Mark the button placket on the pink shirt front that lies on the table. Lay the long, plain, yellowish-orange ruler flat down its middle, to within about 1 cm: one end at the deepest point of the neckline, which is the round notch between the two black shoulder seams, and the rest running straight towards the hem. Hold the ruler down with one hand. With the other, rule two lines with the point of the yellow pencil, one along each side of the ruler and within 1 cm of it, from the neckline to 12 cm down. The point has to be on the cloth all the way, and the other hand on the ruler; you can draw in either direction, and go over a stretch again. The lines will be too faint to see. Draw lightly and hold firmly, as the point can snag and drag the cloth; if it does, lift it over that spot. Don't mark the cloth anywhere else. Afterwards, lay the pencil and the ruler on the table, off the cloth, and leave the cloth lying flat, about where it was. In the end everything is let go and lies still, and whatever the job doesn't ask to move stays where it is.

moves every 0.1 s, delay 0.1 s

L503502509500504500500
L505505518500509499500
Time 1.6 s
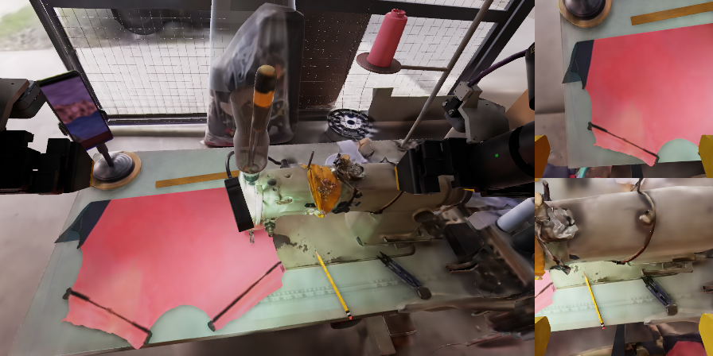C548 R571572316499589546600500503093 L432572309499588548600499504093

L509508530501515498494
L514508540503521498494
L515502536506519498500
L517499538508521498495
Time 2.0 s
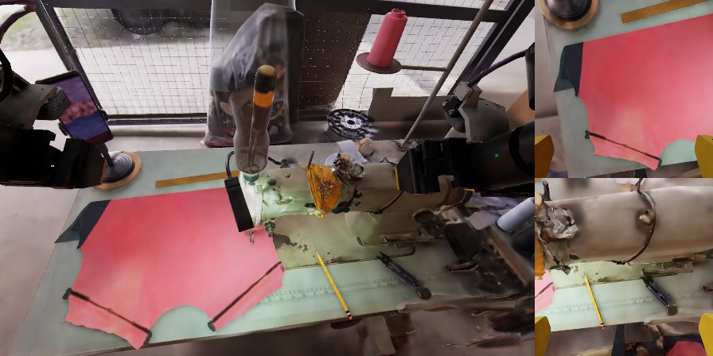C548 R571572316499589546600500503093 L433578317506590543600497493088

L519499540509522498495
L517498535508520498500
L519502537508521497495
L521503538509523497495
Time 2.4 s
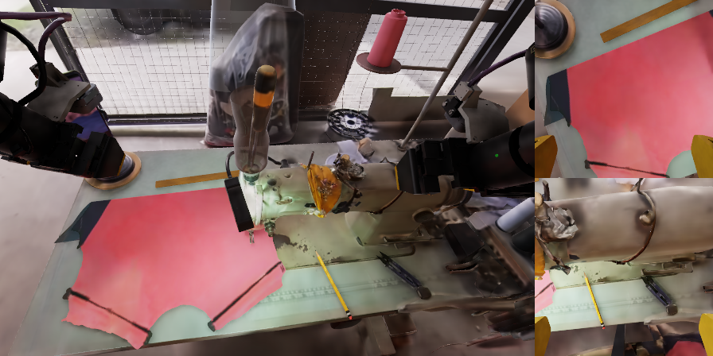C548 R571572316499589546600500503093 L436581327515589544597495476082

L519500534509520497500
L521503535509521497500
L523504537510523496500
L521501532510520497500
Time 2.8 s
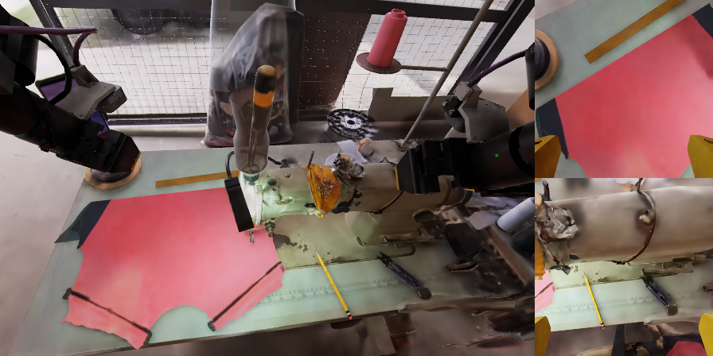C548 R571572316499589546600500503093 L441586336525587543591494460079

L523505533510521496491
L525506534511523496491
L522503530510520496500
L524507531511521495500
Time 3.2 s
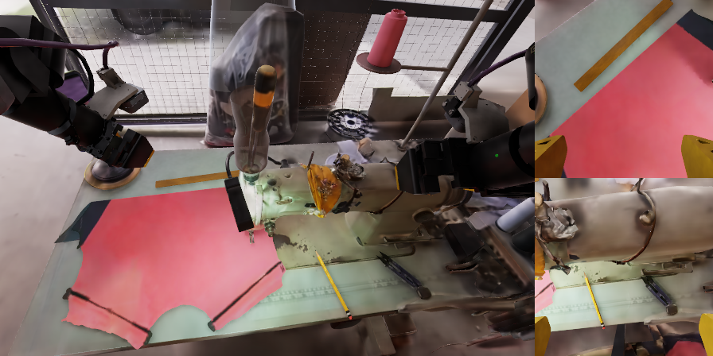C548 R571572316499589546600500503093 L446591345534584542583494444070

L526509532512522495500
L524504527511520495500
L526508529511521495492
L528510529512522494492
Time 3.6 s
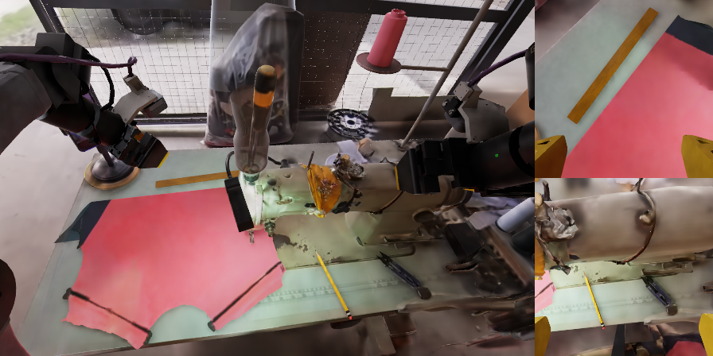C548 R571572316499589546600500503093 L451597353544580540572495431068

L525506525511519495495
L527511524512520494495
L529512525513522493495
L525507522512519494500
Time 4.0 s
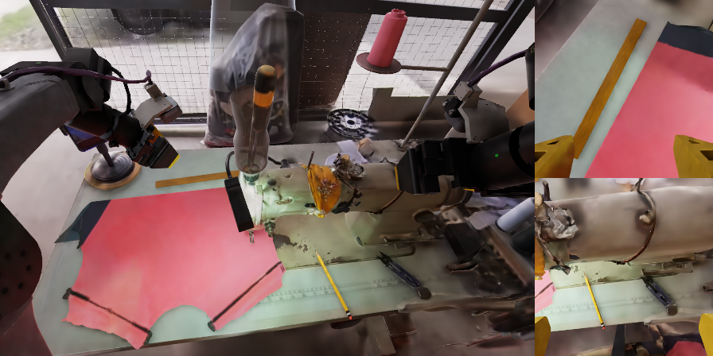C548 R571572316499589546600500503093 L457603359553576537559498420059

L527512522513520493495
L530515521514521493495
L526509518512518493500
L528515518512519492495
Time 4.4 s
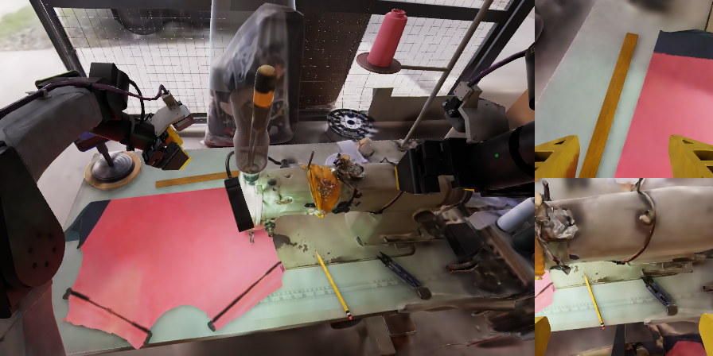C548 R571572316499589546600500503093 L463611365561571534545503411053

L529517518513520492495
L526513516512518492500
L525520516509516493500
L523523516507514493500
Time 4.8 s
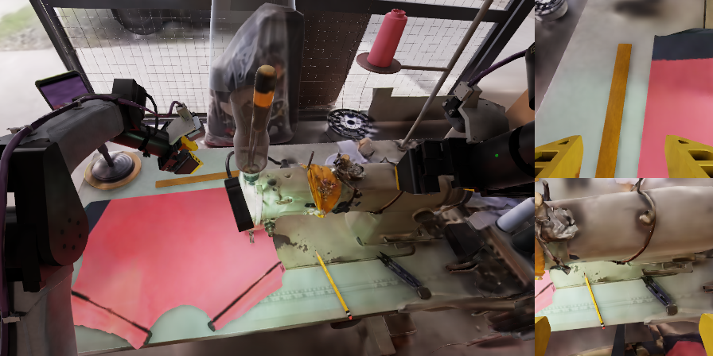C548 R571572316499589546600500503093 L469619370569566530532509406049

L519518515506511493500
L516521513502509494495
L514518511500506495495
L512516511499505496500
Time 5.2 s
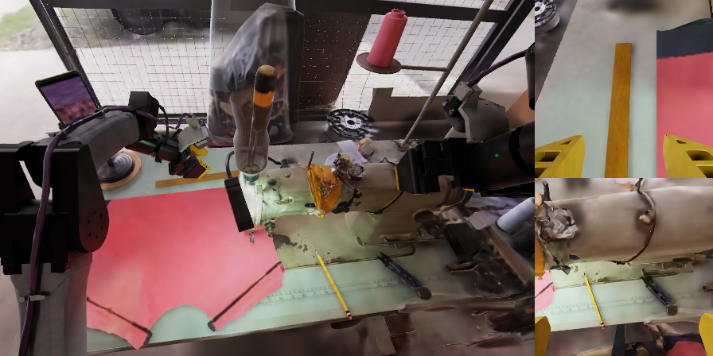C548 R571572316499589546600500503093 L472627375572564527525512404045

L512511504497504496500
L511511502496504496500
L510510500495504496500
L509511499495503496500
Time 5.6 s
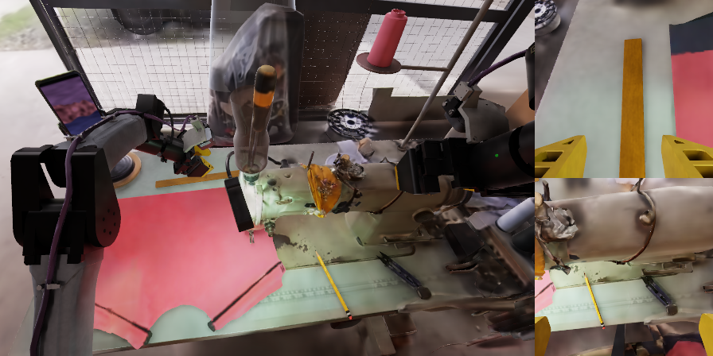C548 R571572316499589546600500503093 L473631380573563527524513404044

L510513496494503496500
L510513494493503496500
L510512496493503496500
L510511496493503496500
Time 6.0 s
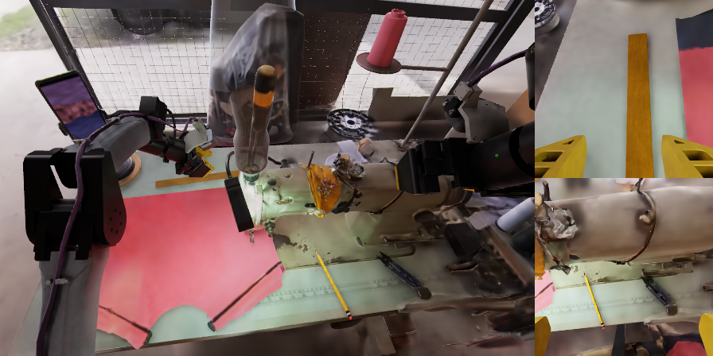C548 R571572316499589546600500503093 L473634381573563526523512404044

L509511495493503496500
L509509492493503496500
L509507491494503497500
L509504490494503497500
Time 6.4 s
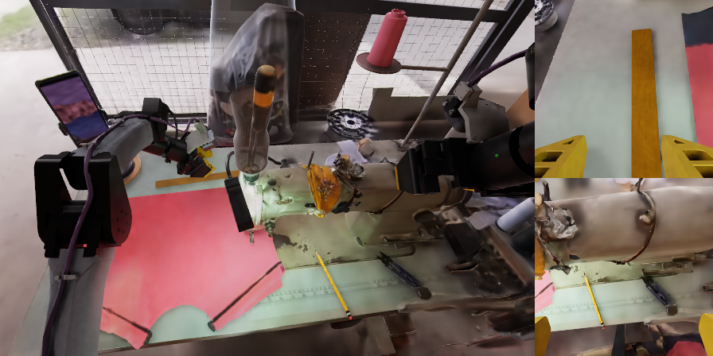C548 R571572316499589546600500503093 L473636383573564525523511403044

L509503491495502497500
L509503491495502497500
L508504492495502497500
L507504492495502497500
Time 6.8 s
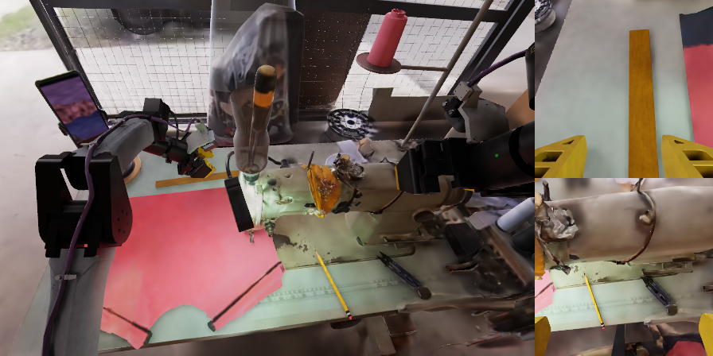C548 R571572316499589546600500503093 L474636382573564524523510403044

L505503494496502497500
L503501496498501497500
L502499498
L501497500
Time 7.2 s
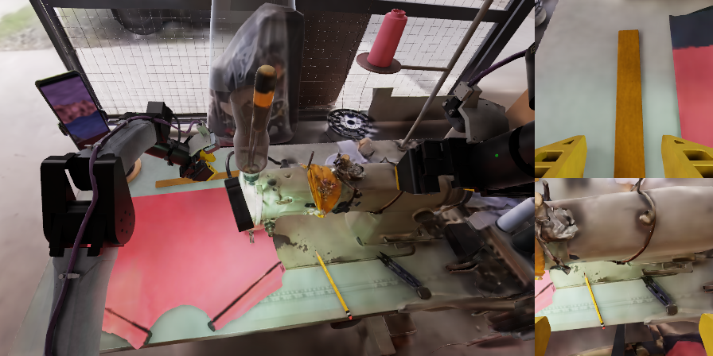C548 R571572316499589546600500503093 L476638380575563520522505403044

hold
hold
hold
hold
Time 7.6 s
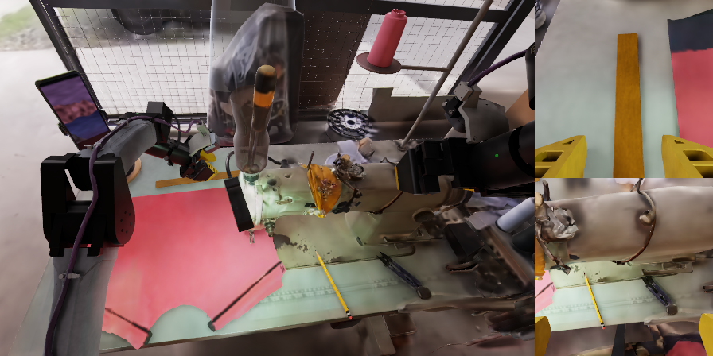C548 R571572316499589546600500503093 L476638380576563520521505402044

L499508500499500501500
L499515499
L499519499498501501500
L499523499497501501500
L499522500497501501500
L499516502
L499510503
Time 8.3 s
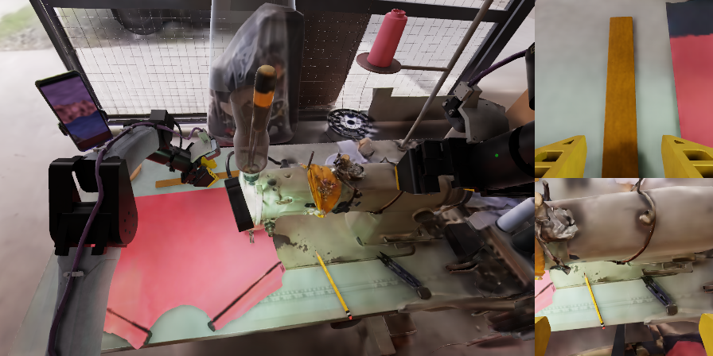C548 R571572316499589546600500503093 L476644379576563517521501402044

L498507503499500502500
L499509503
L499511502
L499511499
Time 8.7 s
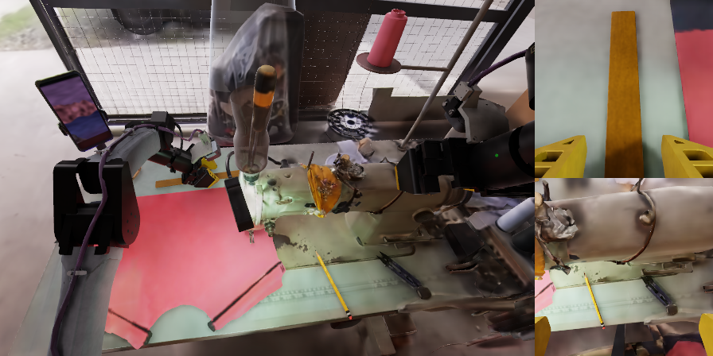C548 R571572316499589546600500503093 L476645380576563517520501402044

L499509500
L499508500
L499508500
L499508500
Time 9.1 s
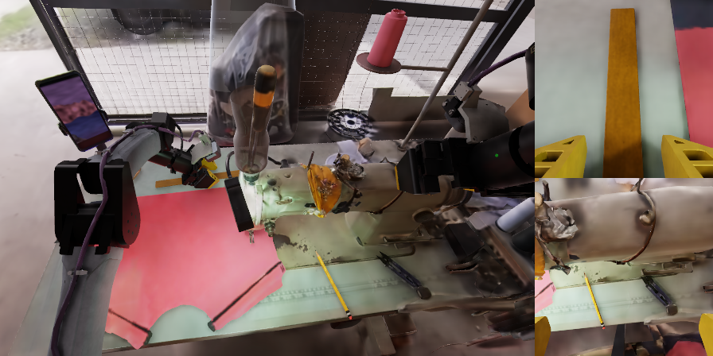C548 R571572316499589546600500503093 L476646380576563516520501402044

L499508500
L498507500
L499505501
L499504501
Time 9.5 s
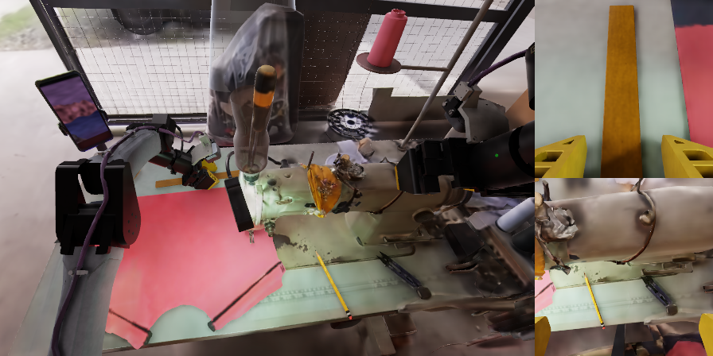C548 R571572316499589546600500503093 L476647380576563516520500402044

L499504500
L498504499
L498504499
L498504499
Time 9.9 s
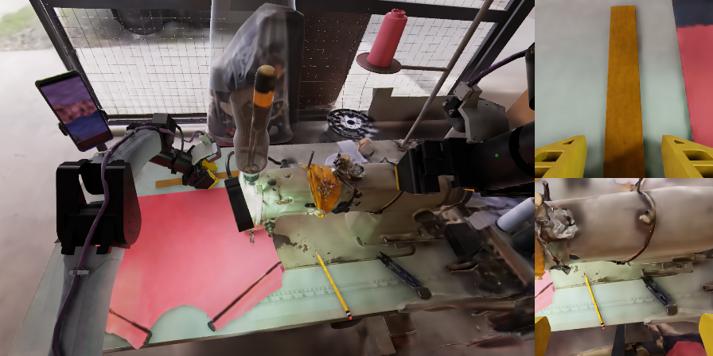C548 R571572316499589546600500503093 L476647380576563516520501402044

L498504499
L498504499
L498504499
L499504499
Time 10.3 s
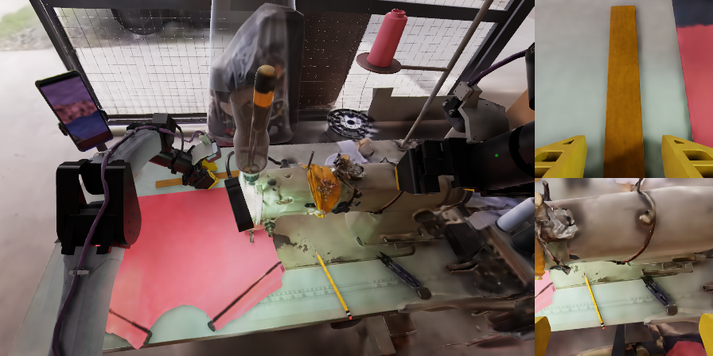C548 R571572316499589546600500503093 L476647380576563516520501402044

L499504499
L499503499
L499503499
L499503499499500501473
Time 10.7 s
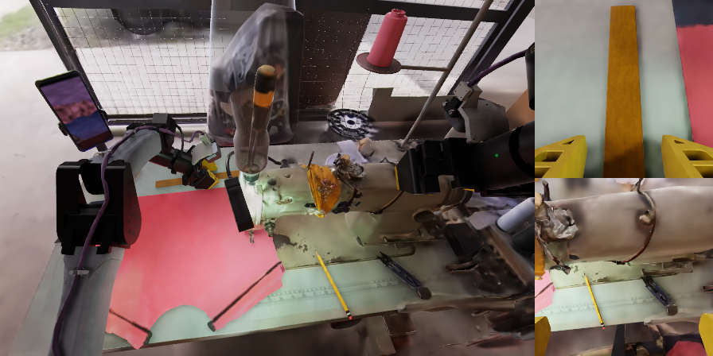C548 R571572316499589546600500503093 L476647380576563516520501402044

L499503499499500500473
L499502501500500500486
L498502502500500500494
L498502502500500500494
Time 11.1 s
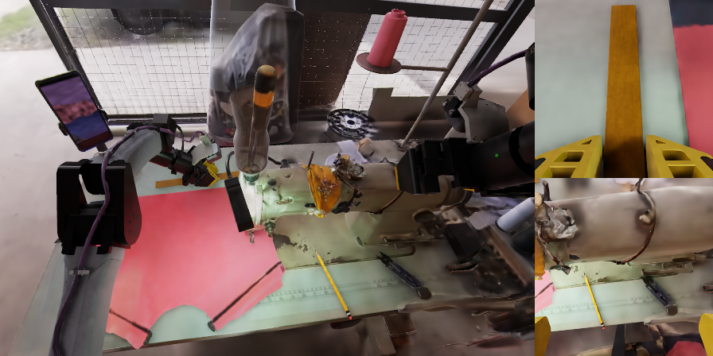C548 R571572316499589546600500503093 L476647379576564515520500402024

L499502501500500500494
L499502499499500500504
L499503499
L499503499
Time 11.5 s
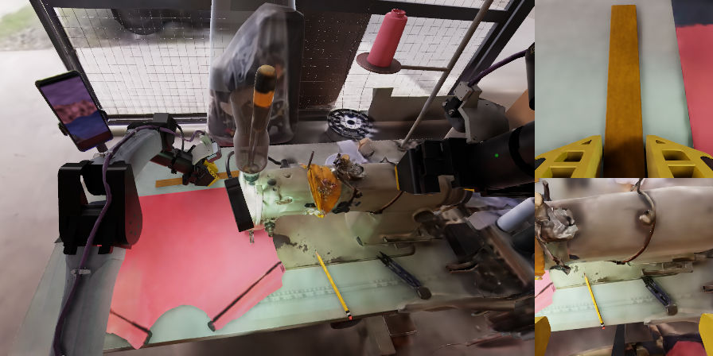C548 R571572316499589546600500503093 L476647380575564515520500402024

L499502499
L499502499
L499502499
L500502499
L500502499
L500502499
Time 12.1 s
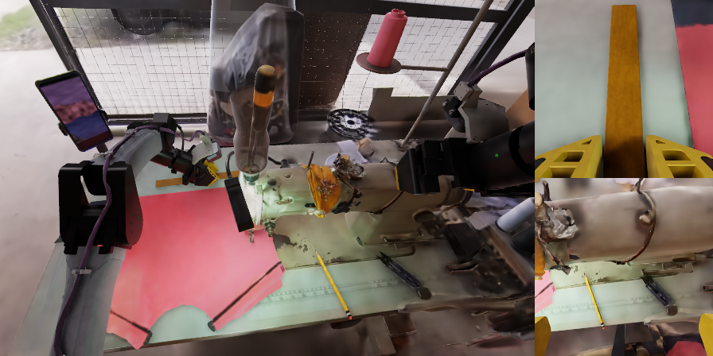C548 R571572316499589546600500503093 L476647380575564515519500402024

L500502499
L500502499
L500502499
L500502499
L500497499501500500500
L500491499
L500481498503498499500
L499470496505497499500
L495460488503492499500
L492449485502486500500
L491442484502479500500
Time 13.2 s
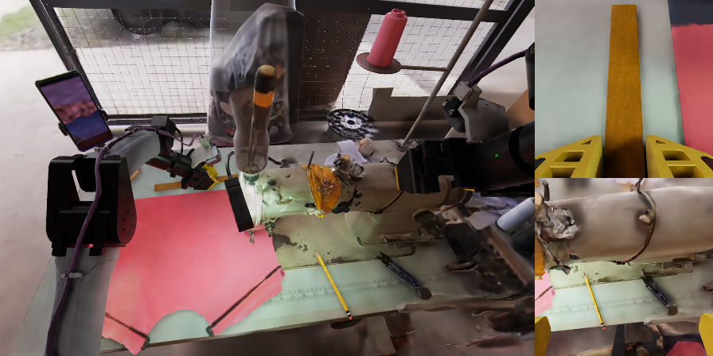C548 R571572316499589546600500503093 L476647375575565515521498402024

L488437489505474500500
L487437496509471499500
L488437503513470498500
L489440507516469497500
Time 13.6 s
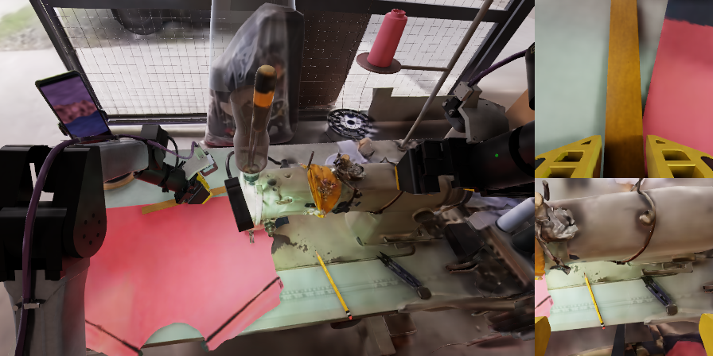C548 R571572316499589546600500503093 L472644361566572522542489410024

L491442509517469497500
L492443509518469497500
L492443510518470497500
R495509493502498500492 L495443508518470497500
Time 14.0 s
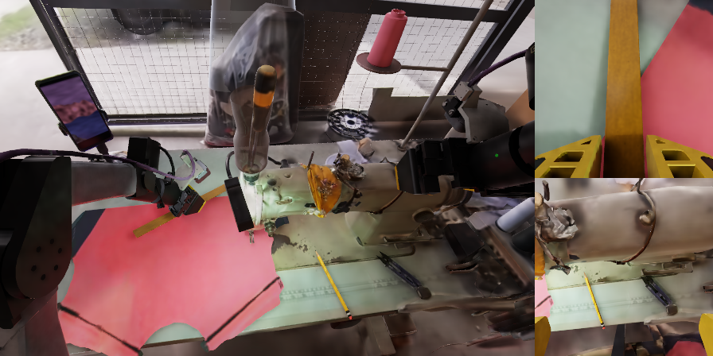C548 R571572316499589546600500503093 L467644355553575540567492427024

R491517486504496501492 L496443507518470497500
R486525479507494501482 L496444507518473496500
R482522478512492501486 L495444509518475495500
R480520481515490501492 L496445511519477495500
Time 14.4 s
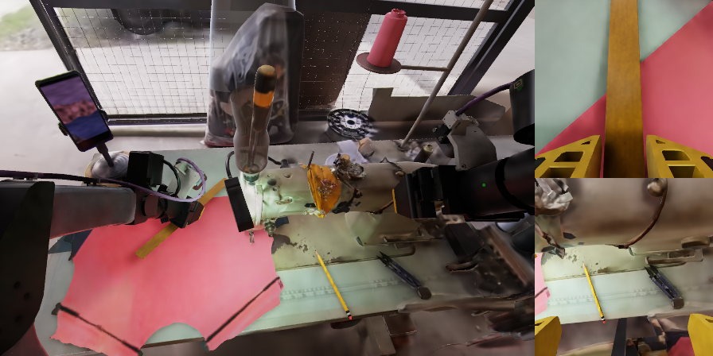C548 R569580310498589545600500504076 L465643349536577553585496447024

R479523487514489502488 L497445510519478495500
R480526493514490502489 L499445509519479495500
R481528497512490502494 L499444509519480495500
R482530502512491502493 L499445508519480494500
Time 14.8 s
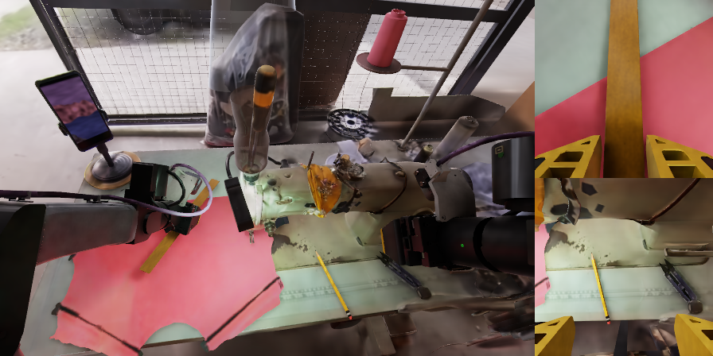C548 R563592302493585553599501512061 L462643344522578559594500465024

R483529507512491502493 L499445508520480494500
R484531509511492501500 L500446507520480494500
R484530510511492501493 L500447507520480494500
R484530511512493502493 L500448507521479494500
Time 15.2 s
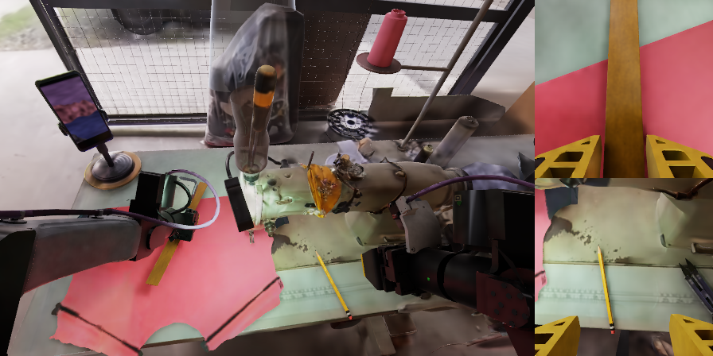C548 R559606300488582556598501520053 L460642339508578562598504482024

R486529511512493502500 L499449507521479494500
R485529512512494502493 L500456505521480493500
R485529512512494502493 L500462504521481493500
R485526512512494502500 L501466503520483492500
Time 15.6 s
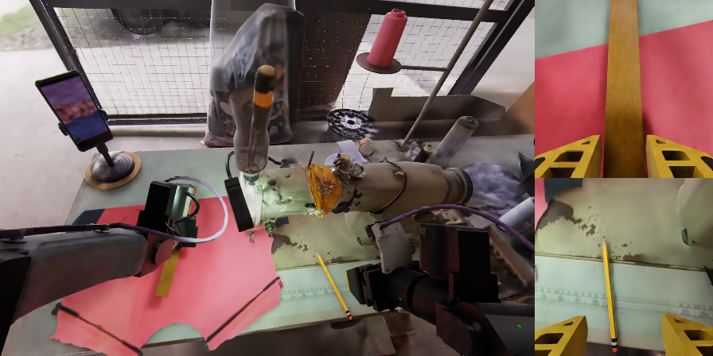C548 R555620300484580558597500526043 L458643334494577563600508499024

R489514512511496503500 L503463508520487492500
R491508513511497503493 L505467510519491491500
R491505513510497503493 L506470511518494491500
R490509510509497503500 L508472512517496491500
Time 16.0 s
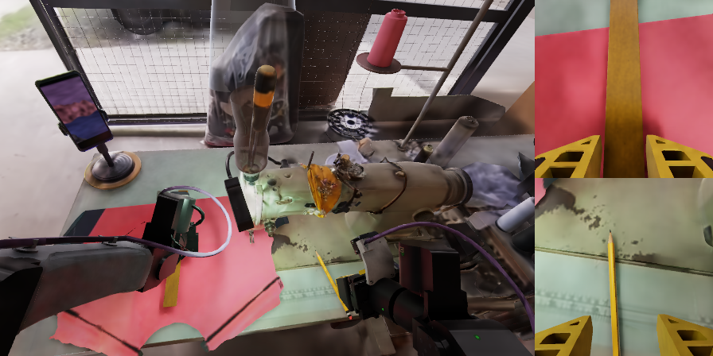C548 R553629301482577561595499530036 L457644331486575565599510511024

R490508508507497503500 L509473512516498492500
R491505508507497503500 L510475512515498492500
R492502508506498503500 L510476512515499492500
R492503507506498503500 L510477513514499492500
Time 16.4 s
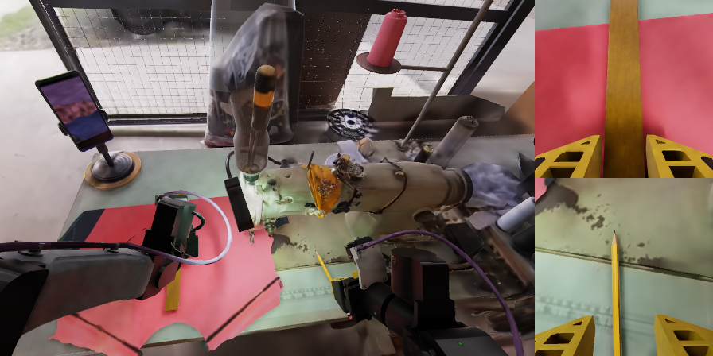C548 R551633301480574564595497532034 L457645330485573567599509513024

R492504505505498502500 L510478512513500492500
R493505504504498502500 L510479511513500492500
R494503505504499502500 L510480510512500492500
R496501505504500502500 L510479510511500492500
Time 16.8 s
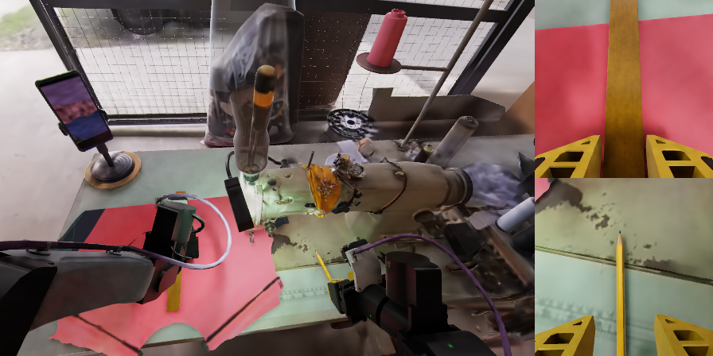C548 R550635302479573565594497534034 L457646330484571569599508514024

R496499504504500502500 L511479511511500492500
R497497504503500502500 L510478510510500492500
R497497504503500502500 L510478510510500492500
R497497503502500502500 L510478510510500492500
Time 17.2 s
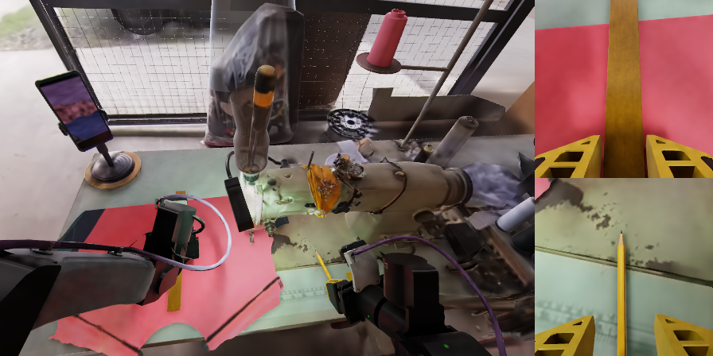C548 R550636302478572566594497535034 L457646330484571569599508514024

R497497503502500502500 L510478510510500492500
R498498502 L510479510510501493500
R498499501 L510479510509501494500
L508480511509501495500
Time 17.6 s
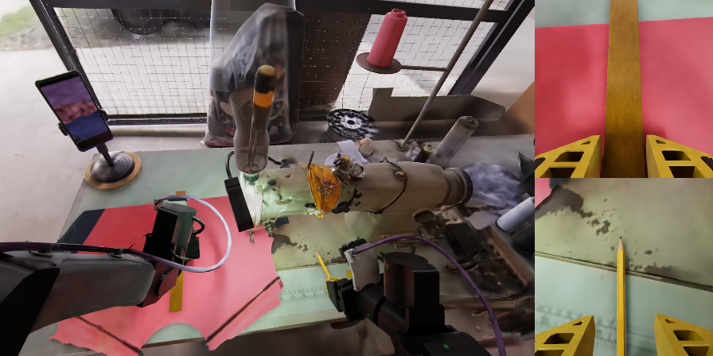C548 R550635303478571567594497534034 L457645330486570570599505515024

L506483510507501496500
L503490507504501498500
L501496504
L500498502
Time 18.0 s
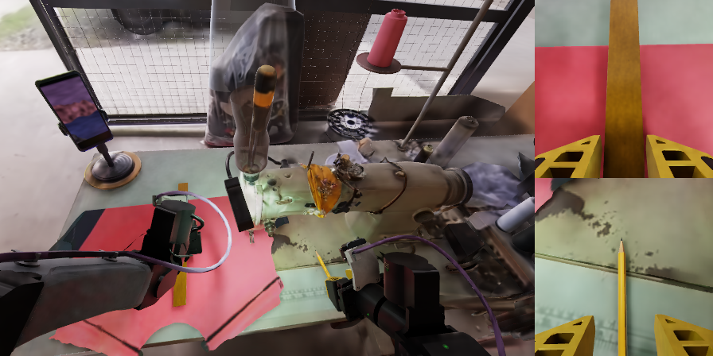C548 R549635303477571567594497534034 L459641332489566574599500514024

L499498502
L499498502
L499498502
L499498502
L500498502
L500498502
L500499501
hold
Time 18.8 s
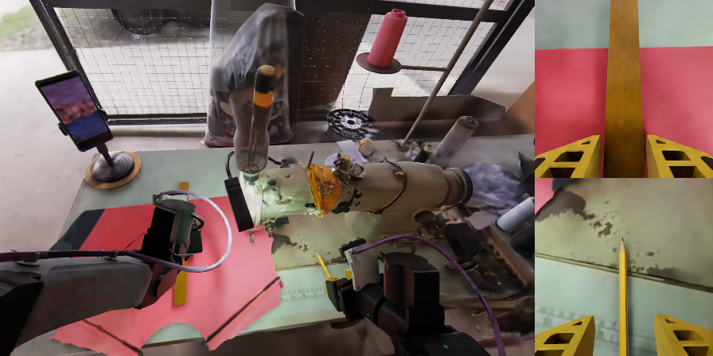C548 R549635303477570567594498535034 L460641333490566575599500514024

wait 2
L499499498
L499497496
L498496493498500500500
L497498489496500500500
L496504485494500501500
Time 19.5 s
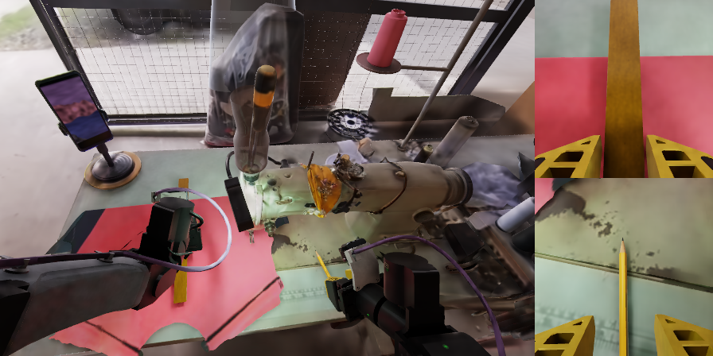C548 R549635303477570567594498535034 L460638333490564576599499514024

L496509482492500501500
L495515480491500501500
L495518479491499500500
R499505501 L494524479491499500500
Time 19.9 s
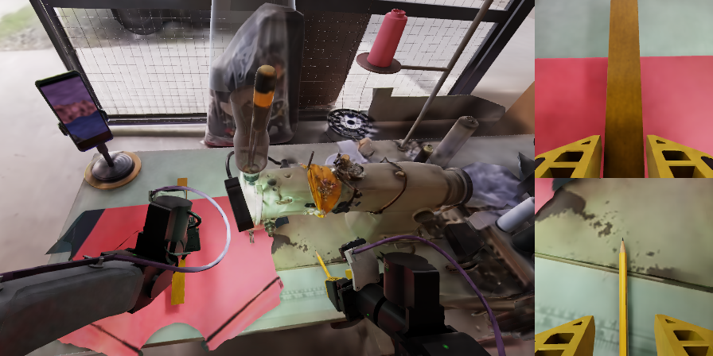C548 R549635303477570567594498535034 L460636331490565575599499513024

R498509503 L494529478491499500500
R497514506 L494530481492499500500
R497514510 L495527485493499500500
R498507512504502501500 L496524489495499500500
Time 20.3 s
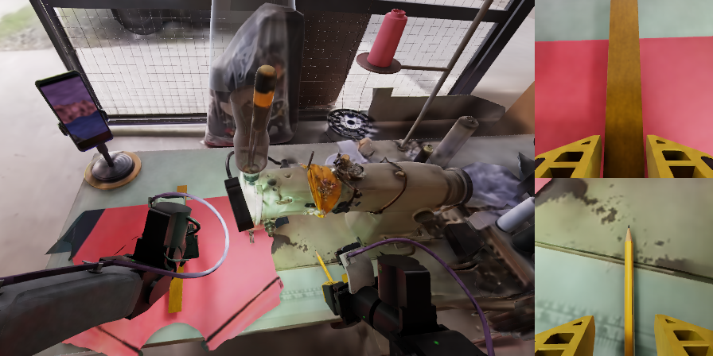C548 R548640302476573563593499536034 L459639328491568573599500513024

R500503514506503501495 L496522491496499500500
R501500514507503500495 L496522491496498500500
R501500513506503500500 L496521491496498500500
R502499510505503500500 L496520491496498500500
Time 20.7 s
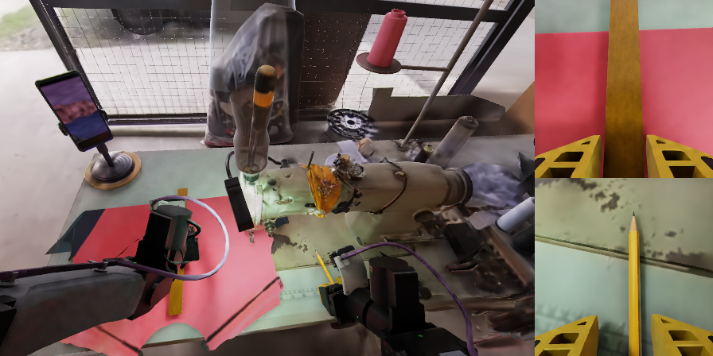C548 R547645303475574562593500537030 L459642328491568572599500513024

R503500509505503500500 L495519490496498500500
R503503507504503499500 L495520490496498500500
R503506506503503499500 L495521489496499500500
R504506503501503499500 L495521489496498500500
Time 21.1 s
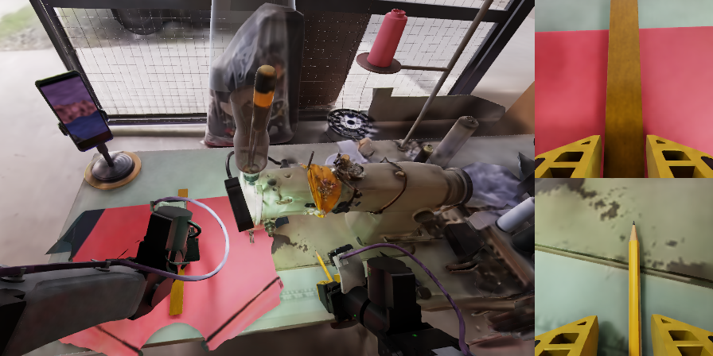C548 R546645305474571566593500537030 L459642328491568573599500513024

R505506500500503498500 L495519490496498500500
R506506498498503498500 L496517491496498500500
R506507497498503498500 L496516491496498500500
R506507497497503498500 L495516490496498500500
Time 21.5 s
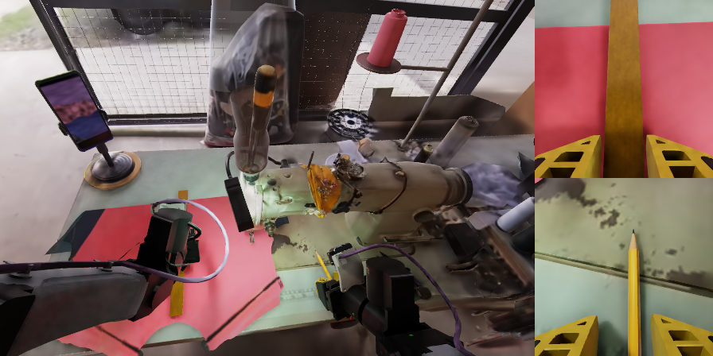C548 R546645306474569567593499537030 L459643328491568573599500513024

R506507497497503498500 L495516490496498500500
R506506497497503498500 L496514491496499500500
R505506496497503498500 L497508495
R505506496497502498500 L497505496
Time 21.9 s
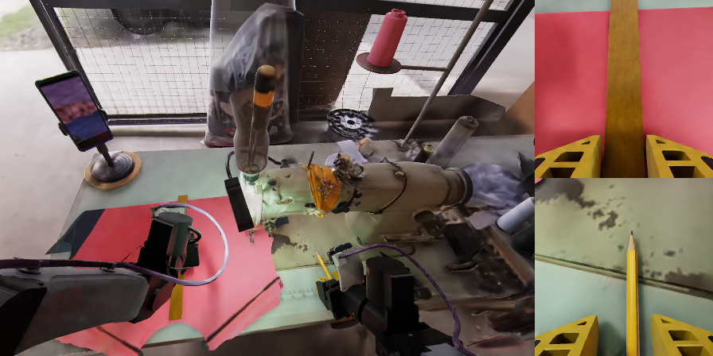C548 R546645306475569568593498536030 L459646326490570571599500513024

R504506496497502499500 L497505496
R503506495497501499500 L498505496
R502506495497501499500 L498505497
R502505495 L498504497
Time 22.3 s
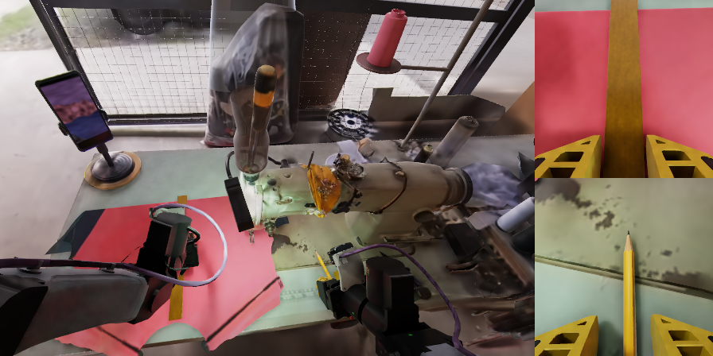C548 R547645306475569568593498536030 L458646326491569571599499514024

R503505495497501499500 L499504496
R503505496 L499504496
R502505496 L499504496
R501505496 L499504497
R501504496 L499504496
R502504497 L499504497
R502504497 L499504497
R502504496 L499504497
R502503497 L499504497
R502504497 L499504497
R502504496 L499503497
R502504496 L499503497
R502504496 L499503497
R502505496 L499502498
R501504496 L499502498
R501504496 L499502498
R502504496 L499502498499500500490
R502504496 L499502498499500500504
R502504496 L499502498
R502504496 L499502498
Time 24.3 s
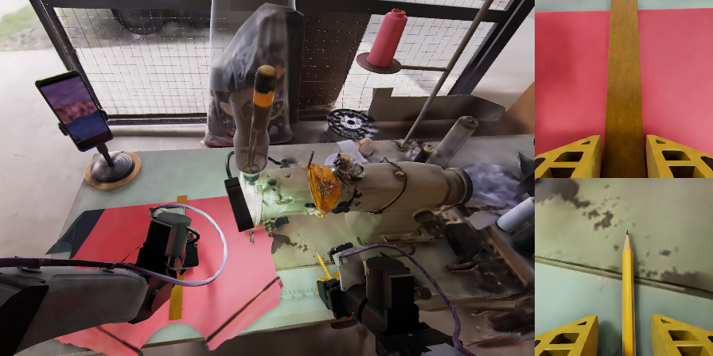C548 R547645306476569568594498535030 L458646326491569571599499514024

R502504496 L500502498
R501504496 L500502498
R501504496 L500502498
R501504496498500499470 L499503497
R502504496498500499470 L499504497
R500504496498499500490 L500504498
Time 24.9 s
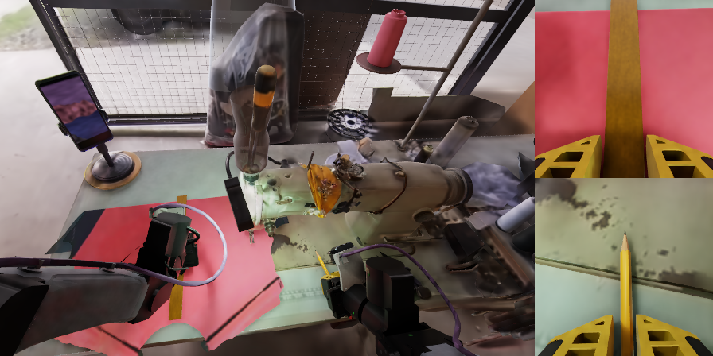C548 R547645306477569568594498534008 L458646326491569572599499514024

R500504496498499499494 L500504499499499501490
R499504496498499500494 L500504501
R500504496498499500494 L501504504499499500504
R500504496 L501504507
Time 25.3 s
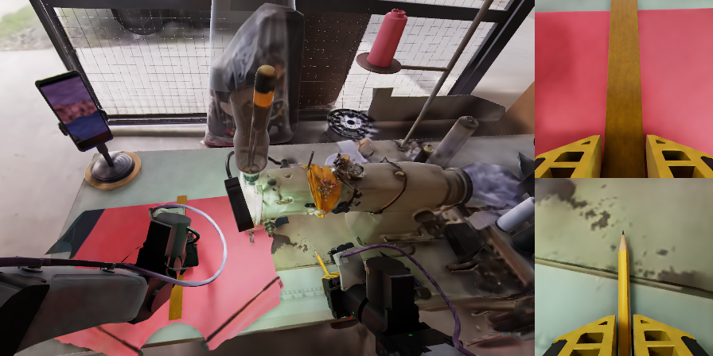C548 R547645306477569569594498534007 L458646327490569572599499514024

R499504496 L502504508
R499504496 L503505508
R500504496 L504505508
R499503497 L504505508
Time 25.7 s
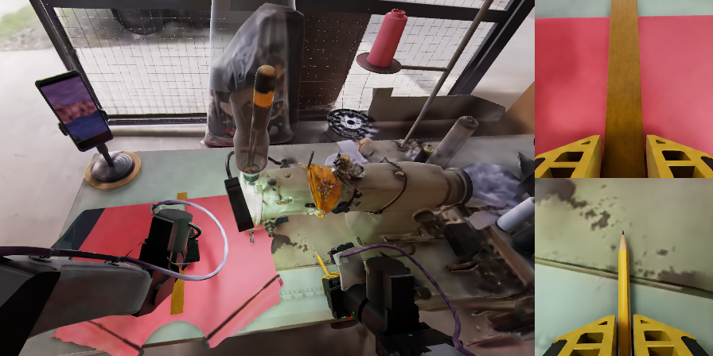C548 R547645306477569569594498534007 L458646329489568572599500515024

R499503497 L505505508
R499503497 L505505507
R499502497 L505505507497500500500
R499502497 L505505504497500500500
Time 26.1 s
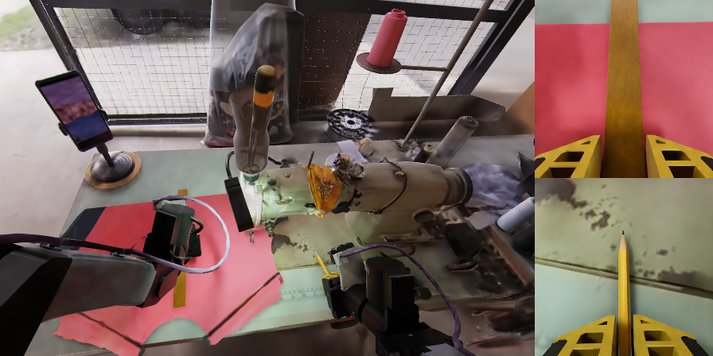C548 R547645306477569569594498534007 L458646332488568573599500516024

R499502497 L504505501497501500500
R499503497 L504505499497501500500
R499503497 L504505499497501500500
R499503497 L504505498497501499500
R499502497 L504505499497501499500
R499502497 L505505499497501500500
R499502497 L504505499497501500500
R499503497 L504505499497501499500
R499503496 L504505498497501499500
R499503496 L505505498497501499500
R499503497 L504505498497501500500
R499504496 L504505498497501500500
R499503496 L505505500497501499500
R499502497 L505505501497501499500
R500503496 L505505503497501500500
R500504496 L506505506497501500500
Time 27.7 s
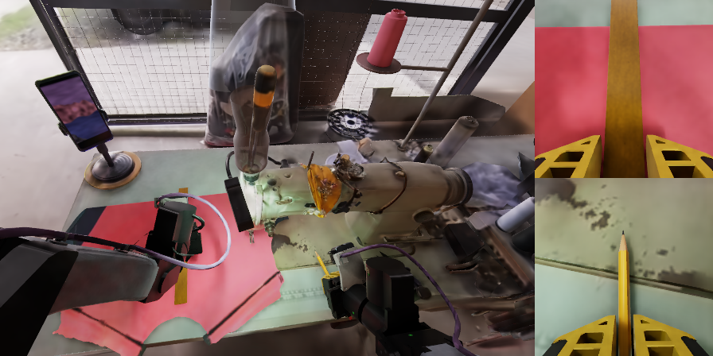C548 R547645306477569569594498534007 L459646334488568573599500516024

R499504496 L506505507497501499500
R499504496 L506505507497501499500
R499503496 L506505507496501499500
R499503497 L506505508496501500500
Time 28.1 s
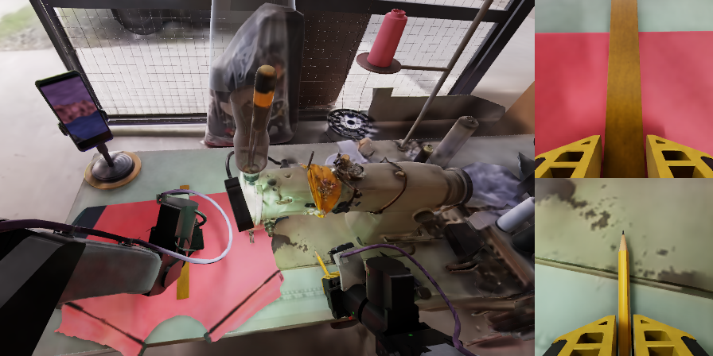C548 R547645306477569569594498534007 L459646336488568573599500517024

R499503496 L507505508497501500500
R499504496 L507505507497501500500
R499503497 L507505507497501499500
R500504496 L507505508497502499500
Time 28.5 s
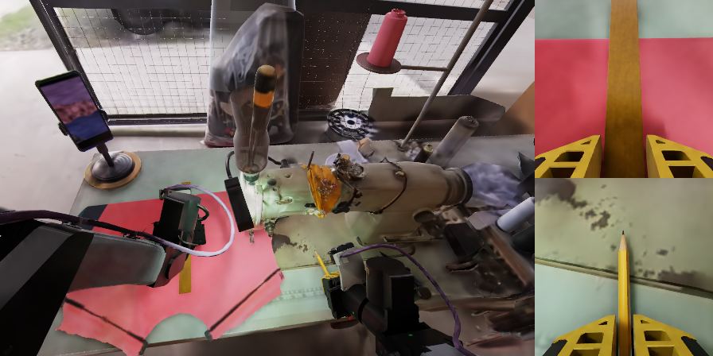C548 R547645306477569569594498534007 L459646339487568573599500517024

R500502497 L507505505497502499500
R499502497 L507505505497502499500
R499503496 L507505506497502499500
R499504496 L507505506497502499500
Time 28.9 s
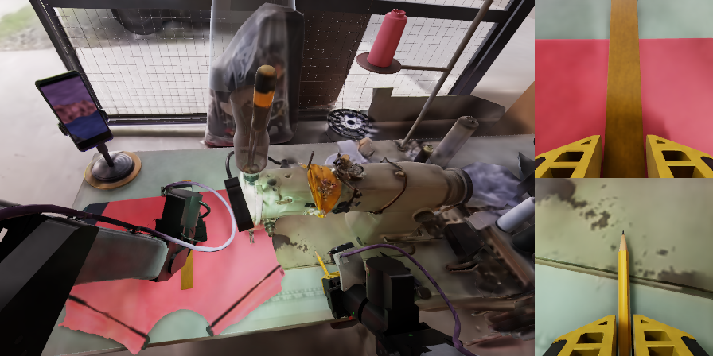C548 R547645306477569569594498534007 L460646341487568572599501517024

R499504496 L507505506497502499500
R499504496 L507505506497502499500
R499503497 L507505505497502499500
R499503497 L507505502497502499500
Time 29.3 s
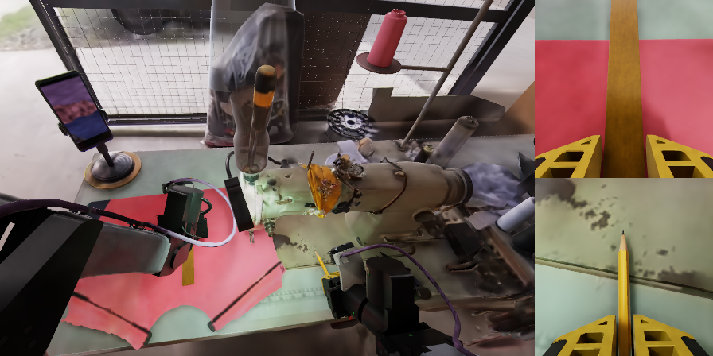C548 R547645306477569569594498534007 L460646343487568572598500517024

R500503497 L507505500497502499500
R499502497 L507505500497502499500
R499502497 L507505500497502499500
R499502497 L507505500497502499500
R499503497 L507505500497502499500
R499503496 L507504500497502499500
R499503497 L507504500497502499500
R499503497 L507505500497502499500
R499503496 L507505500497502499500
R499502497 L507505500497502499500
R499502497 L507504500497502499500
R499504496 L507504500497502499500
R499503496 L507499500498502499500
R499503496 L507494500500502499500
R499503496 L507487500502502499500
R500504496 L507481500503502498500
R500504496 L506476498503502498500
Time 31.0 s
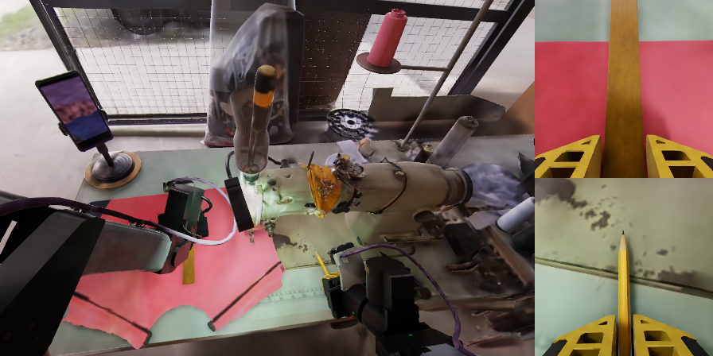C548 R547645306477569569594498534007 L460646343487568572598501517024

R499504496 L507471497503502498500
R499504496 L506469496505502498500
R499503496 L507469496506502498500
R499503497 L507472495507502497500
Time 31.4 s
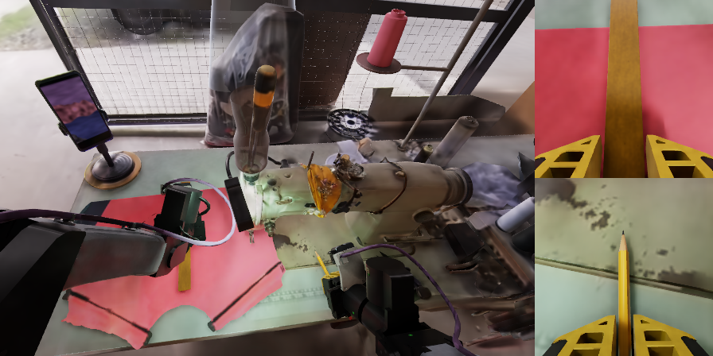C548 R547645306477569569594498534007 L459645338486572568598503517024

R499503497 L507473496508502497500
R499504496 L508476498509502497500
R499502497 L509477501510502497500
R499502497 L510478505510502497500
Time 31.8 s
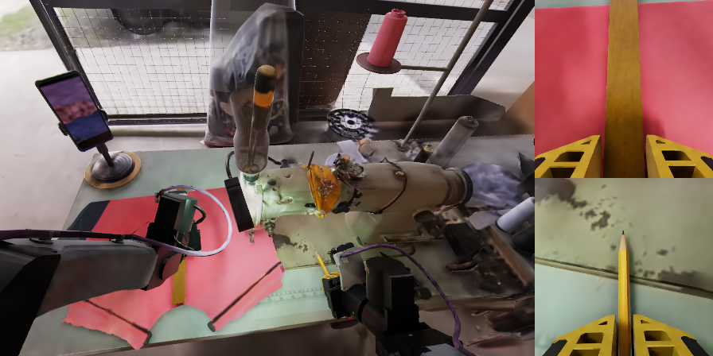C548 R547645306477569569594498534007 L457645332486574566598504517024

R499503497 L510479509511502496500
R499503496 L510480510511502496500
R499503497 L510482510511502497500
R499503497 L511485509510502497500
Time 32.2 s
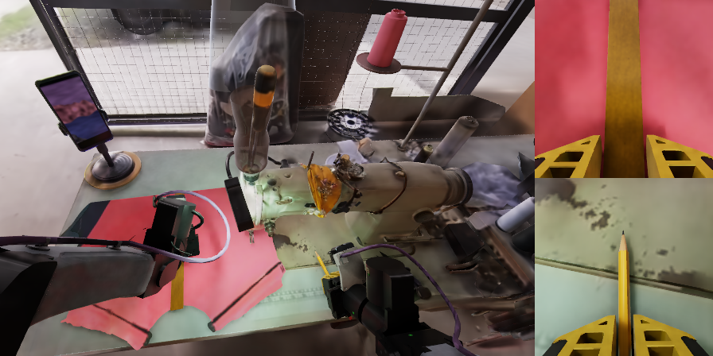C548 R547645306477569569594498534007 L457646331486573567598504517024

R499503496 L510485509509502497500
R499502497 L510485509509502497500
R499502497 L510485509508502497500
R499504496 L510485509508502497500
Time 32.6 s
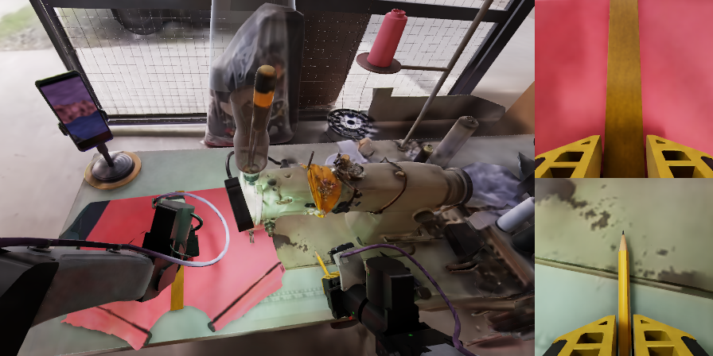C548 R547645306477569569594498534007 L457646331486572568599503517024

R499503496 L510485509507502498500
R499503496 L510485509507502497500
R500503496 L509485509507501498500
R500504496 L508485509507501498500
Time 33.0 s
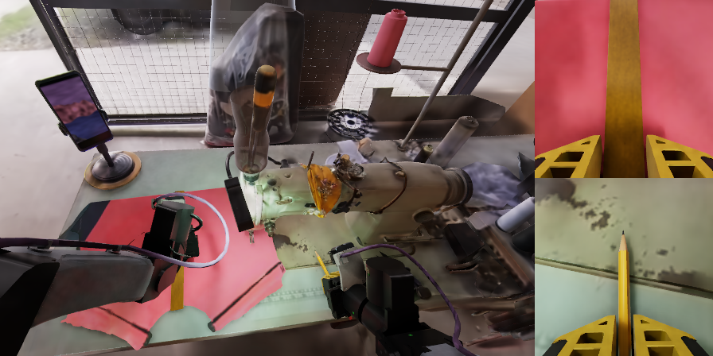C548 R547645306477569569594498534007 L457646331486572569599503517024

R499504496 L508486509506501498500
R499504496 L505486510506500498500
R499504496 L503486510506500498500
R500503496 L502487510506499498500
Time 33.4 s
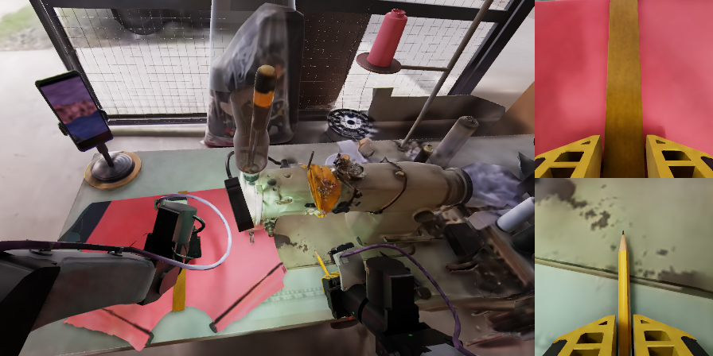C548 R547645306477569569594498534007 L458646330488571569599502515024

R499503496 L501488510506499498500
R499503496 L501491509504499499500
R499504496 L500493507503500499500
R499504496 L500494506
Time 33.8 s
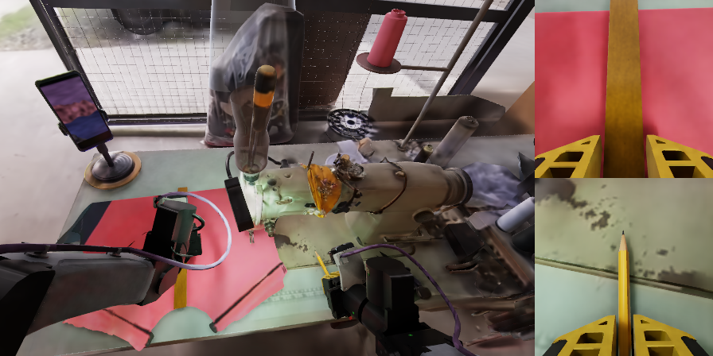C548 R547645306477569569594498534007 L459644331488569571599500516024

R499504496 L500495505
R500503496 L501496504
R500503496 L500497503
R499503496 L500498502
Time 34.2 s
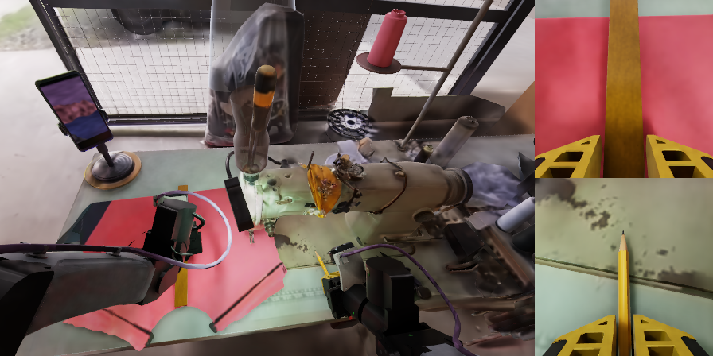C548 R547645306477569569594498534007 L459643332489568572599500516024

R499504496
R499504496
R499504496
R499503496
R499503496
R499503496 L500504499498499501500
R500504496 L500507499497499501500
R500504496 L499510499496499501500
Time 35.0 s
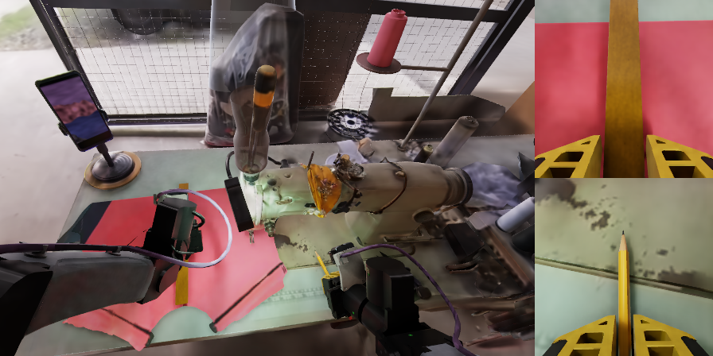C548 R547645306477569569594498534007 L460642333489568573599499515024

R499504496 L497514497495498501500
R499504496 L497519495494498501500
R499503496 L497523493493499502500
R499503497 L497522493494499502500
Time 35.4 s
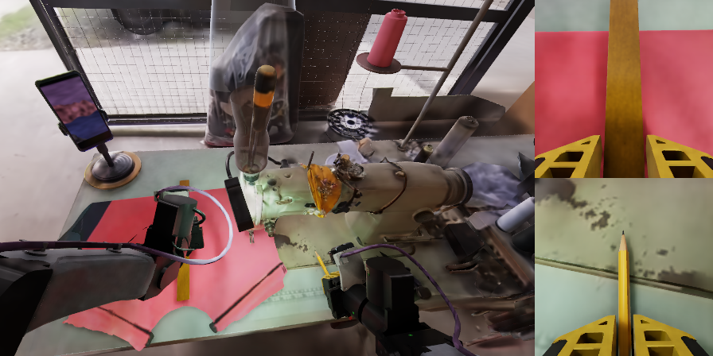C548 R547645306477569569594498534007 L460642334489567573599498516024

R499503496 L497518494495499501500
R499504496 L497515495496499501500
R499503497 L497514495496499501500
R500504496 L498514495496499501500
R500503497 L498514495496499501500
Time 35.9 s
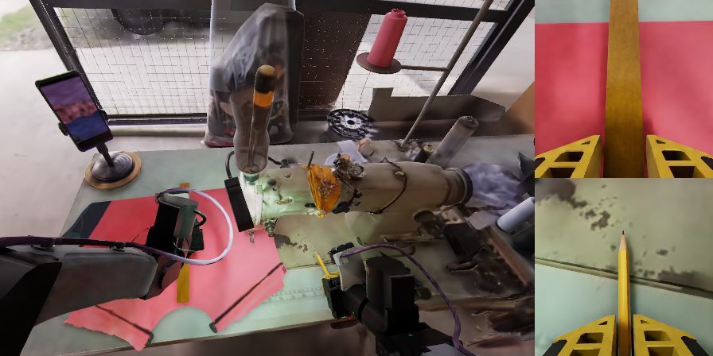C548 R547645306477569569594498534007 L460644334489568572599499516024

R499502497 L498512495496499501500
R499503497 L498507496
R499502497 L498505497
R499503496 L498505497
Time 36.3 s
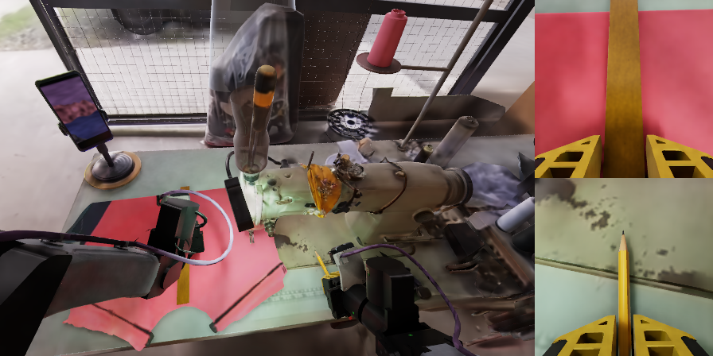C548 R547645306477569569594498534007 L460646333489570571599500516024

R499502497 L498504497
R499503496 L499503497
R499504496 L498502498
R499504496 L498502498
R499504496 L498502498
R499503497 L499502498
R499503497 L499502498
R499503497 L499502498
R499502497 L499502498
R499502497 L499502498
R499502497 L499502498
R499503496 L498502498
R500497496501499500494 L499502498499500501514
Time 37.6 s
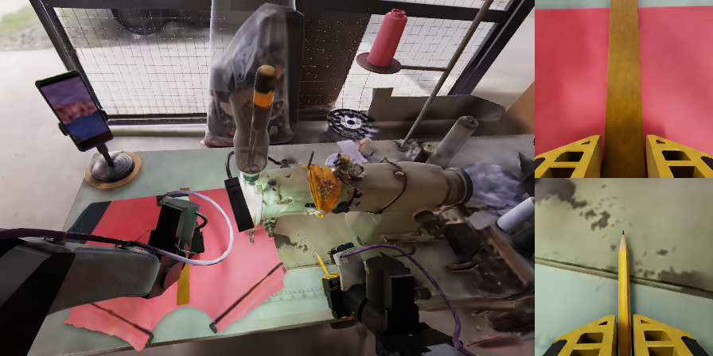C548 R547645306477569569594498534007 L460646333488570570599500516024

R501491494502499501494 L499502498
R500480492504498501494 L500502498499500500512
R498468493507496502494 L501502498
R493457493506491502494 L501496499501501499500
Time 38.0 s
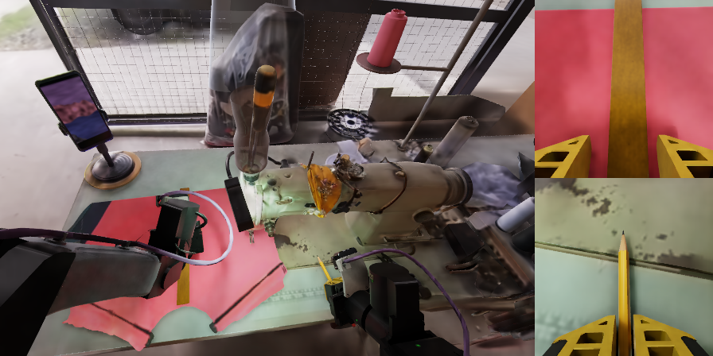C548 R548645302478571567594498533007 L459646333487570570598501518039

R488446496505486502494 L502491499502501499500
R484446503505485502494 L502490499503501499500
R477438505508480500494 L501478499504499497500
R473436502509476498494 L500466499505498496500
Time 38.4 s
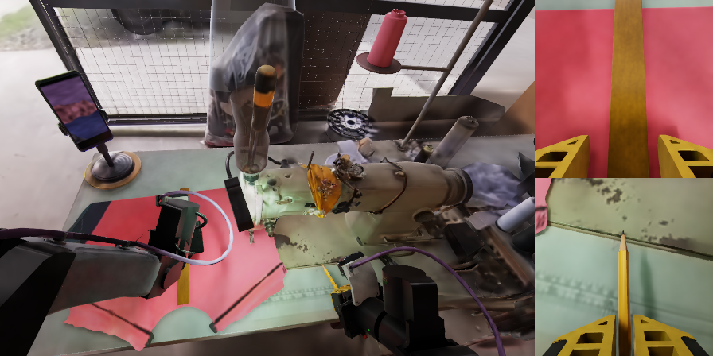C548 R549639296476576561592498538007 L459646333487570570598501518040

R468437504514474494494 L500455499501493492500
R464440508519474491494 L500449502497488488500
R466450510522476489494 L500451505493485485500
R470454515524480488494 L500459500489483484500
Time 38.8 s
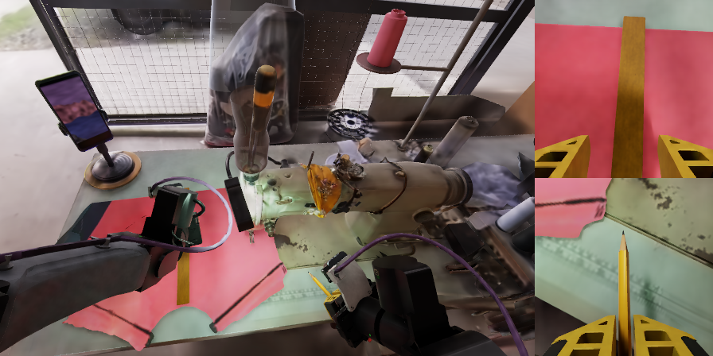C548 R541632291470580551579491560007 L459636333486572568597496524040

R471451521527483489494 L497474492486482484500
R468449523528484490494 L495483489485481483500
R466449524528484491494 L496490489485481483492
R463449524527484492494 L497495491485480483492
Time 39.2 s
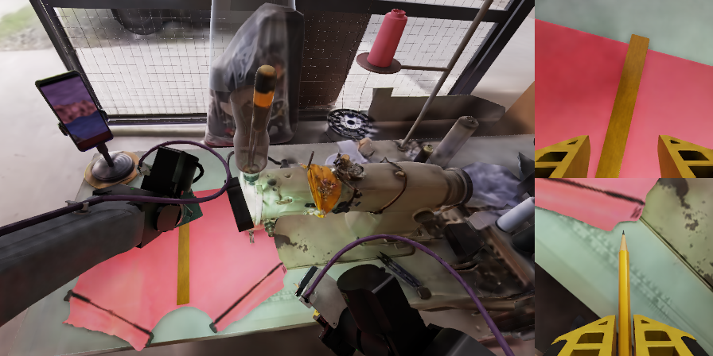C548 R535630288476582552559470575007 L459626335485581556590487542038

R459449523526484494494 L498499492484480483492
R454449522526484496494 L498499493485480483500
R450449522525483498494 L499498494486479484493
R445449522524482499494 L500498494486479484495
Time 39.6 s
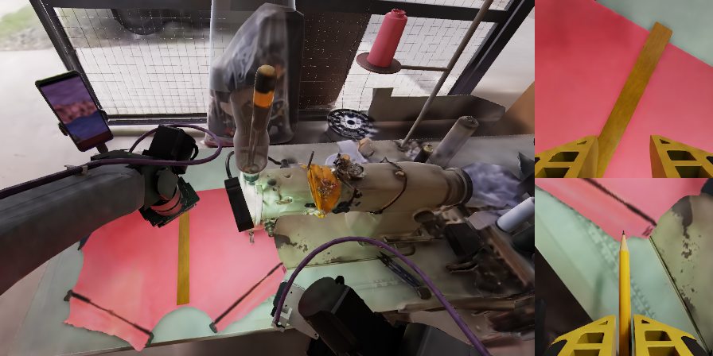C548 R529628287483581556533451581007 L458626334487591540578484561028

R451450523520488506494 L502498494490485488493
R446450521520487508494 L502498493490484489500
R442451519519485507494 L503498493489483489500
R443452517517487510494 L502496497492486491500
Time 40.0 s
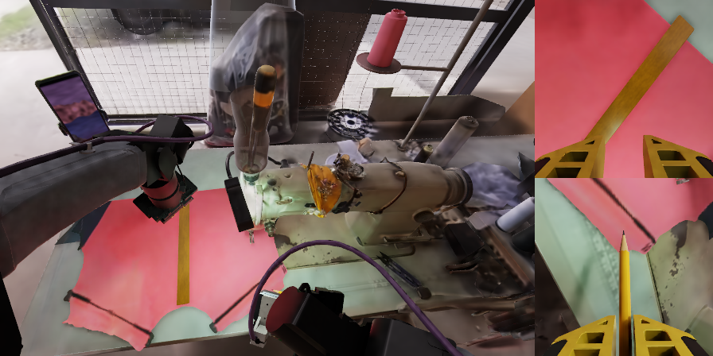C548 R524627288488579560511441580007 L458626333491595528565484575020

R440452517517486510494 L502497497491485490500
R439453515517484508494 L502498494488483490500
R443455514515487510494 L502497497491486491492
R440456513514485509494 L503498495489484491492
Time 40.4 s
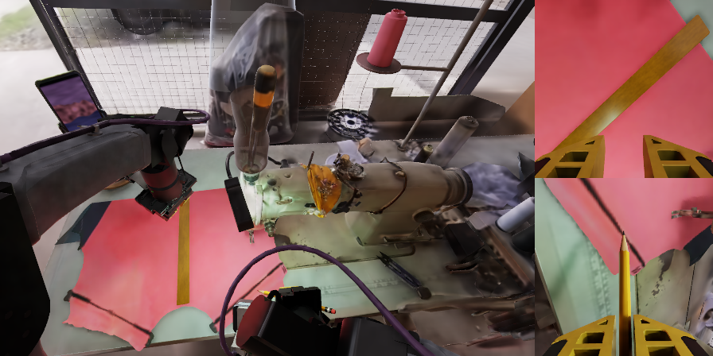C548 R517625288489577563491436576007 L458626334494598518552488584018

R439456512515484508494 L504499492487482491500
R433457511515481505494 L505500495485479490500
R441459510513485509494 L504500493488484492500
R442459510513485509494 L504501490487483492500
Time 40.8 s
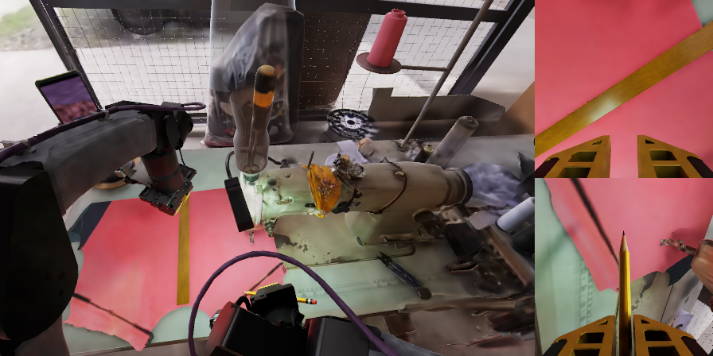C548 R509623288488575565471435570007 L459627335498600507537494593013

R441459509514483507494 L505503489486482491495
R434460507515480504494 L505507493485479490495
R432460507515479503494 L505518491484479491500
R433460506515479503494 L505526489485480492500
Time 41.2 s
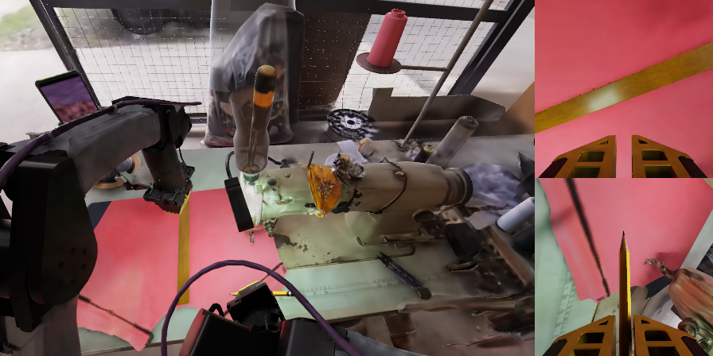C548 R501622288487573567451436560007 L460630335503600496522503598005

R434460506514478503494 L506530489486482493495
R435460505514478502494 L505531492488483494495
R435466504514477502494 L504521494492487495500
R434470503513477502494 L503510496495491496500
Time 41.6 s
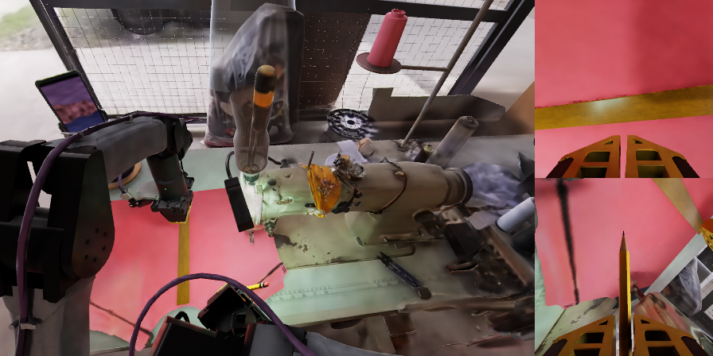C548 R492621288484570569430442543007 L461640333508598484507516599000

R440481503511479507494 L503501498499494496500
R445486503508482511494 L502499499499496496500
R450487503506485515494 L502499499499497497500
R457487502504489516494 L501499498499497497500
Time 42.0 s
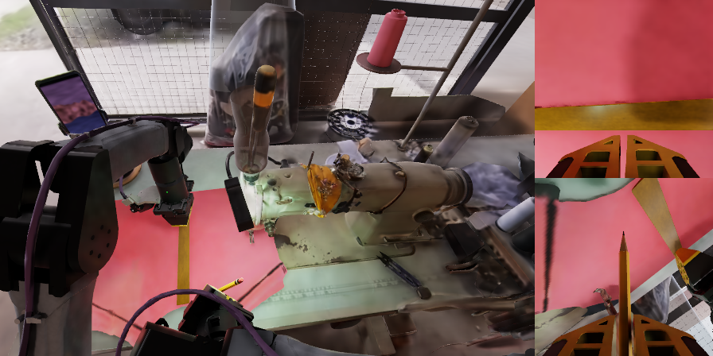C548 R485624288479568570418449526007 L462642333509598482502518598000

R460489501503490516494 L501499498499498498500
R460488501502491518494
R461489500501492518494
R461488500500492518494
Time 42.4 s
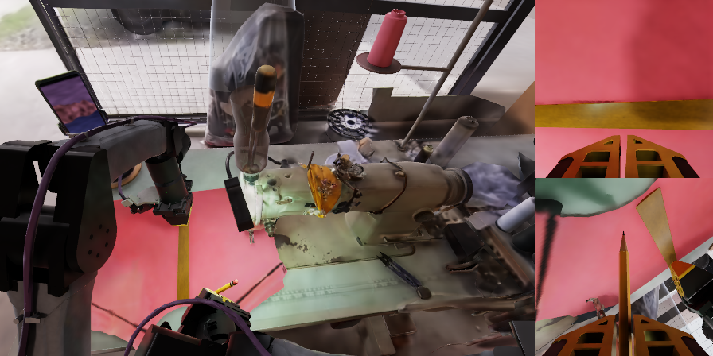C548 R484628288476567570416450519007 L462642333512598482501518598000

R461486500500493518494
R462485500500493518494
R463486501500493518494
R464484501500494518494
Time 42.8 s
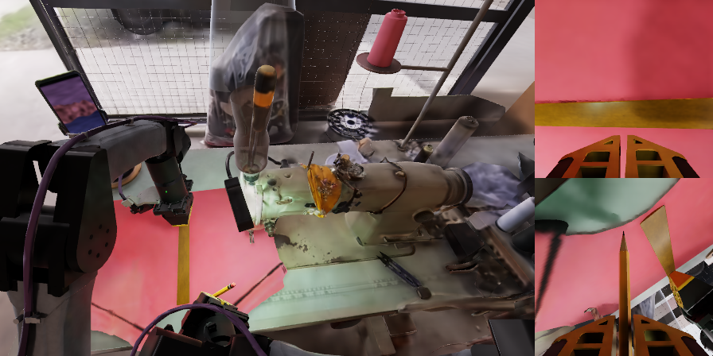C548 R483631288473568569415450516007 L462642333512598482501518598000

R464481502501495518494
R465481501500496517494
R467480501500496517494
R467480501500496516494
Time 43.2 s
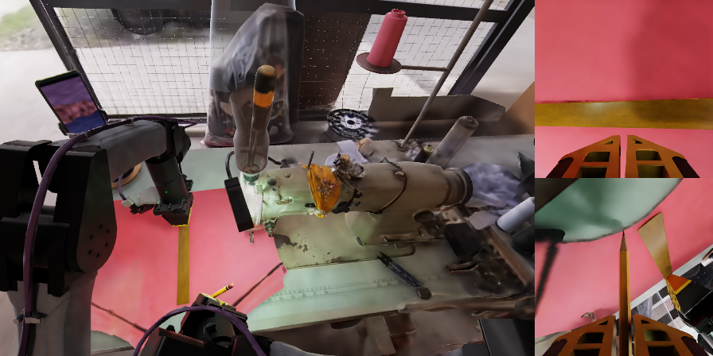C548 R482632288471567569416448515007 L462642333512598482501518598000

R468480501500496516494
R468480501500496516494
R470480502500497515494
R473481503501498514494
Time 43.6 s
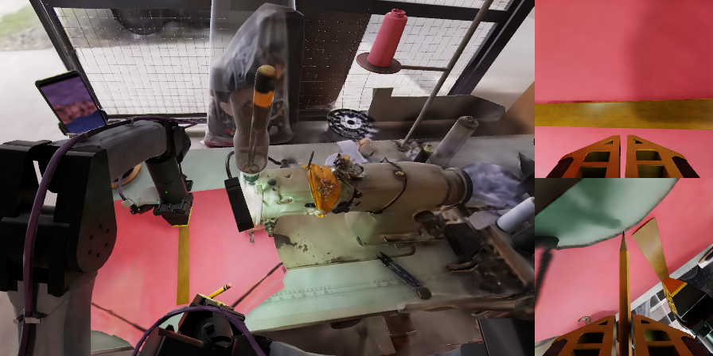C548 R480632287468567567416447514007 L462642333512598482501518598000

R476481504502499513494
R480482504502500511494
R484485503502500509494
R490490502501500506494
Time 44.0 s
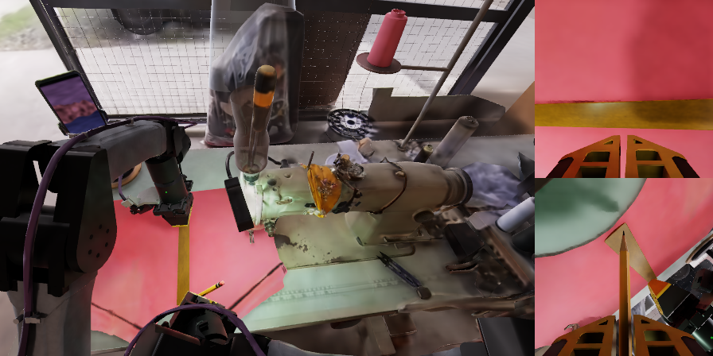C548 R476629288462564567421440512007 L462642332512598482501518598000

R496495501501500503494
R499498501
hold
hold
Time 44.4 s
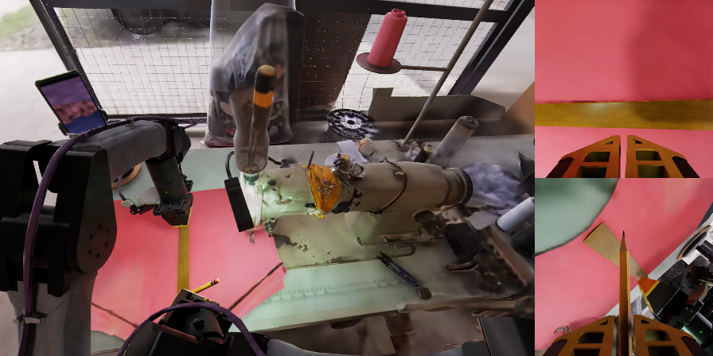C548 R474627288459562567423437511007 L462642332512598481501519598000

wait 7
L499499504504496497500
L498498507508491494500
R501497504498503500494 L498497510513486492500
R501493508497505500494 L500493518520483491500
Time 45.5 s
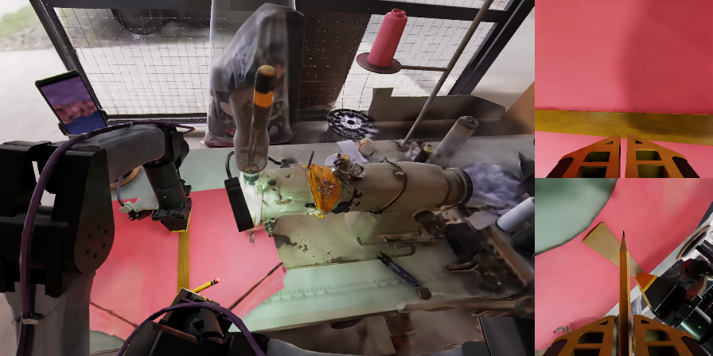C548 R474627288459562567423437511007 L461644329514597479497521598000

R500488516495508500494 L503493524524482490500
R500487521493511499494 L505495528526481489500
R499495528494513498494 L504499529522486491500
R498506531495513497494 L503501530517491494500
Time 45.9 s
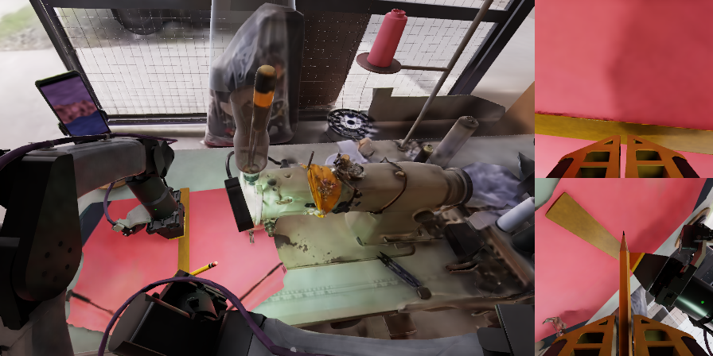C548 R471620295463561570427434518007 L461645327524597493482511598000

R499515532497513495494 L503500531514495496500
R499515533498513495494 L503500526512497497500
R500509522499510497494 L502500520509498498500
R500507521500510498494 L501502515508498498500
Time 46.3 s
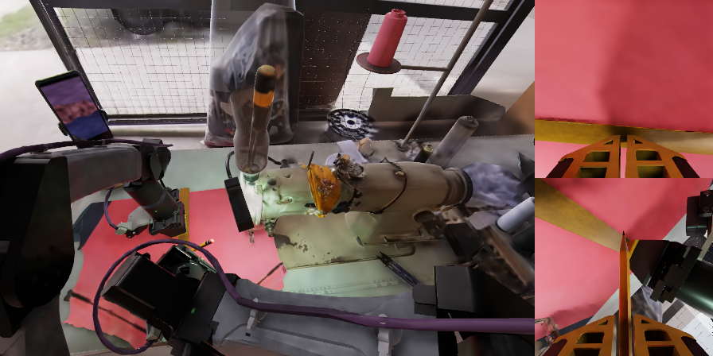C548 R469622307472563572428436528007 L461646331527596501478505597000

R501508520501510498494 L501503514507498498500
R500510519501510498494 L501504513507498499500
R501513516501509498494 L500505512507499499500
R500513512501508498494 L500506511507499499500
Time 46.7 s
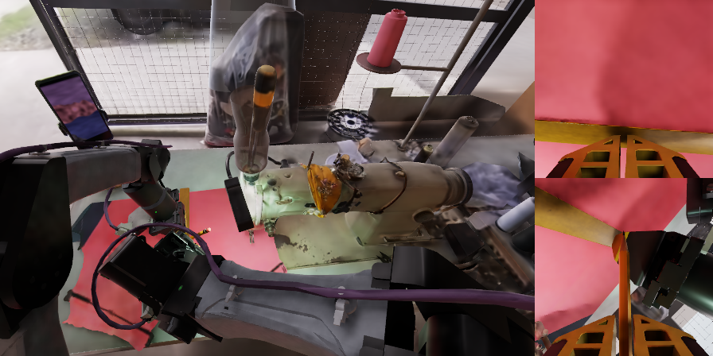C548 R467623313477562575430436532007 L461646331527596503477504597000

R499512510501507499494 L500507511506499499500
R500510508500506499494 L500508511505499499500
R501508507500506499494 L500508510505499500500
R500508507501505500494 L499509510505499500500
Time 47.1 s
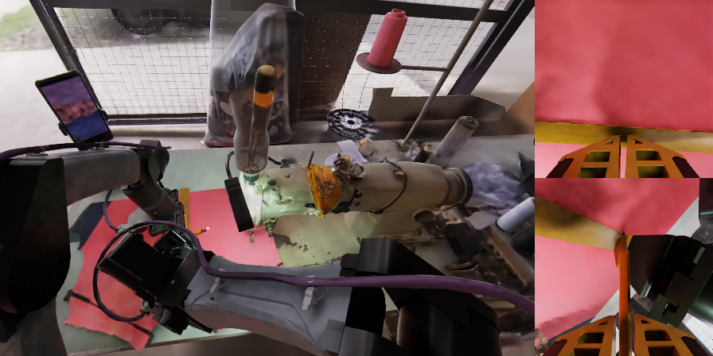C548 R466626316481562576431437534007 L461646331528596504477503597000

R500510506501505500494 L499510509505499500500
R501512505501505499494 L499511508504499500500
R499511506501505500494 L499511508504499500500
R498506506501505501494 L499511508504499500500
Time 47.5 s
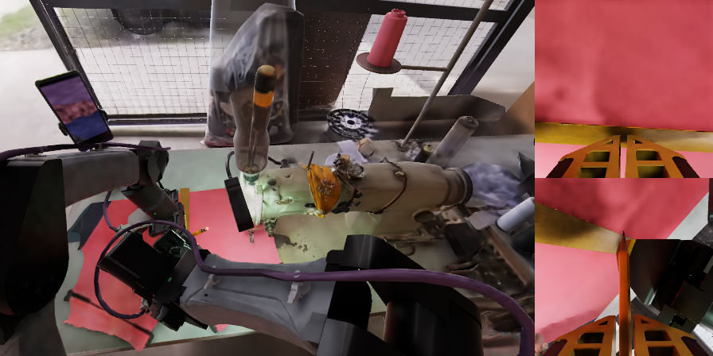C548 R466629317483563576430438535007 L461646331528596505477502597000

R499503505501505502494 L499511508504499500500
R500501504501504502494 L499511508504499500500
R501502503501504501494 L499511508503500500500
R501502503501504501494 L499511508503500500500
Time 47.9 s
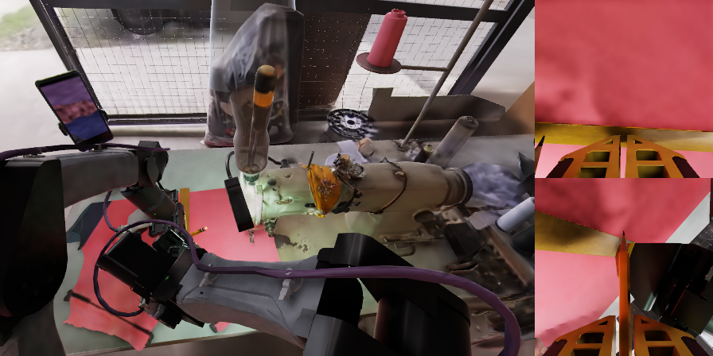C548 R465629318483563576431437536007 L461646331529596506477501597000

R501502503501504501494 L499511508
R502503502 L499511508
R502502501 L499511508
L499511508503500500500
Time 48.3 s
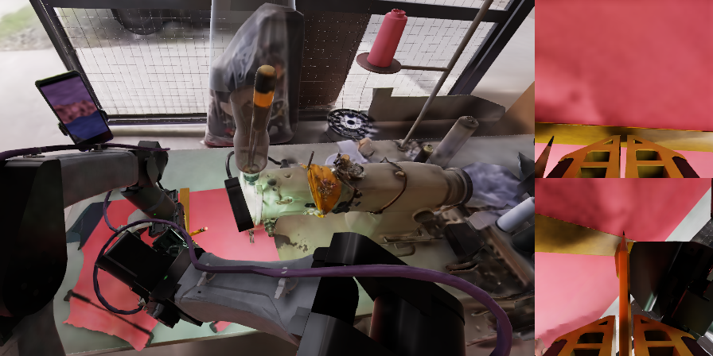C548 R465629318485562577433436537007 L461646331529596506477501597000

L499511508
L499511508503499500500
L499511508
L499511508
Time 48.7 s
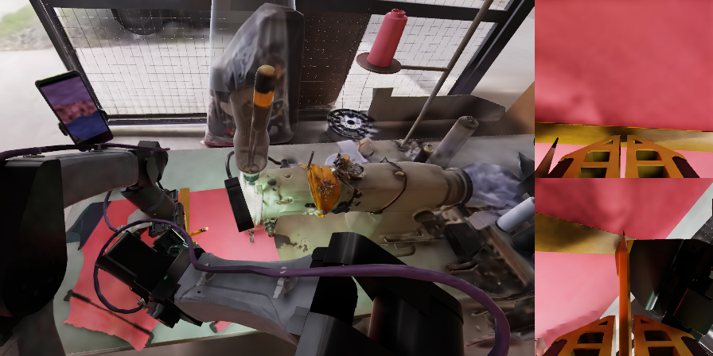C548 R465629319485561578433436538007 L462646331529596506477501597000

R501504498499498498494 L499511508
R502507497498497496494 L499511508503500501500
R503509495497497496494 L499511508503500501500
R504510494496496495494 L499511508503500501500
R504511493495496494494 L499511508503500500500
R505512492494495493494 L499511508503500500500
R505512491494495493494 L499511508
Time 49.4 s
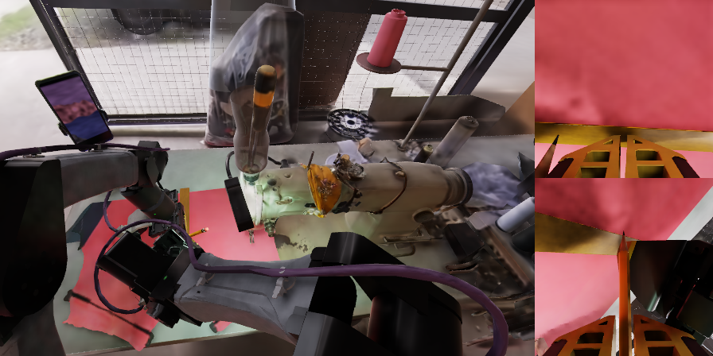C548 R466630318486562577432437538007 L462646331529596506477501597000

R504511491494495494494 L499511507
R504510491494495495494 L499511507
R503510491494494495494 L499511507
R503509490495494495494 L499511506
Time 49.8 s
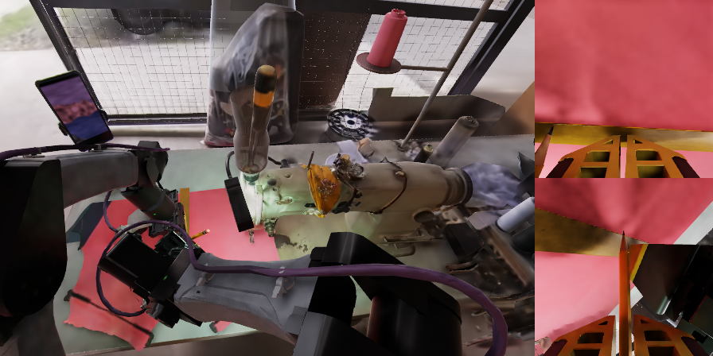C548 R466631317486564575431439539007 L462646331529596506477501597000

R504508489495494495494 L499511506
R505508487496494495494 L499511506
R506508484495493495494 L499511506
R507507482495493495494 L499511506
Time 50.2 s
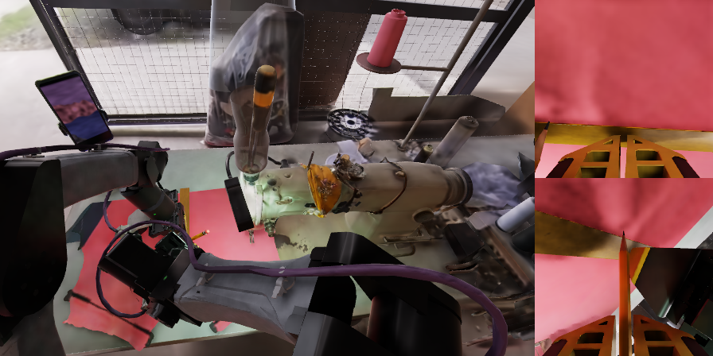C548 R466632317486565575430440539007 L462646331529596506477501597000

R509507480495492495494 L499511506
R509505477495491496494 L499511506
R509503474495490496494 L499511506
R508503473495490496494 L499511506
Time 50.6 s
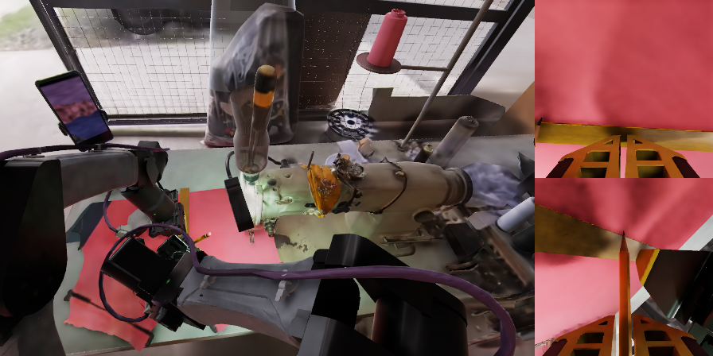C548 R467633315486566574429441539007 L462646331529596506477501597000

R507504474495490496494 L499511506
R507504474495490496494 L499511506
R508504474495490497494 L499511506
R508504474495490497494 L499511506
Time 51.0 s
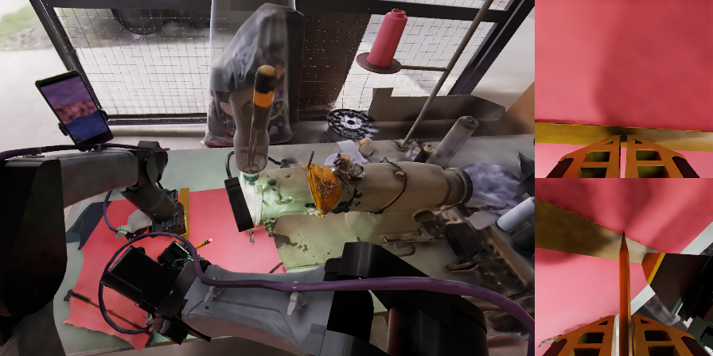C548 R468633311483567572427442537007 L462646331529596506477501597000

R508504474495489497494 L499511506
R507504474495489497494 L499511506
R507504474495489497494 L499511506
R507504474496490497494 L498511506
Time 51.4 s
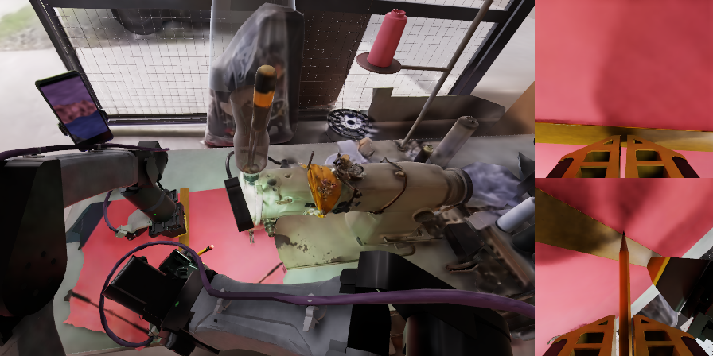C548 R469632307481568571426443534007 L462646331529596506477501597000

R507504474496490497494 L499511506
R507503474496490497494 L499511506
R507504475495490498494 L499511506
R508504475495490498494 L498511506
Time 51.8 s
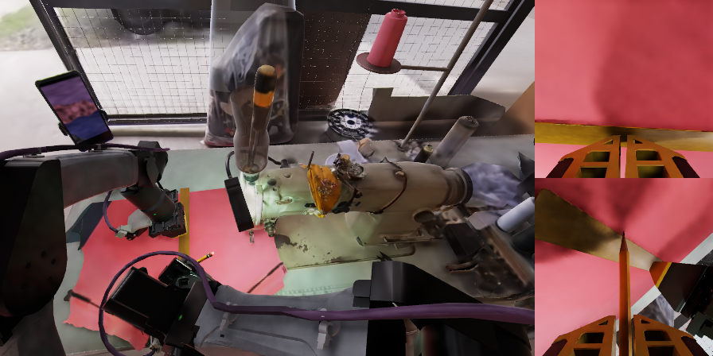C548 R470632303478568570424443532007 L462646331529596506477501597000

R508504475495490498494 L498511506
R507504475495490498494 L499511506
R507504475495489498494 L499511506
R508504475496490498494 L499511506
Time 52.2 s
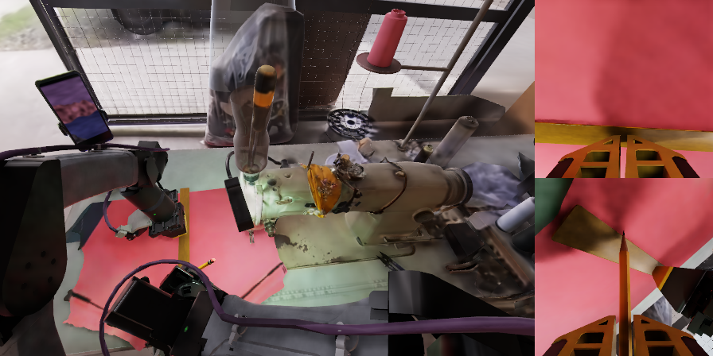C548 R471632299475569568423444530007 L462646331529595506477501597000

R508504474496490498494 L499511506
R506504478496491498494 L498511506
R506504480496491498494 L498511506
R507504480496491498494 L499511506
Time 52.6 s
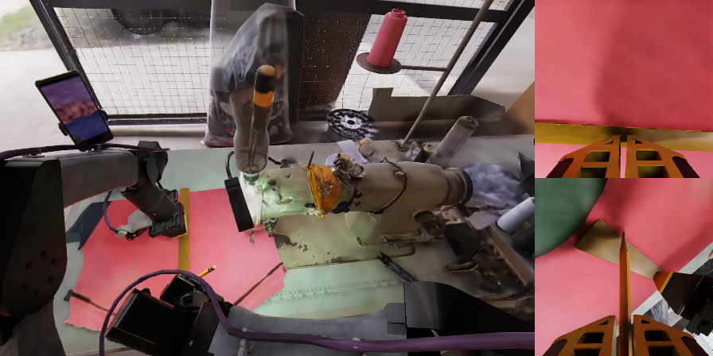C548 R472632296473570566422444528007 L462646331529595506477501597000

R507504479496491498494 L499511506
R507504478496491498494 L498511506
R507504479496491498494 L499511506
R508504480496491498494 L499511506
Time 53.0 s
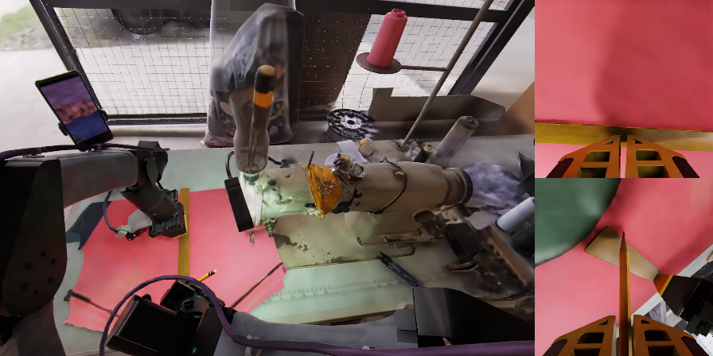C548 R472632293471570565421444526007 L462646331529595506477501597000

R507504482496492498494 L498511506
R506504485496493498494 L498511506
R506503486497493498494 L498511506
R506503487497493498494 L499511506
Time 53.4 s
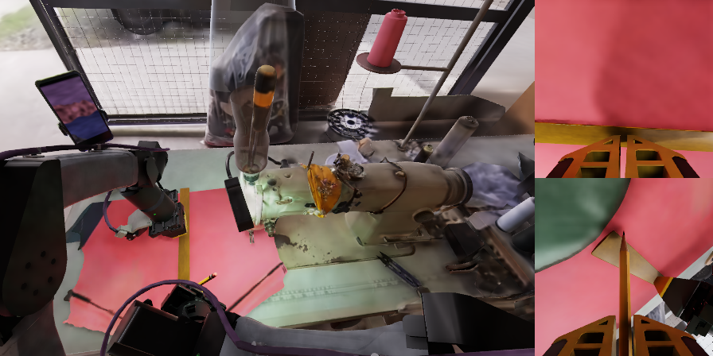C548 R473632292470571564421444525007 L462646331529595506477501597000

R506503487497493498494 L498511506
R506504487497493498494 L498511506
R504503489497494498494 L498511506
R502503493498496499494 L498511506
R502503496 L499511506
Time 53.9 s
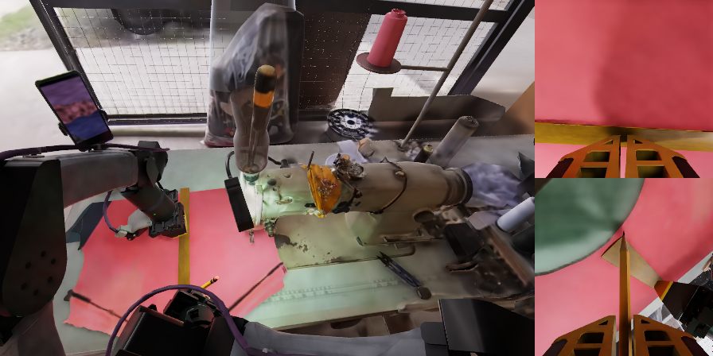C548 R474632289468572561420445523007 L462646331529595506477501597000

R502503498 L499511506
R501503499 L499511506
R501502499 L498511506
R501502499 L499511506
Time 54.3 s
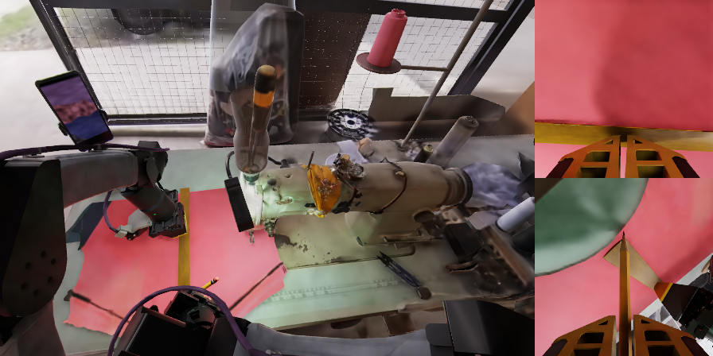C548 R474632289467572561419445522007 L462646331529595506477501597000

R501502499 L499511506
R501502499 L498511507
R501502499 L499511506
R501502499 L499511506
R501502500 L499511507
R501502500 L499511506
R501502500 L498511506
R501502500 L499511506
R498499502501501501494 L499511506
R496495504502502503494 L499511506
R493491508504503506494 L499511506
R490487510506505508494 L499511506
R490480510505504508494 L499511506
R491473509505504507494 L499511506
R493469513505505507494 L499511506
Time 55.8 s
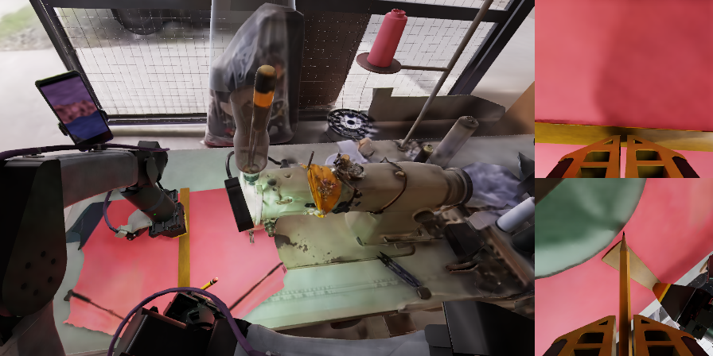C548 R473632288466572561420444521007 L462646331529595506477501597000

R495465516506506507494 L499511506
R496462525506508507494 L498511506
R495459534507510507494 L499511506
R495464545508513507494 L499511506
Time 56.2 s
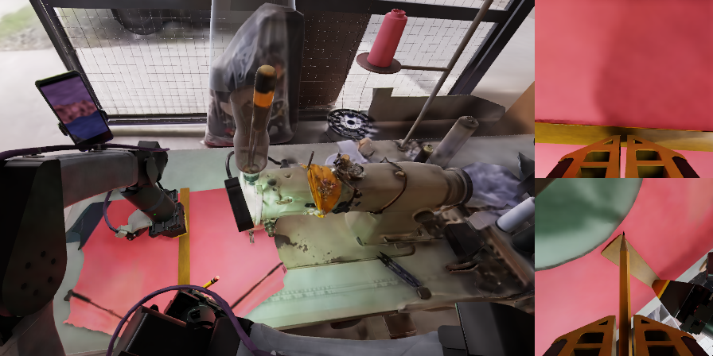C548 R474630289467572561420444522007 L462646331529595506477501597000

R496470551509515506494 L498511506
R497478553509516504494 L499511506
R497485553509516502494 L499511506
R497487540508512502494 L499511506
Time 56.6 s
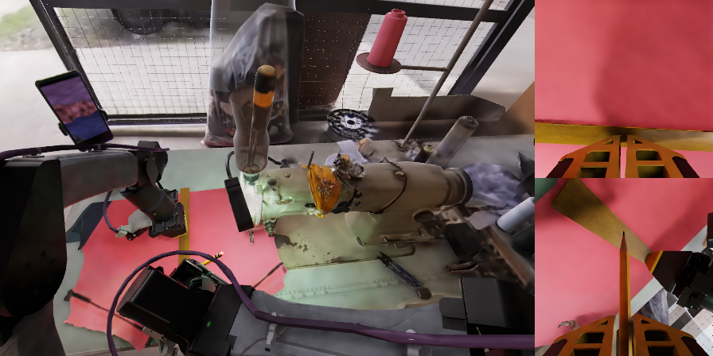C548 R474626301472569567425441530007 L462646331529595506477501597000

R497487538509511502494 L499511506
R495486536509510503494 L499511506
R494486536509510504494 L499511506
R493488535509510505494 L499511506
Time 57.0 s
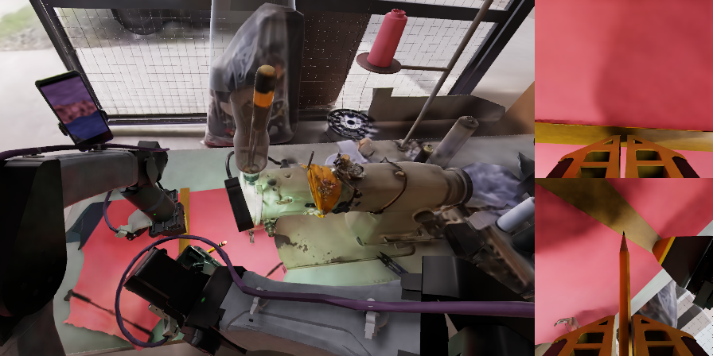C548 R476629308479569569425443534007 L462646331529595506477501597000

R492487532509509505494 L499511506
R490486530510508506494 L499511506
R490484528510508506494 L499511506
R490483527510507507494 L499511506
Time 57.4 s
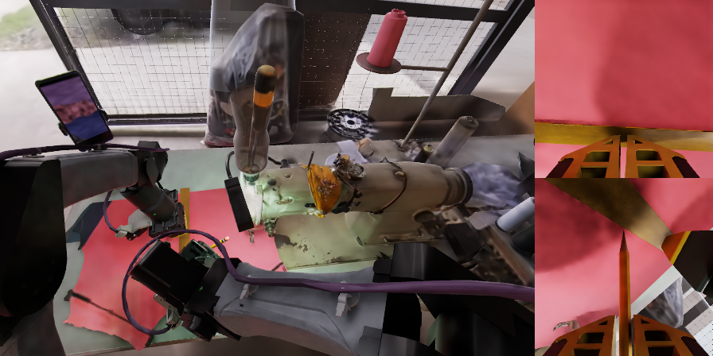C548 R476632312482569570426444537007 L462646331529595506477501597000

R490484526509507507494 L499511506
R490485527509507507494 L499511506
R491487527509508506494 L499511506
R492488526509507505494 L498511506
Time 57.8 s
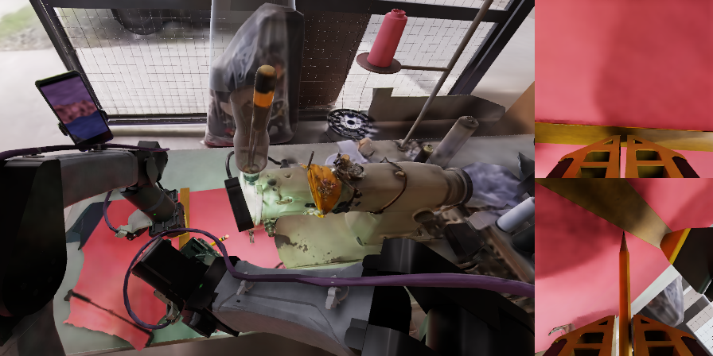C548 R476633314483568571427442537007 L462646331529595506477501597000

R493488523508507505494 L499511506
R493487520507506505494 L499511506
R494487518506505504494 L499511506
R494487518506505504494 L499511506
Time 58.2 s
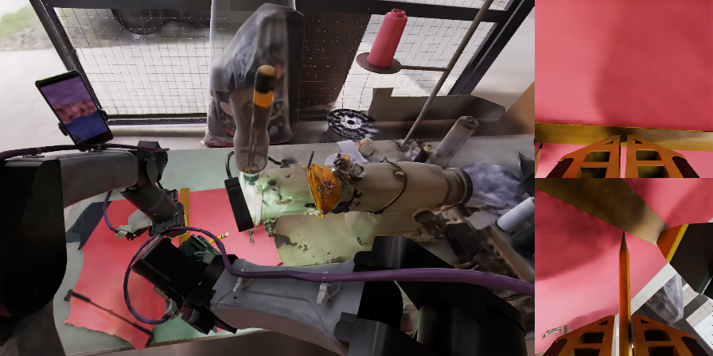C548 R475633315483566573428441537007 L462646331529595506477501597000

R494487518506505504494 L499511506
R495487515506505504494 L499511506
R496489511505503504494 L499511506
R497491506504502503494 L499511506
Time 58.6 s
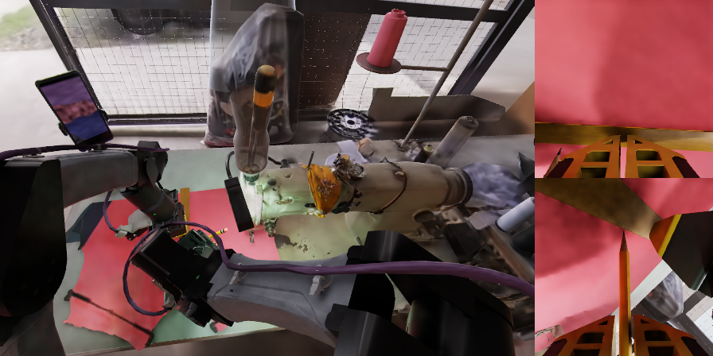C548 R474631319484564575430439537007 L462646331529595506477501597000

R498495503 L499511506
R499497502 L499511506
L499511506
L499511506
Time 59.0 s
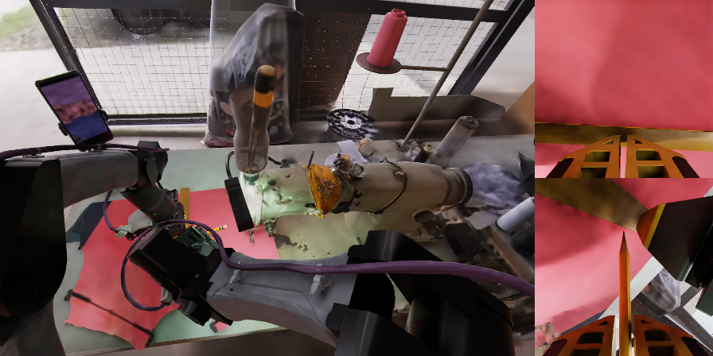C548 R474630320484561577432436537007 L462646331529595506477501597000

L499511506
L499511506
R502504498498500499494 L499511506
R503506497496499498494 L499511506
R504508495495499497494 L499511506
R505510494495498496494 L499511506
R505512491494497495494 L499511506
R506513490493497494494 L499511506
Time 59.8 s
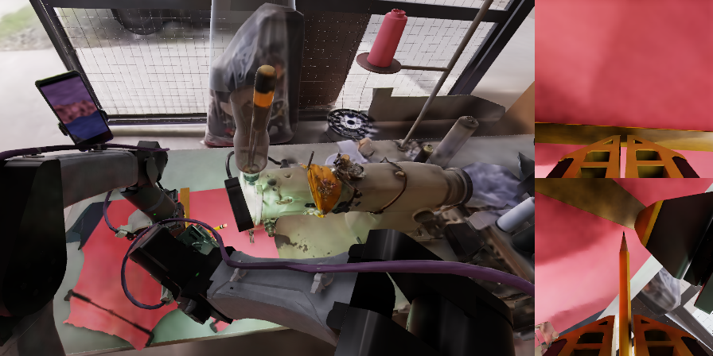C548 R474629321485561578432436537007 L462646331530595506477501597000

R506514489493496494494 L499511506
R506514489492496494494 L499511506
R506513488493496494494 L499511506
R507513488493496494494 L499511506
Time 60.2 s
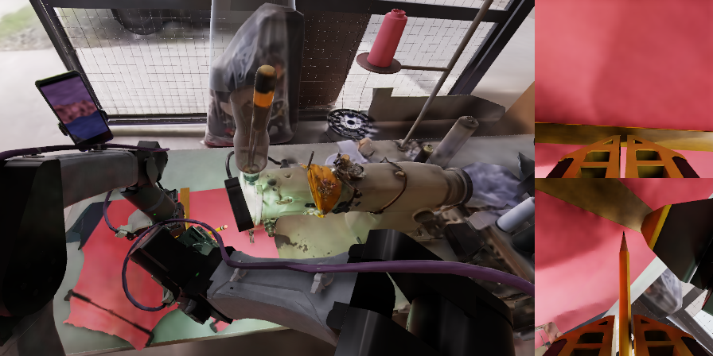C548 R474630320485563576431438538007 L462646331530595506477501597000

R506512488493496494494 L499511506
R506511486494496495494 L498511506
R507510484494495495494 L499511506
R507509482494494495494 L499511506
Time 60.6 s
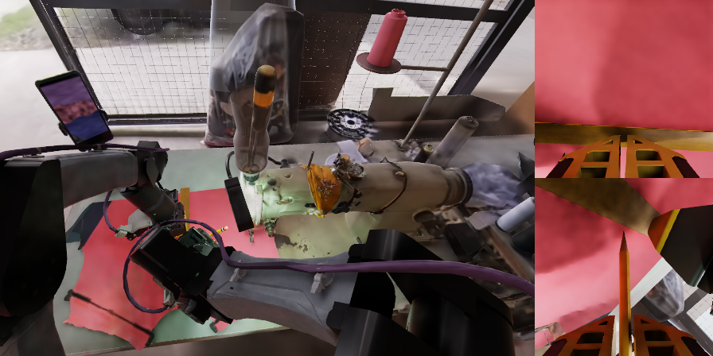C548 R475631319485564575430440538007 L462646331530595506477501597000

R509509480494494495494 L499511506
R511509478494493495494 L499511506
R511508475494493495494 L499511506
R510504473494492496494 L499511506
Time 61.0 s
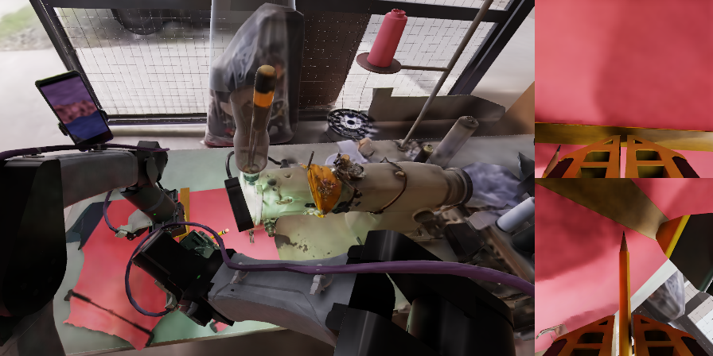C548 R476633318485566574429441538007 L462646331530595506477501597000

R509504473494492496494 L499511506
R510504473494492496494 L499511506
R511505473494491496494 L499511506
R511505473495491496494 L499511506
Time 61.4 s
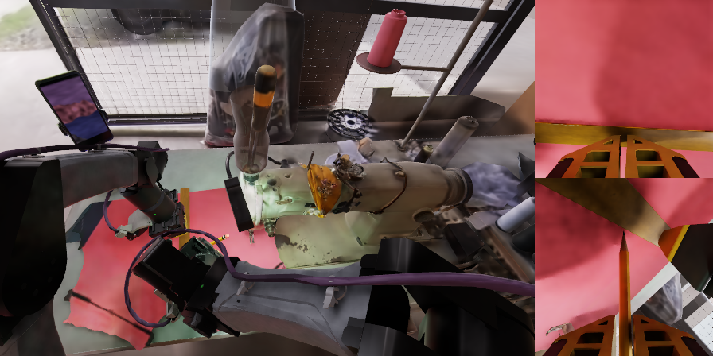C548 R476632314482567572427442536007 L462646331530595506477501597000

R511504473495492496494 L499511506
R509504474495492496494 L498511506
R509504474495492497494 L499511506
R511504474495492497494 L499511506
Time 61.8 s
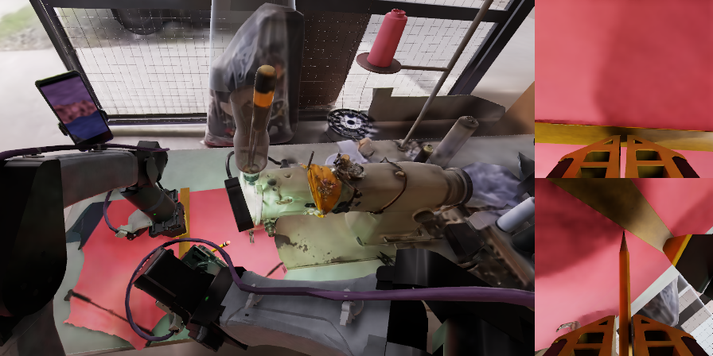C548 R477632309480568571425443534007 L462646331530595506477501597000

R511504474495492497494 L499511506
R510504475495492497494 L499511506
R510504475495492497494 L499511506
R510504475495492497494 L499511506
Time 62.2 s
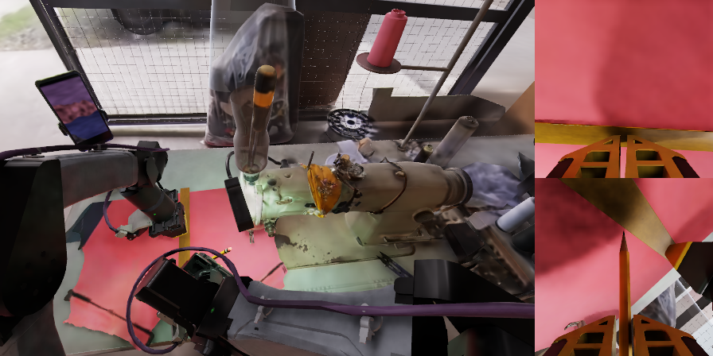C548 R478632305477568569424443531007 L462646331530595506477501597000

R511504475495492497494 L499511506
R511505475495492497494 L499511506
R511505474495492497494 L499511506
R511506474495492497494 L499511506
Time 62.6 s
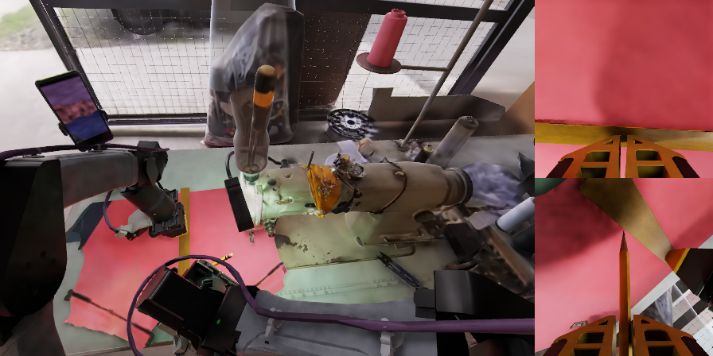C548 R479632301474569568423443529007 L462646331530595506477501597000

R511506475495492497494 L499511506
R512506475495492497494 L499511506
R511505479495493497494 L499511506
R510505480495493497494 L499511506
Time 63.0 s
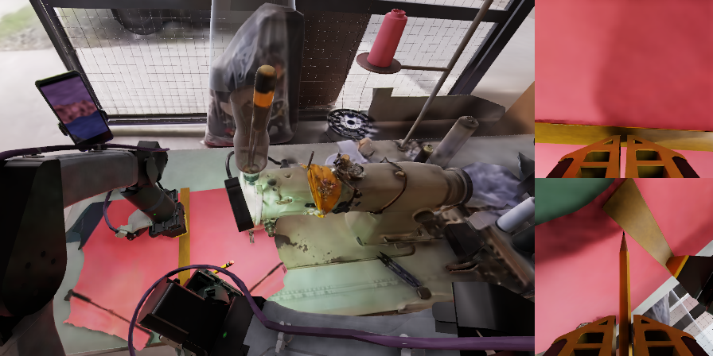C548 R479632297472570566422443527007 L462646331530595506477501597000

R510505480495493497494 L499511506
R512507479496493496494 L499511506
R512507478496493496494 L499511506
R512507478496493497494 L499511506
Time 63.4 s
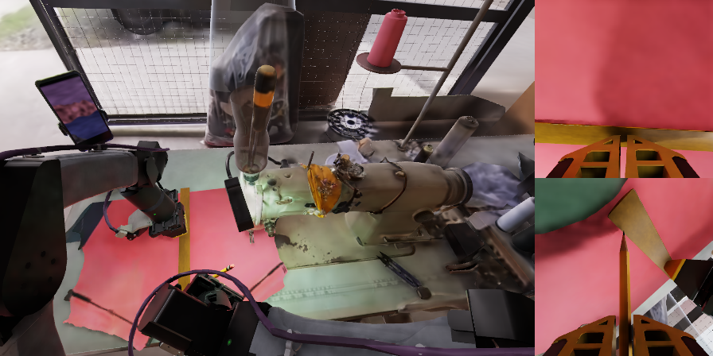C548 R480632295470570565422443525007 L462646331530595506477501597000

R512506480495493497494 L499511506
R511506483496494497494 L499511506
R509506486496495497494 L499511506
R509507486496495496494 L499511506
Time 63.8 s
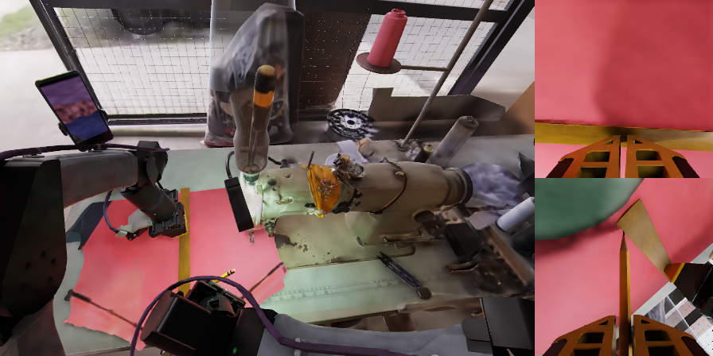C548 R480631293468570563422443524007 L462646331530595506477501597000

R509507487496495496494 L499511506
R509507487496495496494 L499511506
R509506489497496497494 L499511506
R507505492498498497494 L499511506
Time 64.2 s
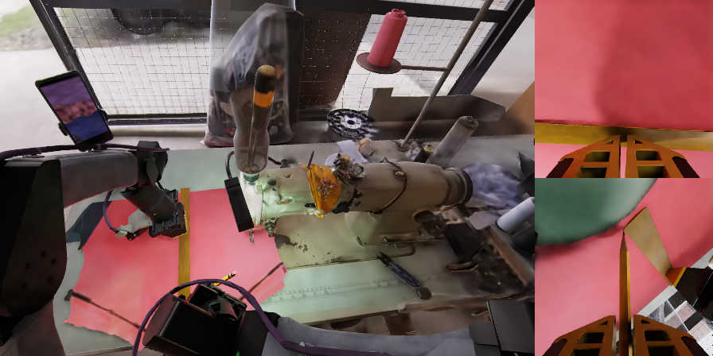C548 R481632291467572561420444523007 L462646331530595506477501597000

R504503496 L499511506
R502503498 L499511506
R502503499 L499511506
R502502499 L499511506
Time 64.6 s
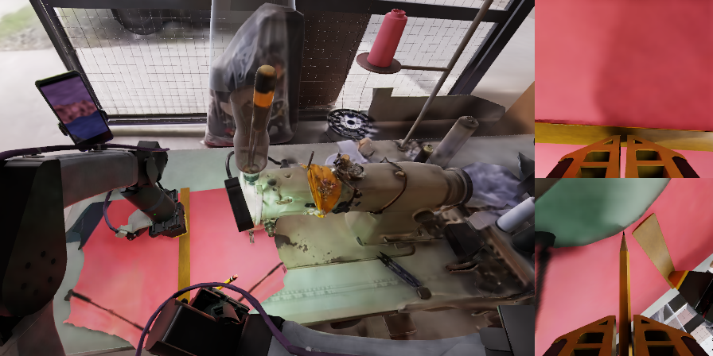C548 R482632290467572560420445522007 L462646331530595506477501597000

R502502499 L499511507
R502502500 L499511506
R501502500 L499511506
L499511507
L499511506
L499511506
L499511507
L499511507
R498498503501501502494 L499511506
R496494505503502504494 L499511507
R493490508504503507494 L499511507
R491486511506504509494 L499511507
R491479511506504508494 L499511507
R491472511506504508494 L499511507
R489467513506505508494 L499511507
R486463515506506508494 L499511507
R478462527507509509494 L499511507
R475466537508512508494 L499511507
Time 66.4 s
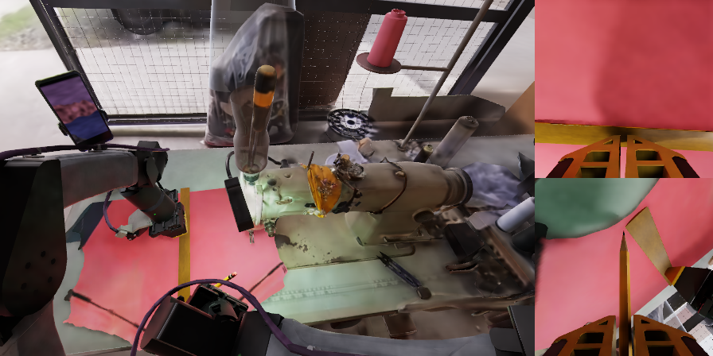C548 R481629291467572561420445522007 L462646331530595506477501597000

R474476546508515507494 L499511507
R477489551508518505494 L499511507
R485493540507515504494 L499511507
R484492538507514505494 L499511507
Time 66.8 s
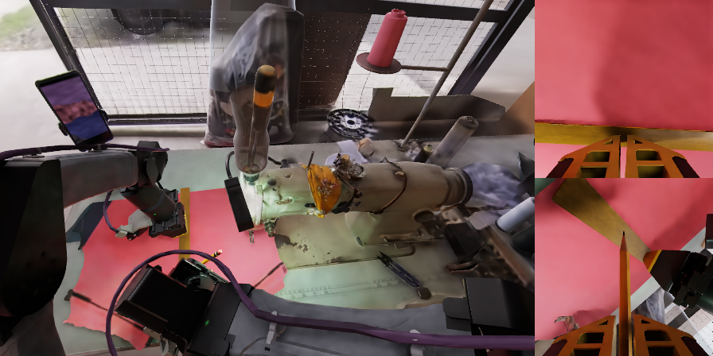C548 R474626301473569567422443527007 L462646331530595506477501597000

R484490537507514506494 L499511507
R482489538507514507494 L499511507
R485494534507513507494 L499511507
R489496528507511506494 L499511507
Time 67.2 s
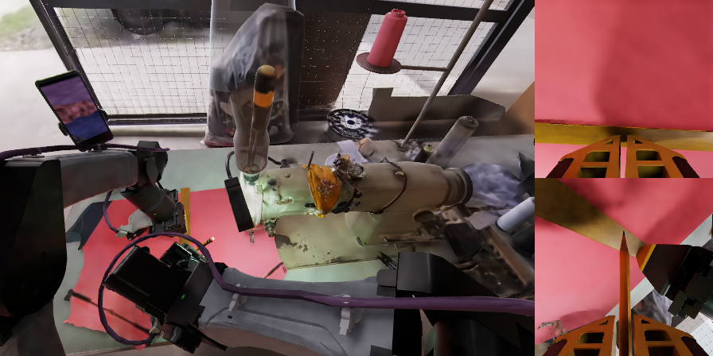C548 R470627309479568570425443532007 L462646331530595506477501597000

R489497525506510506494 L499511507
R490494523506509507494 L499511507
R489492522507509508494 L499511507
R490492521507508508494 L499511507
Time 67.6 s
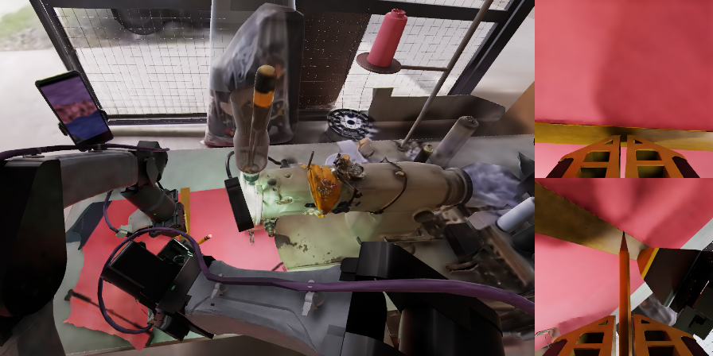C548 R468630312483568572425444535007 L462646331530595506477501597000

R489494521507508508494 L499511507
R488494521507508508494 L499511507
R487492522507508509494 L499511507
R488490521507508509494 L499511507
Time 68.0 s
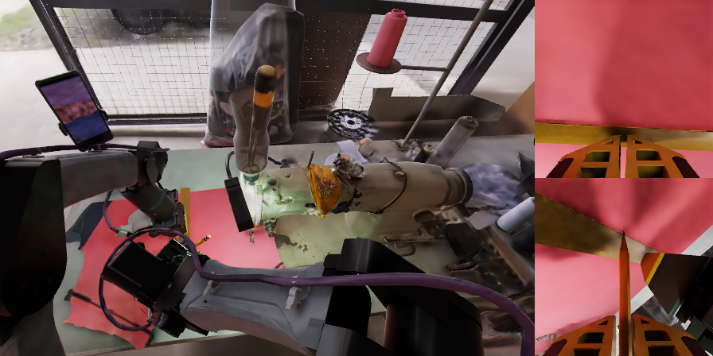C548 R468632313485568572425444536007 L462646331530595506477501597000

R490490519507507509494 L498511507
R491490518506506509494 L498511507
R491490517506506508494 L498511507
R491490517506506508494 L499511507
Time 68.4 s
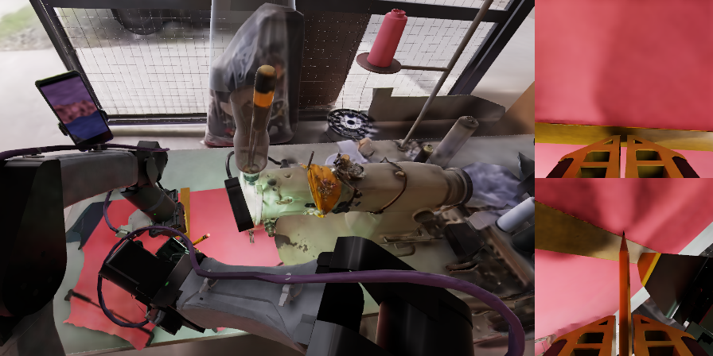C548 R467632314486567573426444537007 L462646331530595506477501597000

R491490516506506508494 L499511507
R492490514506505508494 L499511507
R493490510505503507494 L498511507
R493491506503502506494 L498511507
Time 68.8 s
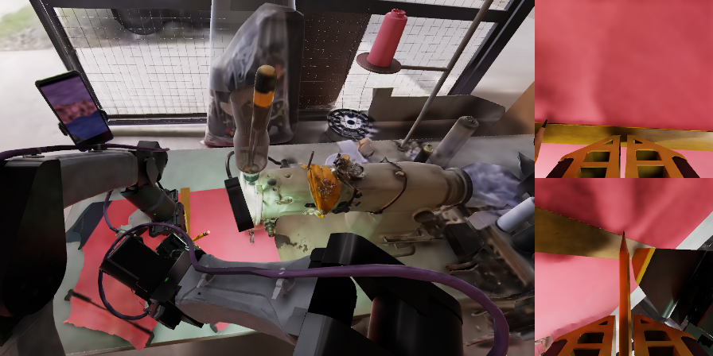C548 R467632317486564575429440538007 L462646331530595506477501597000

R495494503502501504494 L498511507
R497497501 L499511507
L499511507
L499511507
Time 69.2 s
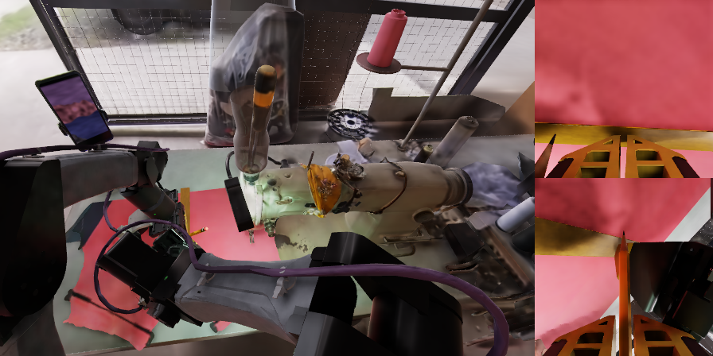C548 R465630319485561578433436537007 L462646331530595506477501597000

R501502499 L498511507
R501502499 L499511507
R501502499 L499511507
R501502499 L498511507
R501502499 L498511507
R501502499 L499511507
R501502499 L499511507
R501502499 L498511507
R502505497498498497494 L498511507
R504508494496497496494 L499511507
R505510493495497494494 L498511507
R506512491494496493494 L499511507
R507513490493496493494 L499511507
R507513490493495493494 L498511507
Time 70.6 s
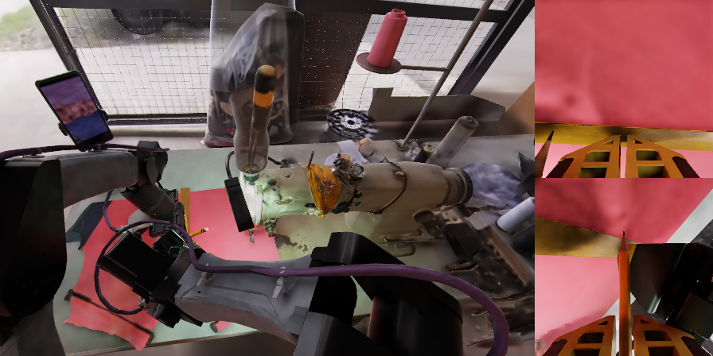C548 R465630318485562577432437538007 L462646331530595506477501597000

R507513489493495493494 L499511507
R507512490494495493494 L498511507
R508512489494495492494 L498511507
R508511489494495492494 L498511507
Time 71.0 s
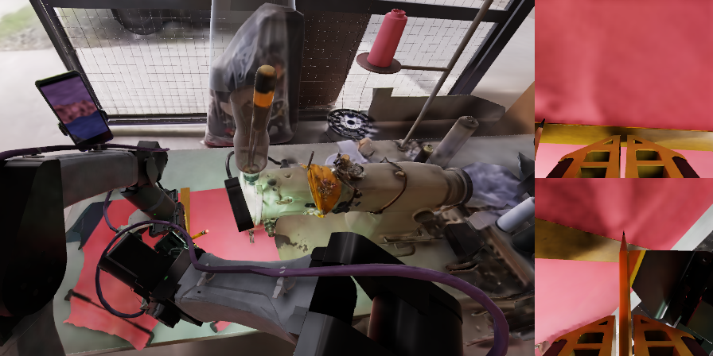C548 R466632317485565574431439539007 L462646331530595506477501597000

R508510488494495493494 L499511506
R508509487495495493494 L498511507
R508508486495495494494 L498511507
R509507484496494494494 L498511507
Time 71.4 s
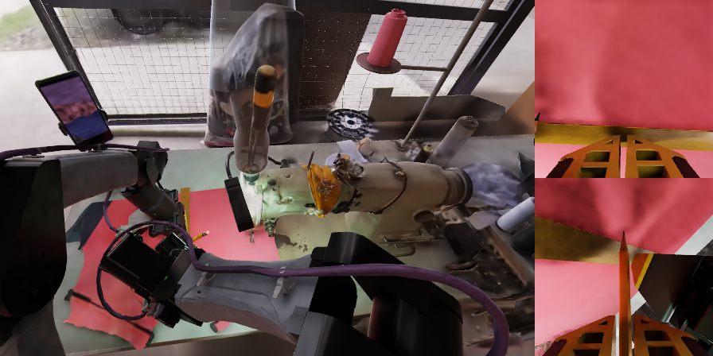C548 R466633316485567573429441539007 L462646331530595506477501597000

R511507482495494494494 L499511507
R511507479495493494494 L499511507
R512507475495491493494 L499511505
R512507473494491493494 L499511505
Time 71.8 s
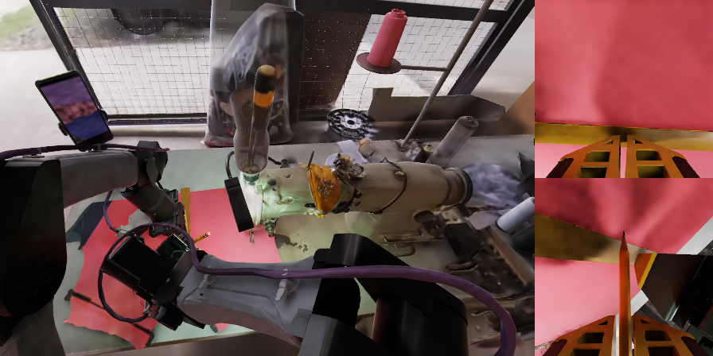C548 R467633315485567573429441539007 L462646331530595506477501597000

R511507472494490494494 L499511505
R511507472494490494494 L498511505
R511507472494490494494 L498511505
R510507472494490494494 L498511505
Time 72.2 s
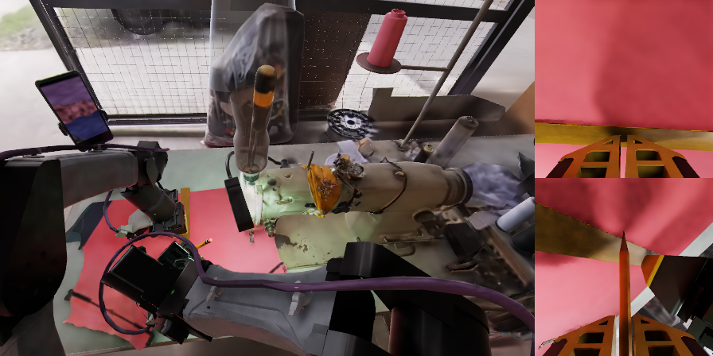C548 R468633311482567572427442537007 L462646331530595507477501597000

R510507473494490494494 L498511505
R510507472494490494494 L498511505
R511506473494489494494 L498511505
R511506472494489494494 L498511505
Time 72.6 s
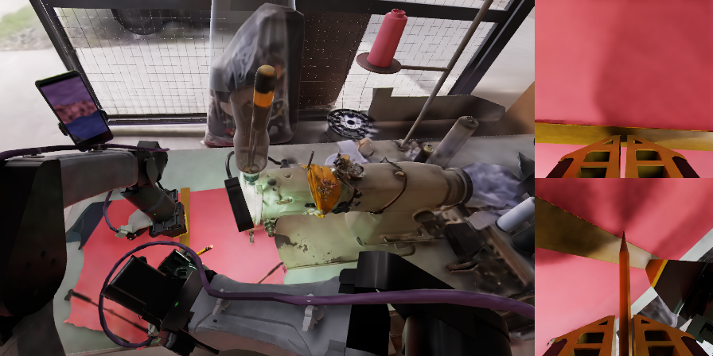C548 R469633307480568570426443534007 L462646331530595507477501597000

R511506473494490495494 L498511505
R510506473494490495494 L498511505
R510506473494490495494 L498511505
R510506473494490495494 L498511505
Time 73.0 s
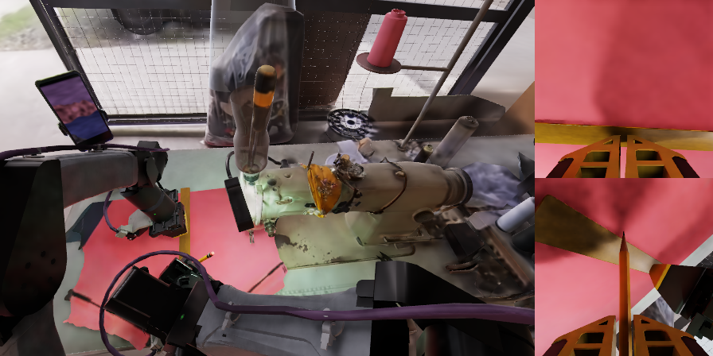C548 R470632303477569569424443532007 L462646331530595507477501597000

R510506473494490495494 L498511505
R511507473494490495494 L498511505
R512507473495490495494 L498511505
R512506473495490495494 L498511505
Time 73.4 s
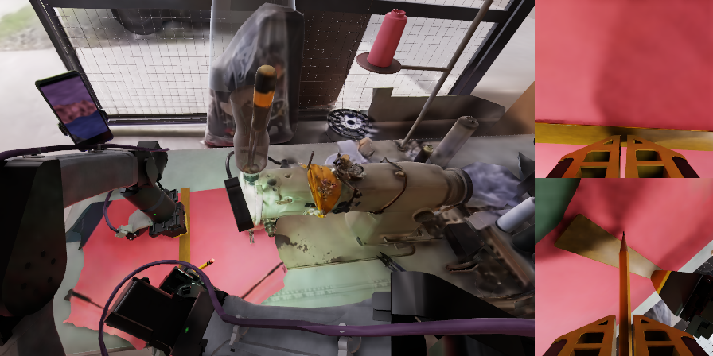C548 R471632298474570566423444529007 L462646331530595507477501597000

R510506478495491495494 L498511505
R510506479495492495494 L498511505
R510506479495492495494 L498511505
R511506478495492496494 L498511505
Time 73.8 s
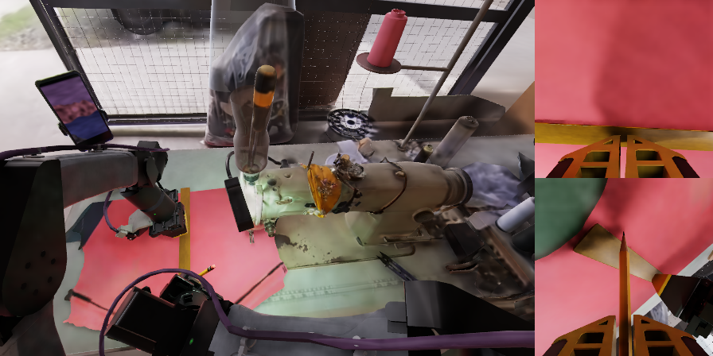C548 R471632295472571565422444527007 L462646331530595507477501597000

R511506478495491496494 L498511505
R511506478495491496494 L498511505
R510506479495492496494 L498511505
R509506481496492496494 L498511505
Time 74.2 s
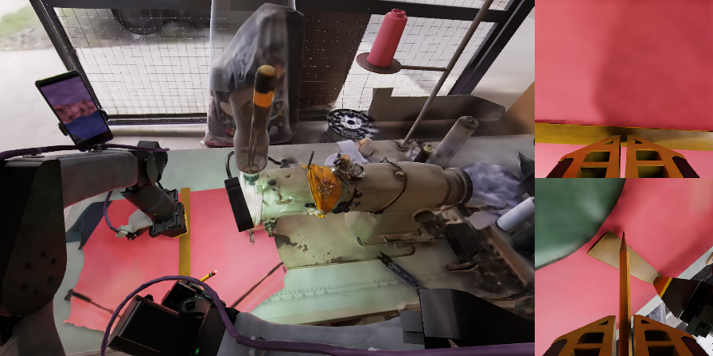C548 R472632293470571564421444526007 L462646331530595507477501597000

R508506484496493496494 L498511505
R509506486496494495494 L498511505
R508506487496494495494 L498511505
R508506487496494495494 L498511505
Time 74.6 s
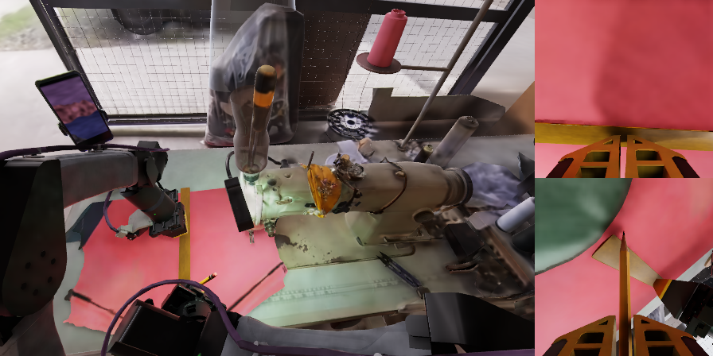C548 R472632291469571563421444525007 L462646331530595507477501597000

R508506487496494495494 L498511504
R508506488496495496494 L498511505
R507505491497496496494 L498511505
R506505495498498496494 L498511505
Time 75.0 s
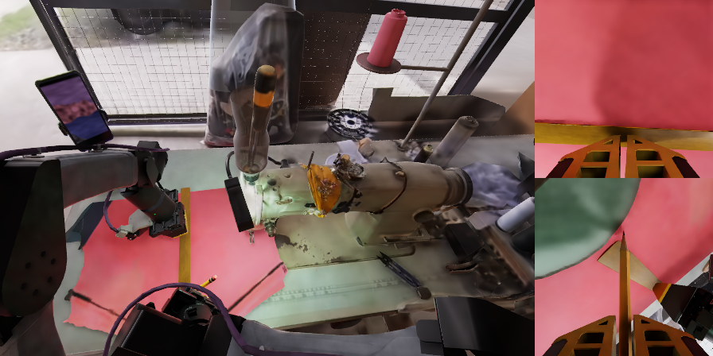C548 R473632289467572561420445523007 L462646331530595507477501597000

R505505497499499497494 L498511505
R505505498499499497494 L498511505
R505505498 L498511504
R504504499 L498511504
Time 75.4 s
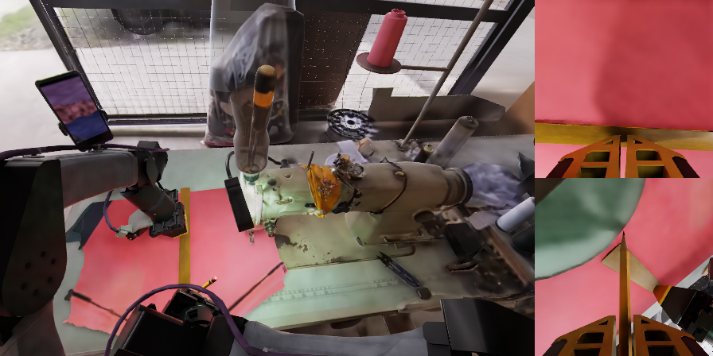C548 R473632289467573560419445522007 L462646331530595507477501597000

R504504499 L498511504
R504504499 L498511504
R504504499 L498511504
R503504499 L498511504
R503504499 L498510505
R503504500 L498511504
R503504499 L498511504
R503504499 L498511504
R503503500 L498511504
R503503500 L498511504
R503503500 L498511504
R503503500 L498511504
R502503500 L498511504
R502503500 L498511504
R502503500 L498511504
R502503500 L498511504
R502503500 L498511504
R502503500 L498511504
R502503500 L498511504
R502502500 L498511504
R499498503502502502494 L498511504
R496493506504503505494 L498511504
R493489509506504508494 L498511504
R490484512508505510494 L498511504
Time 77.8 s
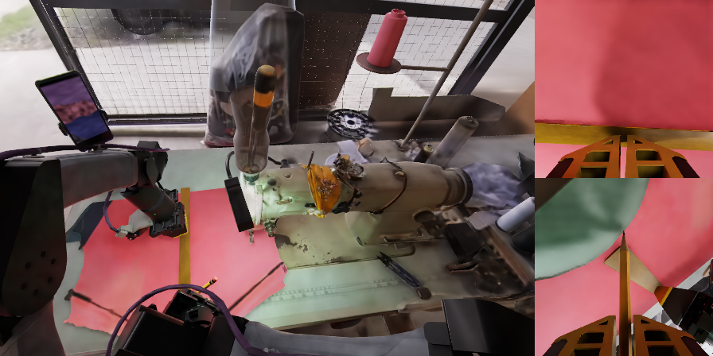C548 R473633288467573559419446522007 L462646331530595507477501597000

R489477511507505510494 L498511504
R489469512507505510494 L498511504
R491465515507506509494 L498511504
R492461518507507509494 L498511504
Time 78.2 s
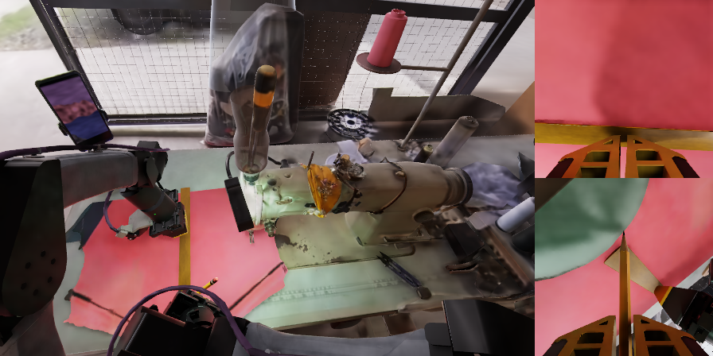C548 R474633288467573560419445522007 L462646331530595507477501597000

R491459530508510509494 L498511504
R490457543510513511494 L498511504
R487459555512516512494 L498511504
R481462561513517514494 L498510504
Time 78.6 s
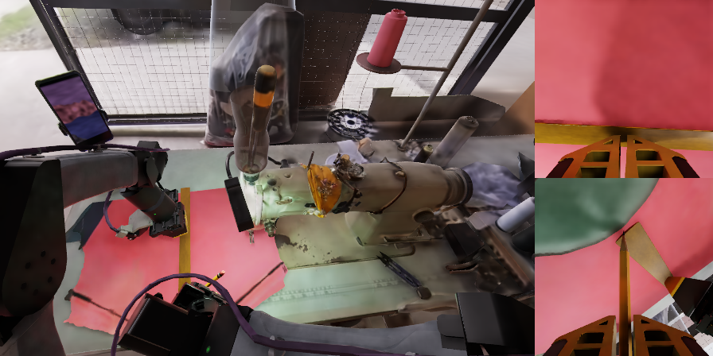C548 R478632292474576560417451526007 L462646332530595508477499597000

R478463555514515515494 L497511501
R480465558516517516494 L497511495497499502500
R482467558517517515494 L498512492495499502500
R482468559518517515494 L498511490494500502500
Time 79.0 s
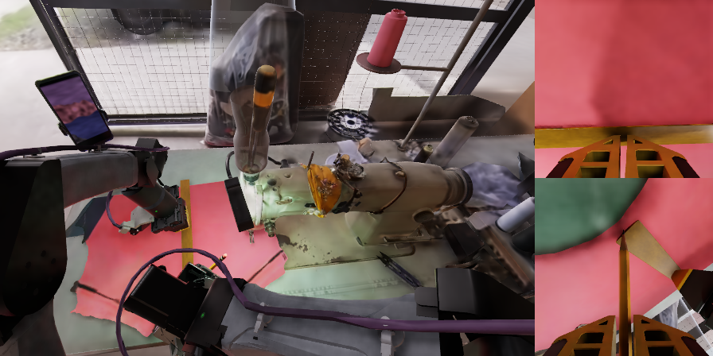C548 R477632300479577561418452532007 L462646336531594513477494597000

R484471557518517515494 L498511488494500502500
R486473554518517515494 L498511487493500502500
R486474553519517515494 L498511487493500502500
R486473550519515515494 L498511487493500502500
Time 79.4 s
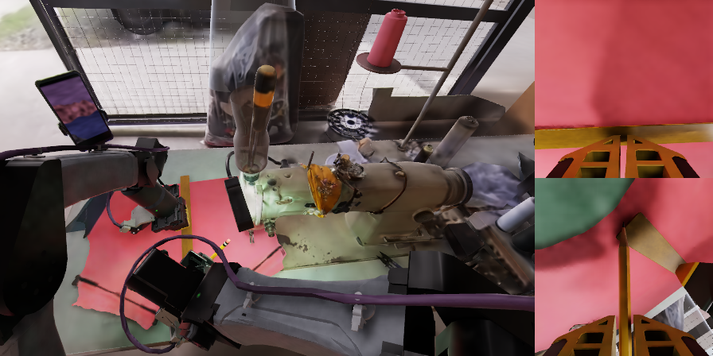C548 R477633305483576562419453535007 L462646336531594514477493597000

R485473547519514516494 L498511487493500502500
R485473545518514516494 L498511487493500502500
R485474545518514516494 L498510487493500502500
R485474544518514516494 L498510487493500502500
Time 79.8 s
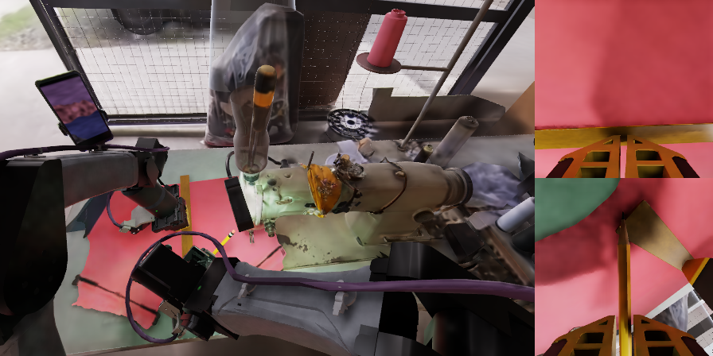C548 R478636309485576564420453537007 L462646336531594514477493597000

R485474544518513516494 L498510487493500502500
R485473541518513515494 L498510487493500502500
R485471539518512515494 L498510487493500502500
R485469537518512515494 L498510487493500502500
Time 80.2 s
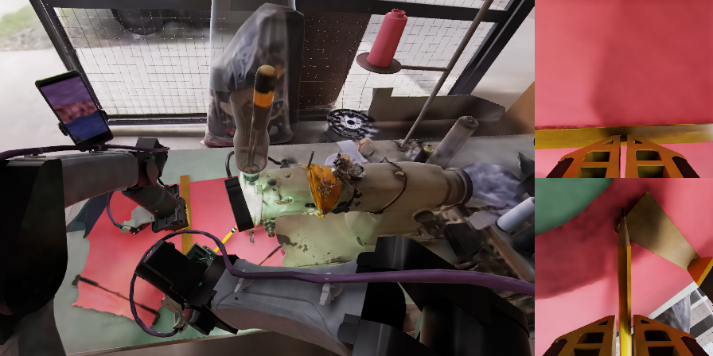C548 R478637311486575565421452538007 L462646336531594514477493597000

R485468536517511515494 L498510487493500502500
R485468536517511515494 L498510487493500502500
R485468536517511515494 L498510487493500502500
R485468536517511515494 L498510487493500502500
R485468536517511515494 L498510487493500502500
R485468536517511515494 L498510487493500502500
R484468536517511515494 L498510487493500502500
R485468536517511515494 L498510487493500502500
R485468536517511515494 L498510487493500502500
R484468535517511515494 L498510487493500502500
R485468536517511515494 L498510487493500502500
R500500500500500500494 L500500500500500500500
hold
R499499502
R499498503
R499498503
R499492503503501502494
R499487503503501503494
R498481501504501504494
R497475499505501505494
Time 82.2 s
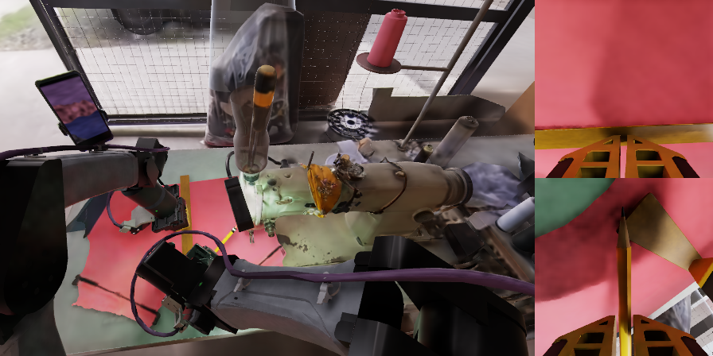C548 R479638311486575564421452539007 L462646336531594514477493597000

R494468497505502505494
R490461496506502506494
R485454493507503508494 L500497500501500500500
R481447491508503511494 L500492500
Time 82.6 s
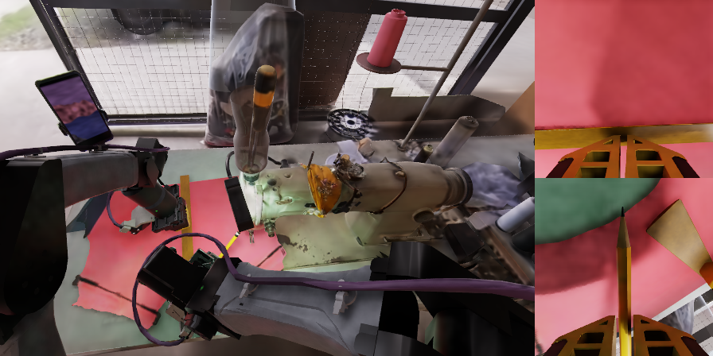C548 R482637306490579561417459538007 L462646336531594514477493597000

R479444493510505514494 L500487500504500500500
R476440498512506519494 L500481500505500500500
R476435497513507521494 L500473500507500499500
R478433494514508523494 L500466503510500499500
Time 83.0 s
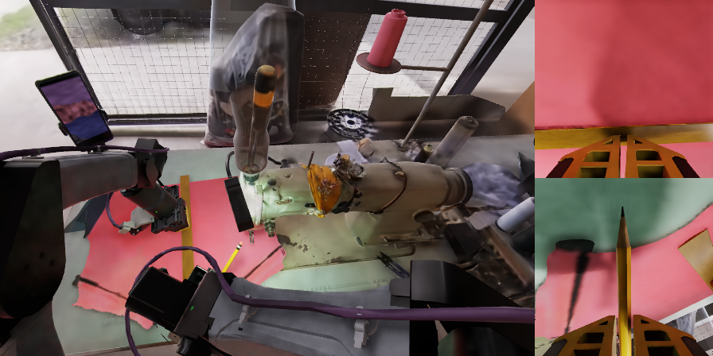C548 R485636297494582557413468537007 L462646335531594514477493597000

R488436493512511524494 L500458506509503502500
R498441495510514525494 L499450510510506505500
R511452505506519526494 L499441515511511509514
R521465511504521525494 L499434519513516512506
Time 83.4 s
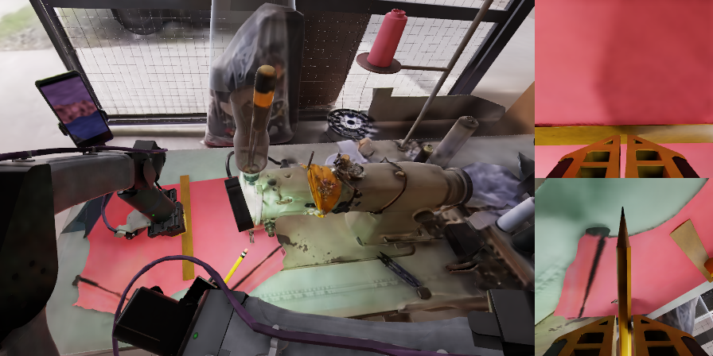C548 R488627290493581558415465539007 L461644331528595511478496597001

R512470514504519524494 L501439518514515511500
R511474516503519525494 L502447514514517511500
R509474516502519527494 L501454510514518512505
R505474516503517527494 L500458512515516510505
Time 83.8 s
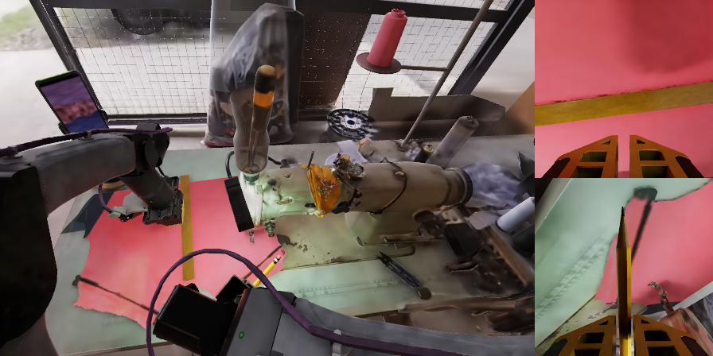C548 R501627289498584555423464553007 L460637333519598510492491599003

R506474517502517527494 L500457516518517510506
R507476517502518527494 L500457518520518511505
R503476517503516525494 L501460517519516510500
R505476517502517525494 L501464517519517510505
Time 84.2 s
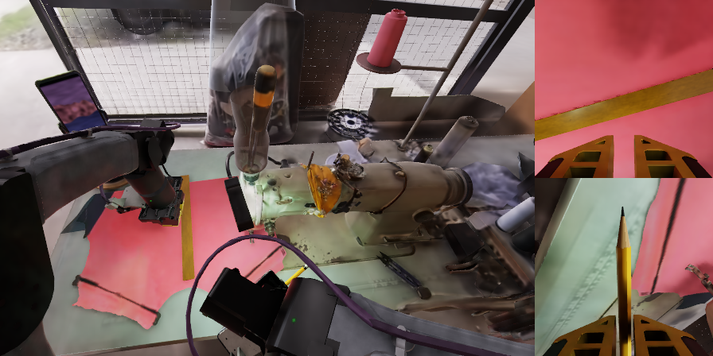C548 R513628289500587549434463566007 L459634332511599512507487599009

R507477519502517526494 L500467517520518511505
R504478520503516525494 L500467519520516509500
R506478520504516524494 L502465523522517510505
R508479521503515524494 L502464526524519510500
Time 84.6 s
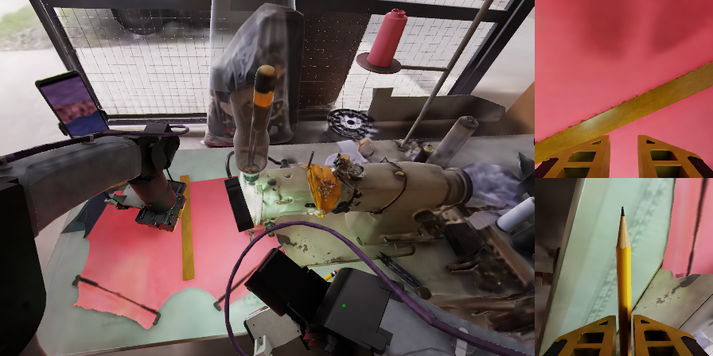C548 R524629289499591541448465578007 L458634330504599513523486596014

R503478522505513522494 L503465526523516509500
R506478523506512520494 L503465527523517510500
R509479524506512519494 L503464529524519511500
R504479525508510517494 L504465528523516509500
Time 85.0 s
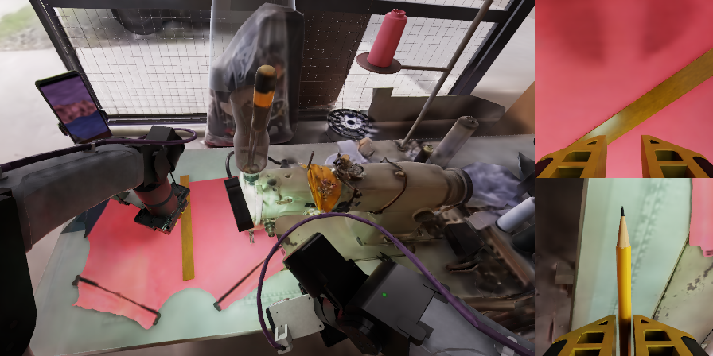C548 R534630289496594533464468588007 L457634330498598519539483591018

R508479527509510517494 L504464528523517510508
R511480528508509516494 L504463530525519511508
R522482531508513516494 L505464530526521513509
R525484531508512515494 L506463531526522514505
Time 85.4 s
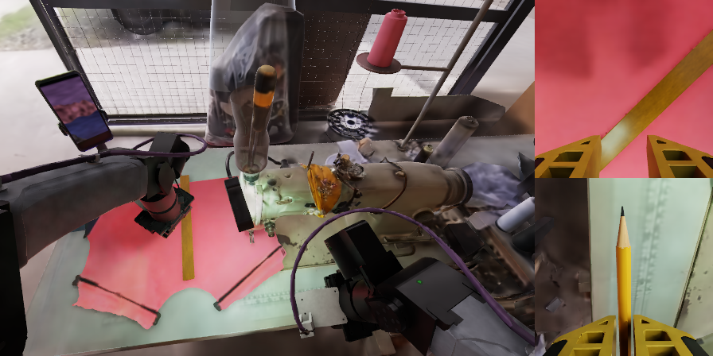C548 R543631289493597525481474595007 L457635329492596525555483582026

R517494533510508513494 L506462535527523515506
R511504537512504511494 L507461536527523515500
R500513541514500507494 L507461536527522515506
R495513549519499505494 L507460536527521514505
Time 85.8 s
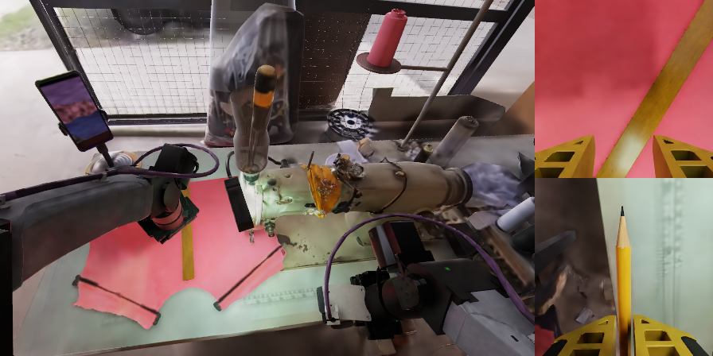C548 R552637286486598514495485599007 L457637330485593535573487567034

R493502555524500503494 L507458536526517511500
R494490558527501503494 L508458536526517511500
R495481557527502503494 L509459537527519512500
R496479553524502502494 L510463536528521513506
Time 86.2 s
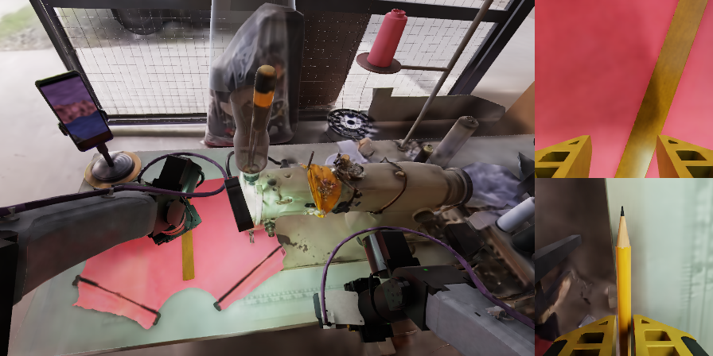C548 R552645287484598513493486599007 L456639331481588544585493552037

R496479549522502502494 L510465536528522513506
R497479547522502502494 L510464537528519510500
R497479547522502502494 L511460539527515507500
R497480545521502501494 L512459539526512504500
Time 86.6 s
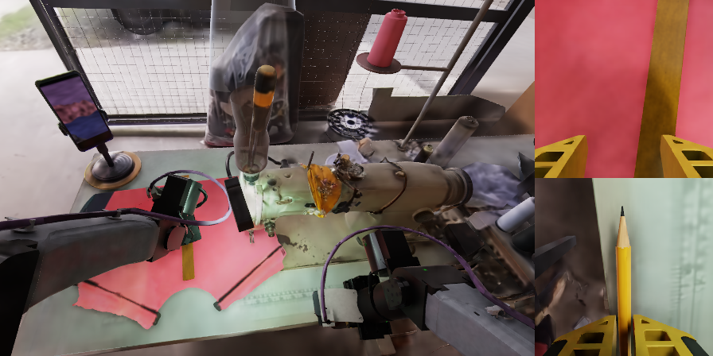C548 R551645288483597515493483598007 L456643331480583552594501534043

R497481541519502501494 L512460537525510503500
R498482535516502501494 L511464534523509502500
R499486528513502501494 L511467532522508502500
R500491519509502500494 L511468531521508502500
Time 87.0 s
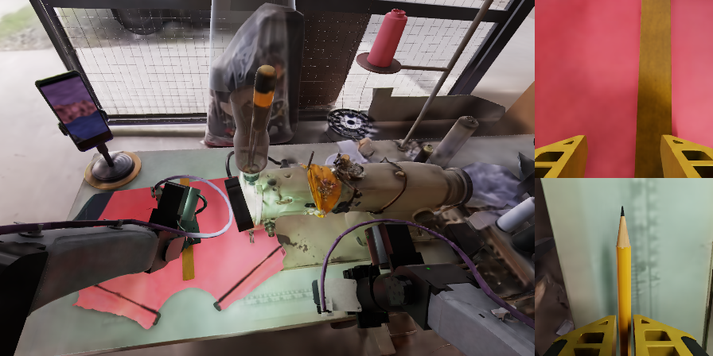C548 R551642295482595526493473596007 L456644333481578560597504526043

R500496512505502500494 L511468530519506500500
R501498507502502500494 L511466529518504499500
R501499504 L511464529518503498500
L511464528517503498500
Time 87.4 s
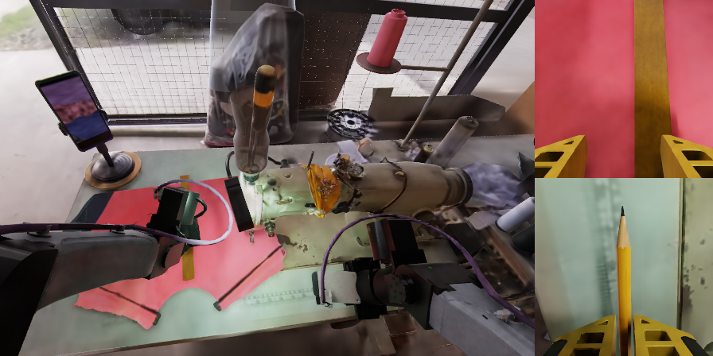C548 R551640299482593532495467594007 L456644334482576563597505522043

R501502499 L510465527516502498500
R501502498 L510466526516502498500
R501502498 L509467525515502498500
R501502498 L507469523514501497500
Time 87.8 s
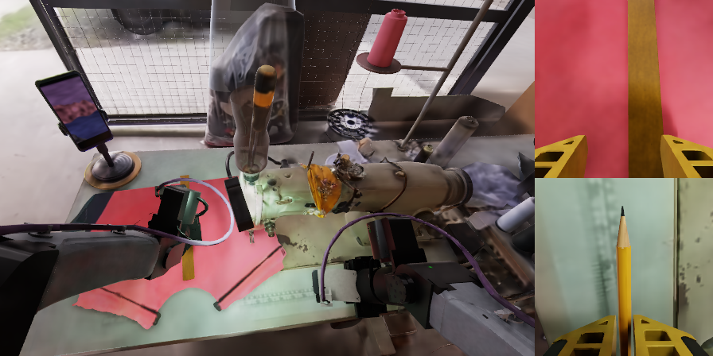C548 R551640299482593533495466594007 L457643335482574565598505521043

R501501498 L505473519512500497500
R500501499 L504477515509500498500
L502485509506500499500
L501494503
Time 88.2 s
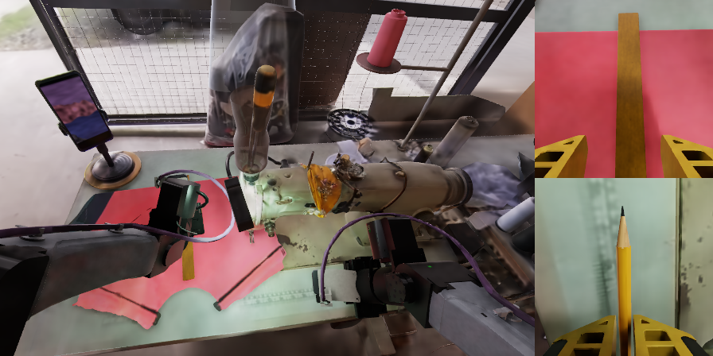C548 R551640299483593532495467594007 L459637340484567573598501520043

hold
L500503498
L500503498
L500503498
L500503498
L500503498
L499503498
L499503498
L499503498
L499503498
R500502499 L499507498
R501504499 L499512498
R501507498 L500519497498500500500
R501510498 L500526497
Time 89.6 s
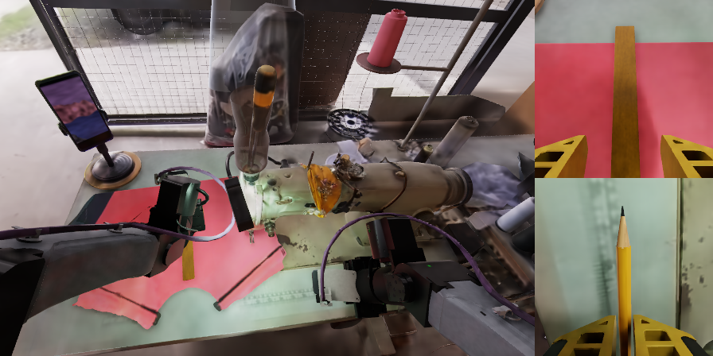C548 R551640299483593531495467594007 L459635342485565575598500520043

R501509498500499499494 L500527496497501500500
R501512498 L500526496497501500500
R501514496 L500522498
R501514495 L501520499
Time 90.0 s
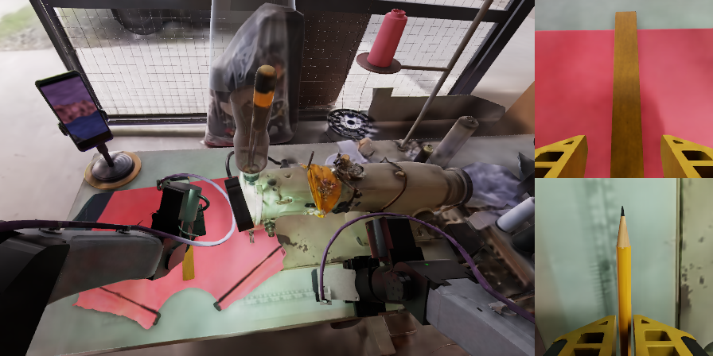C548 R551641300483593532495467594007 L459640341484566574598500520043

R501515494 L500521497498501499495
R501515494 L500520497498501499495
R501515494 L500520497
R501513494 L500521496
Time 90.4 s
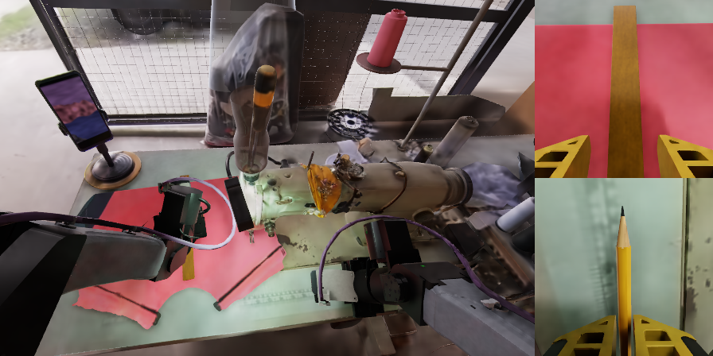C548 R551643300483593532495467594007 L459643341485565574598500520039

R501510495 L500521494
R501509495 L500519494
R501509494 L500516495
R501509493 L500513496
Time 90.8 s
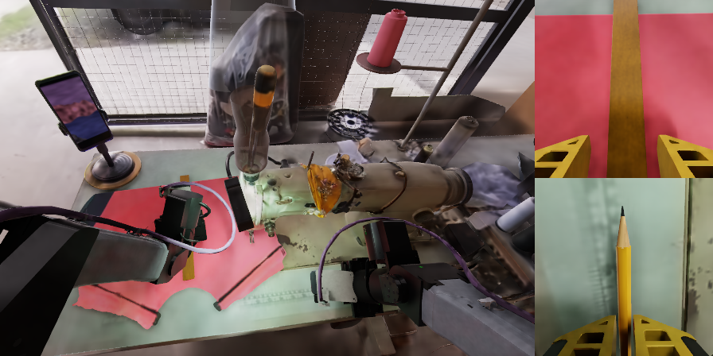C548 R551644300483593532495467594007 L459645341485565574598500520039

R501508494 L500513496
R501504497 L500513495497501500500
L500514495497501500500
L500512495497501500500
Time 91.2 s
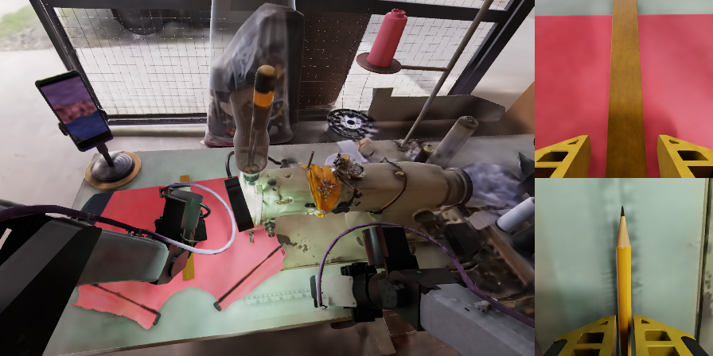C548 R551646299483593531495467594007 L459646341485565574598500520039

L500509496
L500509495496501500500
L501509495496501500500
L501509494496501500500
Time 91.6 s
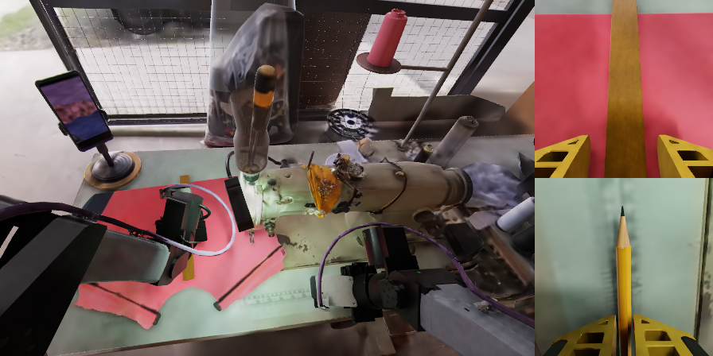C548 R551646299483593532494467594007 L459646341485564575598500520039

L500508494496500500500
L499508494496500500500
L499508494496500500500
L499508495496500500500
L500507495496500500500
L500507495497500500500
L500506496
L500506496
L500506496
L500506496
L499506496
L499506496
L499506496
L500506496
L500506496
L500506496
R500500499499499500514 L499506496497500500479
R500500499499499500514 L499506496497500500479
R500500499499500500511 L499506496497500500488
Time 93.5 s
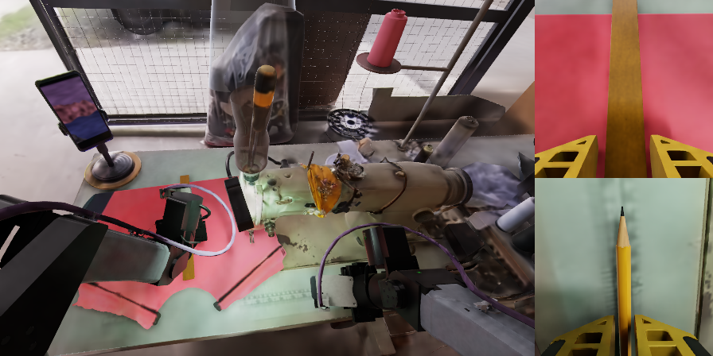C548 R551645299483593532494466594014 L459646341485564575598500520027

R500502496 L500506496497501500493
R500502496 L500506495497501500493
R500502496 L501506495497501500493
R500502496 L501506495497501500490
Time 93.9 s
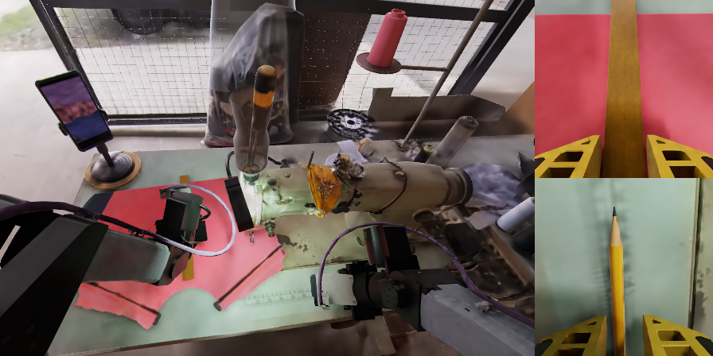C548 R551645300483593533495465594019 L459646341485564575598500520025

R500502496 L501506495
R500502496 L500506495497501500504
R500502496 L500506496
R500502496 L500506496497501500490
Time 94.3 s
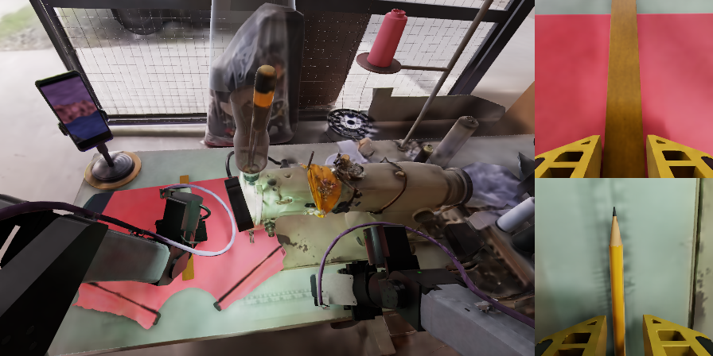C548 R551645300483593533495465594019 L459646341485564575598500520025

R500502496 L501506496
R500502496 L501506495497501500504
R500502496 L501506495
R500502496 L501506496
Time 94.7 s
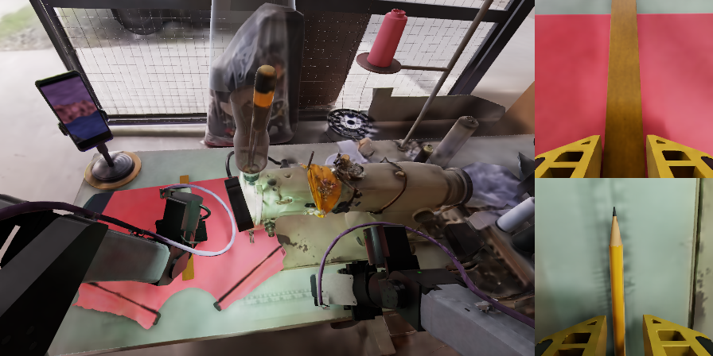C548 R551645300483593533495465594019 L459646341485564575598500520024

R500502496 L501506495497501500490
R500502496 L501506495
R500501496 L500506495497500500504
R500501496 L500506496
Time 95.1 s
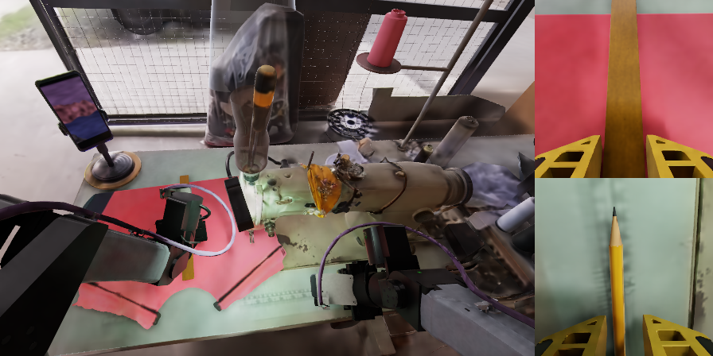C548 R551645300483593533495465594019 L459646341485564575598500520024

R501497495 L500506494
R501492494 L499507493
R503483491 L499506491
R504474490 L498506488497501500500
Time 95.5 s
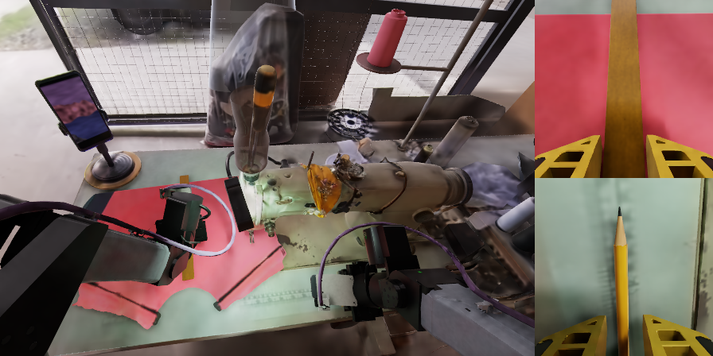C548 R551645298483594531494468595019 L459646341485564575598500520024

R505460492500506501520 L498507486497501500500
R505450496501511503520 L497507483497501500500
R504458499502511503510 L498506484496501500500
R505459494499514504521 L498505483496502500500
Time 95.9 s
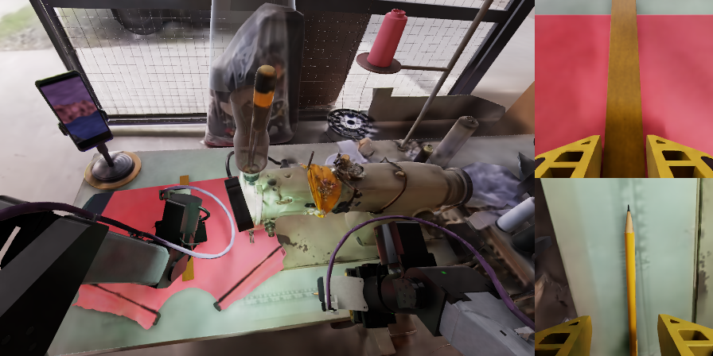C548 R553636294484595528498471596039 L459646341485563576598499520024

R505459489497517504521 L497506482496502501500
R504460493499516504510 L497507482495502501500
R504460495501516504520 L498506483495501501500
R504464493500515504520 L498506483495501501500
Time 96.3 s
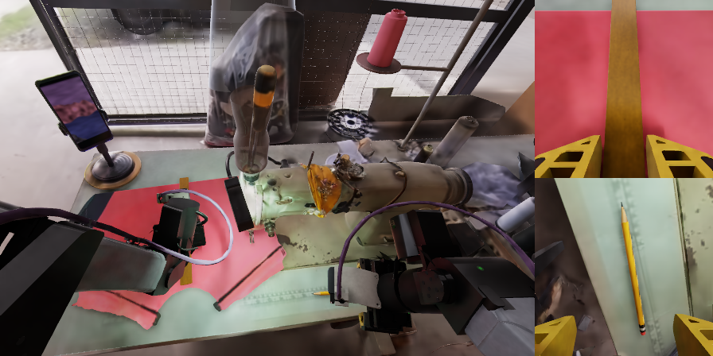C548 R554627291485596526511476596064 L459646339486563577598498519024

R504465494500515503511 L497507482495501501500
R503467497502513503500 L496506483495501501500
R502475500503510503500 L496506482495501501500
R502482502504507502500 L497506480495501501500
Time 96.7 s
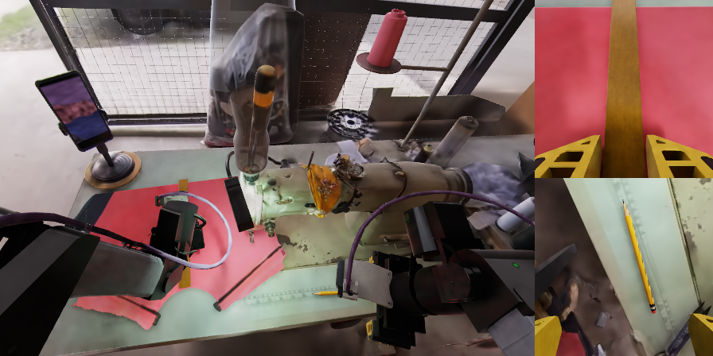C548 R556620287486596523522481596079 L459646337487563577598498518024

R500486505505505501500 L497506478495501501500
R499486508506503501500 L496506479495501501500
R499486510507503501500 L496506482495501501500
R500485511508503501500 L497506482495501501500
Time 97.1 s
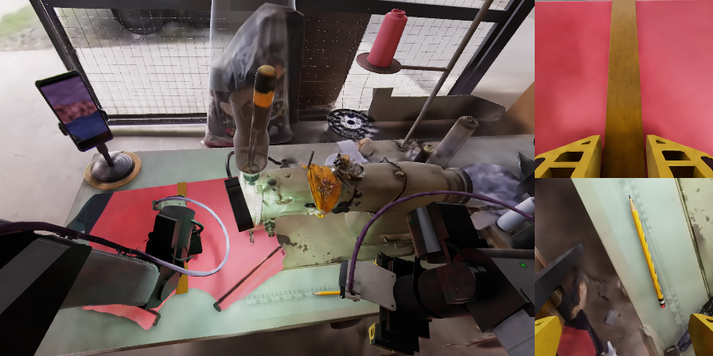C548 R556619286486597521526483595079 L458646334487563577598498518024

R500487510507502501500 L497506481495502501500
R500492507505501501500 L497506482495501501500
R499497505 L497505484496501501500
R499499504 L498506483495501501500
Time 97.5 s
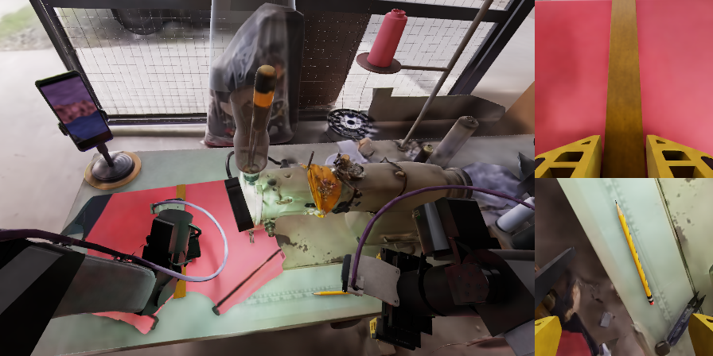C548 R556616287486596526527479594079 L458646332488563577598498517024

R500499503 L497506484495501501500
R499500502 L498505486495501501500
R499500502 L498506487495501501500
R499500502 L498506488495501501500
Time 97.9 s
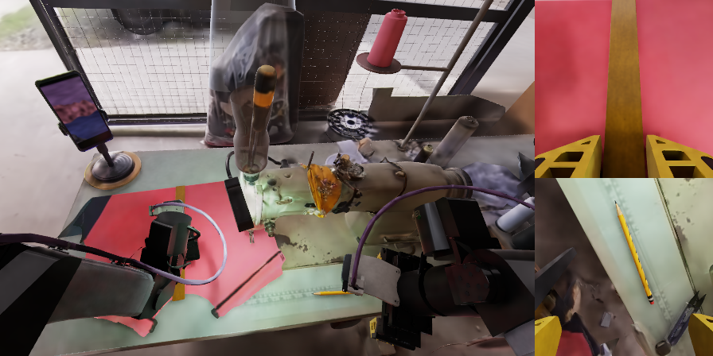C548 R556616288486596526528479594079 L457646331488563577599498517024

R499500502 L498506488495501501500
R499500502 L498506488495501501500
R499500502 L498506489495501501500
L498506491496501501500
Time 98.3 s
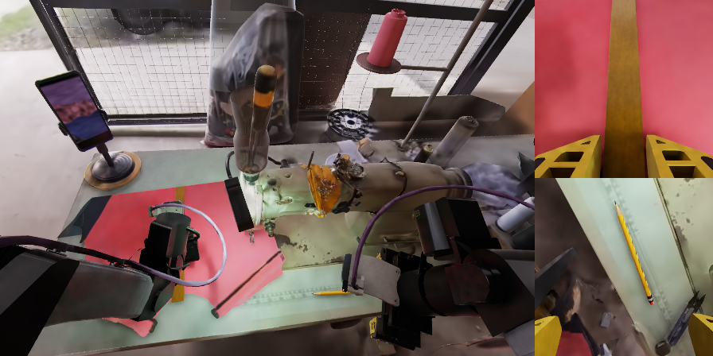C548 R556616288486596526528478594079 L457646330488563577599498517024

L499506492496500501500
L499506493496500501500
L499506494496500501500
L499506495496500501500
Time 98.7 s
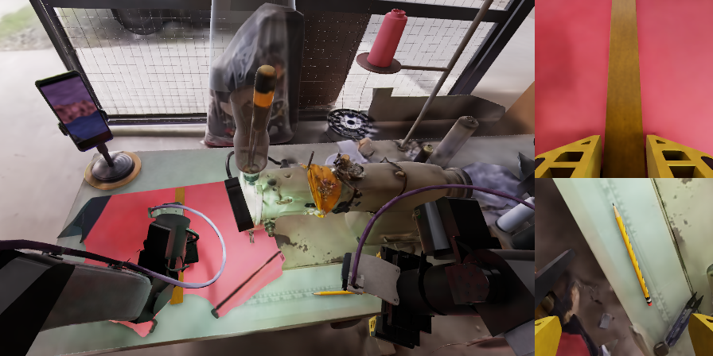C548 R556616288486595527528478594079 L457646330488564576599499516024

L499505495497500501500
L499505496
L499505496
L499505496
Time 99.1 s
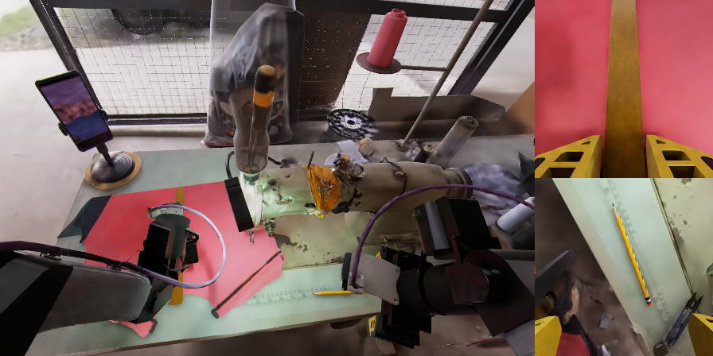C548 R556616288486595527528478594079 L457646329488564576599499516024

L499505496
L499505496
L499505496
L499505496
L499505496
L499505496
L499508494496500501500
L498510492495500501500
L498510490496500501500
L498510488496500501500
L498508487496500500500
L497508485496500500500
L497508485496500501500
L498508485497500501500
L498508485497499501500
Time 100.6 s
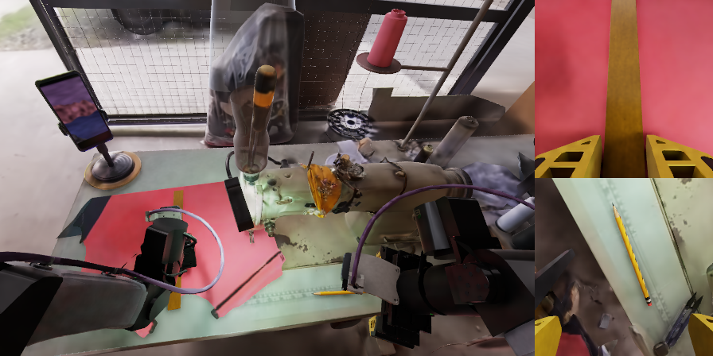C548 R556616288486595527528478594079 L456646327488565576599499516024

L497508485497499501500
L497508485497499501500
L497508485497499501500
L496508484497499501500
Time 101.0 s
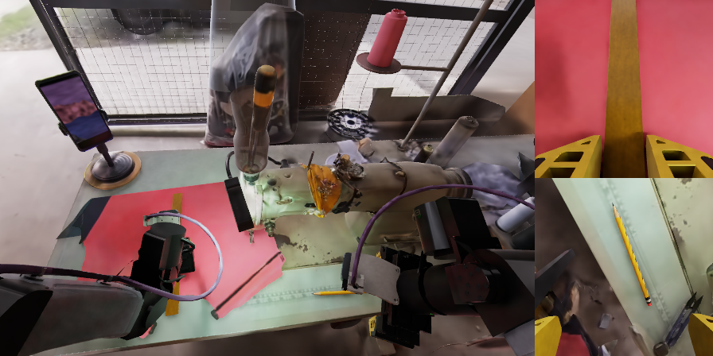C548 R556616288486595527528478594079 L456646324489565575599499515024

L496508484497499500500
L497508487497499500500
L498508490497499501500
L498508493497499501500
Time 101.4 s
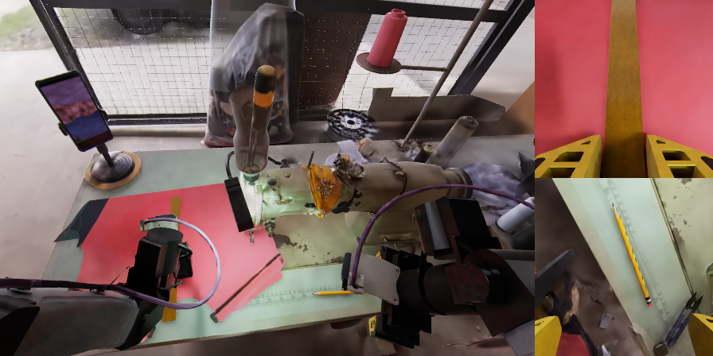C548 R556616288486595527528478594079 L456646322489565575599499515024

L498507493497499501500
L498507493497499500500
L498507493497499500500
L498507493497499500500
L498507493
L498507493497499501500
L498507494497499501500
L498507494497499500500
L499507494
L499507494
L499507492
L499507490497499501500
L500507487497499501500
L500507484497499500500
L500507483497498500500
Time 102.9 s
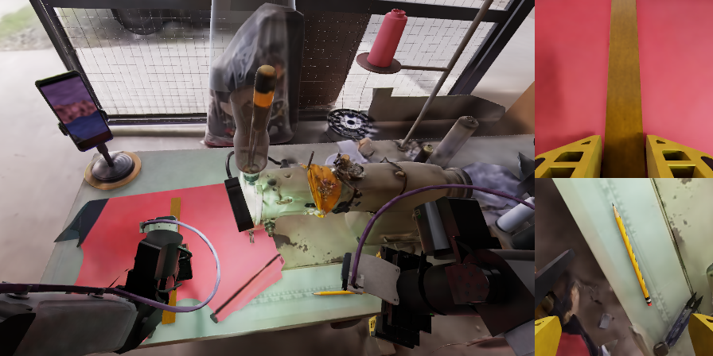C548 R556616288486595527528478594079 L456646320489565575599500514024

L500507483497498500500
L500507484497498500500
L500507484497497500500
L499507487497497500500
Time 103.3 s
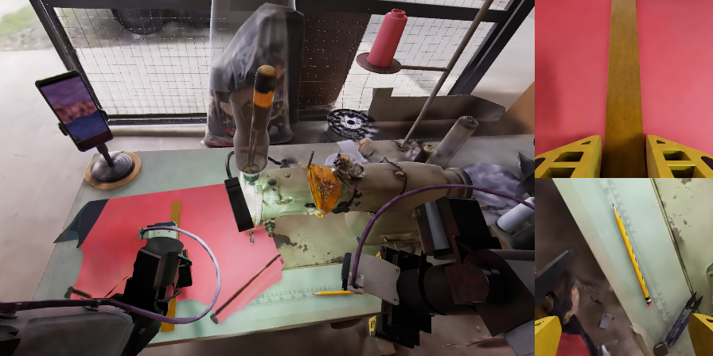C548 R556616288486595527528478594079 L456646317490565575599500514024

L499507487497497500500
L499507486498498500500
L498507486497498500500
L498507489497498500500
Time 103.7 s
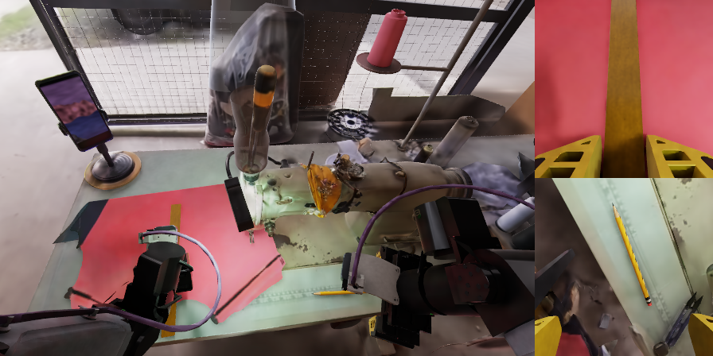C548 R556616288486595527528478594079 L457646315489565575599500514024

L498507492497498500500
L498507493497498500500
L498507493497498500500
L498507493497498500500
L498507493497498500500
L498507493497498500500
L498507493497498501500
L498507493497498501500
L498507493497498500500
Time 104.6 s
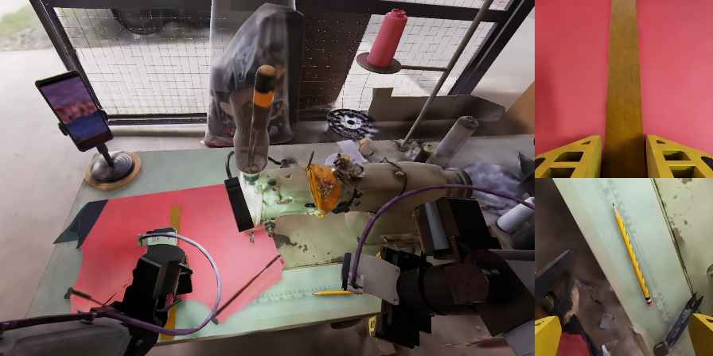C548 R556616288486595527528478594079 L457646314489565575599500514024

L498506493498498500500
L498506493497498500500
L498506493497498500500
L498501494499498500500
L498496494501498500500
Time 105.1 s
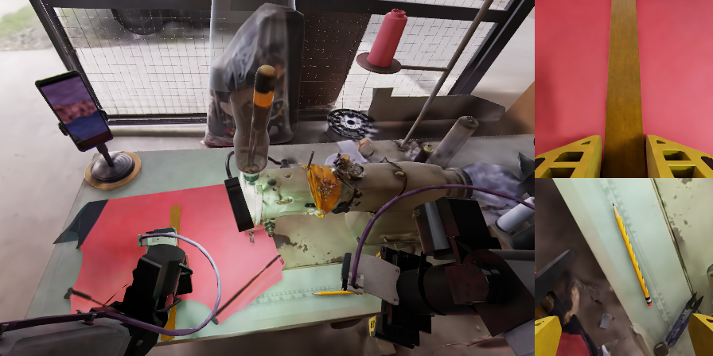C548 R556616288486595527528478594079 L457646314489565575599499514024

L498489495
L498481498
L498472501502497500500
L500461507504498499490
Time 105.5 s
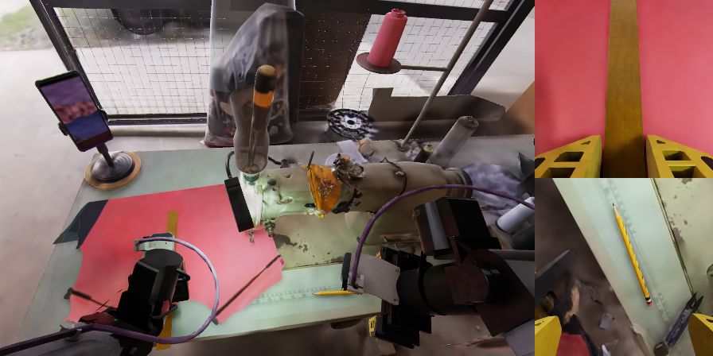C548 R556616288486595527528478594079 L456646309489569572599501514024

L502453517507499498504
L505446526511500497500
L506435534513502497500
L506439537516501497500
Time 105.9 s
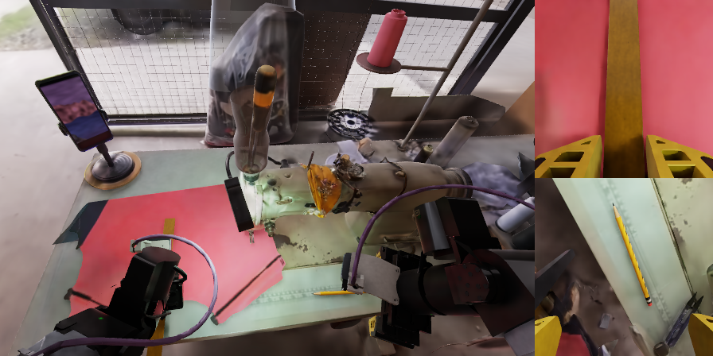C548 R556616288486595527528478594079 L455643304489577563599505512024

L505428543518502496500
L505436542520501496500
L505439543523500496500
L506434553524506496500
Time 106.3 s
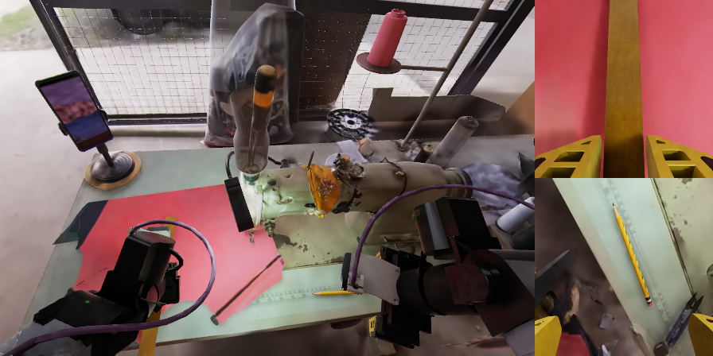C548 R556616288486595527528478594079 L455638304491581558600505508024

L505437553524505496500
L505436554526503496500
L507443548526502497500
L505437555524506497500
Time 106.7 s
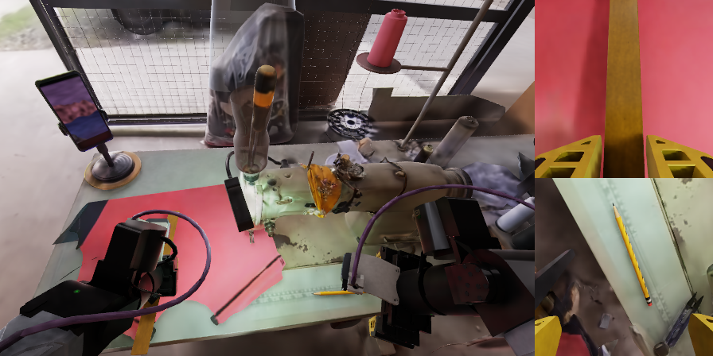C548 R556616288486595527528478594079 L455635306495581558600503504024

L504437556525505497500
L504437556526503497500
L505443548526502498500
L504444558526508497500
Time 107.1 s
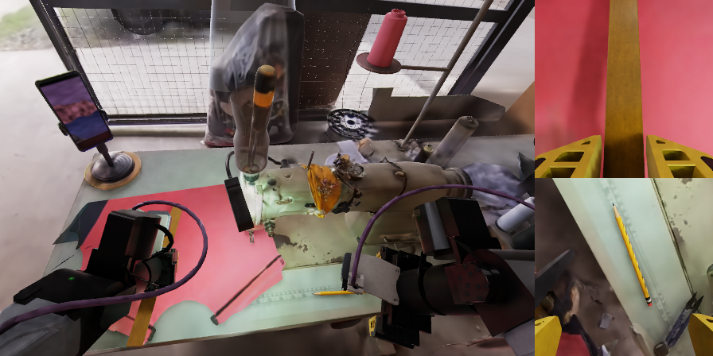C548 R556616288486595527528478594079 L456633309499582557600502499024

L503443559526507497500
L502442558527505498500
L505440554529503499500
L504441552530501499500
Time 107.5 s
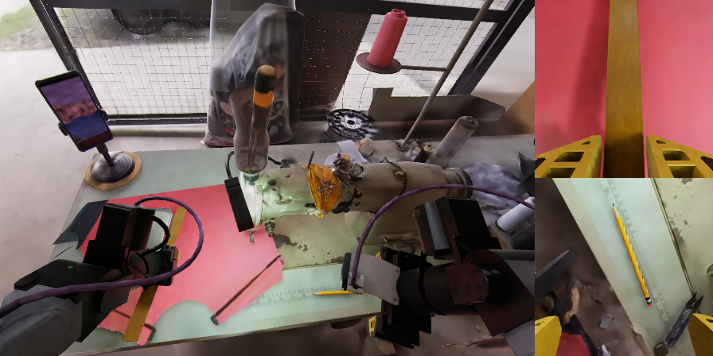C548 R556616288486595527528478594079 L456634310504584554600500493024

L502441552530500499500
L501441552530499499500
L501443551529499498500
L501447558526506497500
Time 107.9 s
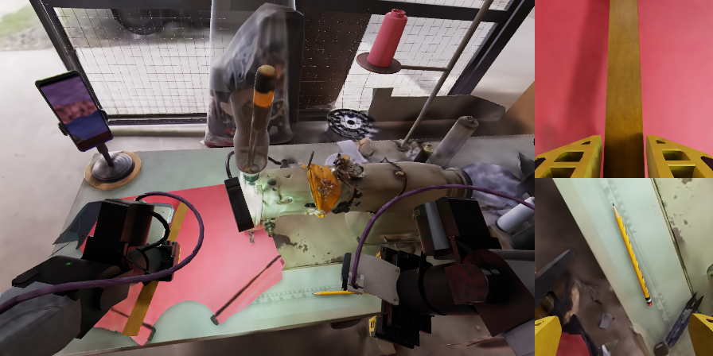C548 R556616288486595527528478594079 L457630313505582558600500491024

L502456562522514497500
L504466565518521496500
L509475562515527497500
L513478559515530497500
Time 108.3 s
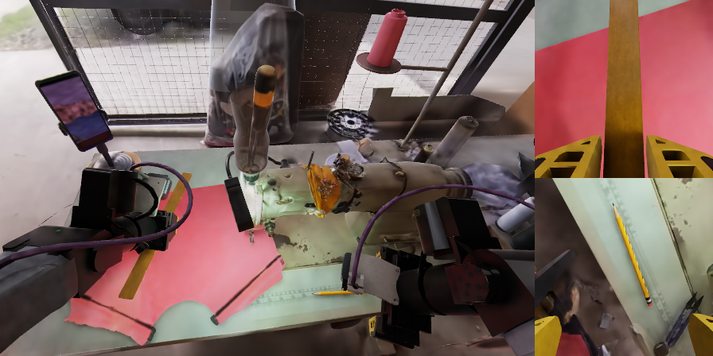C548 R556616288486595527528478594079 L455623327513576563598498482024

L516477558516532497500
L517479556517532498500
L518483553517532499500
L518487549516531499500
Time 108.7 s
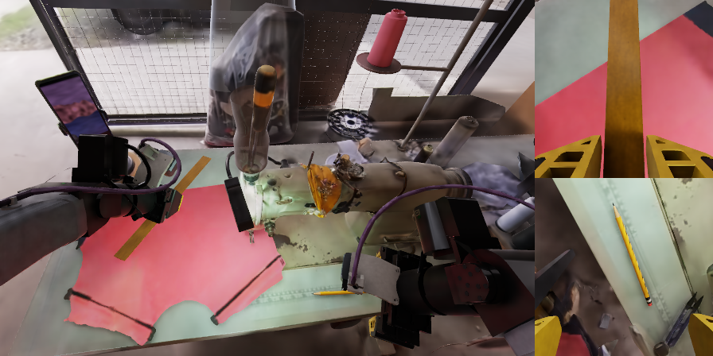C548 R556616288486595527528478594079 L457621342532573560590496456024

L519491545515531500500
L519494542515530500500
L520497540514530500500
L520499538514530500500
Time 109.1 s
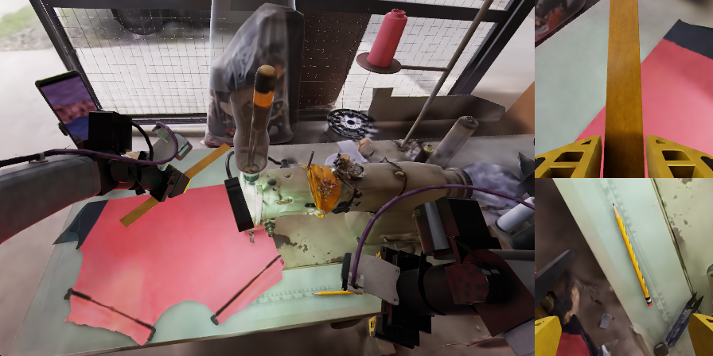C548 R556616288486595527528478594079 L461620355548569555574501433024

L519500537513530500500
L519502535513530500500
L518504535512530499500
L518508533511529499500
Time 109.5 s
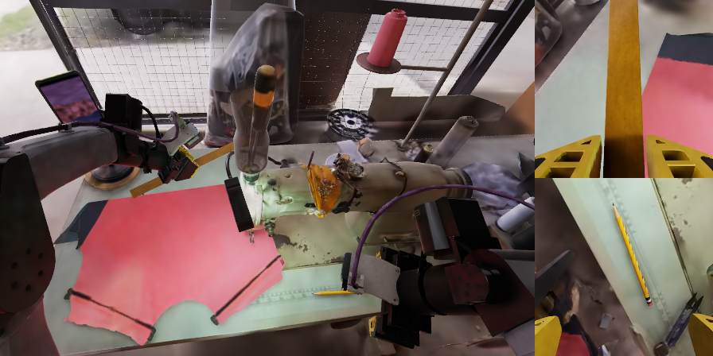C548 R556616288486595527528478594079 L466620367561565546553509416024

L517517528507527498500
L517525522504524498500
L515534514500519497500
L514539508496514497500
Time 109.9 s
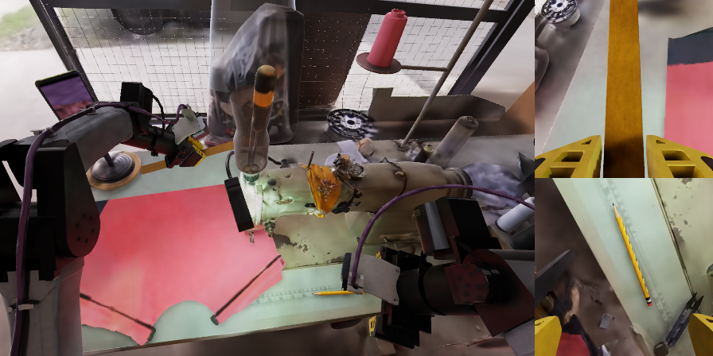C548 R556616288486595527528478594079 L469623378569564535532516407024

L513541504494511497500
L512540505494509496500
L511530503496506496500
L510528502496505496500
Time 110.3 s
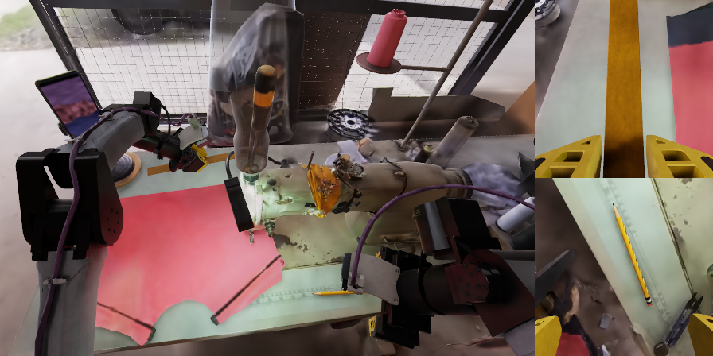C548 R556616288486595527528478594079 L470633381570566525524511404024

L510525501497504496500
L509522505499504496500
L510525502498503496500
L510524502498503496500
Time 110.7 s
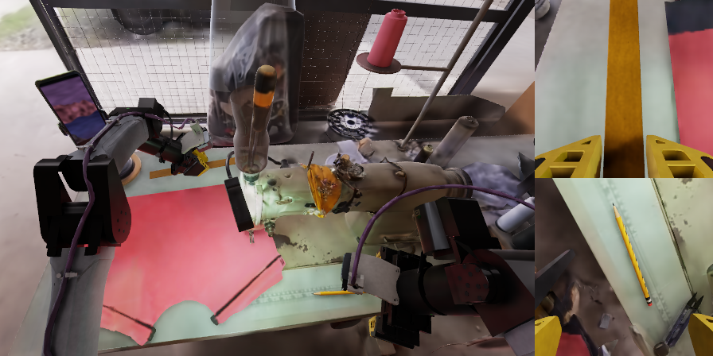C548 R556616288486595527528478594079 L470638381571567521522507403024

L510523501498502496500
L510518502499502496500
L509518502499502496500
L509519503500502496500
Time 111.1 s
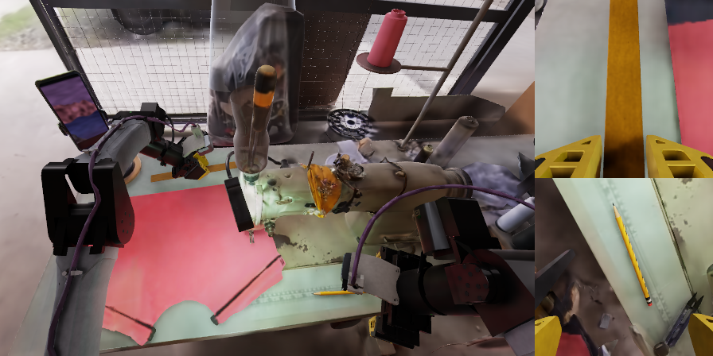C548 R556616288486595527528478594079 L470641381571568519522504402024

L509521503499502496500
L510522502499502496500
L510519502500502496500
L509516502500501496500
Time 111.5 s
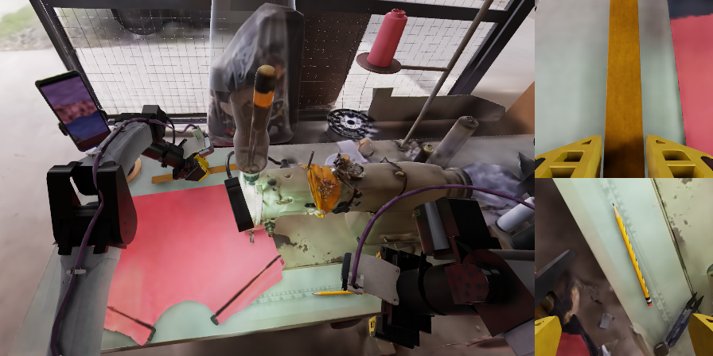C548 R556616288486595527528478594079 L470643381571568518522503402024

L509514502500501496500
L510514502500502496500
L510514502500501496500
L510514502501501496500
L509512502501501497500
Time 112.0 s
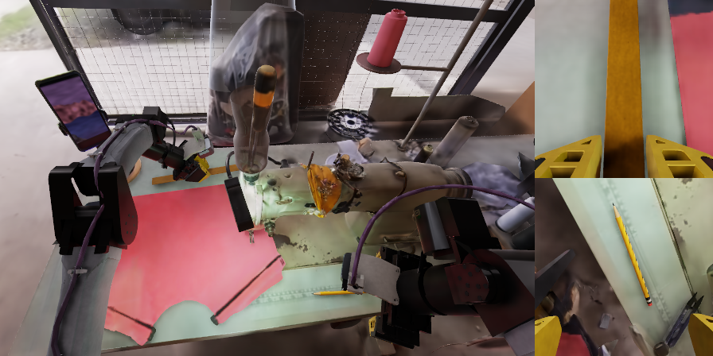C548 R556616288486595527528478594079 L470645381571568517521502402024

L508508503501501497500
L506504503502501498500
L504504502
L502502502
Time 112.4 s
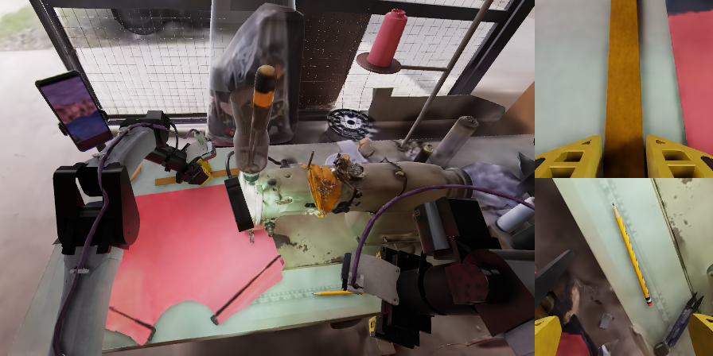C548 R556616288486595527528478594079 L472646381573566517520502402024

L500503500
L499503499
L499503498
L499503498
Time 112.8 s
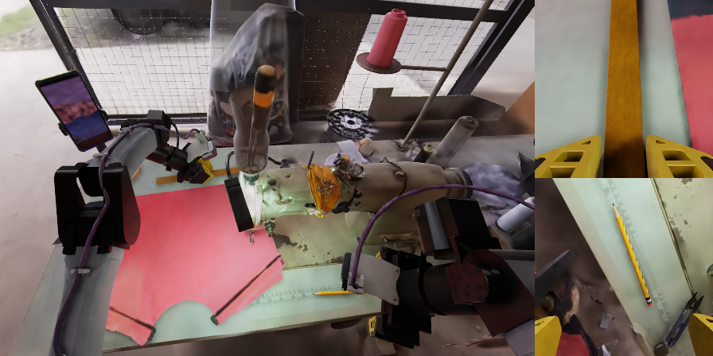C548 R556616288486595527528478594079 L472646382573566517520504402024

L499503498
L499502498
L499502498
L499502498
L499502499
L499501499
hold
L499501500499500500514
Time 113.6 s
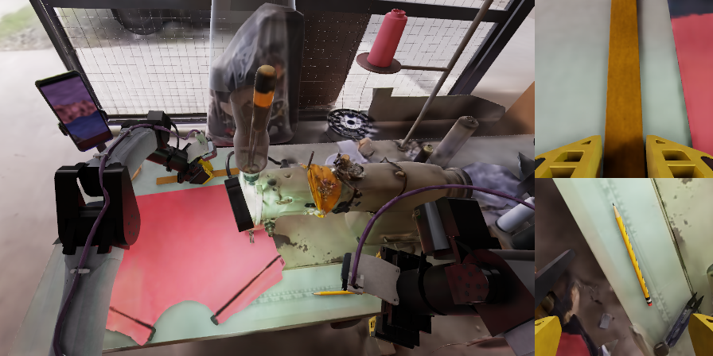C548 R556616288486595527528478594079 L472647382573566517520504402024

hold
L499501500499500501496
L498501499499500502487
L497501499499500502493
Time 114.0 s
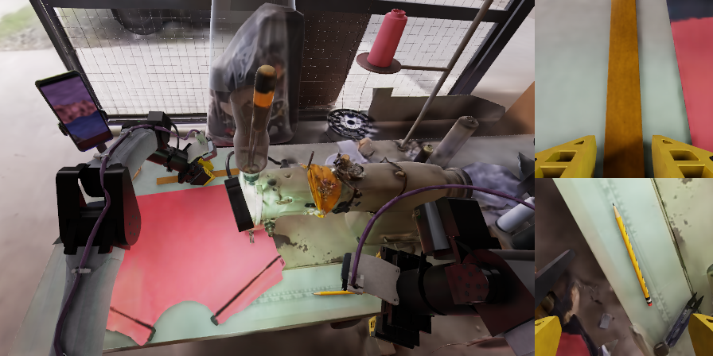C548 R556616288486595527528478594079 L473647381575564517520503402028

L497501501
L497501500
L497501500
L497501500500499502517
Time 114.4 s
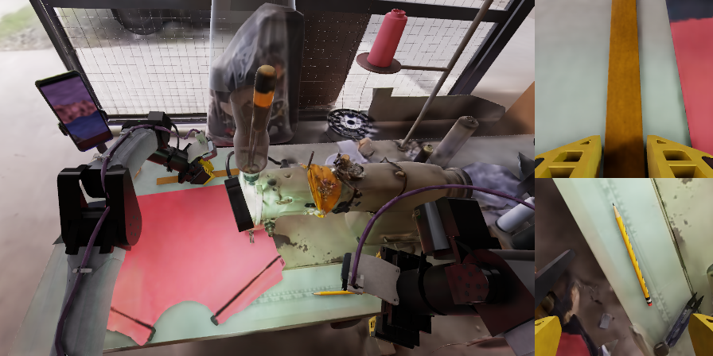C548 R556616288486595527528478594079 L473647381575564516520502402025

L497501500500499502517
L497501499500499502510
L498501498
L498501498
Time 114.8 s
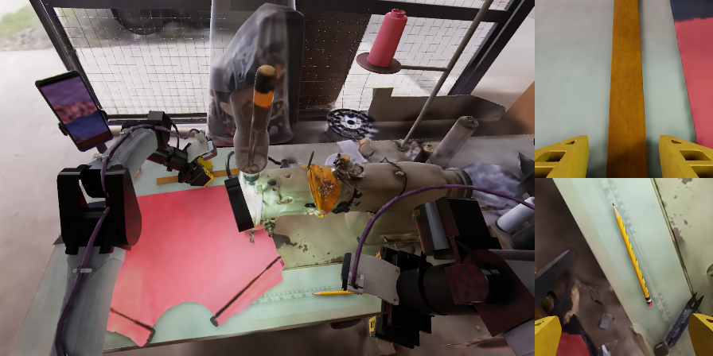C548 R556616288486595527528478594079 L473647382575564517520503402041

L499501498
L499495498500500501500
L499490499501500501500
L499480499503500501500
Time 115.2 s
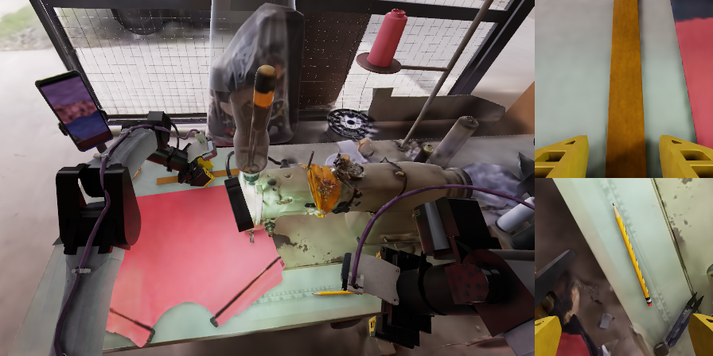C548 R556616288486595527528478594079 L473647382575564517520503402042

L499471500505500500500
L499455502509500500507
L501439506514500498507
L502422509518500497514
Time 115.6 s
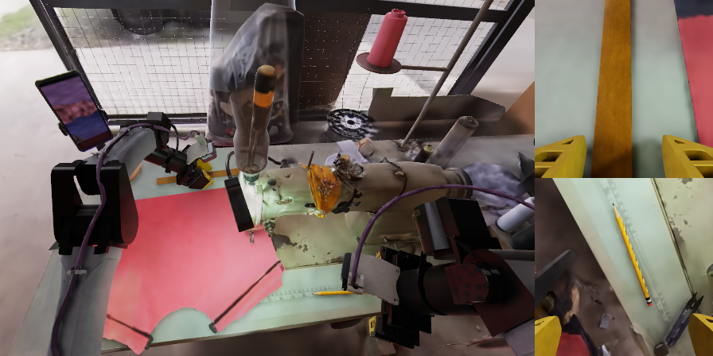C548 R556616288486595527528478594079 L472647379572567515521500402046

L503425513519501496510
L503417515522501495505
L499421505521497495511
L495420494520493495511
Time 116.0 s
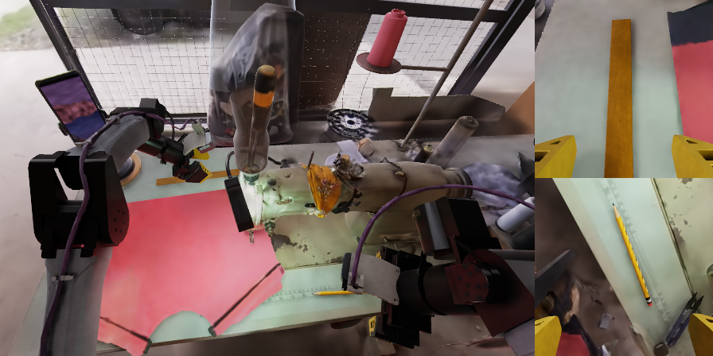C548 R556616288486595527528478594079 L472635378572567520521507403060

L495428499519494495516
L488423503523491496511
L483426499523488497506
L480430485520485497511
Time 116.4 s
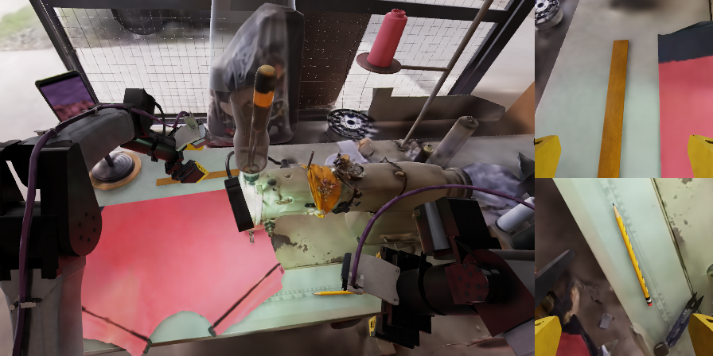C548 R556616288486595527528478594079 L470624371570565529528512405079

L478421487523483497511
L485428501523488497506
L491441511520494497500
L497457517517498497500
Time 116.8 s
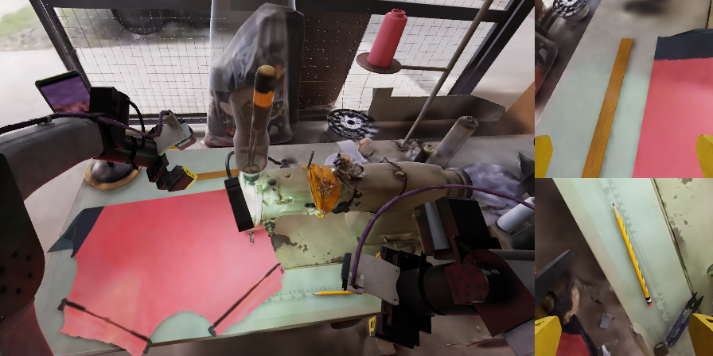C548 R556616288486595527528478594079 L464613363564563544542519411090

L499468513513500497500
L500468511512500497500
L500468510512501497500
L500470509511501497500
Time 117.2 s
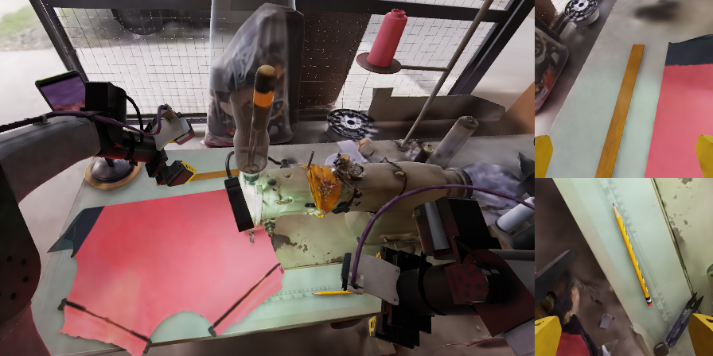C548 R556616288486595527528478594079 L463611365563562548544523413090

L501472506509502497500
L503476504507502498500
L503483502505502499500
L502490502503501499500
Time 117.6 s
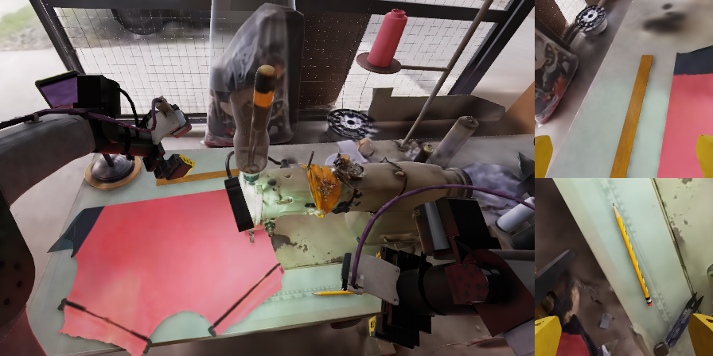C548 R556616288486595527528478594079 L463606366564557552544528415090

L502496501
hold
hold
hold
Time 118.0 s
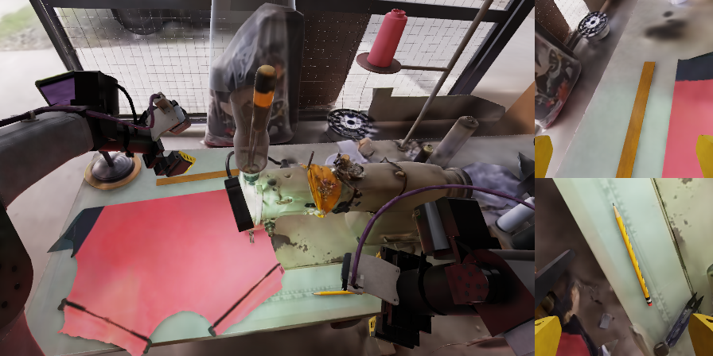C548 R556616288486595527528478594079 L463604366565555552544529415090

hold
hold
hold
hold
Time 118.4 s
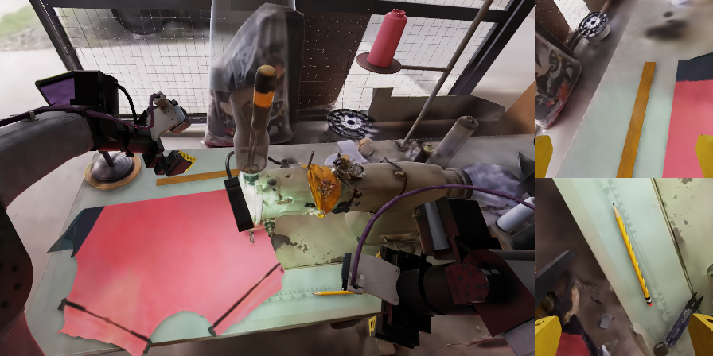C548 R556616288486595527528478594079 L463603367565555552544529415090

hold
hold
hold
hold
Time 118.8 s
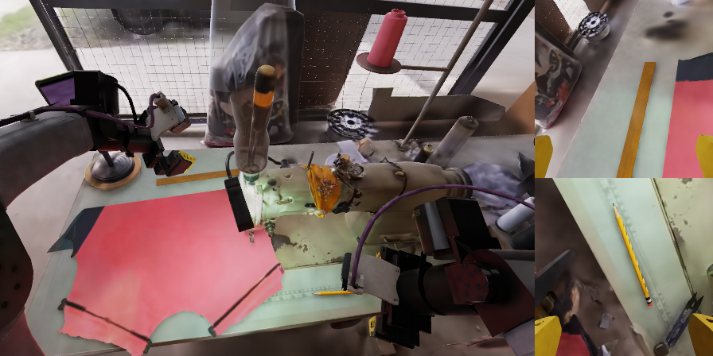C548 R556616288486595527528478594079 L463603367565555552544529415090

hold
hold
hold
hold
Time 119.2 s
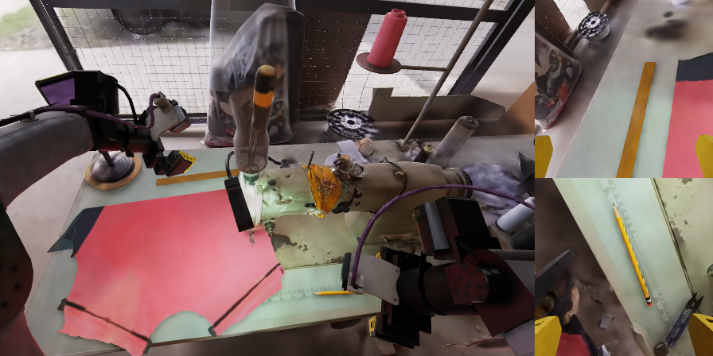C548 R556616288486595527528478594079 L463603367565555552544529415090

done
